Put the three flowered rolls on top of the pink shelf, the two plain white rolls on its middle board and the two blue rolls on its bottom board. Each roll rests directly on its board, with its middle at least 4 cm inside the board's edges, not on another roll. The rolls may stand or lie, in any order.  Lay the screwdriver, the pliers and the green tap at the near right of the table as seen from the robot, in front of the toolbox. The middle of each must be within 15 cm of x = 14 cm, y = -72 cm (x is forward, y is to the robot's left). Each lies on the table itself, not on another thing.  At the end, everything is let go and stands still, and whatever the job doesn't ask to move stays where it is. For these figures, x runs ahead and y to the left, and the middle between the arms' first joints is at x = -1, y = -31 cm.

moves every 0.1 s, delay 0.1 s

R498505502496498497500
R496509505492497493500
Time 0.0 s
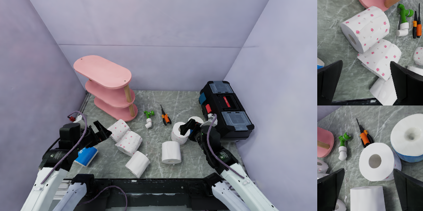C552 R545659338485540590589546494087 L430664326516563576585453522087

R491513512486494488500
R487512519482492484500
R483512525479489481500
R481513528477487479500
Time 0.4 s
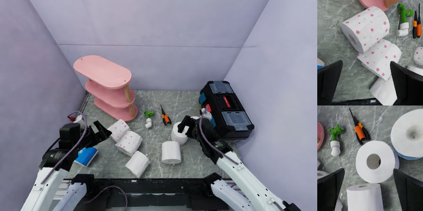C552 R542664343486555582593536491087 L430664326516563576585453522087

R479513528476484479460
R478515529475481479460
R476520527475479480466
R476522525474478481493
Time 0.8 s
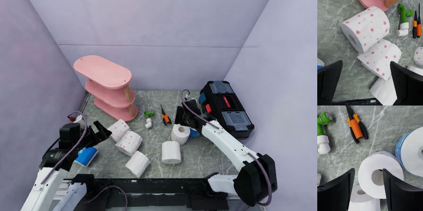C552 R535668356489576564598517496047 L430664326516563576585453522087

R476525524474477483500
R476525524475477485500
R477527522477479488500
R479528519480480490500
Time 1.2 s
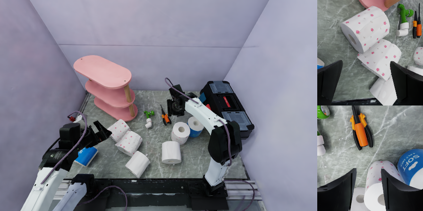C552 R526675370491589544599504512042 L430664326516563576585453522087

R482527515483483493500
R484525512486485495500
R488522506489488496500
R491520503492490497500
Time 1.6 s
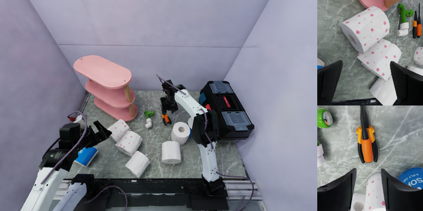C552 R519684381490595529596502526042 L430664326516563576585453522087

R495513496494493497500
R497506494496495498500
R498500494497496499500
R498498494498496499500
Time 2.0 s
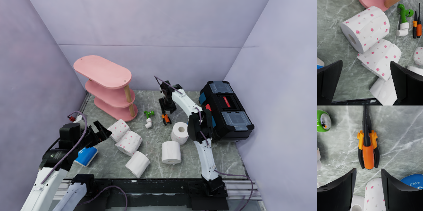C552 R519688381491596525596502529042 L430664326516563576585453522087

R498498495498496499500
R498500495498497499500
R498500496498497499500
R498502496
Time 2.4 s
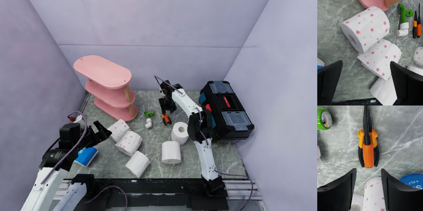C552 R519687381491596525595501531042 L430664326516563576585453522087

R499503497
R500502498
hold
hold
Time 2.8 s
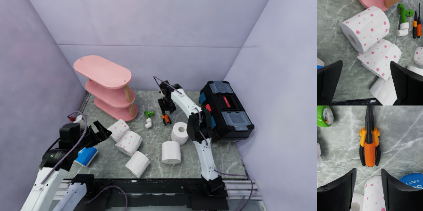C552 R518687380491597523595501533042 L430664326516563576585453522087

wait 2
R499503503502502501500
R498507504503503501500
R498513505503503501500
R497517504503503501500
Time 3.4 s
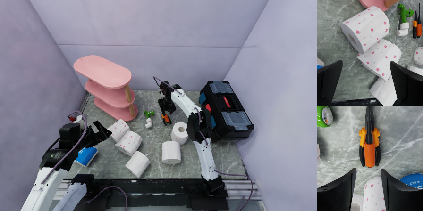C552 R518690380491597522595501533042 L430664326516563576585453522087

R497519506503502501500
R496521507503502501500
R496520508503502501500
R496522508502502501500
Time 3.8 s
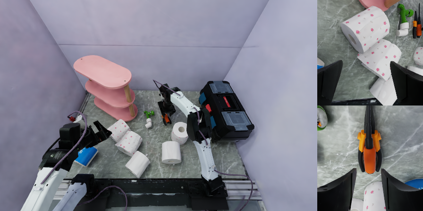C552 R518694380491597523595501533042 L430664326516563576585453522087

R498524505
R499524503
R500517501
R499510503
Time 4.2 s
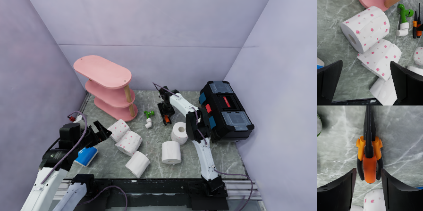C552 R518700380491597522595501533042 L430664326516563576585453522087

R498505504
R499504504
R499504503
R500504502
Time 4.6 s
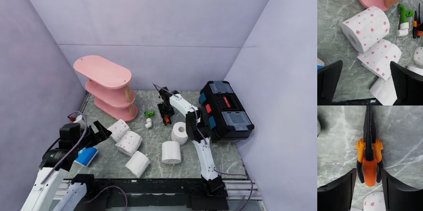C552 R518701381491597523595501533042 L430664326516563576585453522087

R500503501
R500503500500502500500
R500500501500502500460
R500499502500501500460
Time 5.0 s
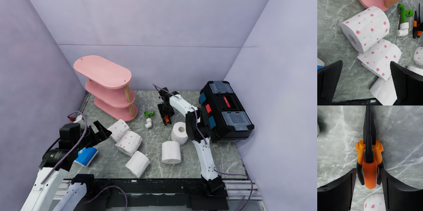C552 R518702381490597524595502532036 L430664326516563576585453522087

R501499500499501499471
R502498498499500499476
R503493495498500498476
R505488491497500498476
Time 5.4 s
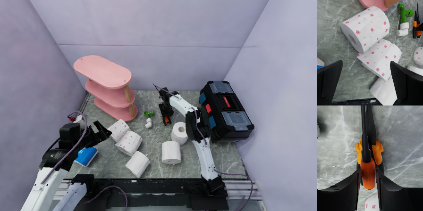C552 R517702381490597524595502531024 L430664326516563576585453522087

R505474491497500498490
R505461491
R502453496501500499490
R500451499503500501490
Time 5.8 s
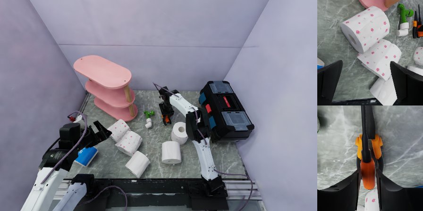C552 R518699380491597521595502530024 L430664326516563576585453522087

R502462497
R502469496
R502474496
R502475497
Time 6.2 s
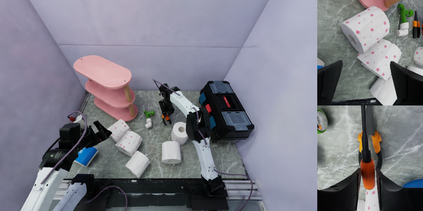C552 R518694380492597521595502530024 L430664326516563576585453522087

R501475498
R501475499503500501490
R500475500503500501490
R499477501504499501490
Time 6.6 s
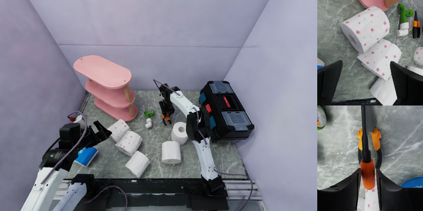C552 R518692379492597521595502530024 L430664326516563576585453522087

R499484502503500501490
R500495500
R501505499
R501509499
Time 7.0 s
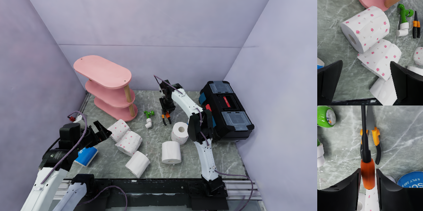C552 R518685380490596525595502530024 L430664326516563576585453522087

R501509499
R501509499
R501509499
R500508499
R500508499
R500508499
R500508499
R501508499
R502500490496509502490
R504491481493519506490
R509472470492529509490
R515451462493536512490
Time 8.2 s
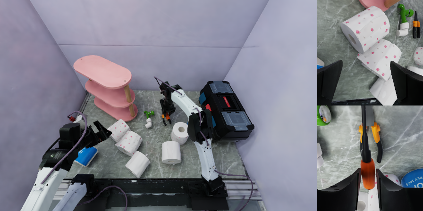C552 R519689376493598520598503522024 L430664326516563576585453522087

R523433453496541514490
R531423449499544515490
R542434440499545512490
R548450432497544510490
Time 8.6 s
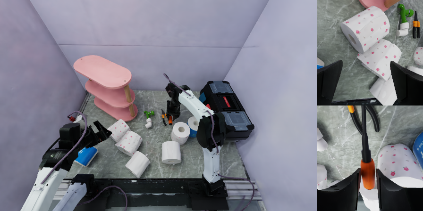C552 R525676362492598517598511486024 L430664326516563576585453522087

R552471424495543508490
R553482421494542506490
R554489423496540505490
R555494426497539504490
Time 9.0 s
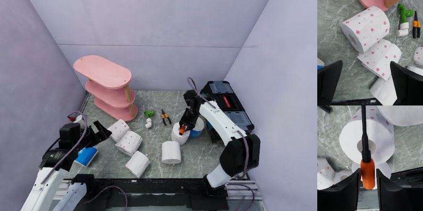C552 R542669338494599515584513447024 L430664326516563576585453522087

R560504432498537500490
R565512437498535497490
R570521447498533493490
R575526454497531489490
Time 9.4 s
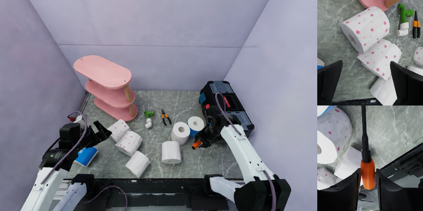C552 R561671317500599515557512419024 L430664326516563576585453522087

R575530460497529487490
R574531465498526485490
R567531470500523485490
R562530475502520485490
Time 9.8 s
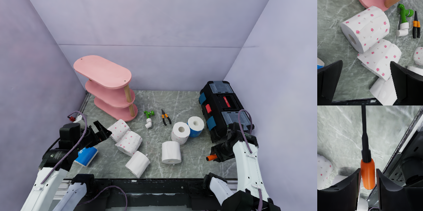C552 R585683301515599505519502402024 L430664326516563576585453522087

R549529483502514487490
R539528490503510488490
R525528496502503491490
R516528500502500494490
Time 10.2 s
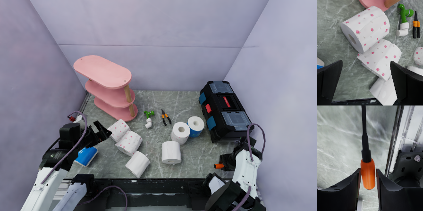C552 R595692295522598501503501400024 L430664326516563576585453522087

R512523502501499495490
R510519503501499496490
R509514502501499496490
R508512501501499497490
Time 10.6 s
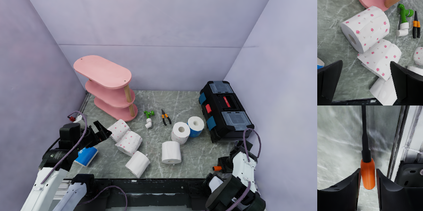C552 R595701295523597501503500400024 L430664326516563576585453522087

R506507500
R506504500
R506500500
R506499499
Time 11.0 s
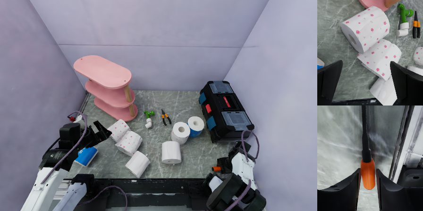C552 R596703295524597501503501400024 L430664326516563576585453522087

R505498499500499498523
R505497499500499498523
R505498499500499498522
R505498500
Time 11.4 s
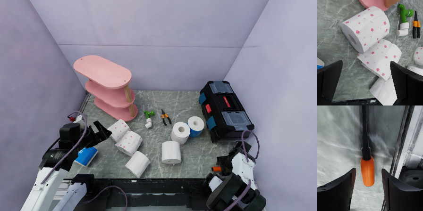C552 R596703295524597501503501400046 L430664326516563576585453522087

R505498500
R504498500
R504498500
R503498500
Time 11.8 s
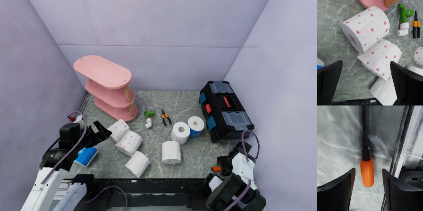C552 R596703294525597501504500400047 L430664326516563576585453522087

R502498501
R502498501
R501498501
R501498501
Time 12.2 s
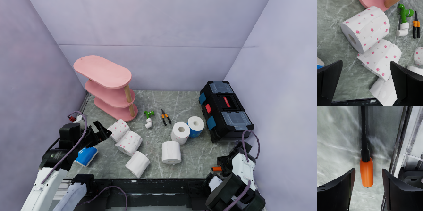C552 R597703294525597501504500400047 L430664326516563576585453522087

hold
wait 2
R496489497498500502500
R492478493497500504500
R491466496498500504500
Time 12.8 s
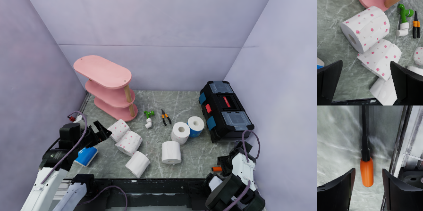C552 R597702294526597502504501400047 L430664326516563576585453522087

R490462499499499504500
R482461512502493505500
R475462524504486507500
R461460544507475507500
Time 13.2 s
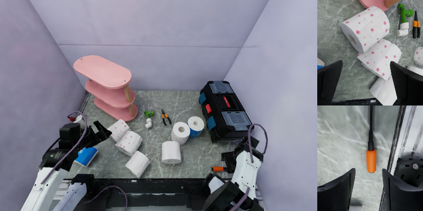C552 R598689298528596505508503400047 L430664326516563576585453522087

R453459558510468508500
R442465566508461508525
R437471568505458508525
R432482567501455506518
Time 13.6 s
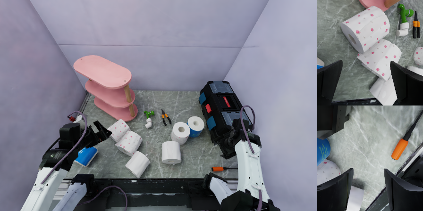C552 R586675316521594525544513411062 L430664326516563576585453522087

R430488567499452504500
R428495567499450502500
R428498569501449501500
R427502570503450500500
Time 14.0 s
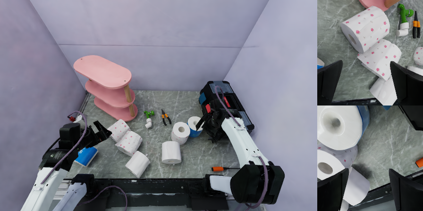C552 R567670337506595530580513442071 L430664326516563576585453522087

R426505570504451499500
R426513567505455497500
R427519562506457496500
R428529555506461496500
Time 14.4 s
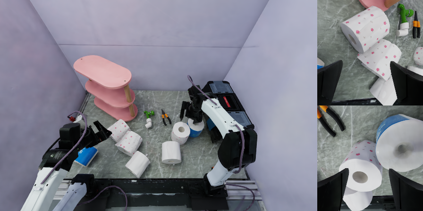C552 R543673362495594533599509490071 L430664326516563576585453522087

R429535550506464495500
R437537543506470496500
R444537536506475497500
R459531526504482498500
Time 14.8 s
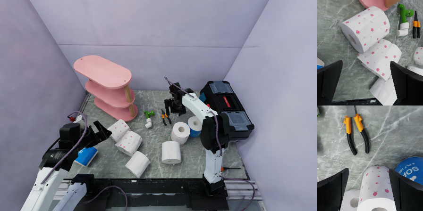C552 R527683375490594534598504519071 L430664326516563576585453522087

R470524520504488499500
R480514513503492500500
R486508507502495500500
R488504504502496501500
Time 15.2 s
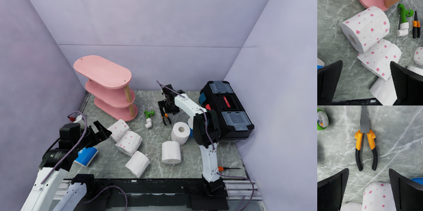C552 R520690380488593534595501530071 L430664326516563576585453522087

R489503503501497501500
R489505501
R489505500
R490505499
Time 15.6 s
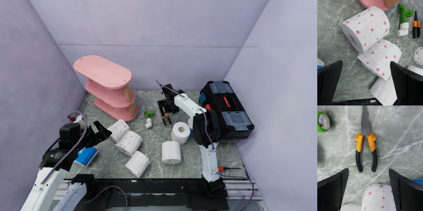C552 R520690381488593535595501531071 L430664326516563576585453522087

R493505499
R497502500
hold
hold
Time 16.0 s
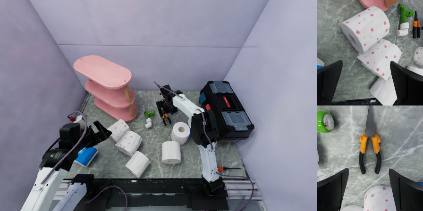C552 R518691381487593535595501533071 L430664326516563576585453522087

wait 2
R500506503501500502500
R501511507502500502500
R500521508
R501530505
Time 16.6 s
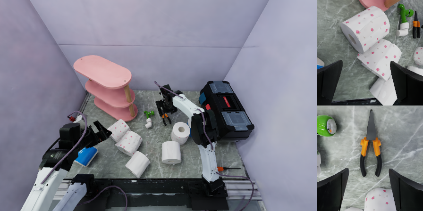C552 R516691382485591538594501533071 L430664326516563576585453522087

R502535502
R503535501
R503530500498501499500
R503526500498501499500
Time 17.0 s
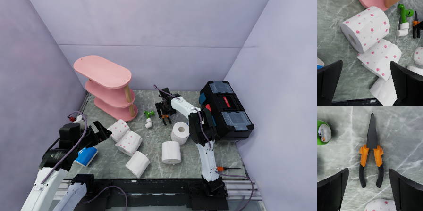C552 R516699384485592537594502534071 L430664326516563576585453522087

R504519499
R504514497
R505509496
R505507496
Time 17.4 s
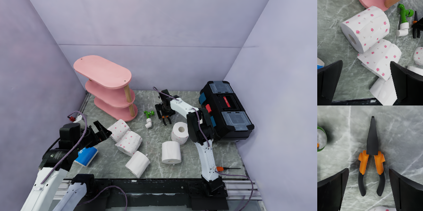C552 R515704385485592537594502534071 L430664326516563576585453522087

R505506495
R504504497
R503502499
R503501499
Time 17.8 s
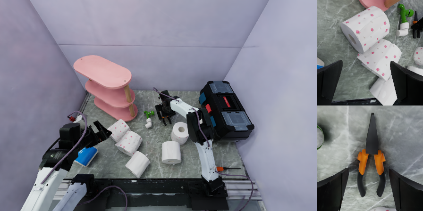C552 R516705384486592536594501534071 L430664326516563576585453522087

R503501499
R503501499
R503501499499501500460
R503501499499501500460
R502501497498501500460
R501500494498500499460
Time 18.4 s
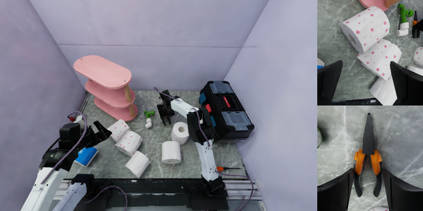C552 R516705384486592536594502533051 L430664326516563576585453522087

R502495491497500499460
R504490489496500498460
R504477487497500498490
R505464486497500498490
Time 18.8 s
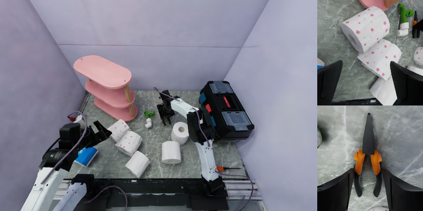C552 R517705384486592536594502533051 L430664326516563576585453522087

R504455487498500499490
R501445493501500501490
R498447499505500502490
R495450505507500503490
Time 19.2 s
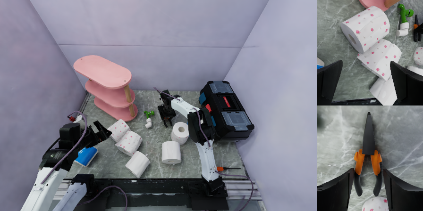C552 R519703379489595529594501533051 L430664326516563576585453522087

R495456506507500503490
R495462507507500503490
R495465506507500503490
R494466506507500503490
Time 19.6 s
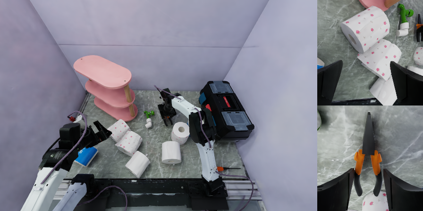C552 R519699379489595530594501533051 L430664326516563576585453522087

R494467507507500503490
R495474507506500503490
R497487504503500502490
hold
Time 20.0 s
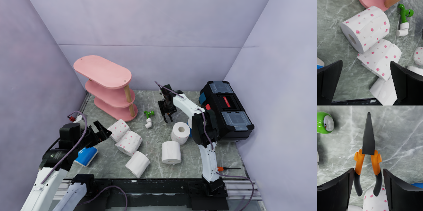C552 R518690381486592536594502533051 L430664326516563576585453522087

R500509498
R500510498
R500509498
R500509498
R500509499
R500509498
R500508499
R500508499
R501508499
R501506499
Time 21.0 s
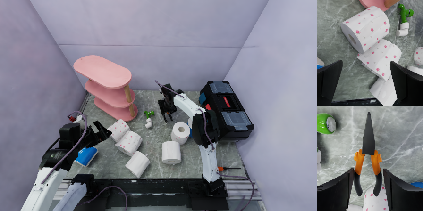C552 R518690381486592536594502533051 L430664326516563576585453522087

R501503500
R500501500
hold
R501496494498510502490
R502492490496520504490
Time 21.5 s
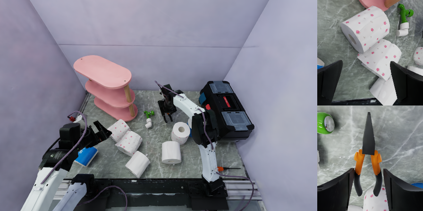C552 R518691381486592536595502532051 L430664326516563576585453522087

R503482484494532507490
R505472480494539509490
R510459476495545510490
R513445474498549510490
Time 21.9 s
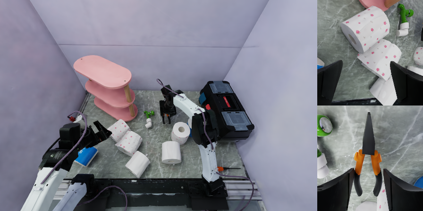C552 R517691377489595531599509506051 L430664326516563576585453522087

R521436469500549508490
R527436465500548506490
R541446453499546503490
R553458443497545500490
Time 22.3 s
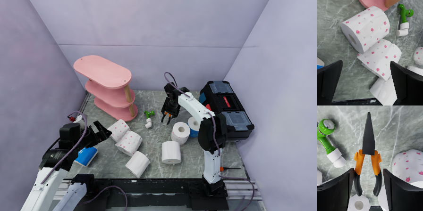C552 R520676369494595532592517464051 L430664326516563576585453522087

R565471433496543496490
R571477431497541494490
R572487431499539493490
R572494431500538492490
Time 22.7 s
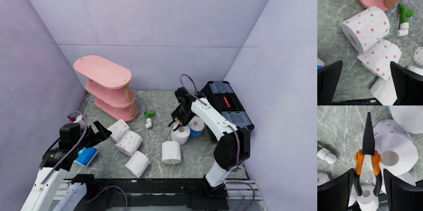C552 R536669350506596526571514431051 L430664326516563576585453522087

R569506435500537491490
R566515439501537490490
R562530444500536489490
R560541446499536488490
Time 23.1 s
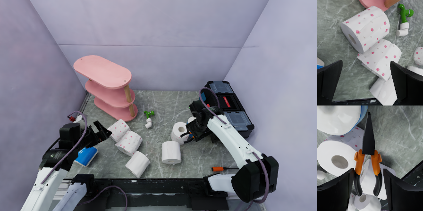C552 R555672329519596520542510410051 L430664326516563576585453522087

R552546454499532488490
R544546463500527489490
R532540479503520490490
R524535490505514492490
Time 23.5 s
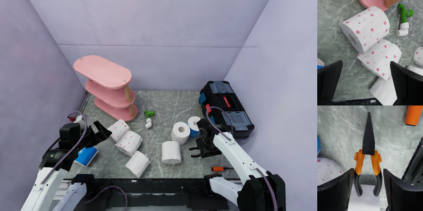C552 R568688312531595505514501401051 L430664326516563576585453522087

R517530497504508493490
R513528500503505494490
R511522501503502494490
R510520501501501494490
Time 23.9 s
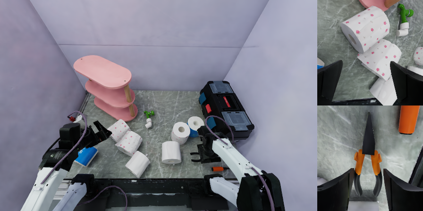C552 R571698309533594503505501400051 L430664326516563576585453522087

R510515499500501494490
R510513498499501494490
R510509496499501494490
R510506495499501494490
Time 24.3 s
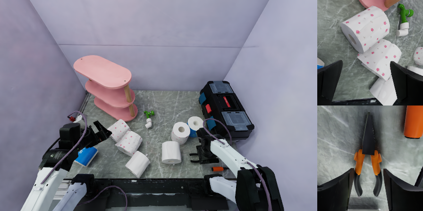C552 R571703310534594503504502400051 L430664326516563576585453522087

R510502495499500495490
R510500495499500495490
R510499495498500495523
R510499495498500494523
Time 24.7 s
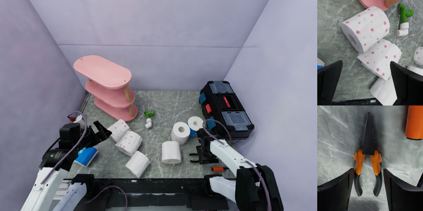C552 R571704310534594504504502400051 L430664326516563576585453522087

R509499495498500495522
R508499494498500496500
R507499494498500496500
R507499494498500496500
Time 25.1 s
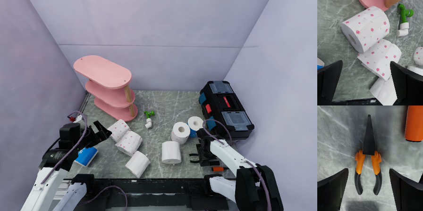C552 R572704310535594504504503400073 L430664326516563576585453522087

R506499494498499497500
R504499495
R502500496
R501500497
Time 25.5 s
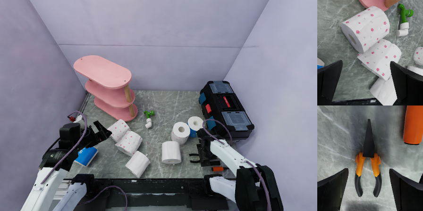C552 R573704310538593503503502400073 L430664326516563576585453522087

R500500498
hold
hold
hold
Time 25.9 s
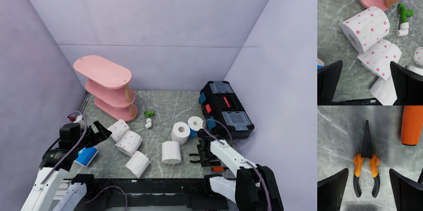C552 R573704309538592503504502400073 L430664326516563576585453522087

hold
hold
R500489494498500500500
R501478488495500500500
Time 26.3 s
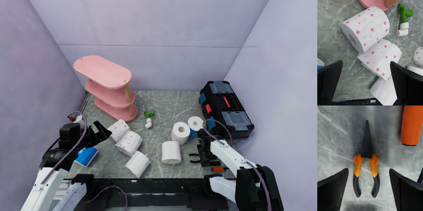C552 R573704309538592503504501400073 L430664326516563576585453522087

R500466492496499500500
R497458501499498501500
R489453515501493502500
R482451523501488503500
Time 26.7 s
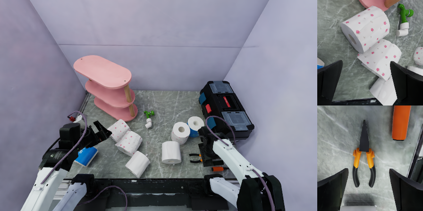C552 R574695308538592502505500400073 L430664326516563576585453522087

R469446539502480505500
R459445550502474505500
R448454556500469505493
R442464558498466504493
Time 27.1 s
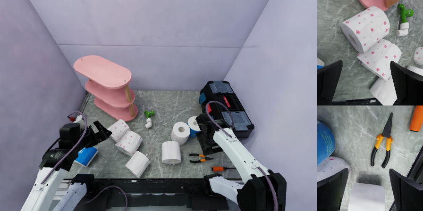C552 R567677321536592514523505403072 L430664326516563576585453522087

R436479558496465503495
R433489559495464501500
R436498553495468501500
R441503547497471501500
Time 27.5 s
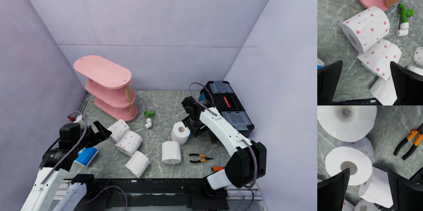C552 R550670340530593522554503416066 L430664326516563576585453522087

R455507533498478502500
R464509524498484503500
R474506516500490504500
R479503512501494504500
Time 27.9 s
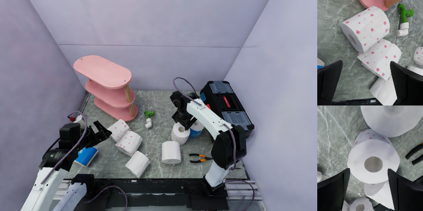C552 R539673350528593523570496429066 L430664326516563576585453522087

R482500509502496505500
R482499509502497505500
R483499509502497505500
R483499509503498505500
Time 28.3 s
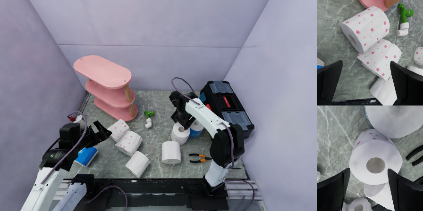C552 R539673350528593523572496430066 L430664326516563576585453522087

R485500507502498505500
R490501505501499503500
R494500503
R498500502
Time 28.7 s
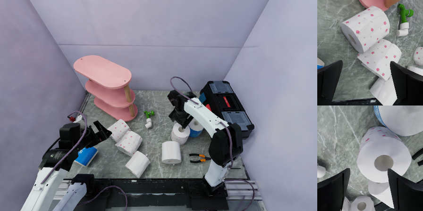C552 R535673352524594525573500432066 L430664326516563576585453522087

hold
hold
hold
R499506503502501500500
R496512506505501501500
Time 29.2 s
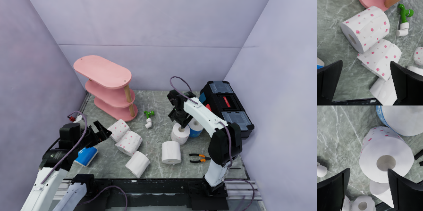C552 R535673352523594525573500432066 L430664326516563576585453522087

R497521505504501500500
R499529500
R502527498500501499500
R504525497500501498500
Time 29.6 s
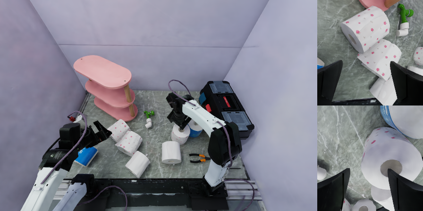C552 R533679353522594527574502433066 L430664326516563576585453522087

R504517498
R504512499
R503507499
R504505499
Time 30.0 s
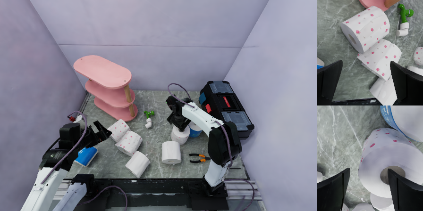C552 R533683352522594527574502433066 L430664326516563576585453522087

R504505498500502498460
R505505498499502498460
R504506498499502498460
R504506498499501498468
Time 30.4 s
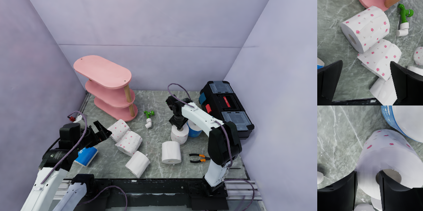C552 R533683353522594528574503433031 L430664326516563576585453522087

R505506495498501498471
R506507493497502497473
R506501490496502496473
R505496487495502496473
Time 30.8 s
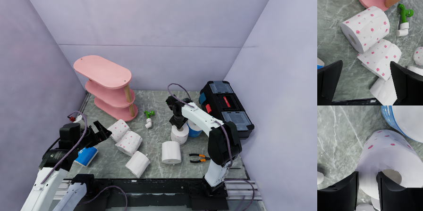C552 R533683353522594528574503432027 L430664326516563576585453522087

R500481489495502496490
R495467492496501497490
R490459498499500499490
R489458503503500501490
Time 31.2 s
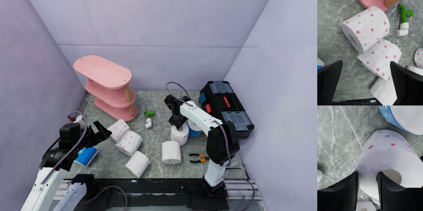C552 R531679352524594525573500432027 L430664326516563576585453522087

R496472498
R502485495
R505493494498501497490
R505494496498501498490
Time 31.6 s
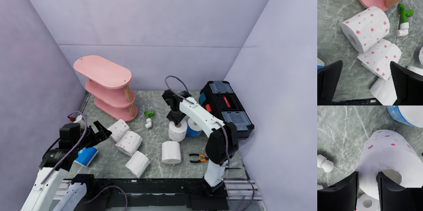C552 R528672353522594528574503432027 L430664326516563576585453522087

R504494498
R503494500
R502495500
R502497500
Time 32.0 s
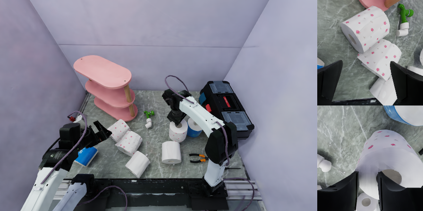C552 R529671352523594526573501432027 L430664326516563576585453522087

R502498501
R501499501
R501499502
hold
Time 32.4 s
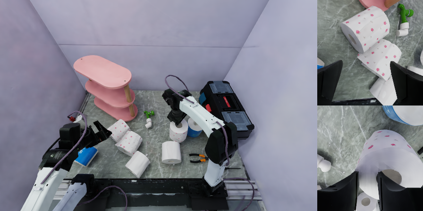C552 R529670352524594526573500432027 L430664326516563576585453522087

hold
R493489505505499504490
R485479509509499509490
R474458514517497516490
R464439518524496522490
R453416520530493529490
R446400520534492534490
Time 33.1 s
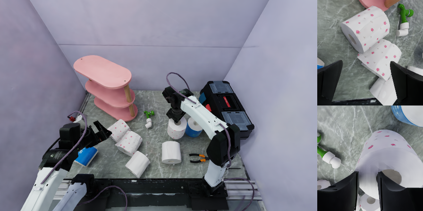C552 R524661356514591540574518435027 L430664326516563576585453522087

R443394520536490537490
R443394519535489537490
R442393519535488537490
R441388519536488538490
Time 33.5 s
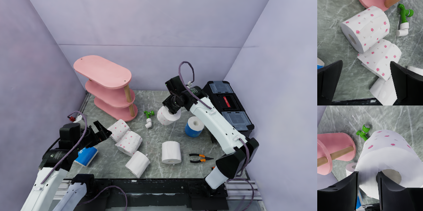C552 R514638360490577563569551448027 L430664326516563576585453522087

R440383517537487540490
R442376514538486541490
R443371511539485542490
R445368509540485543490
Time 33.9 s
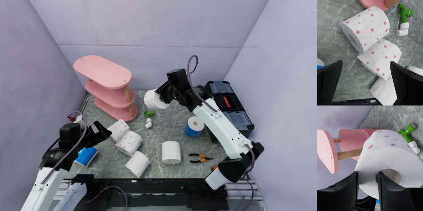C552 R500616366467552579554579470027 L430664326516563576585453522087

R445378507538485541490
R446391506535485539490
R443416509530485534490
R442438511525485530490
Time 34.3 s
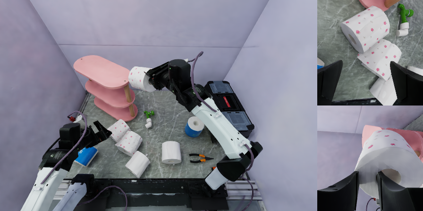C552 R487591371450516585528596498027 L430664326516563576585453522087

R440463514520486524490
R439476514516487520490
R445478512515489516490
R450478510514491514490
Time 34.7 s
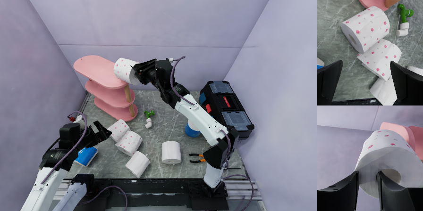C552 R470592380444502583514599508027 L430664326516563576585453522087

R458481507512492511490
R464486505511493510490
R470489502510494508490
R475493500509494507490
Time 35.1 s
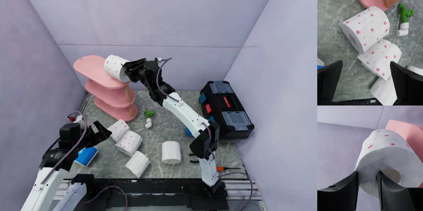C552 R458594387441495581508599512027 L430664326516563576585453522087

R478496499508494506490
R479500498507495504490
R483499496506495503490
R486498494505495502490
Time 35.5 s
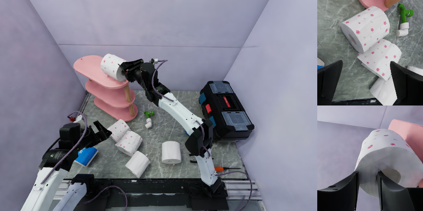C552 R454595389441491580505599515027 L430664326516563576585453522087

R488497493505495502490
R489497493505495502490
R489497493505495502490
R489497493505495502490
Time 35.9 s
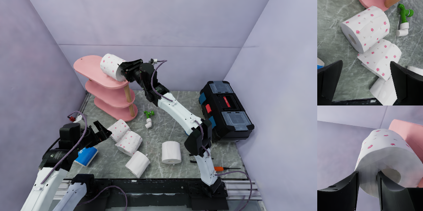C552 R454595389441490580504599515027 L430664326516563576585453522087

R490496493505495502490
R492496493504496501490
R496494493503497501533
R501493494503498501533
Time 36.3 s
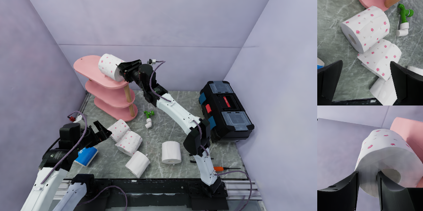C552 R451595388439488578503598518027 L430664326516563576585453522087

R505495494502499501533
R509498496501500500506
R512496496500501499505
R514489494
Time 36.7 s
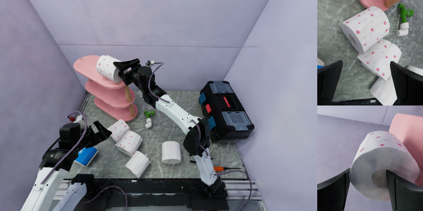C552 R450598388437486577501598519061 L430664326516563576585453522087

R515488494
R514488495
R513488496
R513487496
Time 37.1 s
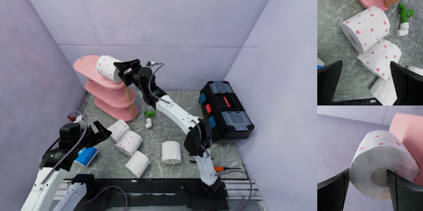C552 R450598387437486577501598519064 L430664326516563576585453522087

R513487496
R513487496
R510488497
R507491498
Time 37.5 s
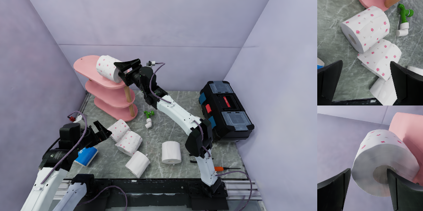C552 R451596386437487577502598519064 L430664326516563576585453522087

R503497501
R501503503
R499505504
R500504504
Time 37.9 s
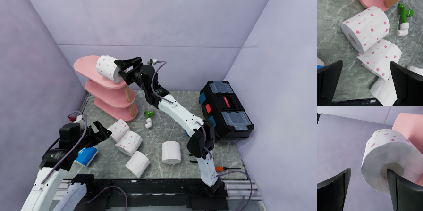C552 R453594384437486576502598520064 L430664326516563576585453522087

R500503504
R500503503
R500502503
R499502502
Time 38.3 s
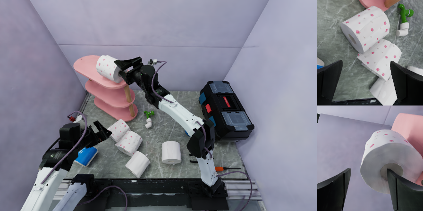C552 R453594385437486577502598519064 L430664326516563576585453522087

R498502502
R498502502
R498502502
R498502501
R499502501
R498502501
R499502501
R498502501
R501501499
R503500497501500501500
R508500494
R513501491
R519504486500499498500
R527496480500499497500
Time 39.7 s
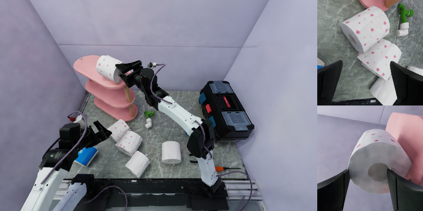C552 R453600385437489577504598518064 L430664326516563576585453522087

R534505477497498489505
R537515477495498483505
R539533478493496474500
R539544477491495468500
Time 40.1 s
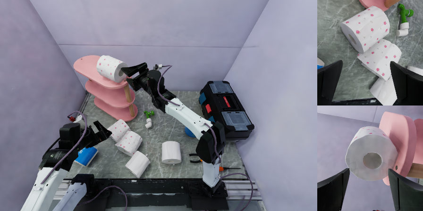C552 R461603381436497577513598514068 L430664326516563576585453522087

R536562478489492461500
R534577479487490456500
R531590481485487453485
R530594482485486453485
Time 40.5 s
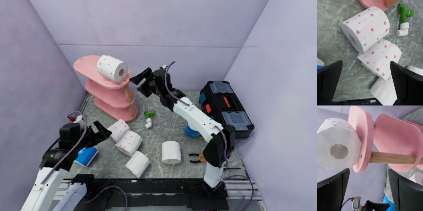C552 R472619378436526573544589507067 L430664326516563576585453522087

R527593486487483454489
R526602488486481454500
R525607489486479455500
R526604489486478457500
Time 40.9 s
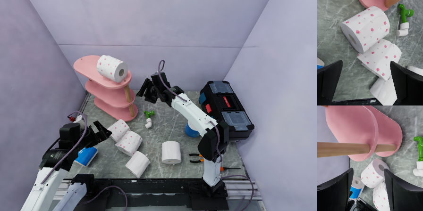C552 R478644377445558560576565507054 L430664326516563576585453522087

R525594490488478463500
R522584492489478467500
R519571493491481474500
R516561495493484478500
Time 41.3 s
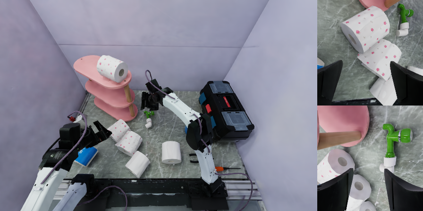C552 R482673377458581541591537519054 L430664326516563576585453522087

R515547494494488484500
R513535495495492488500
R510518496497495492500
R509508496498498494500
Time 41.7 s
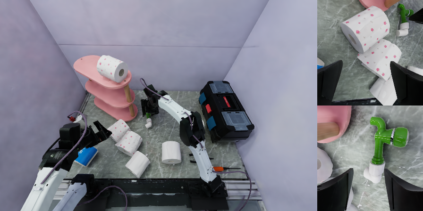C552 R484688377465588532592526528054 L430664326516563576585453522087

R508502496499499496500
R508501496499500496500
R508502496498501496500
R508501496498501496500
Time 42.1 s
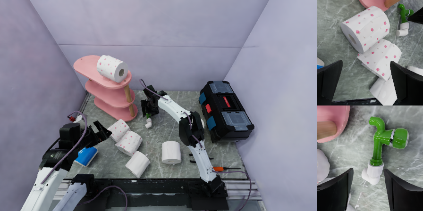C552 R484689377466589531592525530054 L430664326516563576585453522087

R507501496498501497500
R505501497
R503502498
R502501499
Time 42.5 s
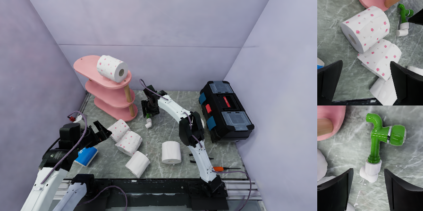C552 R485689376468590530593523530054 L430664326516563576585453522087

hold
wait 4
R500502503501504500500
R500503507500508500500
R500505510501510501500
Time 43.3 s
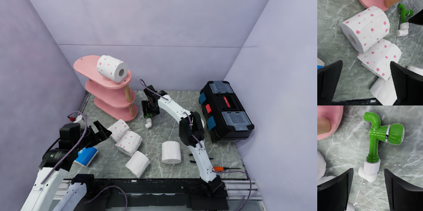C552 R486689376469590530593522529054 L430664326516563576585453522087

R498506512501512501500
R497510513501511502500
R495512515502510502500
R493518515502507502500
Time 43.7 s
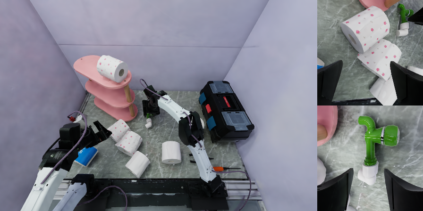C552 R487691378473591532595521521054 L430664326516563576585453522087

R492521514502505502500
R491521514502504503500
R491520513502503503500
R492517511502503503500
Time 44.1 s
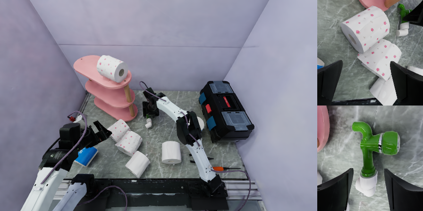C552 R486697380474591533596521518054 L430664326516563576585453522087

R493517510501503502500
R494512508501503502500
R495508507501502502500
R495502506502502502500
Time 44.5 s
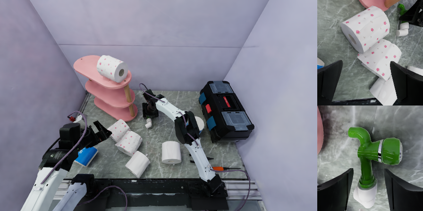C552 R485702380475591532596521518054 L430664326516563576585453522087

R495499506502502503500
R495498507503502503460
R495498507502502502460
R497499504501502502460
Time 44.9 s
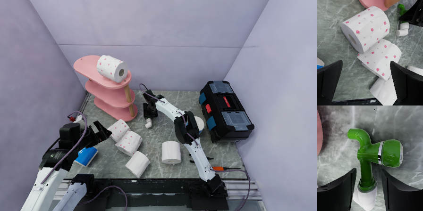C552 R485702381474591533596521517027 L430664326516563576585453522087

R499500500500502500474
R502495497499501500474
R504490494498501499474
R505477492
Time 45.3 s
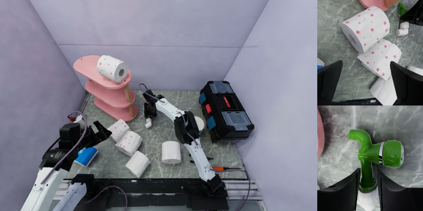C552 R485702382474591533596522517027 L430664326516563576585453522087

R506464491499501500490
R504455493501501501490
R502448497503501502490
R501450499504501503490
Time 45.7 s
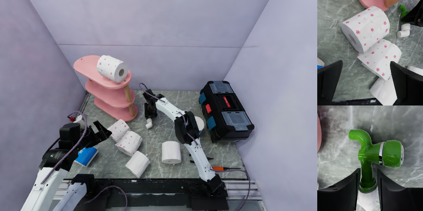C552 R486701380476592530597520516027 L430664326516563576585453522087

R500453500505500504490
R501462499504500503490
R501469498503500502490
R501473497502500502490
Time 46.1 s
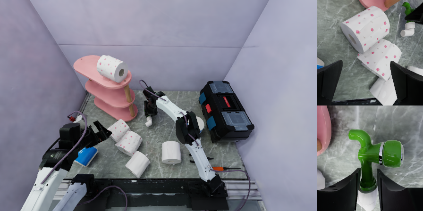C552 R486696380475591532596521516027 L430664326516563576585453522087

R501473498503500502490
R500474499503500503490
R499477501503500503490
R499488500
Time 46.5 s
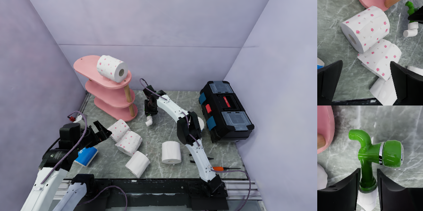C552 R486690380474591534596522516027 L430664326516563576585453522087

hold
R500510499
R500510499
R500510499
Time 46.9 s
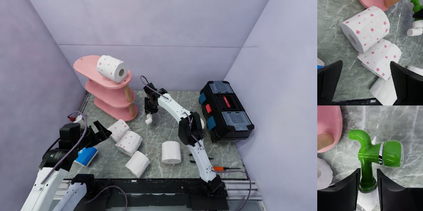C552 R486686380473589535596523517027 L430664326516563576585453522087

R499510499
R499509500
R499509500
R499509500
R499508500
R499507500
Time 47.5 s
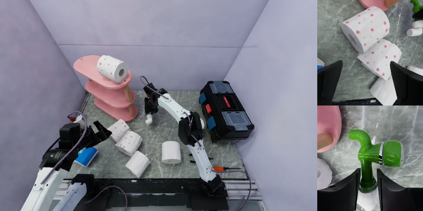C552 R486687380473590535596522517027 L430664326516563576585453522087

R499504500
hold
R499497501
R499498501
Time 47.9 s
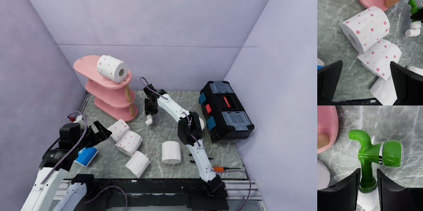C552 R486689380474590534596522516027 L430664326516563576585453522087

R499498501
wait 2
R510495494498506499490
R520492487496512498490
R540486473493520496490
R556475462492525495490
R569457456495530495490
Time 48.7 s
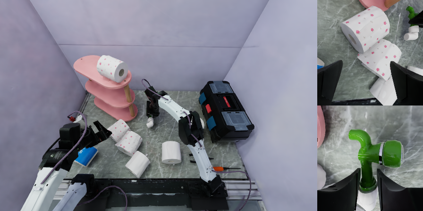C552 R492693374480594528598520505027 L430664326516563576585453522087

R575446455498533496490
R580449450499535496490
R582459446498536495490
R583471442497537495490
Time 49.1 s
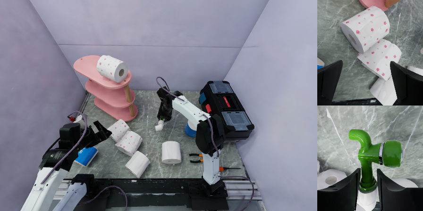C552 R515677359491595529594518470027 L430664326516563576585453522087

R583478440496538495490
R584485440497539495490
R585488441498539496490
R587496442499540496490
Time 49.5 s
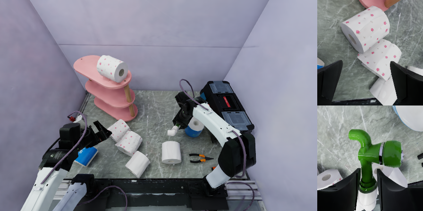C552 R536671345501596528579517441027 L430664326516563576585453522087

R588503443499541495490
R589513447500541494490
R588519451500540494490
R590524461502539492490
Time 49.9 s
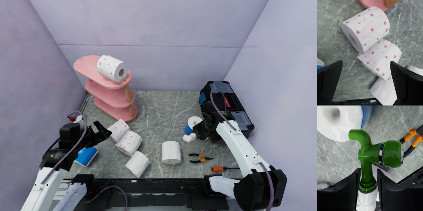C552 R566671329514595527541519411027 L430664326516563576585453522087

R591525471504537490490
R592527481506535488490
R593529486506533487490
R587531494505527487490
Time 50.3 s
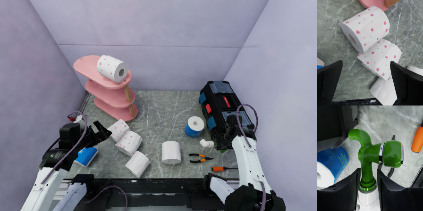C552 R590677321527594521504521402027 L430664326516563576585453522087

R577532497503522488490
R556535501500514491490
R541536503499508492490
R523536501498503494490
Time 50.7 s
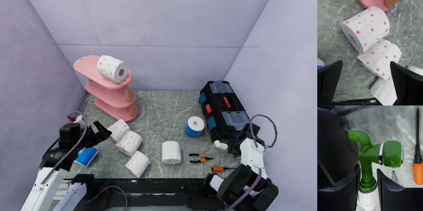C552 R611687319538591515478525406027 L430664326516563576585453522087

R512537497497500495490
R506532494497500496490
R505527493496499496490
R505521493496499496490
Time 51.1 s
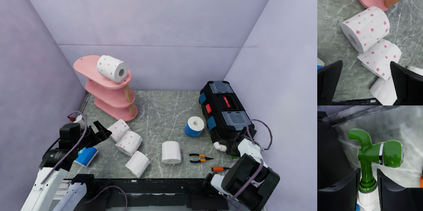C552 R614697320539591515477525406027 L430664326516563576585453522087

R504520492496499497490
R501517489495499497490
R500514488495499498490
R500510489495499498490
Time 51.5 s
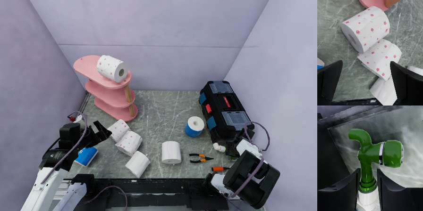C552 R614701321540591515477526406027 L430664326516563576585453522087

R501507490495499498490
R501507490495499498528
R500506490495499498528
R500506490495499498526
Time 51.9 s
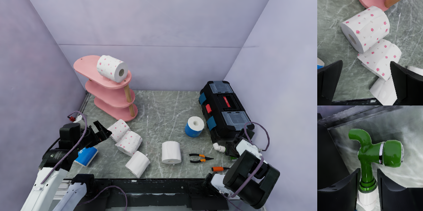C552 R615701321540590516477526406052 L430664326516563576585453522087

R500506489495499498500
R500506489495499498500
R500506489495499498500
R500506490495499498500
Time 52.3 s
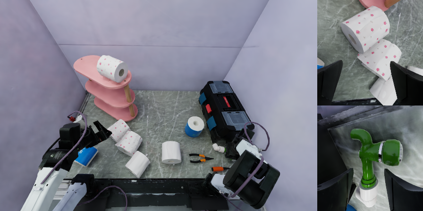C552 R615701320540590515478526406054 L430664326516563576585453522087

R499505491496500499500
R500503495
R500501498
hold
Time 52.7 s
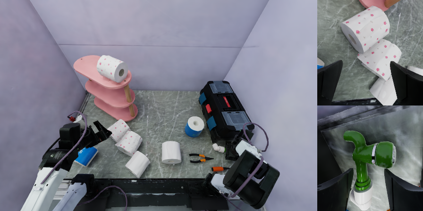C552 R615702318541590512478523405054 L430664326516563576585453522087

hold
hold
R496492496498500502500 L504499502502503504500
R492484492496500503500 L508499503505507508500
R494471495497498503500 L521498504508514513500
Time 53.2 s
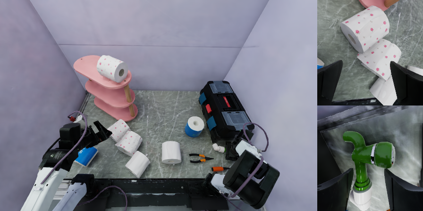C552 R614702317541591511478521405054 L431664326516563576586453520087

R498458501500497500500 L528498505511519517500
R492455504504490497500 L539500503514523520500
R481458503506484496500 L544501502516525521500
R464460503509475493500 L548501501518525522500
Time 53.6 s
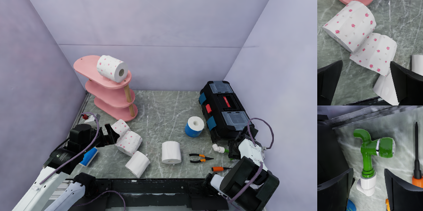C552 R615692318543589513482523404054 L442663325527559576593465494087

R452460508512467491500 L548500502520524522500
R442461515516461489500 L549499501523521523500
R439462519518458487500 L551498500526520523500
R439463528521458487500 L553496496529517523500
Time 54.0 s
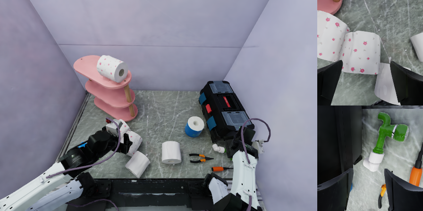C552 R603678320548578540514538409054 L461665321540554574591488459087

R439462534523458486500 L555494494531515522500
R442463539524461487500 L557496487533513522500
R444461541525463487500 L559498480535511522500
R451463538523468489500 L556501475535508521500
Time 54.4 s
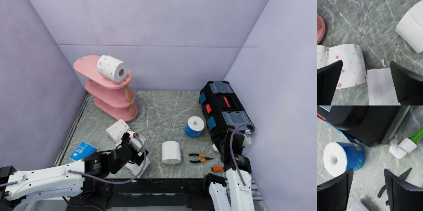C552 R585668328535560572555549432054 L482668314548546575575522438087

R456465533521472490500 L553500472535505519500
R465472526517479493500 L549497474534500514500
R470477521514483495500 L550492475533498510500
R480483515510488498500 L549491477529495506500
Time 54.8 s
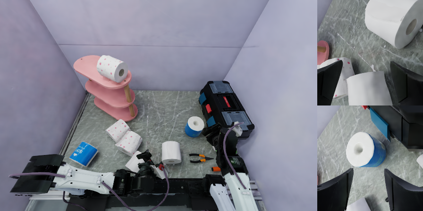C552 R574662335520545587574551456054 L500677301550535579553560440087

R487486511508492499500 L546492479526494504500
R491488508506494500500 L539494485521493501500
R491490506505495501500 L533496489517494500500
R491491505504495501500 L523496501513494499500
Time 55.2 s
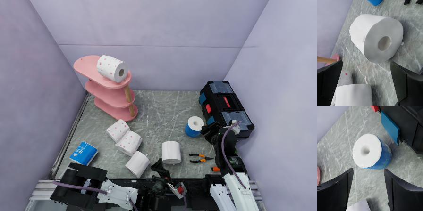C552 R572660337518541590577551462054 L515681293549520585546577456087

R491492505504495501500 L516495509509495499500
R492492504504496501500 L506494518506495498500
R493494503503497501500 L500495524504495498500
R495497502 L498494521502495498500
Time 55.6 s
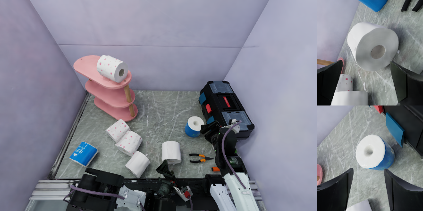C552 R571658338515538591578552465054 L520683294547513587545581464087

R498499501 L498497513501497499500
L499500504
hold
hold
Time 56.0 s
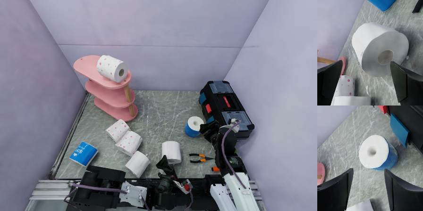C552 R570658339513537592578553467054 L520681299544511589548581466087

hold
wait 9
L501500505
L502500511501500500500
L502501517
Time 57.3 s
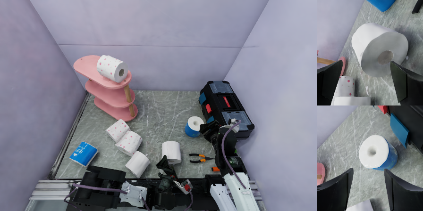C552 R570658339513537592578553467054 L520682299544511589548581466087

L500502524
L499502524
L499501521501499499500
L500500512
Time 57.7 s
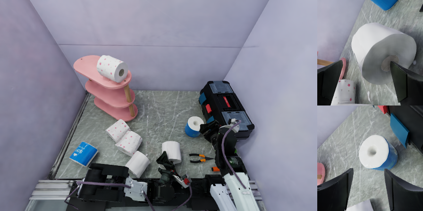C552 R570658339513537592578553467054 L520683306543511590547582467087

L501499505
L501498502500501500460
L500496501500500500460
L497493502500500500460
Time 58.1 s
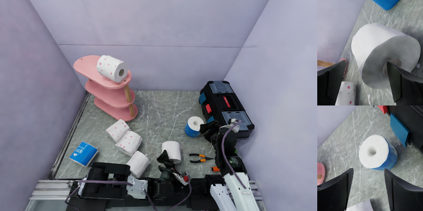C552 R570658339513537592578553467054 L520683308543511590547582468062

L495490503500500500460
L493487503500500501460
L493483504500500500464
L492479504499499501465
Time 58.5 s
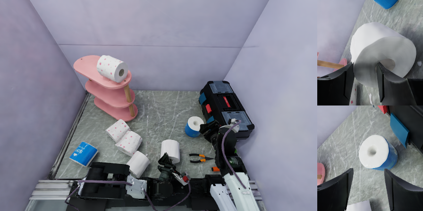C552 R570658339513537592578553467054 L519683308543511590546583468035

L492477504500499502466
L494465503500499500467
L496454503
L498450503500499495490
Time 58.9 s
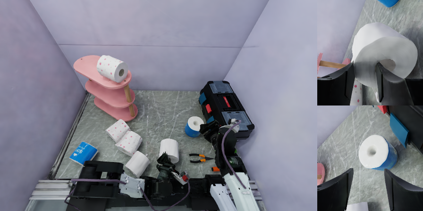C552 R570658339514537592578553467054 L517680308543513589542585467034

L500448503500499493490
L502460503500499493490
L504471503500499495490
L503478503500499495490
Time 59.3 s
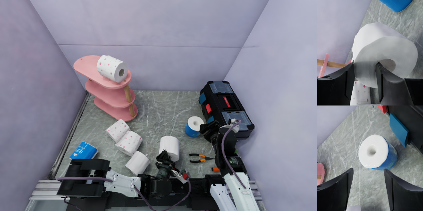C552 R570658339514537592578553467054 L516671308544512589544584467033

L503480503500499495490
L504479503500498494490
L504478503500498494490
L503479502500498494490
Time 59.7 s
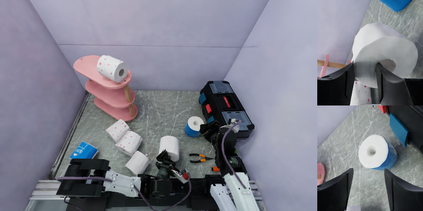C552 R570658339514537592578553467054 L516670308543513589543584467033

L501484502500499495490
L499491501500499497490
hold
L499503500
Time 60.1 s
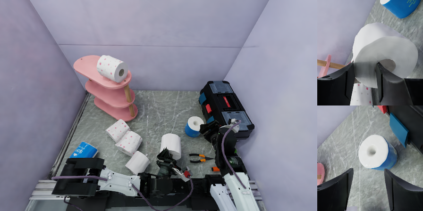C552 R570658339514537592578553467054 L517665309544511589548582467033

L499503500
L499502500
L499502500
L500502500
L500502500
L500502500
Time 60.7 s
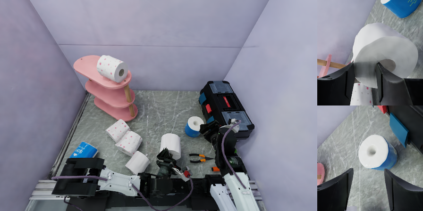C552 R570658339514537592578553467054 L517665309543510590548582468033

L500503500
L500502500
L498501502498506500490
L495499505496511499490
L482494512494517498490
L469489517493520497490
L458483521493522494490
L454481521494524493490
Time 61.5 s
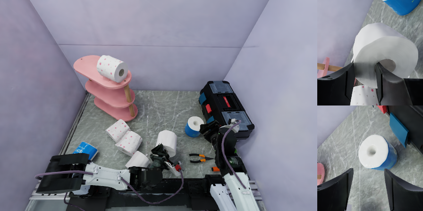C552 R570658339514537592578553467054 L509662315551514585546579459033

L451483520496525493490
L450485518498525493490
L452486514501523494490
L455488510503522496490
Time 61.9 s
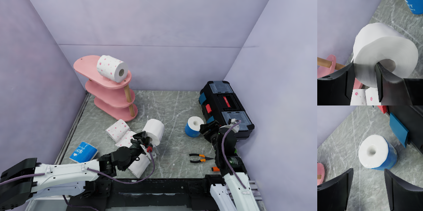C552 R570658339514537592578553467054 L484651329562508578553570452033

L461490504504521498490
L464491501505519499490
L468492498505518501490
L469493497506516501490
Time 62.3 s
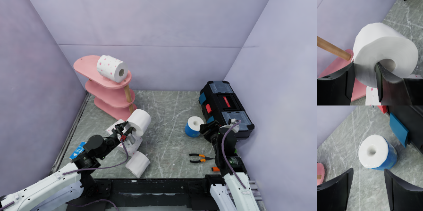C552 R570658339514537592578553467054 L466644336564500576556569454033

L469493496506515503490
L469492495506513503490
L468489494507512504490
L467484493508511505490
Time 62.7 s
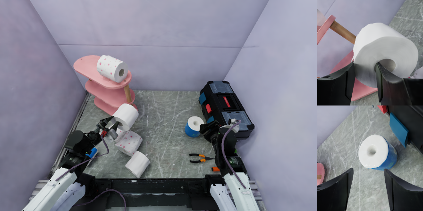C552 R570658339514537592578553467054 L446639340563495577557571458032

L462478495510509507490
L458470497514508510490
L451469502515505513490
L444476508514502515490
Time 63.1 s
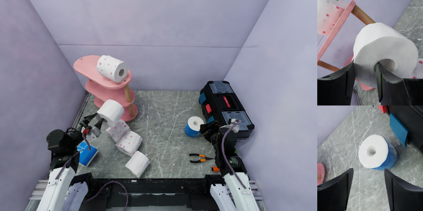C552 R570658339514537592578553467054 L429634342560492580556576466032

L448485512511501514490
L453490515510500514490
L474492517508502512490
L489493519507503511490
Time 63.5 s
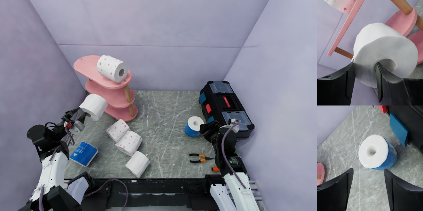C552 R570658339514537592578553467054 L408633348553493584553580473032

L506491519507504509490
L514493521506504507490
L517495522504503505490
L515495522504502504490
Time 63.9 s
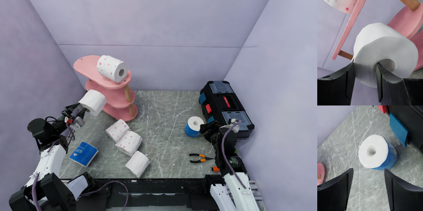C552 R570658339514537592578553467054 L409631355557493582547584475032

L511498521503501503490
L510504520501501502490
L507505514
L505501508
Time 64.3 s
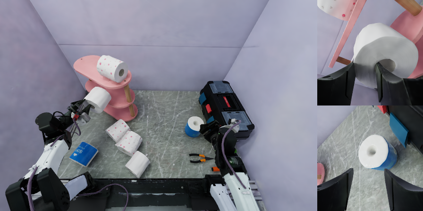C552 R570658339514537592578553467054 L412632360558493581546585474032

L502498503502500502490
L502497502502501502490
L503498501502501502490
L503498501502502502490
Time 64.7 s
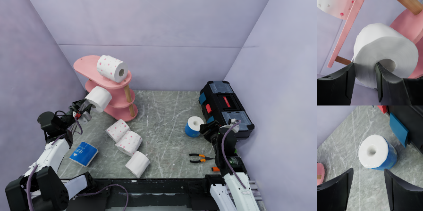C552 R570658339514537592578553467054 L412632361557493582547585475032

L503498501502502502490
L503498501
L503498500
L503499499
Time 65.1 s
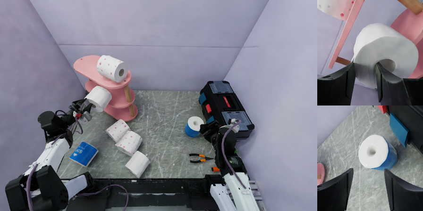C552 R570658339514537592578553467054 L412632362558493581546586475032

hold
hold
hold
hold
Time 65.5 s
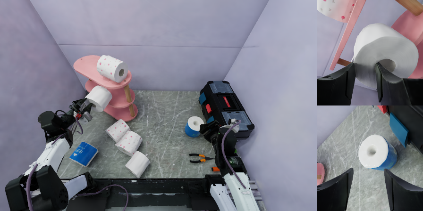C552 R570658338514537592578553467054 L413631362558492581544586476032

hold
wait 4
L500500502501500500490
L501498504502500499490
L501498505
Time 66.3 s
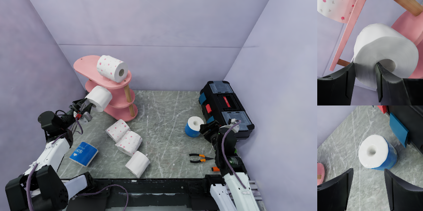C552 R570658338514537592578553467054 L413631362559492580544587476032

L502498506503500499490
L502499506502500498490
L502501506
L501501505
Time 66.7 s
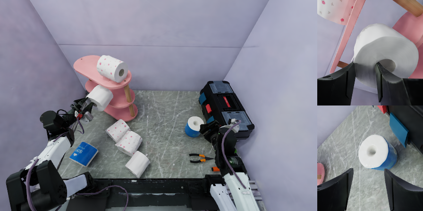C552 R570658338514537592578553467054 L414631363560490579543587478032

L500500503
L498499501
L497500501499498497490
L497501501499499497490
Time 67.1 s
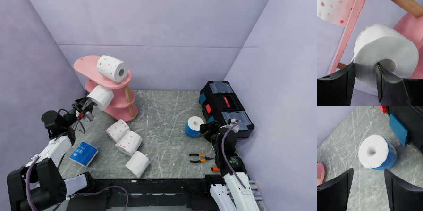C552 R570658338514537592578553467054 L415631364561489578543588478032

L497501501499498497490
L498502501499498498490
L498501501
L499502500
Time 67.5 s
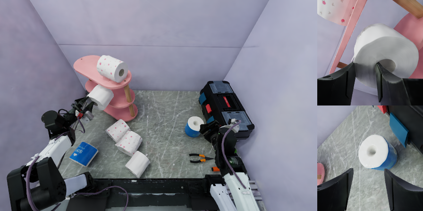C552 R570658338514537592578553467054 L414631364560489579545587479032

L500502499
L501502499
L501502499
L501502499
L505503508501498499490
L508504517503494499490
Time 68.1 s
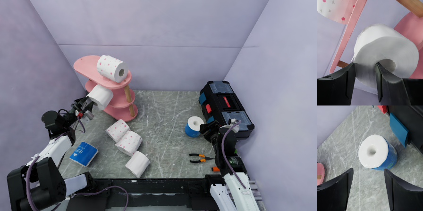C552 R570658338514537592578553467054 L414631365559489580545586479032

L514505527503495499490
L514506535502495500490
L511504538502496501490
L510495539505496502490
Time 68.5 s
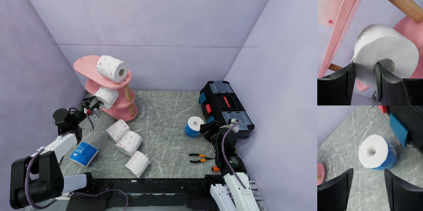C552 R570658338514537592578553467054 L420636371558489581548584477032

L511490539506497503490
L513490538506498503490
L512491534505499503490
L510493530505499502490
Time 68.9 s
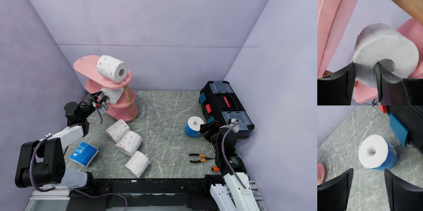C552 R570658338514537592578553467054 L426637382557488581548585478032

L508499524504499502490
L507504520503500502490
L504504514
L502503510
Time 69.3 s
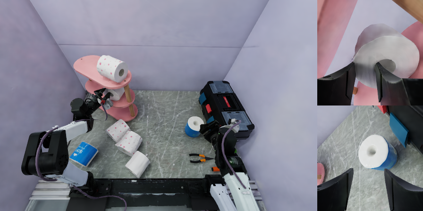C552 R570658338514537592578553467054 L429637388557486581548586481031

L500504507
L500504506
L500504506
L500504506
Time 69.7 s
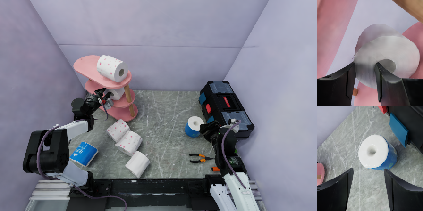C552 R570658338514537592578553467054 L429637389557485581548586482031

L500504506
L500504504
L500504500498500501520
L501502497498500500520
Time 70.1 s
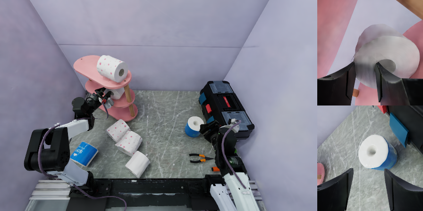C552 R570658338514537592578553467054 L429637390557485581547587482031

L500503495498500500522
L499501492499500500506
L499499491499500500506
L499498490
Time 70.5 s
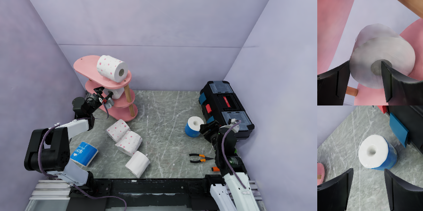C552 R570658338514537592578553467054 L429638391557487581546587481054

L499498490
L499496490
L500496490
L500496490
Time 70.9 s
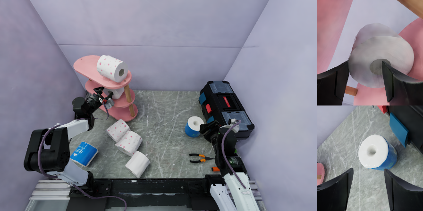C552 R570658338514537592578553467054 L429639391557488581546587480056

L500496491
L500496492
L501497496
L501500498
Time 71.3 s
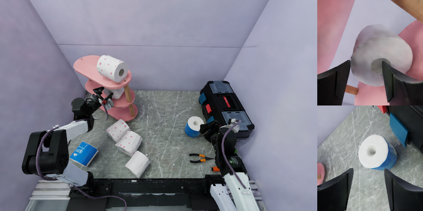C552 R570658338514537592578553467054 L429638388557487581546587481056

hold
hold
hold
hold
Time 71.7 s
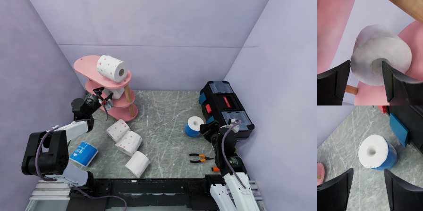C552 R570658338514537592578553467054 L429638388557488581546587481056

L497499493
L495499486499502500500
L489502477497500499500
L485505472496498499500
L489510469492494499500
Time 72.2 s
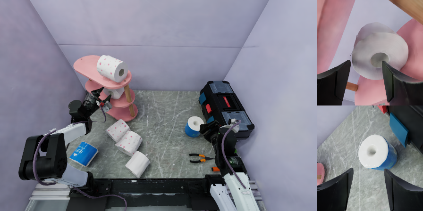C552 R570658338514537592578553467054 L427638384557488581546586480057

L492515468488491499500
L500520462484487502500
L502526457482482505500
L513534449480481510500
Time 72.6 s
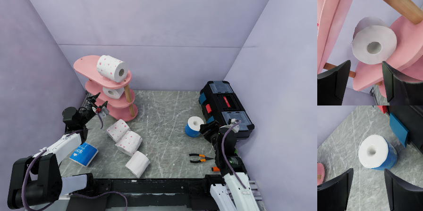C552 R570658338514537592578553467054 L425639371551494586548584477057

L519541445478481514500
L520546444476483518530
L517549444475484520530
L512551447475486522521
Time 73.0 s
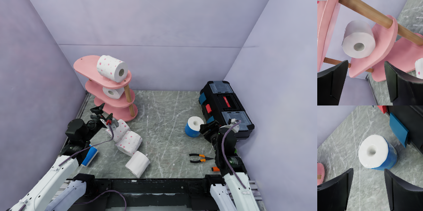C552 R570658338514537592578553467054 L437641352544508590543586472075

L508551449475487523500
L503545452478489524500
L501536454481490523500
L499523455485492520500
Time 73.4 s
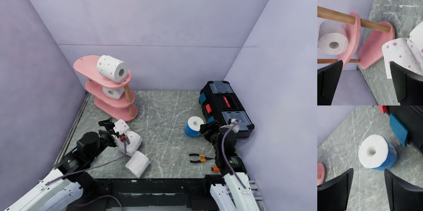C552 R570658338514537592578553467054 L448653333540534585526585454086

L500514456489493517500
L501512457492495516500
L503513458494497515500
L503514458497499514500
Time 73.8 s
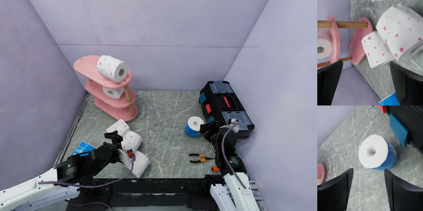C552 R570658338514537592578553467054 L454660317538551578508581443086

L503513458499501512500
L506510458503503507500
L510508459505504503500
L517510457509507499500
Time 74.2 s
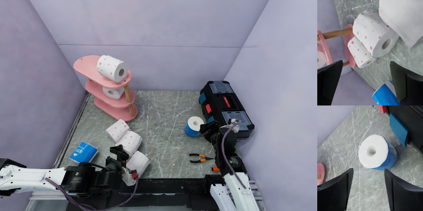C552 R570658338514537592578553467054 L459667301540559570490579439086

L523513456511509497500
L525517458515511496500
L524523463517512496500
L521521476517511496500
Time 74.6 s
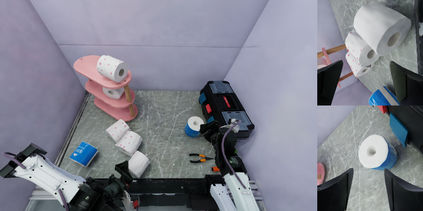C552 R570658338514537592578553467054 L466675284550556566476582448086

L520516485514510495500
L517504502509504492500
L514497514508501493500
L509495521508499496500
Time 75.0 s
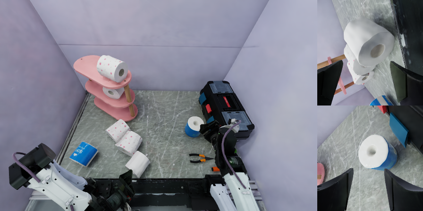C552 R570658338514537592578553467054 L470683279556551565472586458086

L505492523507498497500
L505491515507499498500
L504492508507500499500
L503494504507501501500
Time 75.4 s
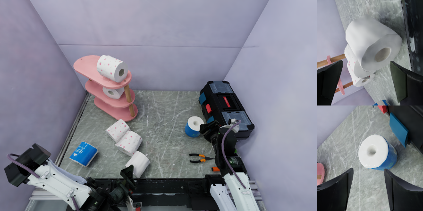C552 R570658338514537592578553467054 L471683285557548567476587458086

L501495504506501501500
L500495504506500502500
L500495504506500501500
L500495504505499500500
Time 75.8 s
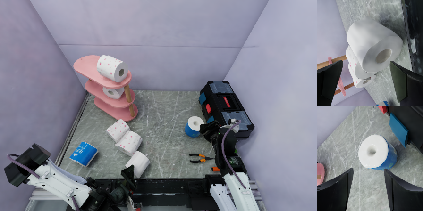C552 R570658338514537592578553467054 L472683285557547567475588459086

L500496503504499500500
L500497502503499500500
hold
hold
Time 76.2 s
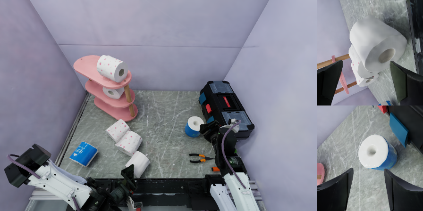C552 R570658338514537592578553467054 L472682286557544569475590463086

hold
hold
hold
L503500501500502500500
L505501502
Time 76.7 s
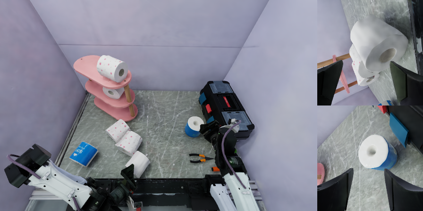C552 R570658338514537592578553467054 L472682286557544570475590464086

L506502504499503500500
L504503506499504500500
L504505507498504500500
L506506507497504500500
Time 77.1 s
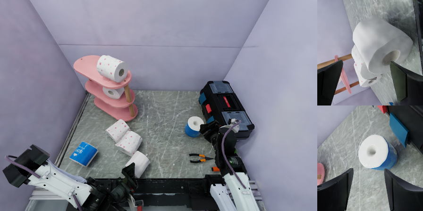C552 R570658338514537592578553467054 L472681288557542570476591466086

L508507508497504500500
L508508509497504500500
L508507508496504500500
L509506507496504499500
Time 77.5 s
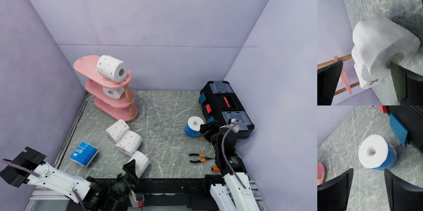C552 R570658338514537592578553467054 L473682293556542571475591466086

L508506506496504499500
L506507507497503499500
L505506503497503499500
L505504499497503499500
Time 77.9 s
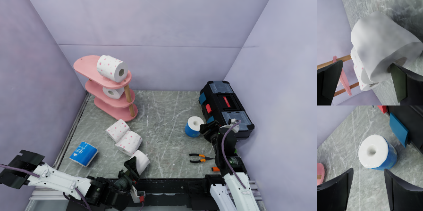C552 R570658338514537592578553467054 L473683296555543571475590465086

L505503496497504500460
L503503497497504501460
L503499497497503500460
L503496498497503500460
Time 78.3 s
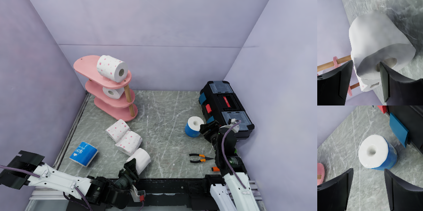C552 R570658338514537592578553467054 L473683296556543571474590466046

L503492498497503500460
L503490498497503500468
L503489498497502501471
L503489498497502502472
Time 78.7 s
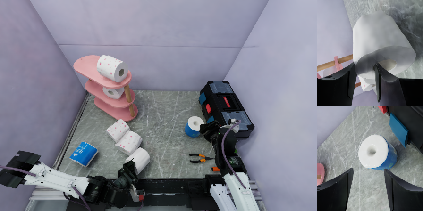C552 R570658338514537592578553467054 L473681297556543571474590466028

L503484497497502502473
L504480497498501501474
L508469494498501499490
L512462492497502497490
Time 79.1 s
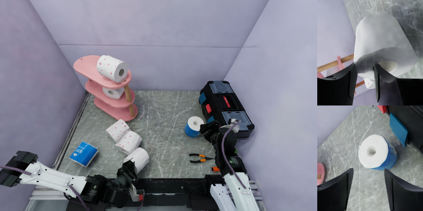C552 R570658338514537592578553467054 L473677297555545571470589466026

L514462491497501495490
L513465491497501494490
L508478493497501496490
L504487496498500497490
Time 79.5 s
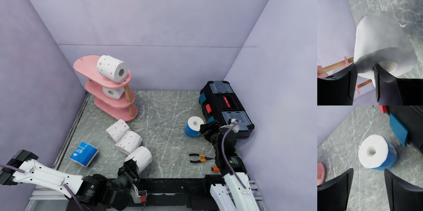C552 R570658338514537592578553467054 L476667295557545569473590465026

L502493497
L503495497498500497490
L504493497498500496490
L504493497498500496490
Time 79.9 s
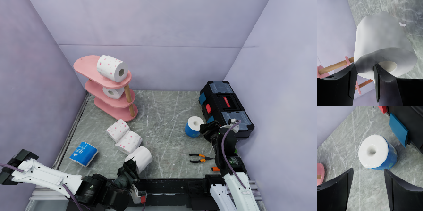C552 R570658338514537592578553467054 L476667295556545569471589465026

L504493497498500496490
L503494498499500497490
L502497499
hold
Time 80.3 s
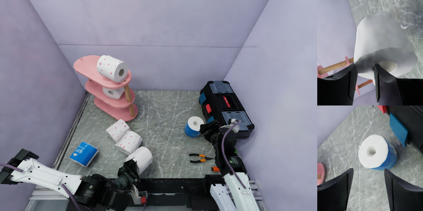C552 R570658338514537592578553467054 L477665294557545569474589464026

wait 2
L501494505496501498490
L502488510492502496490
L498476522488500491490
L493467532486498489490
L486464539488498488490
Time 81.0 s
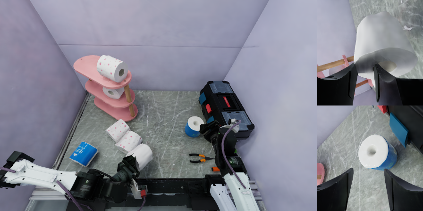C552 R570658338514537592578553467054 L476660299557545568483588456026

L481465540490499489490
L476473537495501492490
L474478534498503494490
L474482530501505496490
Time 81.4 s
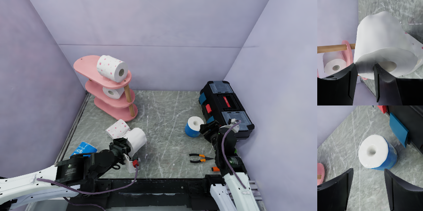C552 R570658338514537592578553467054 L465648316553542574504585448026

L475483528503505497490
L476481526506506497490
L478480525509507497490
L477479525511508499490
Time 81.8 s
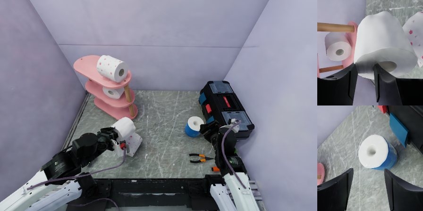C552 R570658338514537592578553467054 L447644328544540581514586450026

L478476526514509499490
L477473528516510501490
L477471530519511502490
L473470533520513505490
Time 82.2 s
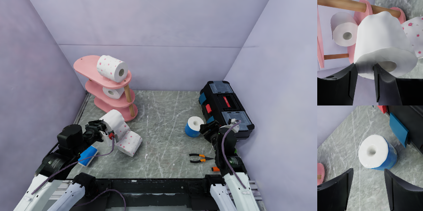C552 R570658338514537592578553467054 L433641336537535586516589457026

L469469534522514507490
L459468536524515509490
L452464537526516511490
L443464538527516513490
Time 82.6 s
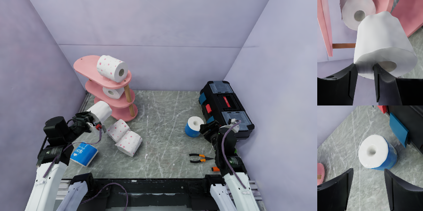C552 R570658338514537592578553467054 L414638347531528591515593466026

L439463538528517514490
L444464536527517515490
L450469533525517515490
L467468528522515514490
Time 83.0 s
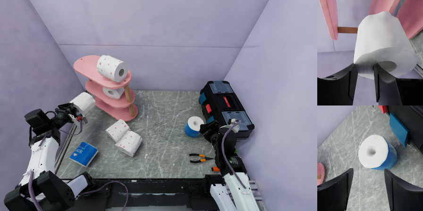C552 R570658338514537592578553467054 L387639361530519593511597477026

L477473526519513512490
L499478523515512510490
L513482522511511508490
L522484520509510506490
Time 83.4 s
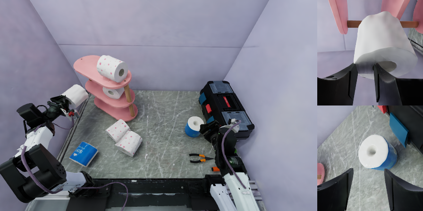C552 R570658338514537592578553467054 L376636371534510594503599488026

L526484521507509505490
L523490519506507503490
L518496516504506502490
L512498509503505501490
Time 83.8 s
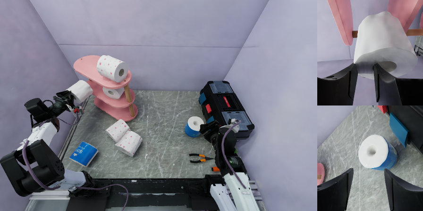C552 R570658338514537592578553467054 L383633377539508592499600492025

L508496504503504501490
L505492500504504502490
L506491499504504502490
L507491499504505502490
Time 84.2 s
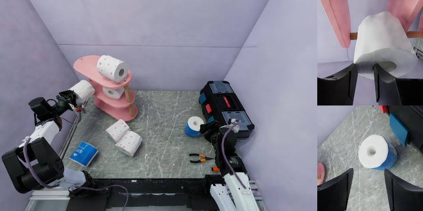C552 R570658338514537592578553467054 L383635379538508592500600491025

L507492499504505502490
L507492499504505502490
L506494499503504501490
L505497499501503500490
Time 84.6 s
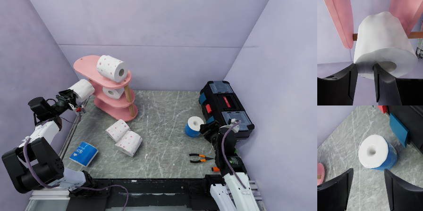C552 R570658338514537592578553467054 L384633379540506592498600494025

L503500499
hold
L500502500
L499502500
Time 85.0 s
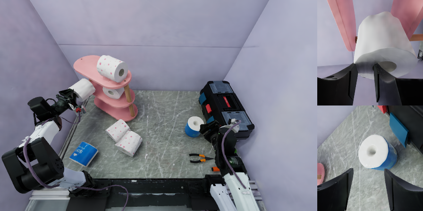C552 R570658338514537592578553467054 L385632379542505591498600496025

L499502500
L499502500
L499502500
L499502500
L499502500
hold
L503502510502499499490
L506501519504497499490
L513503530504498499490
L516503536504498500490
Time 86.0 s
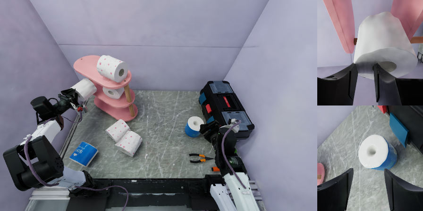C552 R570658338514537592578553467054 L387634382543505590500600495025

L516498537504497501490
L514494536505496501490
L513492534505496502490
L513493534505496502490
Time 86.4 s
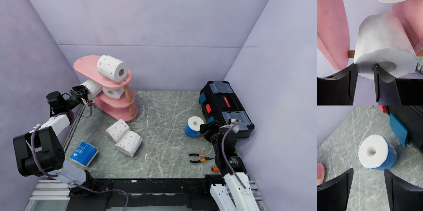C552 R570658338514537592578553467054 L396637395545504589501600495025

L511494531505497502490
L510495528505497502490
L507500522504497501490
L505504518503498501490
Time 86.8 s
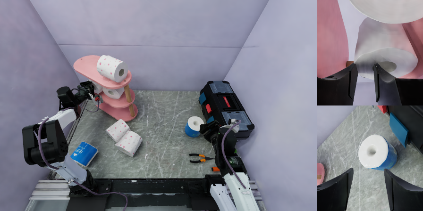C552 R570658338514537592578553467054 L401638403545504589500600496025

L502504511503498501490
L499503506
L497503502
L497503501
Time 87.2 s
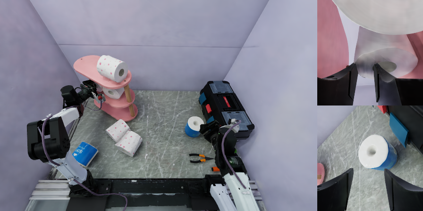C552 R570658338514537592578553467054 L403638406545502589499600498025

L497503501
L497503501
L498502500
L499502500
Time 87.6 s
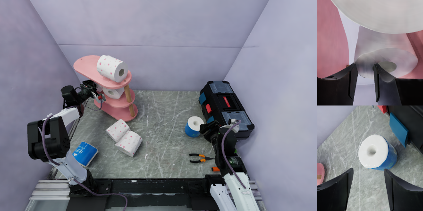C552 R570658338514537592578553467054 L402638407544502590499600499025

L500503499499499500523
L501503498499500499523
L501503496499500499525
L501506495498501499505
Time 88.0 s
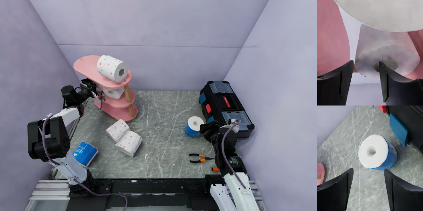C552 R570658338514537592578553467054 L401637407543500590499600500047

L501507495498501499506
L501504495
L500500500500500500500
hold
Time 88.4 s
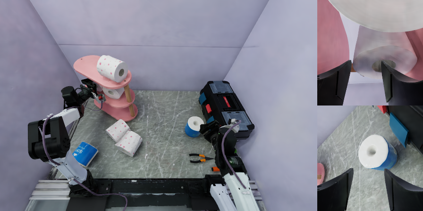C552 R570658338514537592578553467054 L402638406543500590499600500053

hold
hold
L500502500
L500502500
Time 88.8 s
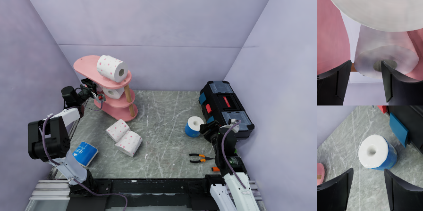C552 R570658338514537592578553467054 L401638407542500591499600501053

L500502500
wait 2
L501502492
L502502485500501500500
L502505474498502499500
L502504464497502498500
L501505454492502492500
L497512449486502487500
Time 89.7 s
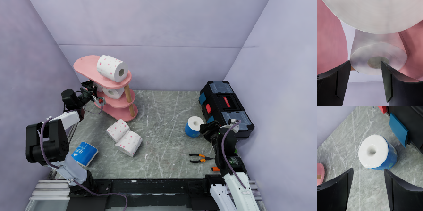C552 R570658338514537592578553467054 L403641401543502590500600498054

L493516436478500477500
L492517426473499470500
L492521416470497463500
L494524413468495459500
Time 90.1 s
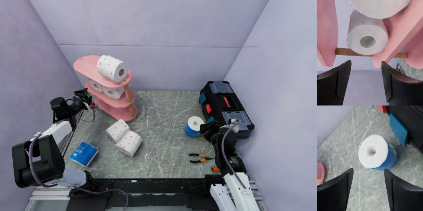C552 R570658338514537592578553467054 L398643382541510591519596481054

L498533414467493455533
L501539417466492452533
L504543419468490449523
L506543420469488448500
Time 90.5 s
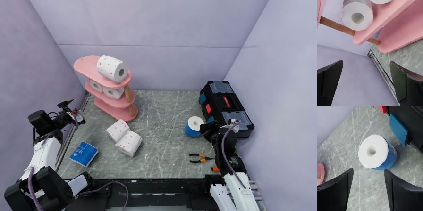C552 R570658338514537592578553467054 L392645357534518592554577465086

L509542422473485448500
L513539425476483448500
L516538429481480449500
L518536433484478450500
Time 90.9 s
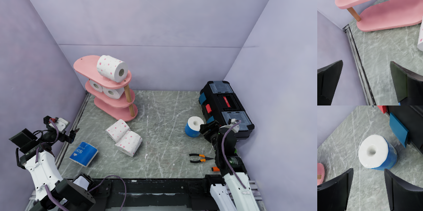C552 R570658338514537592578553467054 L387654334521528594586540469087

L519534439487475452500
L521530444490473454500
L521527450494472457500
L521525455497471459500
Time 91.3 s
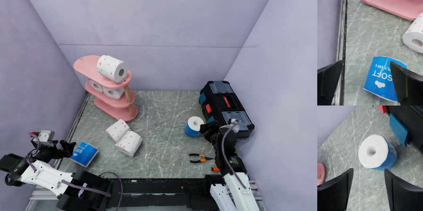C552 R570658338514537592578553467054 L385663313501537593600498500087

L520525462501472458500
L519524468503472458500
L519525478506477456500
L519524485509480457500
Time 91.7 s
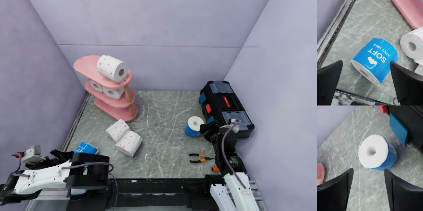C552 R570658338514537592578553467054 L385670299482542589587463534087

L519521493511485460500
L518518497512487462500
L516514501512490466500
L515512503513491468500
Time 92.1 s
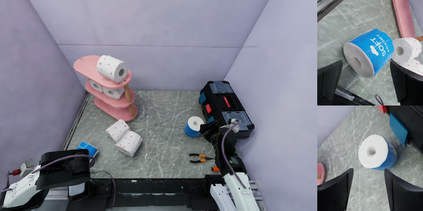C552 R570658338514537592578553467054 L389679295484542590555428543087

L514508505511493475500
L512506506509494479500
L509501506506496487500
L507498505505497492500
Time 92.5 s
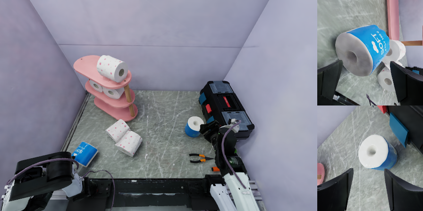C552 R570658338514537592578553467054 L391682295488538592536416540087

L506497504504498494500
L506496504504499495500
L506496504504499495500
L506496504504499496500
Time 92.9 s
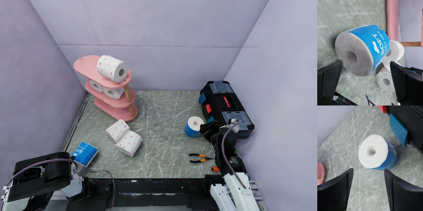C552 R570658338514537592578553467054 L391682295488538592535415540087

L506496504504499496500
L505496504504499497500
L503496503503499498500
L501496502
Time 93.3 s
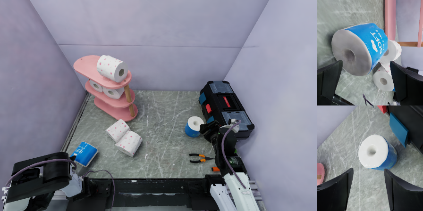C552 R570658338514537592578553467054 L393682296489537592531413539087

L499497501
L498498501
L498499501
hold
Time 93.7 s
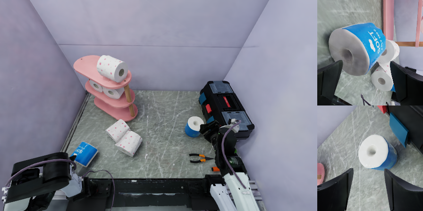C552 R570658338514537592578553467054 L393681296489536593530412538087

hold
hold
hold
hold
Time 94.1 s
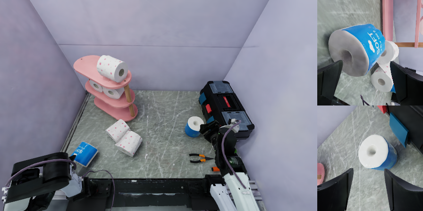C552 R570658338514537592578553467054 L393681296489535593530412537087

L499502502500499501500
L498503505500498501500
L498503507
L499503507
L499503507
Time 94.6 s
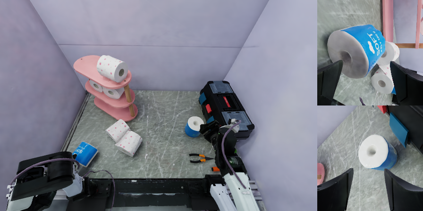C552 R570658338514537592578553467054 L393682298487535593531413537087

L501503506
L498502504501498498500
L495501502501497498500
L495501503501497498500
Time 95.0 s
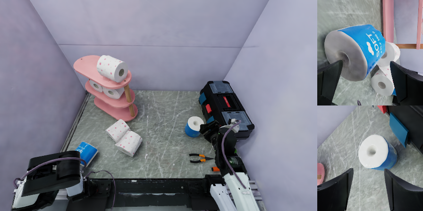C552 R570658338514537592578553467054 L394682299486535593531413538087

L497501506
L499502508
L498501508
L496501507
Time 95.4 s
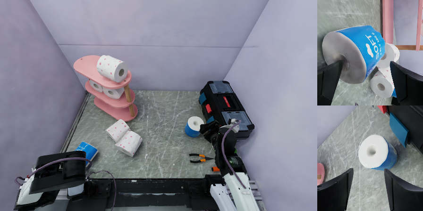C552 R570658338514537592578553467054 L395683301486535593530412538087

L496501507
L496501507
L496501507
L498501507501500500500
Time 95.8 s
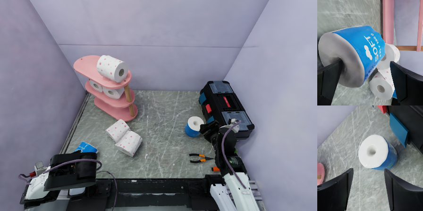C552 R570658338514537592578553467054 L396683304486536592530412538087

L499501507501501501500
L498500505
L497499503
L495498501
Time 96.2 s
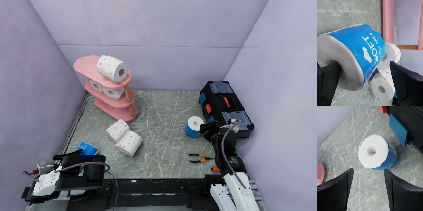C552 R570658338514537592578553467054 L397684305487536593531413538087

L495498501
L496499501
L496499501
L496499501
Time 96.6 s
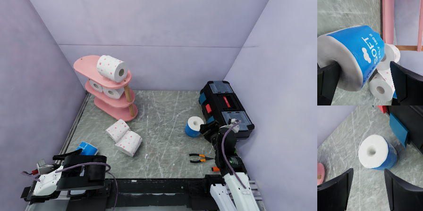C552 R570658338514537592578553467054 L396684305487536593530413538087

L497499501
L498499500
hold
hold
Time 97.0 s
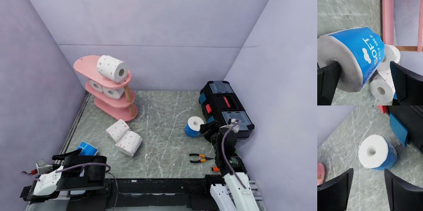C552 R570658338514537592578553467054 L395684306486535593531413538087

hold
L501498500500500500460
L503497500500500499460
L503494500500500499460
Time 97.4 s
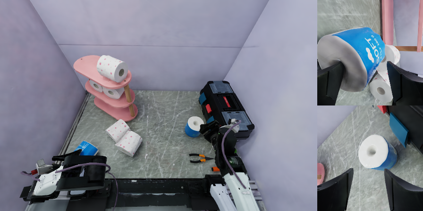C552 R570658338514537592578553467054 L396683306486535593531412537063

L503493499500500499460
L503492498499500500460
L501493497497500502460
L499491496496500502463
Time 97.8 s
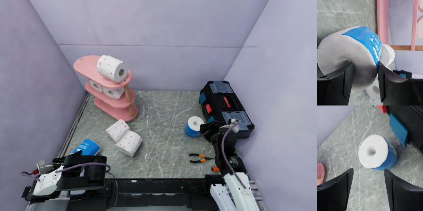C552 R570658338514537592578553467054 L398681306488532594528410534038

L498489496496500502464
L498488496496500501465
L501488497497500500466
L503484497498499498490
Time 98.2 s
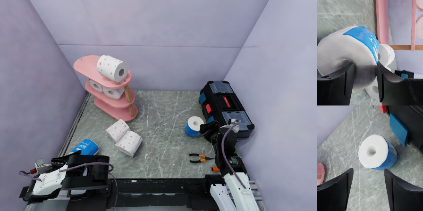C552 R570658338514537592578553467054 L397679306487532594530411534035

L504480497498499496490
L501471497498499498490
L500464498497500500490
L499465498497500501490
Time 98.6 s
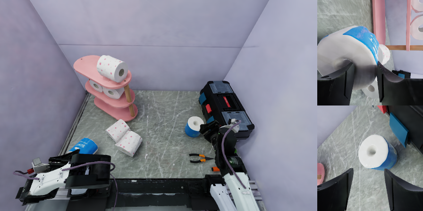C552 R570658338514537592578553467054 L397673306487532594529411535035

L499469498497500501490
L502481498498500498490
L503489498498500496490
L503495499498500496490
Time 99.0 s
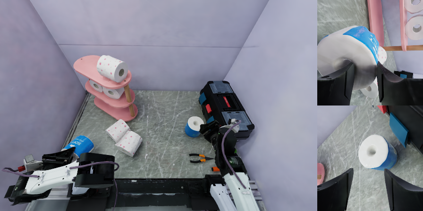C552 R570658338514537592578553467054 L396665306485532593534413535034

L502496499498500498490
L500496498
L500496498
L500497498
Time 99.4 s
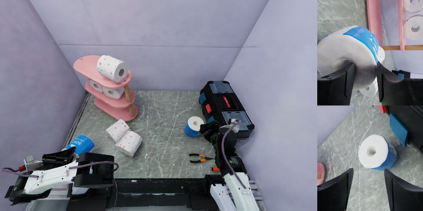C552 R570658338514537592578553467054 L397664306486533594532412535034

hold
hold
hold
hold
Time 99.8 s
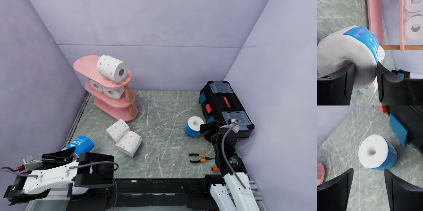C552 R570658338514537592578553467054 L397664305486534593532413537034

hold
hold
hold
hold
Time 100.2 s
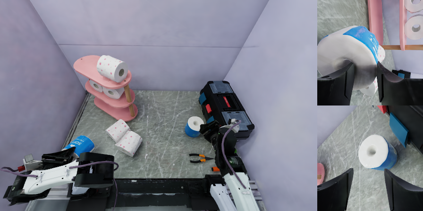C552 R570658338514537592578553467054 L397664305486534593532413537034

L493500504499496495490
L486500507499492491490
L484501514498491489490
L485502520499491489490
L484504528502489487490
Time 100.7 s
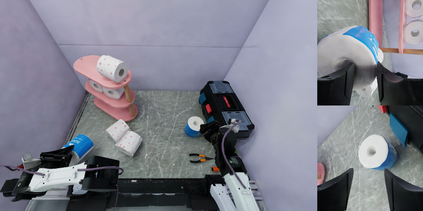C552 R570658338514537592578553467054 L395663307485537592527412540034

L480502533504485487490
L474498541509483488490
L470492548513481490490
L466487553517478491490
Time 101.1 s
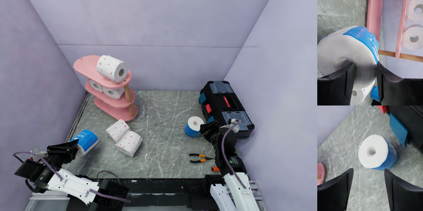C552 R570658338514537592578553467054 L397667319488539591512409540034

L464481556521476492490
L464479556523475493490
L465477555525474494490
L467475553526475495490
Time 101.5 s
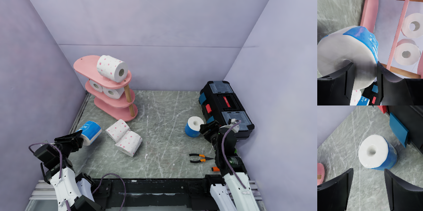C552 R570658338514537592578553467054 L395671333484537592495407536034

L469470551527476497490
L469467548528477498490
L471466545528479499490
L471461541528482501490
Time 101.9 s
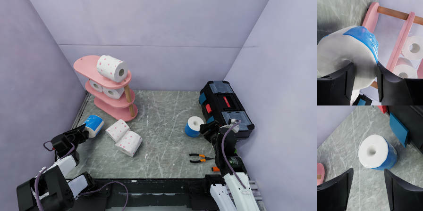C552 R570658338514537592578553467054 L392680347476538589477408533034

L470458541528485503490
L470457539526487505490
L472462536523488505490
L482460531521490506490
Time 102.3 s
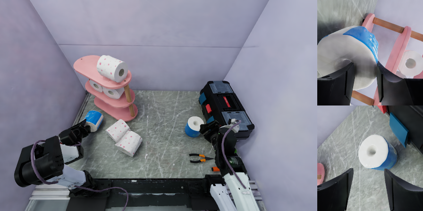C552 R570658338514537592578553467054 L387684358470533589470408524034

L491460529518492506490
L498459528517494506490
L500458528516494505490
L499459527516494505490
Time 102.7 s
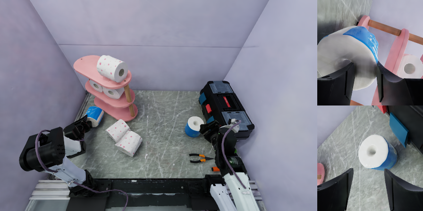C552 R570658338514537592578553467054 L387683367468530590471407521034

L499460527516494504490
L499467524515494503490
L499472521513495503490
L500473515513496502490
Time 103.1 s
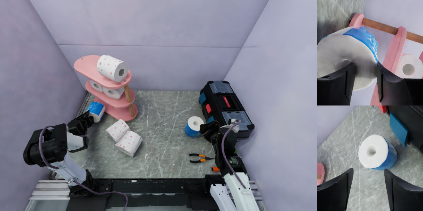C552 R570658338514537592578553467054 L388681374466526590472405517033

L502474511512497502490
L502474507511497502490
L502474506511498502490
L502474506511498502490
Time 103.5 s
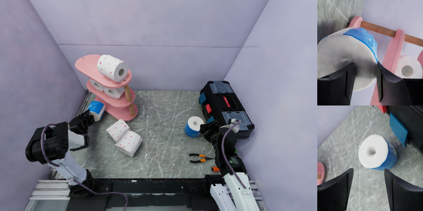C552 R570658338514537592578553467054 L388681375464525590472405515033

L502474506511498502490
L501474506511498502490
L501475505511499502490
L500477504510500502490
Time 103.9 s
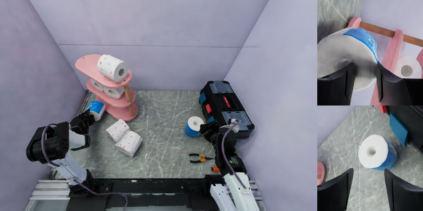C552 R570658338514537592578553467054 L388680376462524590473405514033

L500478504509500502490
L499480503508500501490
L497483501506500501490
L496489499504499501490
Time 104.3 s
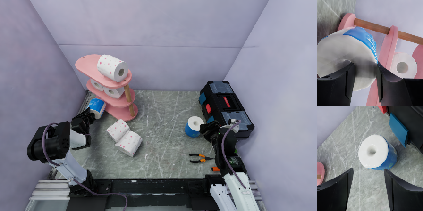C552 R570658338514537592578553467054 L389677377463519591473404509033

L496494498
L497496498
L498498498
L498500498
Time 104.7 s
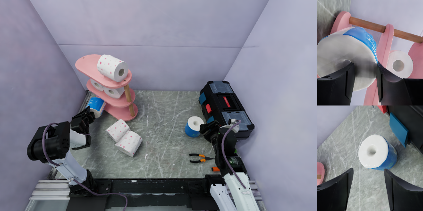C552 R570658338514537592578553467054 L389675378464516592474404506033

L498500498
L498500498
L498500498
hold
hold
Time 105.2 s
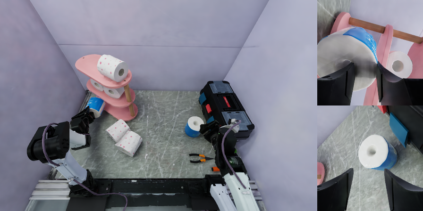C552 R570658338514537592578553467054 L389675378463516592474404506033

L500502499
L501503499
L501504499
L501504499
L500503505500500500490
L500502511501500500490
L500502511
L499502510
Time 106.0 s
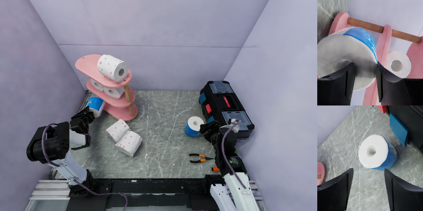C552 R570658338514537592578553467054 L389674378463515592474404505033

L498502507
L499502506
L500502506
L499502506
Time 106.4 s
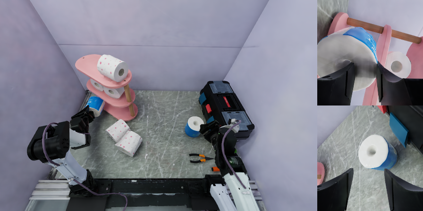C552 R570658338514537592578553467054 L388674379463515592474404505033

L499502505
L500500504
L500498502
L501497501
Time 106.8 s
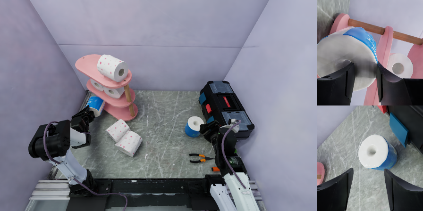C552 R570658338514537592578553467054 L388675380463515592474404505033

L501498501
hold
hold
hold
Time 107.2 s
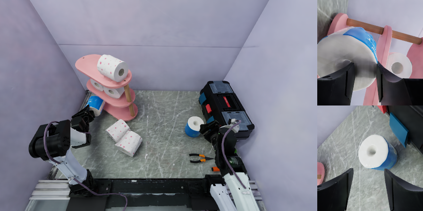C552 R570658338514537592578553467054 L388674380463514592474403504033

hold
L503503508501500499490
L506506516502499499490
L511508526
L513509530
L513505531
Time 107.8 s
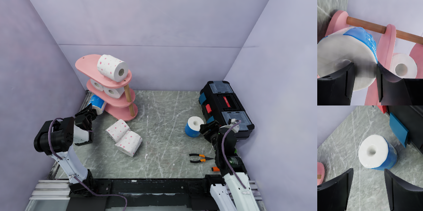C552 R570658338514537592578553467054 L391677386463513592474404503033

L510502531500499500490
L510503531
L511507530498499499490
L510514526497499499490
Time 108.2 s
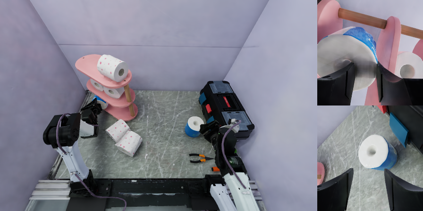C552 R570658338514537592578553467054 L396674397464508593475403499033

L509518521496499499490
L505522516495499499490
L503523513495499499490
L501518508495499499490
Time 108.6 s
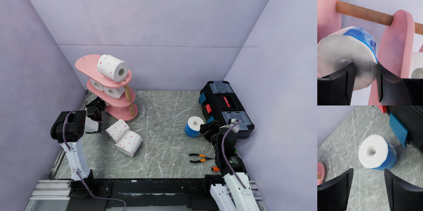C552 R570658338514537592578553467054 L400677405464508593475403498033

L500514503495499499490
L499510500496499499490
L499507499497499499490
L499507499497500499490
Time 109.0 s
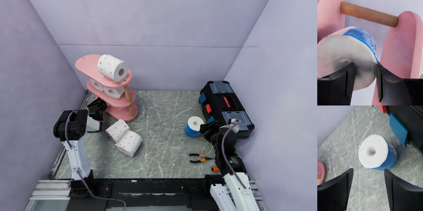C552 R570658338514537592578553467054 L400679406464509593474403499033

L499507499497500500490
L500507499497500500490
L500506499497500500490
L500505498497500500519
L500504496497500500519
L500505494497500500521
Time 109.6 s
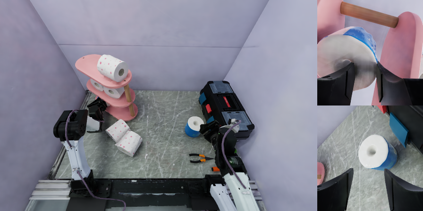C552 R570658338514537592578553467054 L400679406464509593473404499049

L500505492497500500505
L500506490497500500505
L500506489497500500500
L500506489497500501500
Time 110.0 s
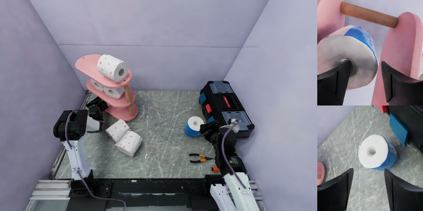C552 R570658338514537592578553467054 L400679406464509593473404499055

L500503491
L500501492
L500501492
L500501492
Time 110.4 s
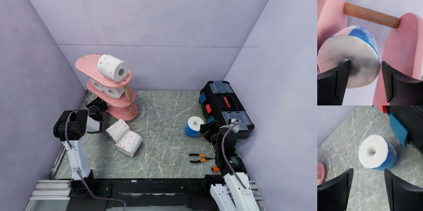C552 R570658338514537592578553467054 L400680405464511593473404500056

L500499494
L500498497
L500498499
hold
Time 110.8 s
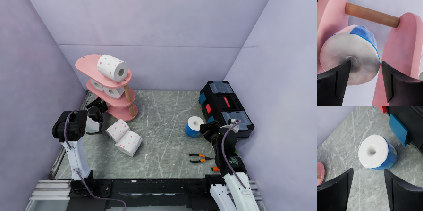C552 R570658338514537592578553467054 L400680403464511592473404501056

hold
hold
hold
hold
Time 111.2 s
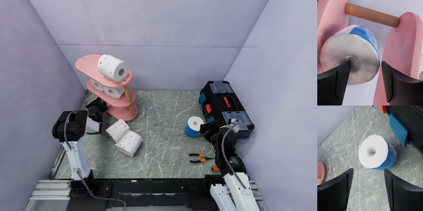C552 R570658338514537592578553467054 L400680403464511592474403501056

L500498491
L501496483501501501500
L502502472497501505500
L504507467493503508500
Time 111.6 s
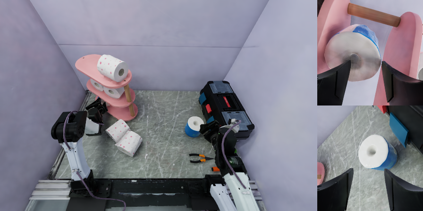C552 R570658338514537592578553467054 L400681400464512592475403503056

L505510457485505517500
L506510450478506525500
L509506445473510534505
L513506443470512540505
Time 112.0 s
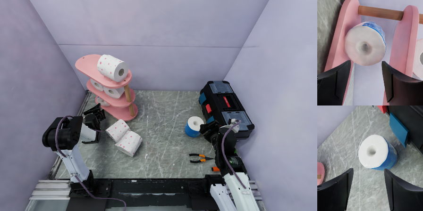C552 R570658338514537592578553467054 L402681385464519592490402516056

L517512445467515544530
L520519446464517547527
L523523450463519548519
L524524450463520549500
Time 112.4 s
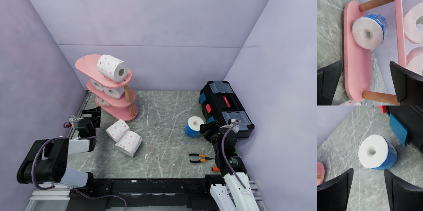C552 R570658338514537592578553467054 L406674369467522592533412533086

L522525451464520550500
L519526450464520551500
L518526450465521551500
L516526450466522551500
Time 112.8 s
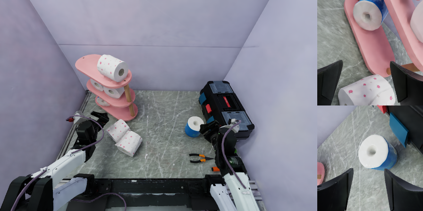C552 R570658338514537592578553467054 L415670356475526593575445536087

L515523451468524551500
L514519453470525551500
L513513455473526550500
L513507457476528549500
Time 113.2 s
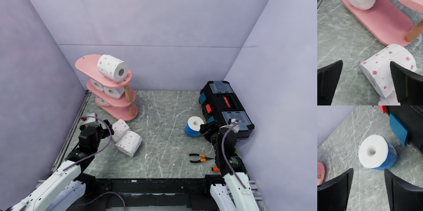C552 R570658338514537592578553467054 L423671342485536592598492518087

L512504459479529548500
L512504460480530547500
L513504462482531546500
L513503464485532545500
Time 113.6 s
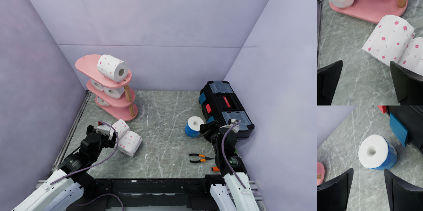C552 R570658338514537592578553467054 L430668331500543590593533484087

L516505468489533544500
L518505471492534542500
L525507476496535540500
L530508479500536539500
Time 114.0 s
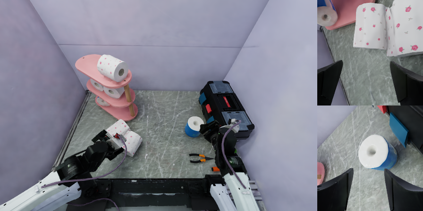C552 R570658338514537592578553467054 L439669321516552584561562450087

L536513482505537538500
L539519483509538537500
L534524485512536532500
L530525487514533527500
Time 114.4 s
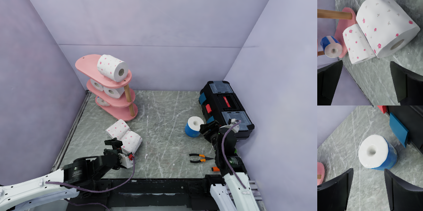C552 R570658338514537592578553467054 L452673314534555576512578438087

L521519495513525518500
L517514501511519511500
L507509510507509507500
L502508514503503505500
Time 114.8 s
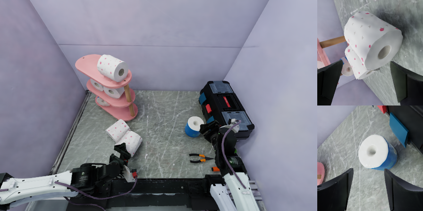C552 R570658338514537592578553467054 L458680311544554572481584449087

L501505511501500503500
L502507505499501503500
L503508500498502503500
L502509499498501503500
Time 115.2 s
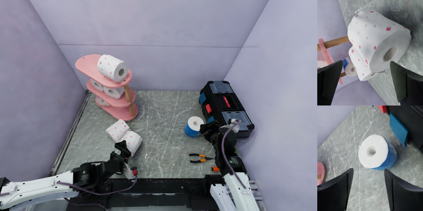C552 R570658338514537592578553467054 L458679315544551574480586452087

L501509499498500503500
L500509499497500503500
L499508499497499503500
L499505499
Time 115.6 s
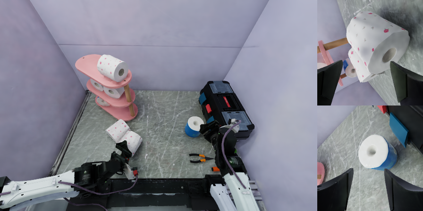C552 R570658338514537592578553467054 L458680315543553573478585452087

L500502499
hold
hold
hold
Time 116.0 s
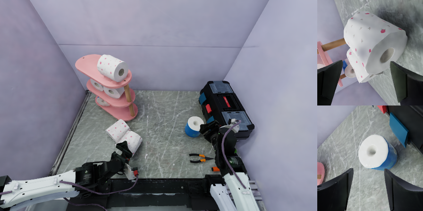C552 R570658338514537592578553467054 L458681315543554573477584451087

L504499503501502498500
L509498505502504497500
L510500510502504497500
L509502515503504498500
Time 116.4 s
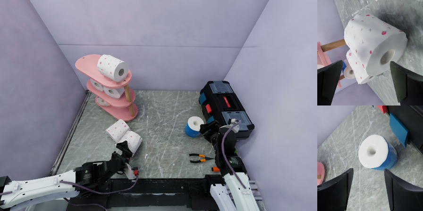C552 R570658338514537592578553467054 L459681315544553572479584450087

L506503518503503500500
L506502519503503500500
L505501517503503500500
L504502515502502500500
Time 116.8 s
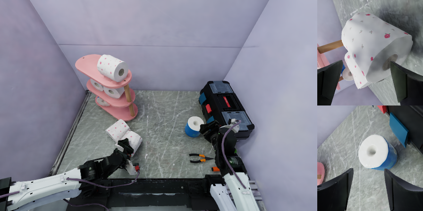C552 R570658338514537592578553467054 L459684320543554572479584450087

L503500509502502500500
L504499504502503500500
L503497501502503500460
L502496501502503501460
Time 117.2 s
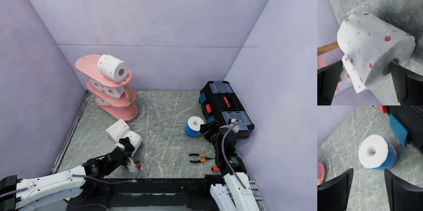C552 R570658338514537592578553467054 L459686323542556571477583448081

L501492501502502501460
L498494499500502503460
L497492499499502504460
L496492498498501505460
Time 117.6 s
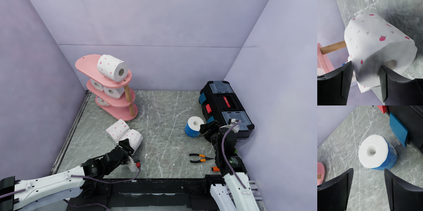C552 R570658338514537592578553467054 L460682324544552574480585452042

L495494497497501506461
L494493497497500506463
L495488495497499505464
L496484494498497505465
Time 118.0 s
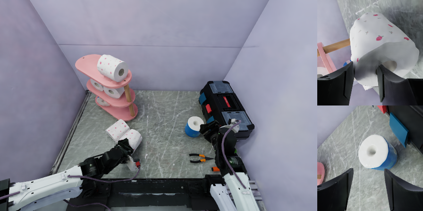C552 R570658338514537592578553467054 L460680324542554573478584451036

L505473490499498503466
L512462488501499501490
L517456490503500498490
L516455493504499496490
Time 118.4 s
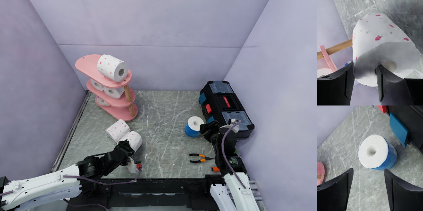C552 R570658338514537592578553467054 L463675320542558570474582448034

L507469498504498497490
L501480501503497499490
L497486504503496499490
L498486504504497499490
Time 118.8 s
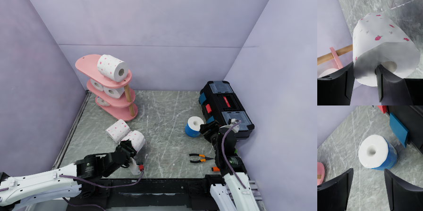C552 R570658338514537592578553467054 L466669317544557569474582449033

L500484505504497497490
L501482505505498497490
L502484504504498497490
L502488503503499498490
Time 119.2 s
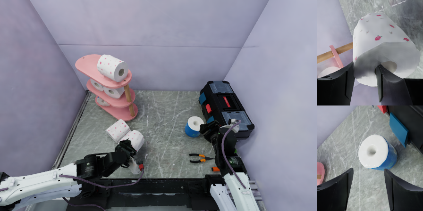C552 R570658338514537592578553467054 L465668318542556571475582449033

L501493502
L500497501
hold
hold
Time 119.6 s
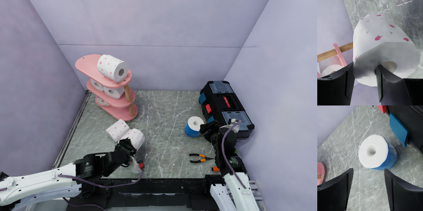C552 R570658338514537592578553467054 L465665318542555572477584451033

hold
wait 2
L495496500498503503490
L490492500496506507490
L481475505496507506490
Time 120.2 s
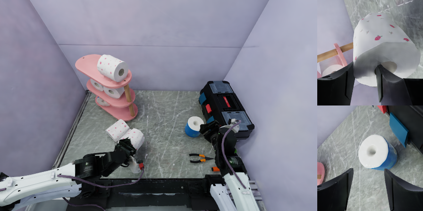C552 R570658338514537592578553467054 L465664319543555572476584451033

L474463510495506505490
L465452515496504503490
L462446516495503503490
L461448516496503503490
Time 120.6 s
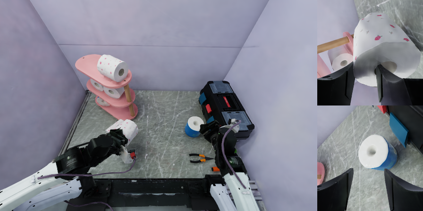C552 R570658338514537592578553467054 L455647326541553574479585451033

L463450515496504503490
L466454515497506502490
L469458517496507502490
L470456520498508501490
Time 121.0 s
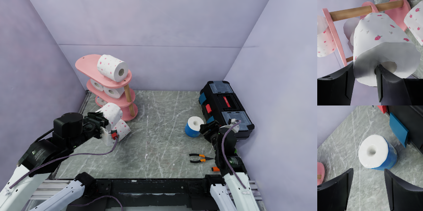C552 R570658338514537592578553467054 L436624334533549581485587453032

L470451522501508500490
L468446527506508499490
L466444532509508499490
L466445540511510498490
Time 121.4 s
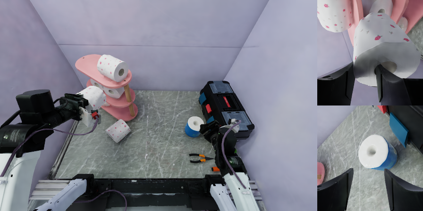C552 R570658338514537592578553467054 L416601344525543587486590459032

L466447547513511498490
L468453556515513497490
L469459563516514496490
L472462568518515496490
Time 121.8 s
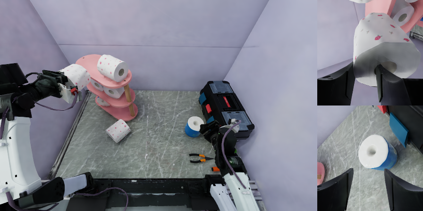C552 R570658338514537592578553467054 L401589360525535590487594467032

L473464573519516496490
L477478577517516495490
L478490579515515494490
L485502571511512494490
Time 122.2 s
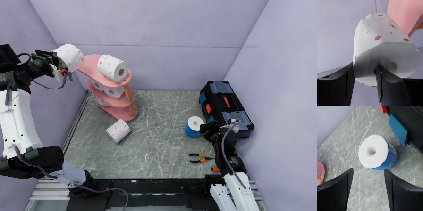C552 R570658338514537592578553467054 L389582384532521592487598483032

L490506563509510494490
L504507552507508496490
L516506544506507497490
L526509538505507498490
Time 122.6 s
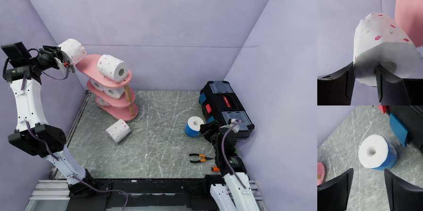C552 R570658338514537592578553467054 L382587404536514592490599489032

L526512535504506498490
L518514529503504498490
L511518526501503497490
L507521521499502497490
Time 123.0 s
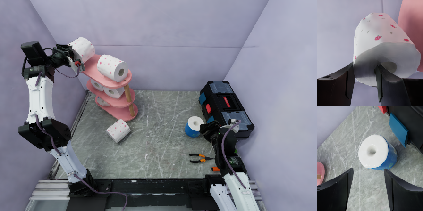C552 R570658338514537592578553467054 L389590414541511591489599493032

L508524518498503497490
L508520513498503497490
L507517509498503497490
L505516507497503496490
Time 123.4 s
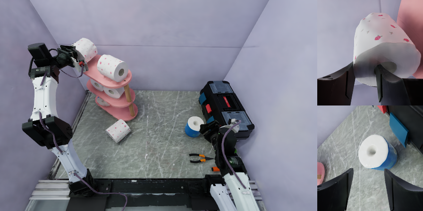C552 R570658338514537592578553467054 L390593418540510591489599494032

L505515506497503496490
L505516506497503496490
L505516506497503497490
L505516505497503497490
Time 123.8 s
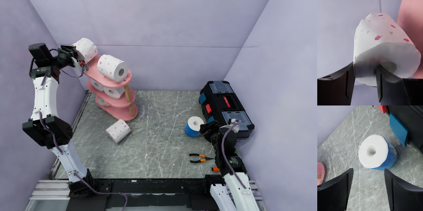C552 R570658338514537592578553467054 L390594418540510591490599494032

L505512503497503497490
L505502499499503498526
L504496496500503499526
L504496494499503499528
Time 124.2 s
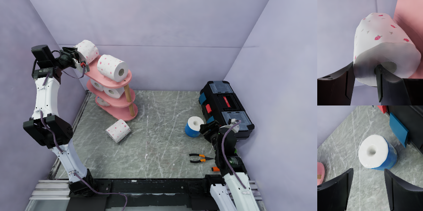C552 R570658338514537592578553467054 L390595420541509591491599494043

L502505491496501498506
L502506490495501498506
L501507489495501498500
L501500488496501498500
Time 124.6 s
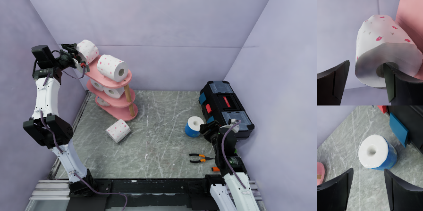C552 R570658338514537592578553467054 L391596420542509590491599495062

L502497488497501499500
L504495488
L504495488
L503495488
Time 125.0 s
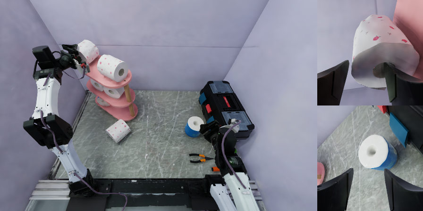C552 R570658338514537592578553467054 L391597420543509590491599494063

L503495488
L503497491
L501500496
L499504500
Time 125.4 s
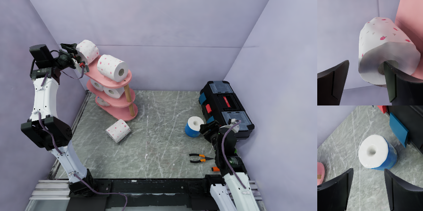C552 R570658338514537592578553467054 L392594416544510589492599493063

L497506503
L497505503
L497504503
L498503503
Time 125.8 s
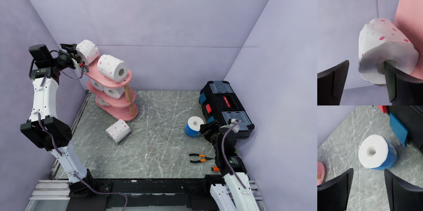C552 R570658338514537592578553467054 L392595416544511589492599492063

L498503503
L498503503
L499503503
L499503503
L497503498
L495503494501501500500
L495503485500501499500
L497498475500501499500
L501487462499500495500
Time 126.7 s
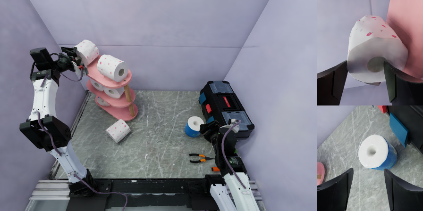C552 R570658338514537592578553467054 L390599416545512589493599490063

L500490454495498489500
L503494448490496480500
L507498445486495471500
L512507445481495463500
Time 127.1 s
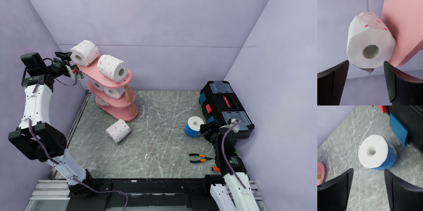C552 R570658338514537592578553467054 L388600404543514589503598483063

L515516447478494457500
L518530451475494453524
L520540455473493450524
L522544458472493449517
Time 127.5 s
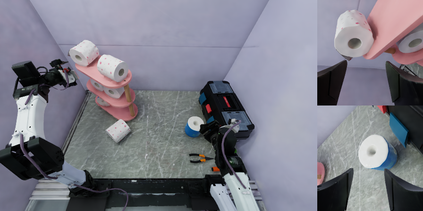C552 R570658338514537592578553467054 L391607388542517589539585465078

L522542460473492450500
L522540461474491450500
L522539462475490451500
L523539462475490451500
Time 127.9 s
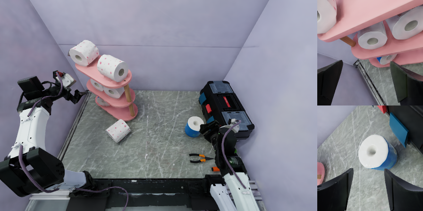C552 R570658338514537592578553467054 L396624376543524587575545451087

L523539463476489451500
L523539464476488452500
L523539465475488452500
L523537466476487453500
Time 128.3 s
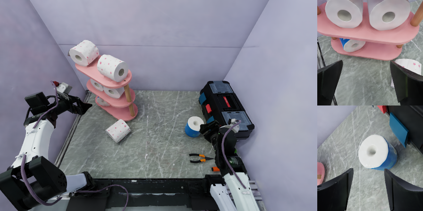C552 R570658338514537592578553467054 L402641363543528586590492457087

L522538466476487453500
L522539466475486454500
L522537467475485455500
L522537469475484456500
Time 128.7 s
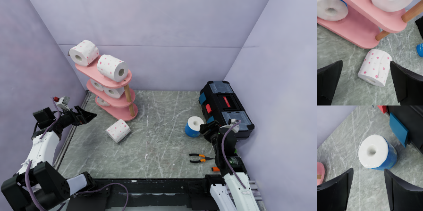C552 R570658338514537592578553467054 L408657352544533584581444480087

L522538469476483456500
L521537472477483458500
L520536475478483460500
L518529483482484466500
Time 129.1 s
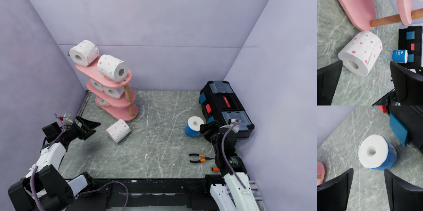C552 R570658338514537592578553467054 L415672341544539581551415513087

L516524489485485472500
L517515500490489481500
L519509508494492488500
L521505512498497494500
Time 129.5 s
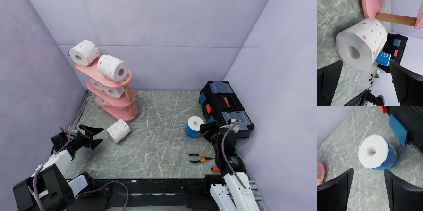C552 R570658338514537592578553467054 L421681336544542579523409535087

L520504512499499497500
L510503509
L504501507
L499500504501497500500
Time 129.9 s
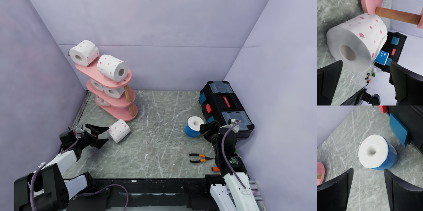C552 R570658338514537592578553467054 L427683338547542578520409537087

L499501503
hold
L501502501
hold
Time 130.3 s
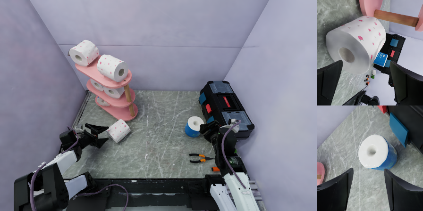C552 R570658338514537592578553467054 L426682339545541579519409536087

hold
hold
hold
hold
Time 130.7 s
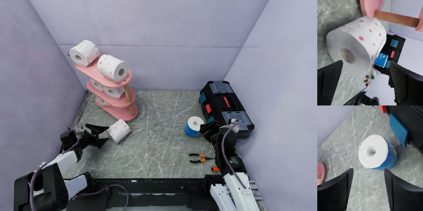C552 R570658338514537592578553467054 L427683339545541579519409537087

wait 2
L501499504501499500500
L502498510502498501500
L505499513
L507500515
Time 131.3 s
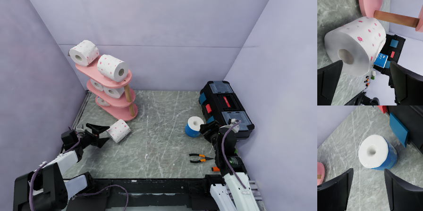C552 R570658338514537592578553467054 L428683340545541580519409536087

L509501515
L511501515501498500500
L512501513501499499500
L511501511500499499500
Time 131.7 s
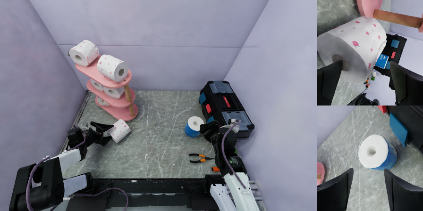C552 R570658338514537592578553467054 L432684343546541579519409536087

L505500508
L501499506
L498498504500498500460
L498498502499499500460
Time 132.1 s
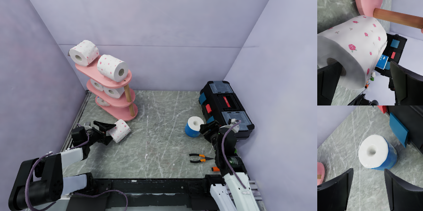C552 R570658338514537592578553467054 L435685345546541579519409537075

L499495501499499500460
L499492502499500500460
L499489502499500500460
L499490501498500500460
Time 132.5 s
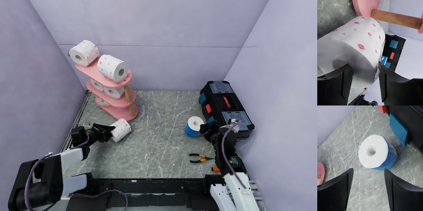C552 R570658338514537592578553467054 L435683345545540579518409536040

L500491500497500500462
L500490500496500500463
L500487500496500499464
L500485499495500499490
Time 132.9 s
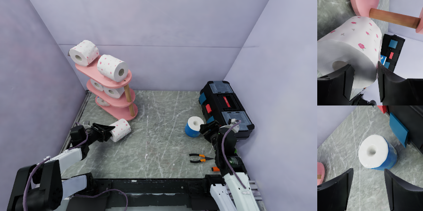C552 R570658338514537592578553467054 L435682345545542579518409538036

L500473501498500500490
L499460503501500500490
L499452507505501501490
L498450509507501502490
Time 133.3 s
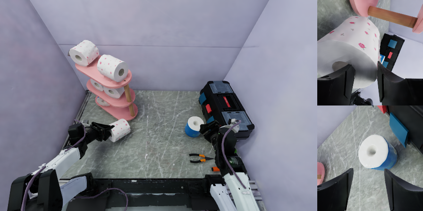C552 R570658338514537592578553467054 L435676344545544577518410541035

L499466506504501501490
L500479503
L500487502
L500487502
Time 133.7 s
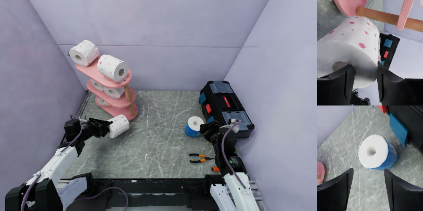C552 R570658338514537592578553467054 L435669345545543578518410539035

L500485504504501501490
L499484505505501501490
L499484505505501501490
L500487504505501501490
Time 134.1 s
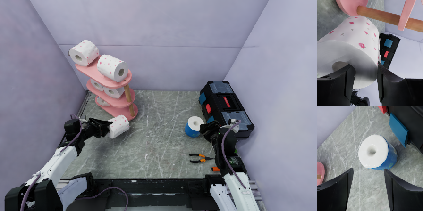C552 R570658338514537592578553467054 L435668346545543578518410540034

L500493501503501501490
L501498500
hold
hold
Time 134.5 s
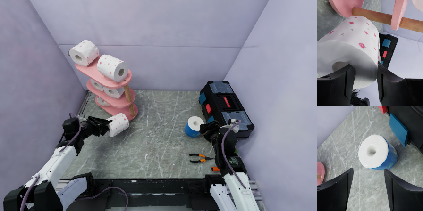C552 R570658338514537592578553467054 L434666346545541579519409537034

hold
L499498489496501498490
L497496478492501495490
L486475476495498494490
L475456478499493494490
L467437488505490494490
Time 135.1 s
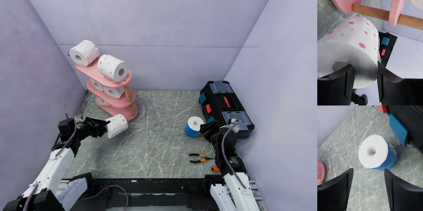C552 R570658338514537592578553467054 L432661343544541579516409538034

L465427494508489494490
L466425502508489493490
L467425507508489492490
L467425512509489492490
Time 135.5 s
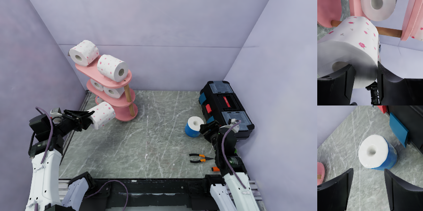C552 R570658338514537592578553467054 L418631343532526591512404524034

L465426516509488491490
L463425522510488491490
L462421527512488491490
L466421535515489491490
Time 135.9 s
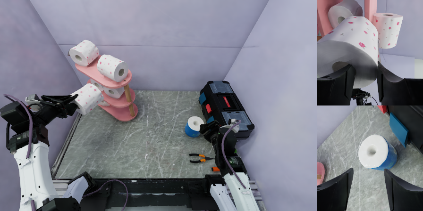C552 R570658338514537592578553467054 L409609348525515596507401514034

L469424541516490491490
L478434552515495489490
L486441562514501487490
L491459572509505487490
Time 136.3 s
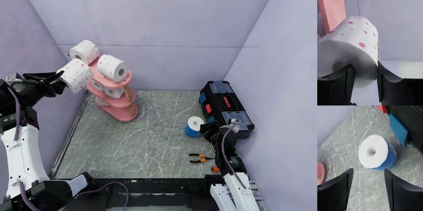C552 R570658338514537592578553467054 L403587360522499598500400499034

L490475576506507487490
L494490570501505490490
L499499563499504492490
L510501551497501495490
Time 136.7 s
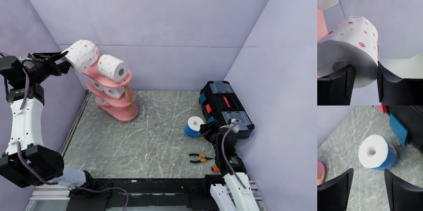C552 R570658338514537592578553467054 L403581383532493594491400496034

L516501543497499498490
L516503537496497498490
L512507535495495499490
L506510533495494500490
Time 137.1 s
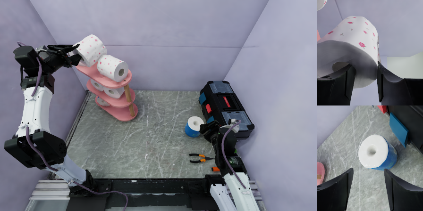C552 R570658338514537592578553467054 L412579396539494592490401497033

L503512532495494500490
L498511524495494500490
L495510516496495499490
L492508510497495499490
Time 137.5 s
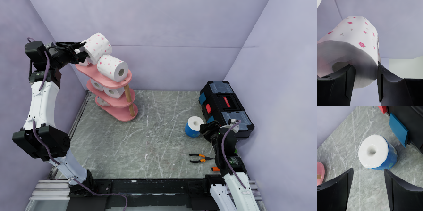C552 R570658338514537592578553467054 L415580402539496592491400500033

L491506508498495499490
L492506507498495499490
L492505507498495499490
L493505507499495499490
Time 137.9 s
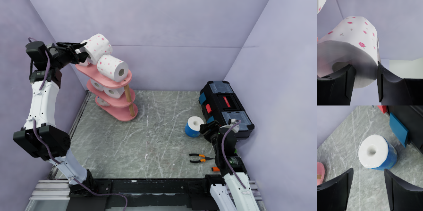C552 R570658338514537592578553467054 L415581402537497593491400501033

L494504505499497500490
L496503504
L499503502
hold
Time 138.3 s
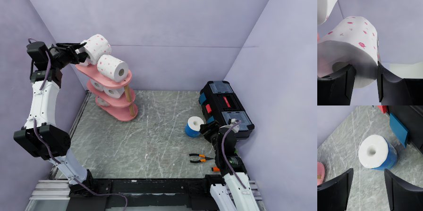C552 R570658338514537592578553467054 L413583404534498594490401502033

L500498499
L501498498
L501498498
L501498498
L501498498
L501498498
L502498498
L501498498
L503506501499499502490
L505515503496499504490
L506521503496499504490
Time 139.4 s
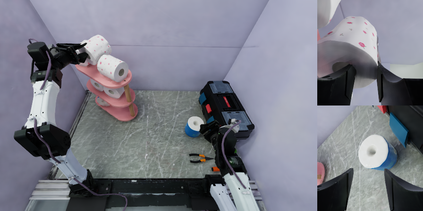C552 R570658338514537592578553467054 L413583404534499594491400502033

L507526503495499503490
L506529502496499501490
L504524499
L503516495500499501490
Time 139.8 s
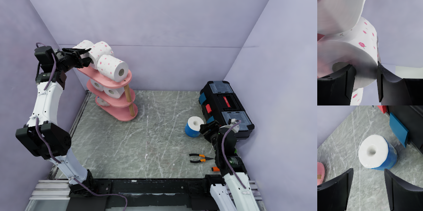C552 R570658338514537592578553467054 L414593407534506594493401509033

L504507492503499501490
L504500492503499501490
L504499494
L503499496
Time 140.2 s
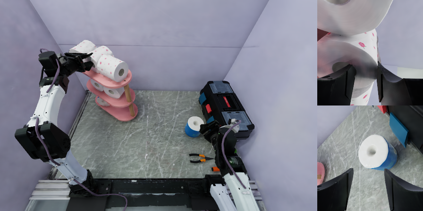C552 R570658338514537592578553467054 L414597406533506594493401509033

L503499496
L503499496
L504499496
L503501496
L504501496499501500490
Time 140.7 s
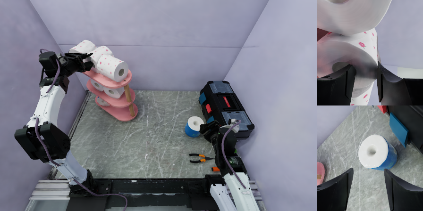C552 R570658338514537592578553467054 L414597406533505594494401508033

L501498496500501500526
L499495496500501500526
L497495493500501500527
L494496492499501500505
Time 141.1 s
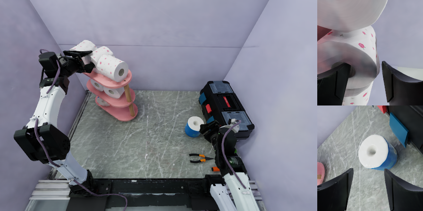C552 R570658338514537592578553467054 L415596405533505594494400507057

L493498492499500500505
L494501493
L494503495
L495505496
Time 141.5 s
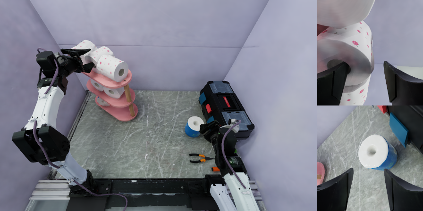C552 R570658338514537592578553467054 L414594403532503595494400506063

L496506497
L496506497497501499500
L496506498
L496506498497501499500
L497506498
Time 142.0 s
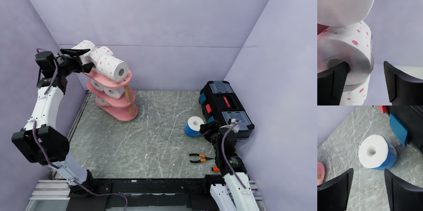C552 R570658338514537592578553467054 L414594403533503594494400506063

L498506499
L500506500
L501505500
L500505501
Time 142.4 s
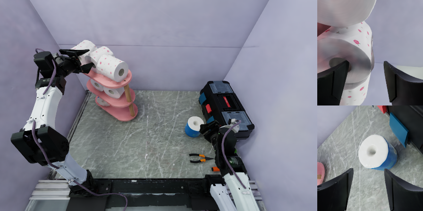C552 R570658338514537592578553467054 L413594402533504594494400507063

L500503501
hold
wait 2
R498504501495493493500 L498502495500501500500
R495507502491486486500 L496504488501502500500
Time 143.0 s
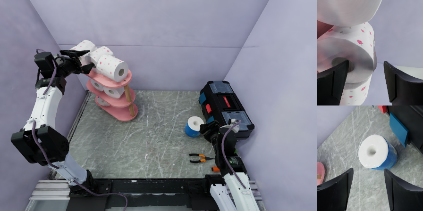C552 R570658339514537592578553467054 L413595402533506594493401508063

R493509507486477478500 L487506480500501501500
R492507510483470473500 L479502475501500503500
R492506513481464470500 L478499466501497508500
R491506514480459468500 L481502458499496512500
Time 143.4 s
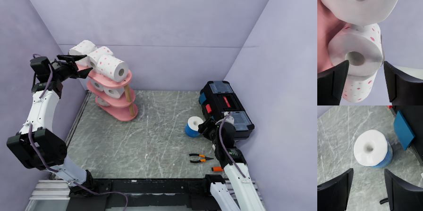C552 R569661342505548587591534476054 L408599397533509594493401512063

R491509514481454469512 L494506440496493518505
R491509512482451471512 L502508426494492523505
R492510511483448474509 L509510414494490527500
R491511510483446477500 L510511410494488529500
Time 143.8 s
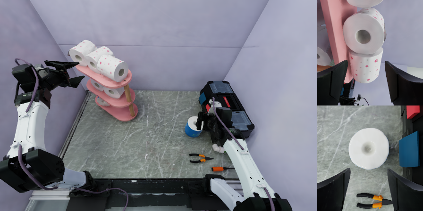C552 R567663349489566574599506510065 L406598377525515596508401513067

R491512509483444480500 L509516413494487528500
R491512507483443483500 L507522419494486527500
R491513505484443486500 L504524434493487523500
R491513504485442489500 L501525446493488519500
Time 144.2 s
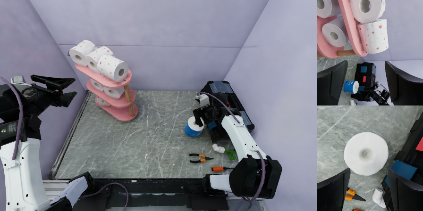C552 R566666358471582549579491561065 L414596342508516598537408512068

R492514504486445493500 L497521464494490514500
R492514505487447495500 L494519476495492510500
R492515502489454498500 L491518492494494505500
R492515499490460500500 L490514501494495502500
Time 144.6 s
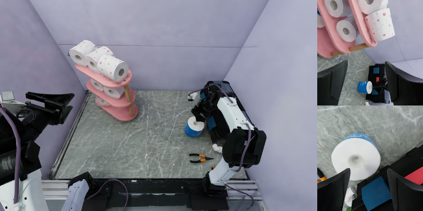C552 R566670365463589527546492588065 L416598330500515599548413513068

R491514494491469502500 L491510506495497501500
R491512493492476503500 L491508507496497500500
R491507489493484504500 L492506507497498500500
R491503487494490504500 L492505508497498500500
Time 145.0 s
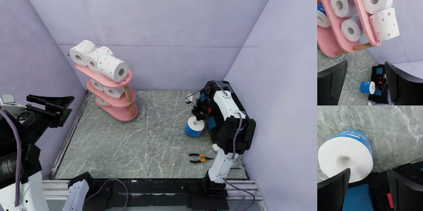C552 R566675369460591512521496598065 L415599329498517598549414516068

R492499487495494504500 L493505507497498500500
R492498488495496504500 L494504506
R493498488495497505500 L497501503
R493498489495497505500 L500497500
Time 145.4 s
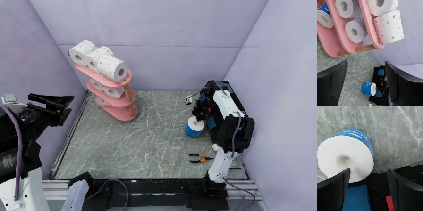C552 R566675368460591509516497599065 L413602331496521598548415521068

R494499490496498504500 L502495498
R495500492496498503500 L502495498
R497501495497499502500 L502495498
R499501497 L502495498
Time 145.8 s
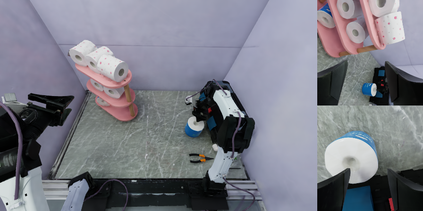C552 R565675366457590506514500599065 L413602331496521598548415521068

L502495498
L502496498
L502497498
L501499499
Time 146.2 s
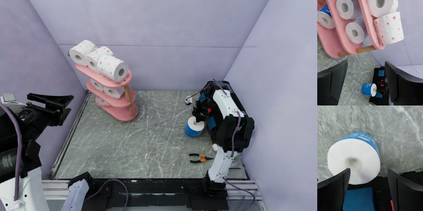C552 R564675366456590504513502599065 L413601331495520598548415520068

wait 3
R500504505502500499500
R501509510503501499500
R501516509503501499500
R501523507
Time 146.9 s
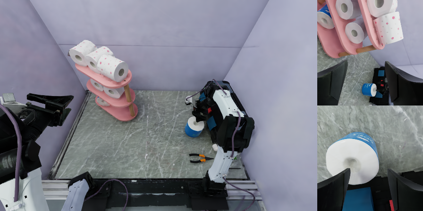C552 R564675367456590506513500599065 L413601330495520598548415520068

R500528502
R500527502
R501524502500501499500
R501522501499501499500
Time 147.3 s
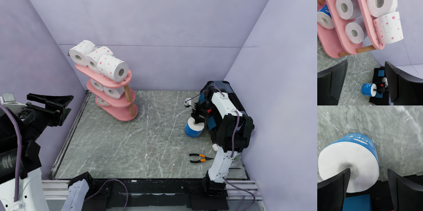C552 R564681367456589506513500599065 L413601330495520598548415520068

R501517500
R501512500
R501508500
R501507500
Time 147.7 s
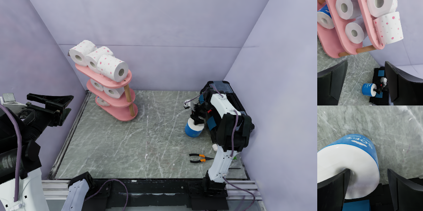C552 R564684367456589506513501599065 L413601330495520598548415520068

R501507499
R501507499
R500506499499501499460
R500504500499501499460
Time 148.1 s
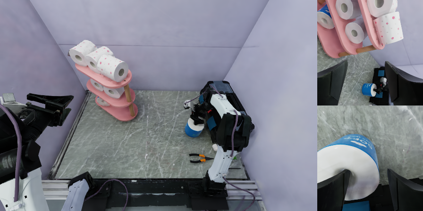C552 R564685367456589506513500599060 L413601330495520598548415520068

R500502500500501499460
R501502500500500499466
R501502497499500499467
R501503495497500499467
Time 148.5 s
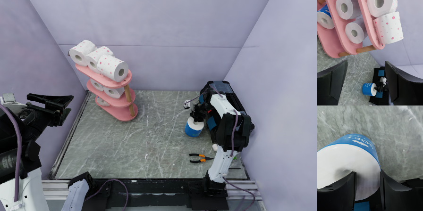C552 R564686367456589506514500599033 L413601330495520598548415520068

R500497491496500499467
R500490489495500499490
R500476490496500499490
R500462494497500499490
R500454500500500500490
R499453504503500500490
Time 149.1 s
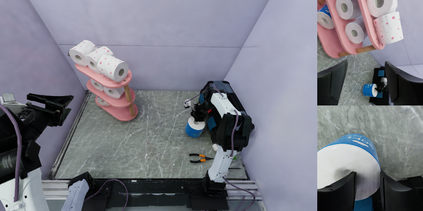C552 R565681366457590504514502599033 L413601330495520598548415520068

R499468499
R498481494
R498488492
R498489493
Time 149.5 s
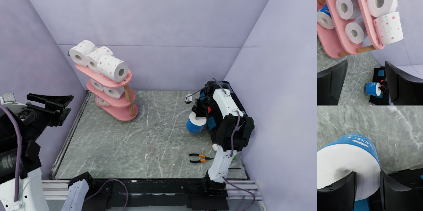C552 R565674368457590506515500599033 L413601330495520598548415520068

R498489496
R498489497
R498489498
R499491499
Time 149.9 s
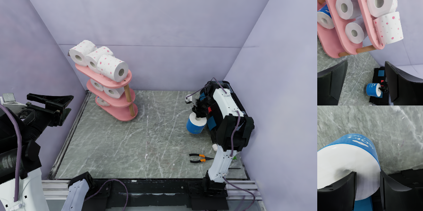C552 R565673367457590505515501599033 L413601330495520598548415520068

R499495498
R499497499
R499497500
R500497500
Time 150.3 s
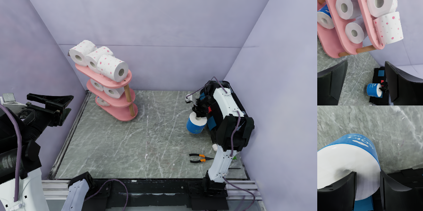C552 R565672367457590505514502599033 L413601330495520598548415520068

R500498500
R500498501
R500498501
R500498501
R500498501
R500498501
R500498500
R500498500
R490495507507499498490
R481492514514498497490
R460486514523495494490
R445482512530492492490
R429478507538490492490
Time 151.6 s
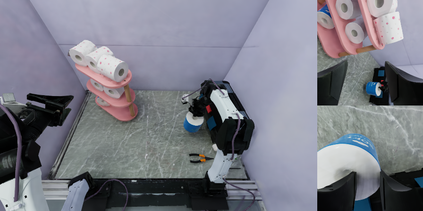C552 R557670367459590512509491599033 L413601330495520598548415520068

R421474506544489492490
R418473506549491495490
R416471509552494497490
R416471510553499502490
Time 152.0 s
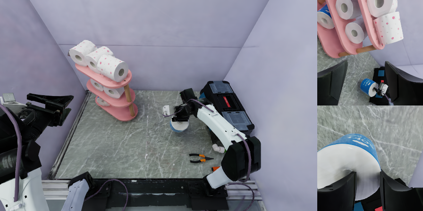C552 R530666359460585534488458590033 L413601330495520598548415520068

R415470509553502506490
R416471505551505511490
R418469502549508516490
R419470499545510520490
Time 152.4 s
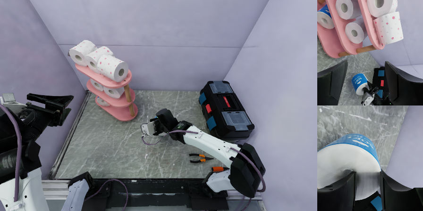C552 R502666350454566559476427564033 L413601330495520598548415520068

R419478496540512521490
R422487493535514522490
R424490489531515523490
R424487490528515524490
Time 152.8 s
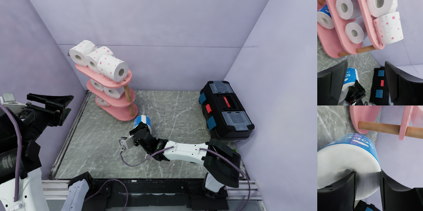C552 R474670342447542574483409539033 L413601330495520598548415520068

R421478492526514527490
R426474498523514529490
R434477502519514527490
R449483509515513523490
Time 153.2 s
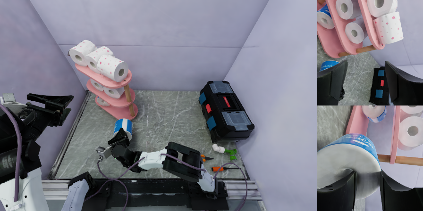C552 R445673337444518581498402521033 L413601330495520598548415520068

R460488514512512520490
R472491519510512516490
R477494522509511514490
R483497523508510511490
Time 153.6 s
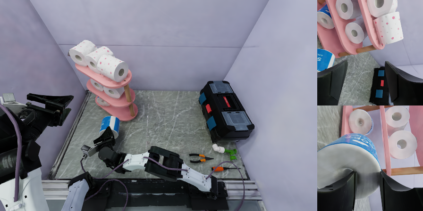C552 R428671339447502585514402511033 L413601330495520598548415520068

R488499525508509509490
R493501526507509507490
R497502529507509507490
R501502528506509506490
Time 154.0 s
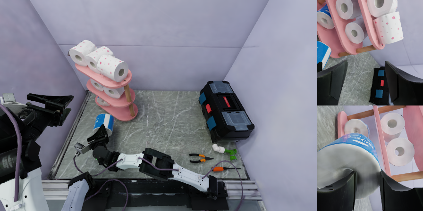C552 R419671343449494586520402505033 L413601330495520598548415520068

R504502525505509506490
R507504517504507504490
R508504511503506503490
R509505508502505502490
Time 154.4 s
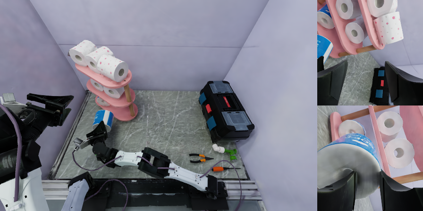C552 R417670348453489587524403501033 L413601330495520598548415520068

R509505508502505502490
R509505508502505503490
R509505508502505503490
R508505507501504503490
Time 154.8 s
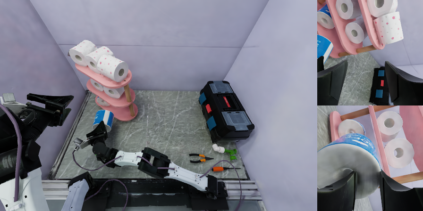C552 R417670348453489588523403500033 L413601330495520598548415520068

R508502506501504503490
R506497504501502504490
R503493502501501504490
R500494499501500503490
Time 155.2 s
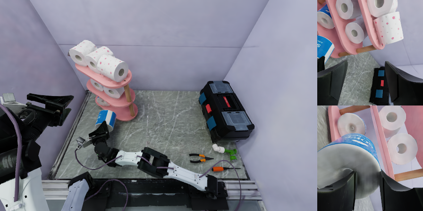C552 R420672351457487590525403498033 L413601330495520598548415520068

R498496498
R497499498
R497501498
R498503498
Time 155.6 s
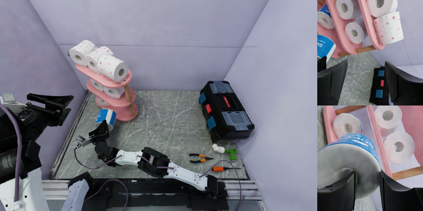C552 R420670351458486590527404497033 L413601330495520598548415520068

R498504498
R498504498
R499504499
R499504499
R499503500
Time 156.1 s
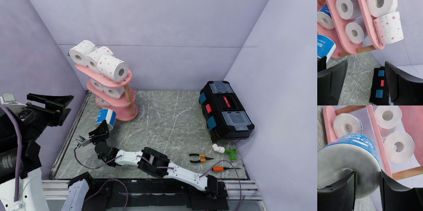C552 R420671351458486590527404497033 L413601330495520598548415520068

R499503500
R499503500
R499502500
hold
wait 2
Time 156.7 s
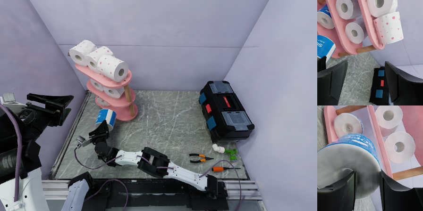C552 R420671351458486590526404497033 L413601330495520598548415520068

hold
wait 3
R501500509
R503500519500498500490
R506501528
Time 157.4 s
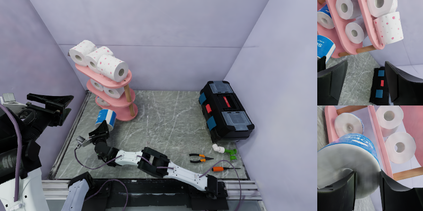C552 R420671351458487590526403498033 L413601330495520598548415520068

R510501537
R515502542500500501490
R515502542
R514503538500500501490
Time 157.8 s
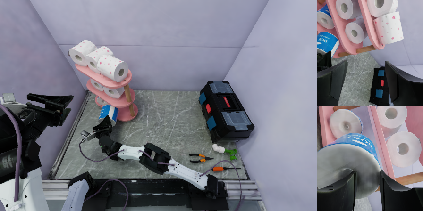C552 R424671363458486590524403497033 L413601330495520598548415520068

R512504534
R512504532
R513504532500499502490
R513502531
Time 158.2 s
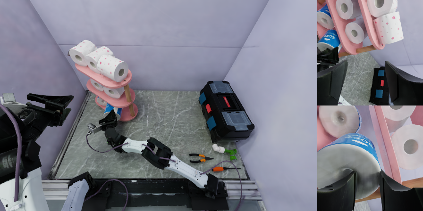C552 R428672372458487590523403496033 L413601330495520598548415520068

R514503531
R513501528500500503490
R512499525500500504490
R510499520501500504490
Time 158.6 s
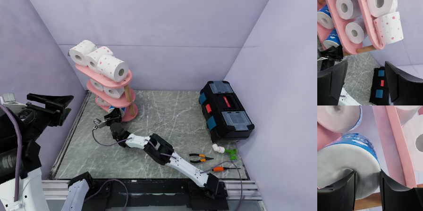C552 R432675382459488590522402496033 L413601330495520598548415520068

R508500517501499505490
R506504513501499505490
R505508511500500505490
R504504508501500505490
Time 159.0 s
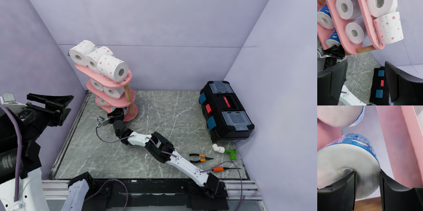C552 R434677386459488590521402496033 L413601330495520598548415520068

R504503506500500504490
R504503505500500504490
R504502504500500503490
R504502504500501503490
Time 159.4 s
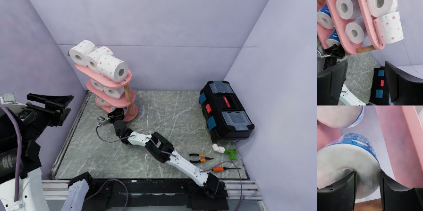C552 R434677387458487590522403496033 L413601330495520598548415520068

R504502504499501503490
R504502504499501503490
R504502503
R503502503
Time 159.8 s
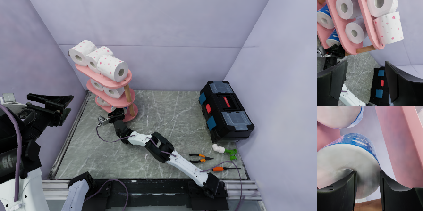C552 R435677387459486590524403496033 L413601330495520598548415520068

R503502502
R502501499500501501519
R502500497500501500519
R502501493500501500521
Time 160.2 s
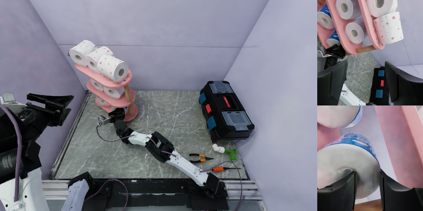C552 R435677388459485590526404496041 L413601330495520598548415520068

R501504491499501499505
R500505490499500498506
R499502489
R499498490
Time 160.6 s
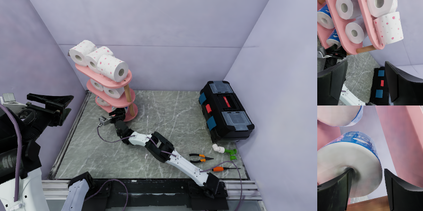C552 R436679387459485590526404496055 L413601330495520598548415520068

R498495491
R499493493
R499492493
R499492493
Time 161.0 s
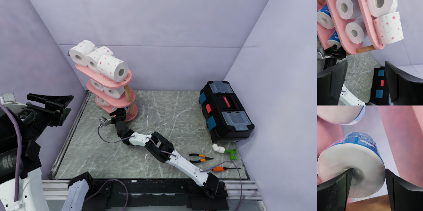C552 R436680387459485590526404496057 L413601330495520598548415520068

R499492493
R498492494
R498491495
R497491495
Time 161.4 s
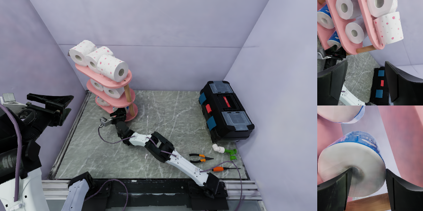C552 R437680387460485590526404496057 L413601330495520598548415520068

R496492496
R496492497
R498493499
R500494502
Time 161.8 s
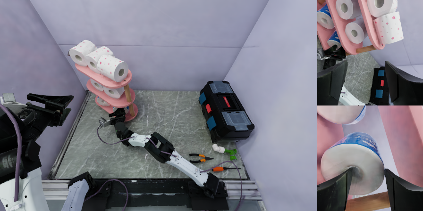C552 R436680385459487590525403497057 L413601330495520598548415520068

R501495503
R501496503
R501496503
R501496503
R501496502
R500496501
R500496500
R499497500
R499496500
R499497500
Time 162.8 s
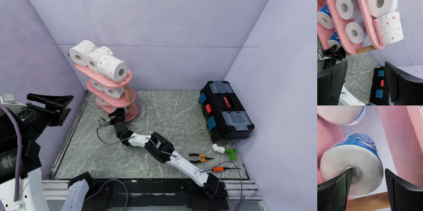C552 R436679385459487590525403497057 L413601330495520598548415520068

hold
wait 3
R502499495
R504497489501501501500
R503500481500501500500
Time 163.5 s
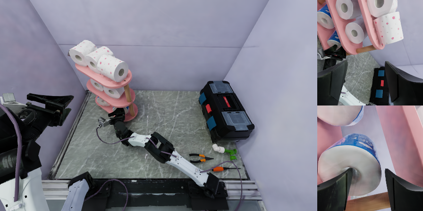C552 R436678385459486590525403496057 L413601330495520598548415520068

R501503473500502499500
R494506463499501498500
R489509456498500496500
R485505449497499496500
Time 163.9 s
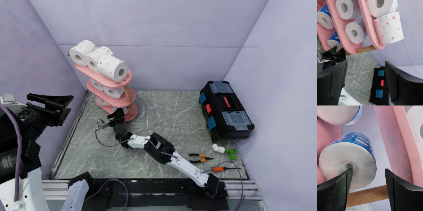C552 R435677379460486590524403496057 L413601330495520598548415520068

R485499447498499496500
R488486450499499498500
R491477454499500499500
R496478465500500500500
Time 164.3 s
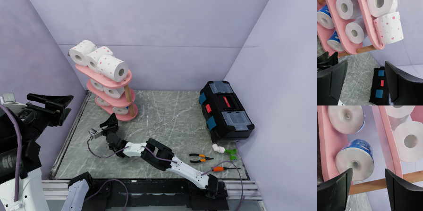C552 R429674363456488589523403498057 L413601330495520598548415520068

R499482474
R503497487
R505510495498502496500
R505519498498502495500
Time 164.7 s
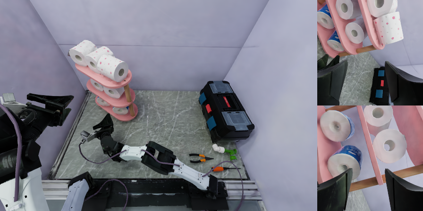C552 R427662355456484588527404496057 L413601330495520598548415520068

R504520498498501495500
R503518498498501496500
R502517498498501496500
R502514498499501497500
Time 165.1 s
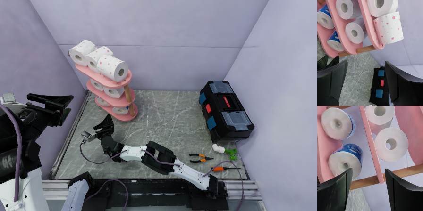C552 R427664355456486589526403497057 L413601330495520598548415520068

R500510498
R500509498
R499507498
R499507498
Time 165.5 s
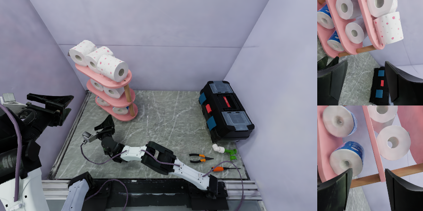C552 R428666355457487589524403497057 L413601330495520598548415520068

R498505499
R499505499
R499504500
R499504500
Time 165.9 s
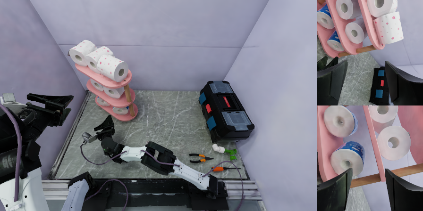C552 R428666354456487589524403497057 L413601330495520598548415520068

R499504500
R500504500
R500504501
R500504500
R500504500
R500504501
R500504501
R500503500
R500503500
R500502500
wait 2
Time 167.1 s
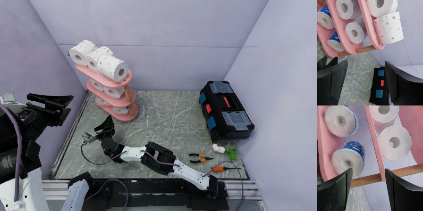C552 R428667354456487589524403498057 L413601330495520598548415520068

hold
hold
hold
hold
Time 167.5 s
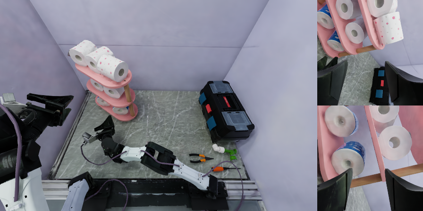C552 R428667354456487589524403497057 L413601330495520598548415520068

hold
hold
hold
hold
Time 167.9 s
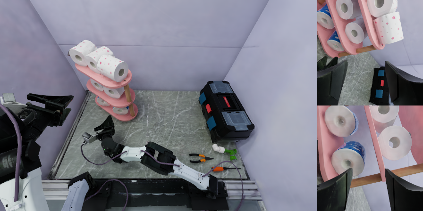C552 R428667354456487589524403497057 L413601330495520598548415520068

hold
hold
hold
hold
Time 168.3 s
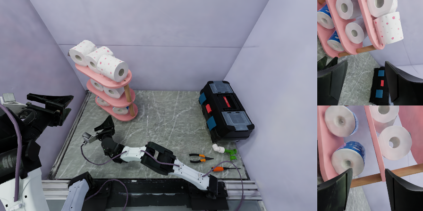C552 R428667354456487589524403497057 L413601330495520598548415520068

done
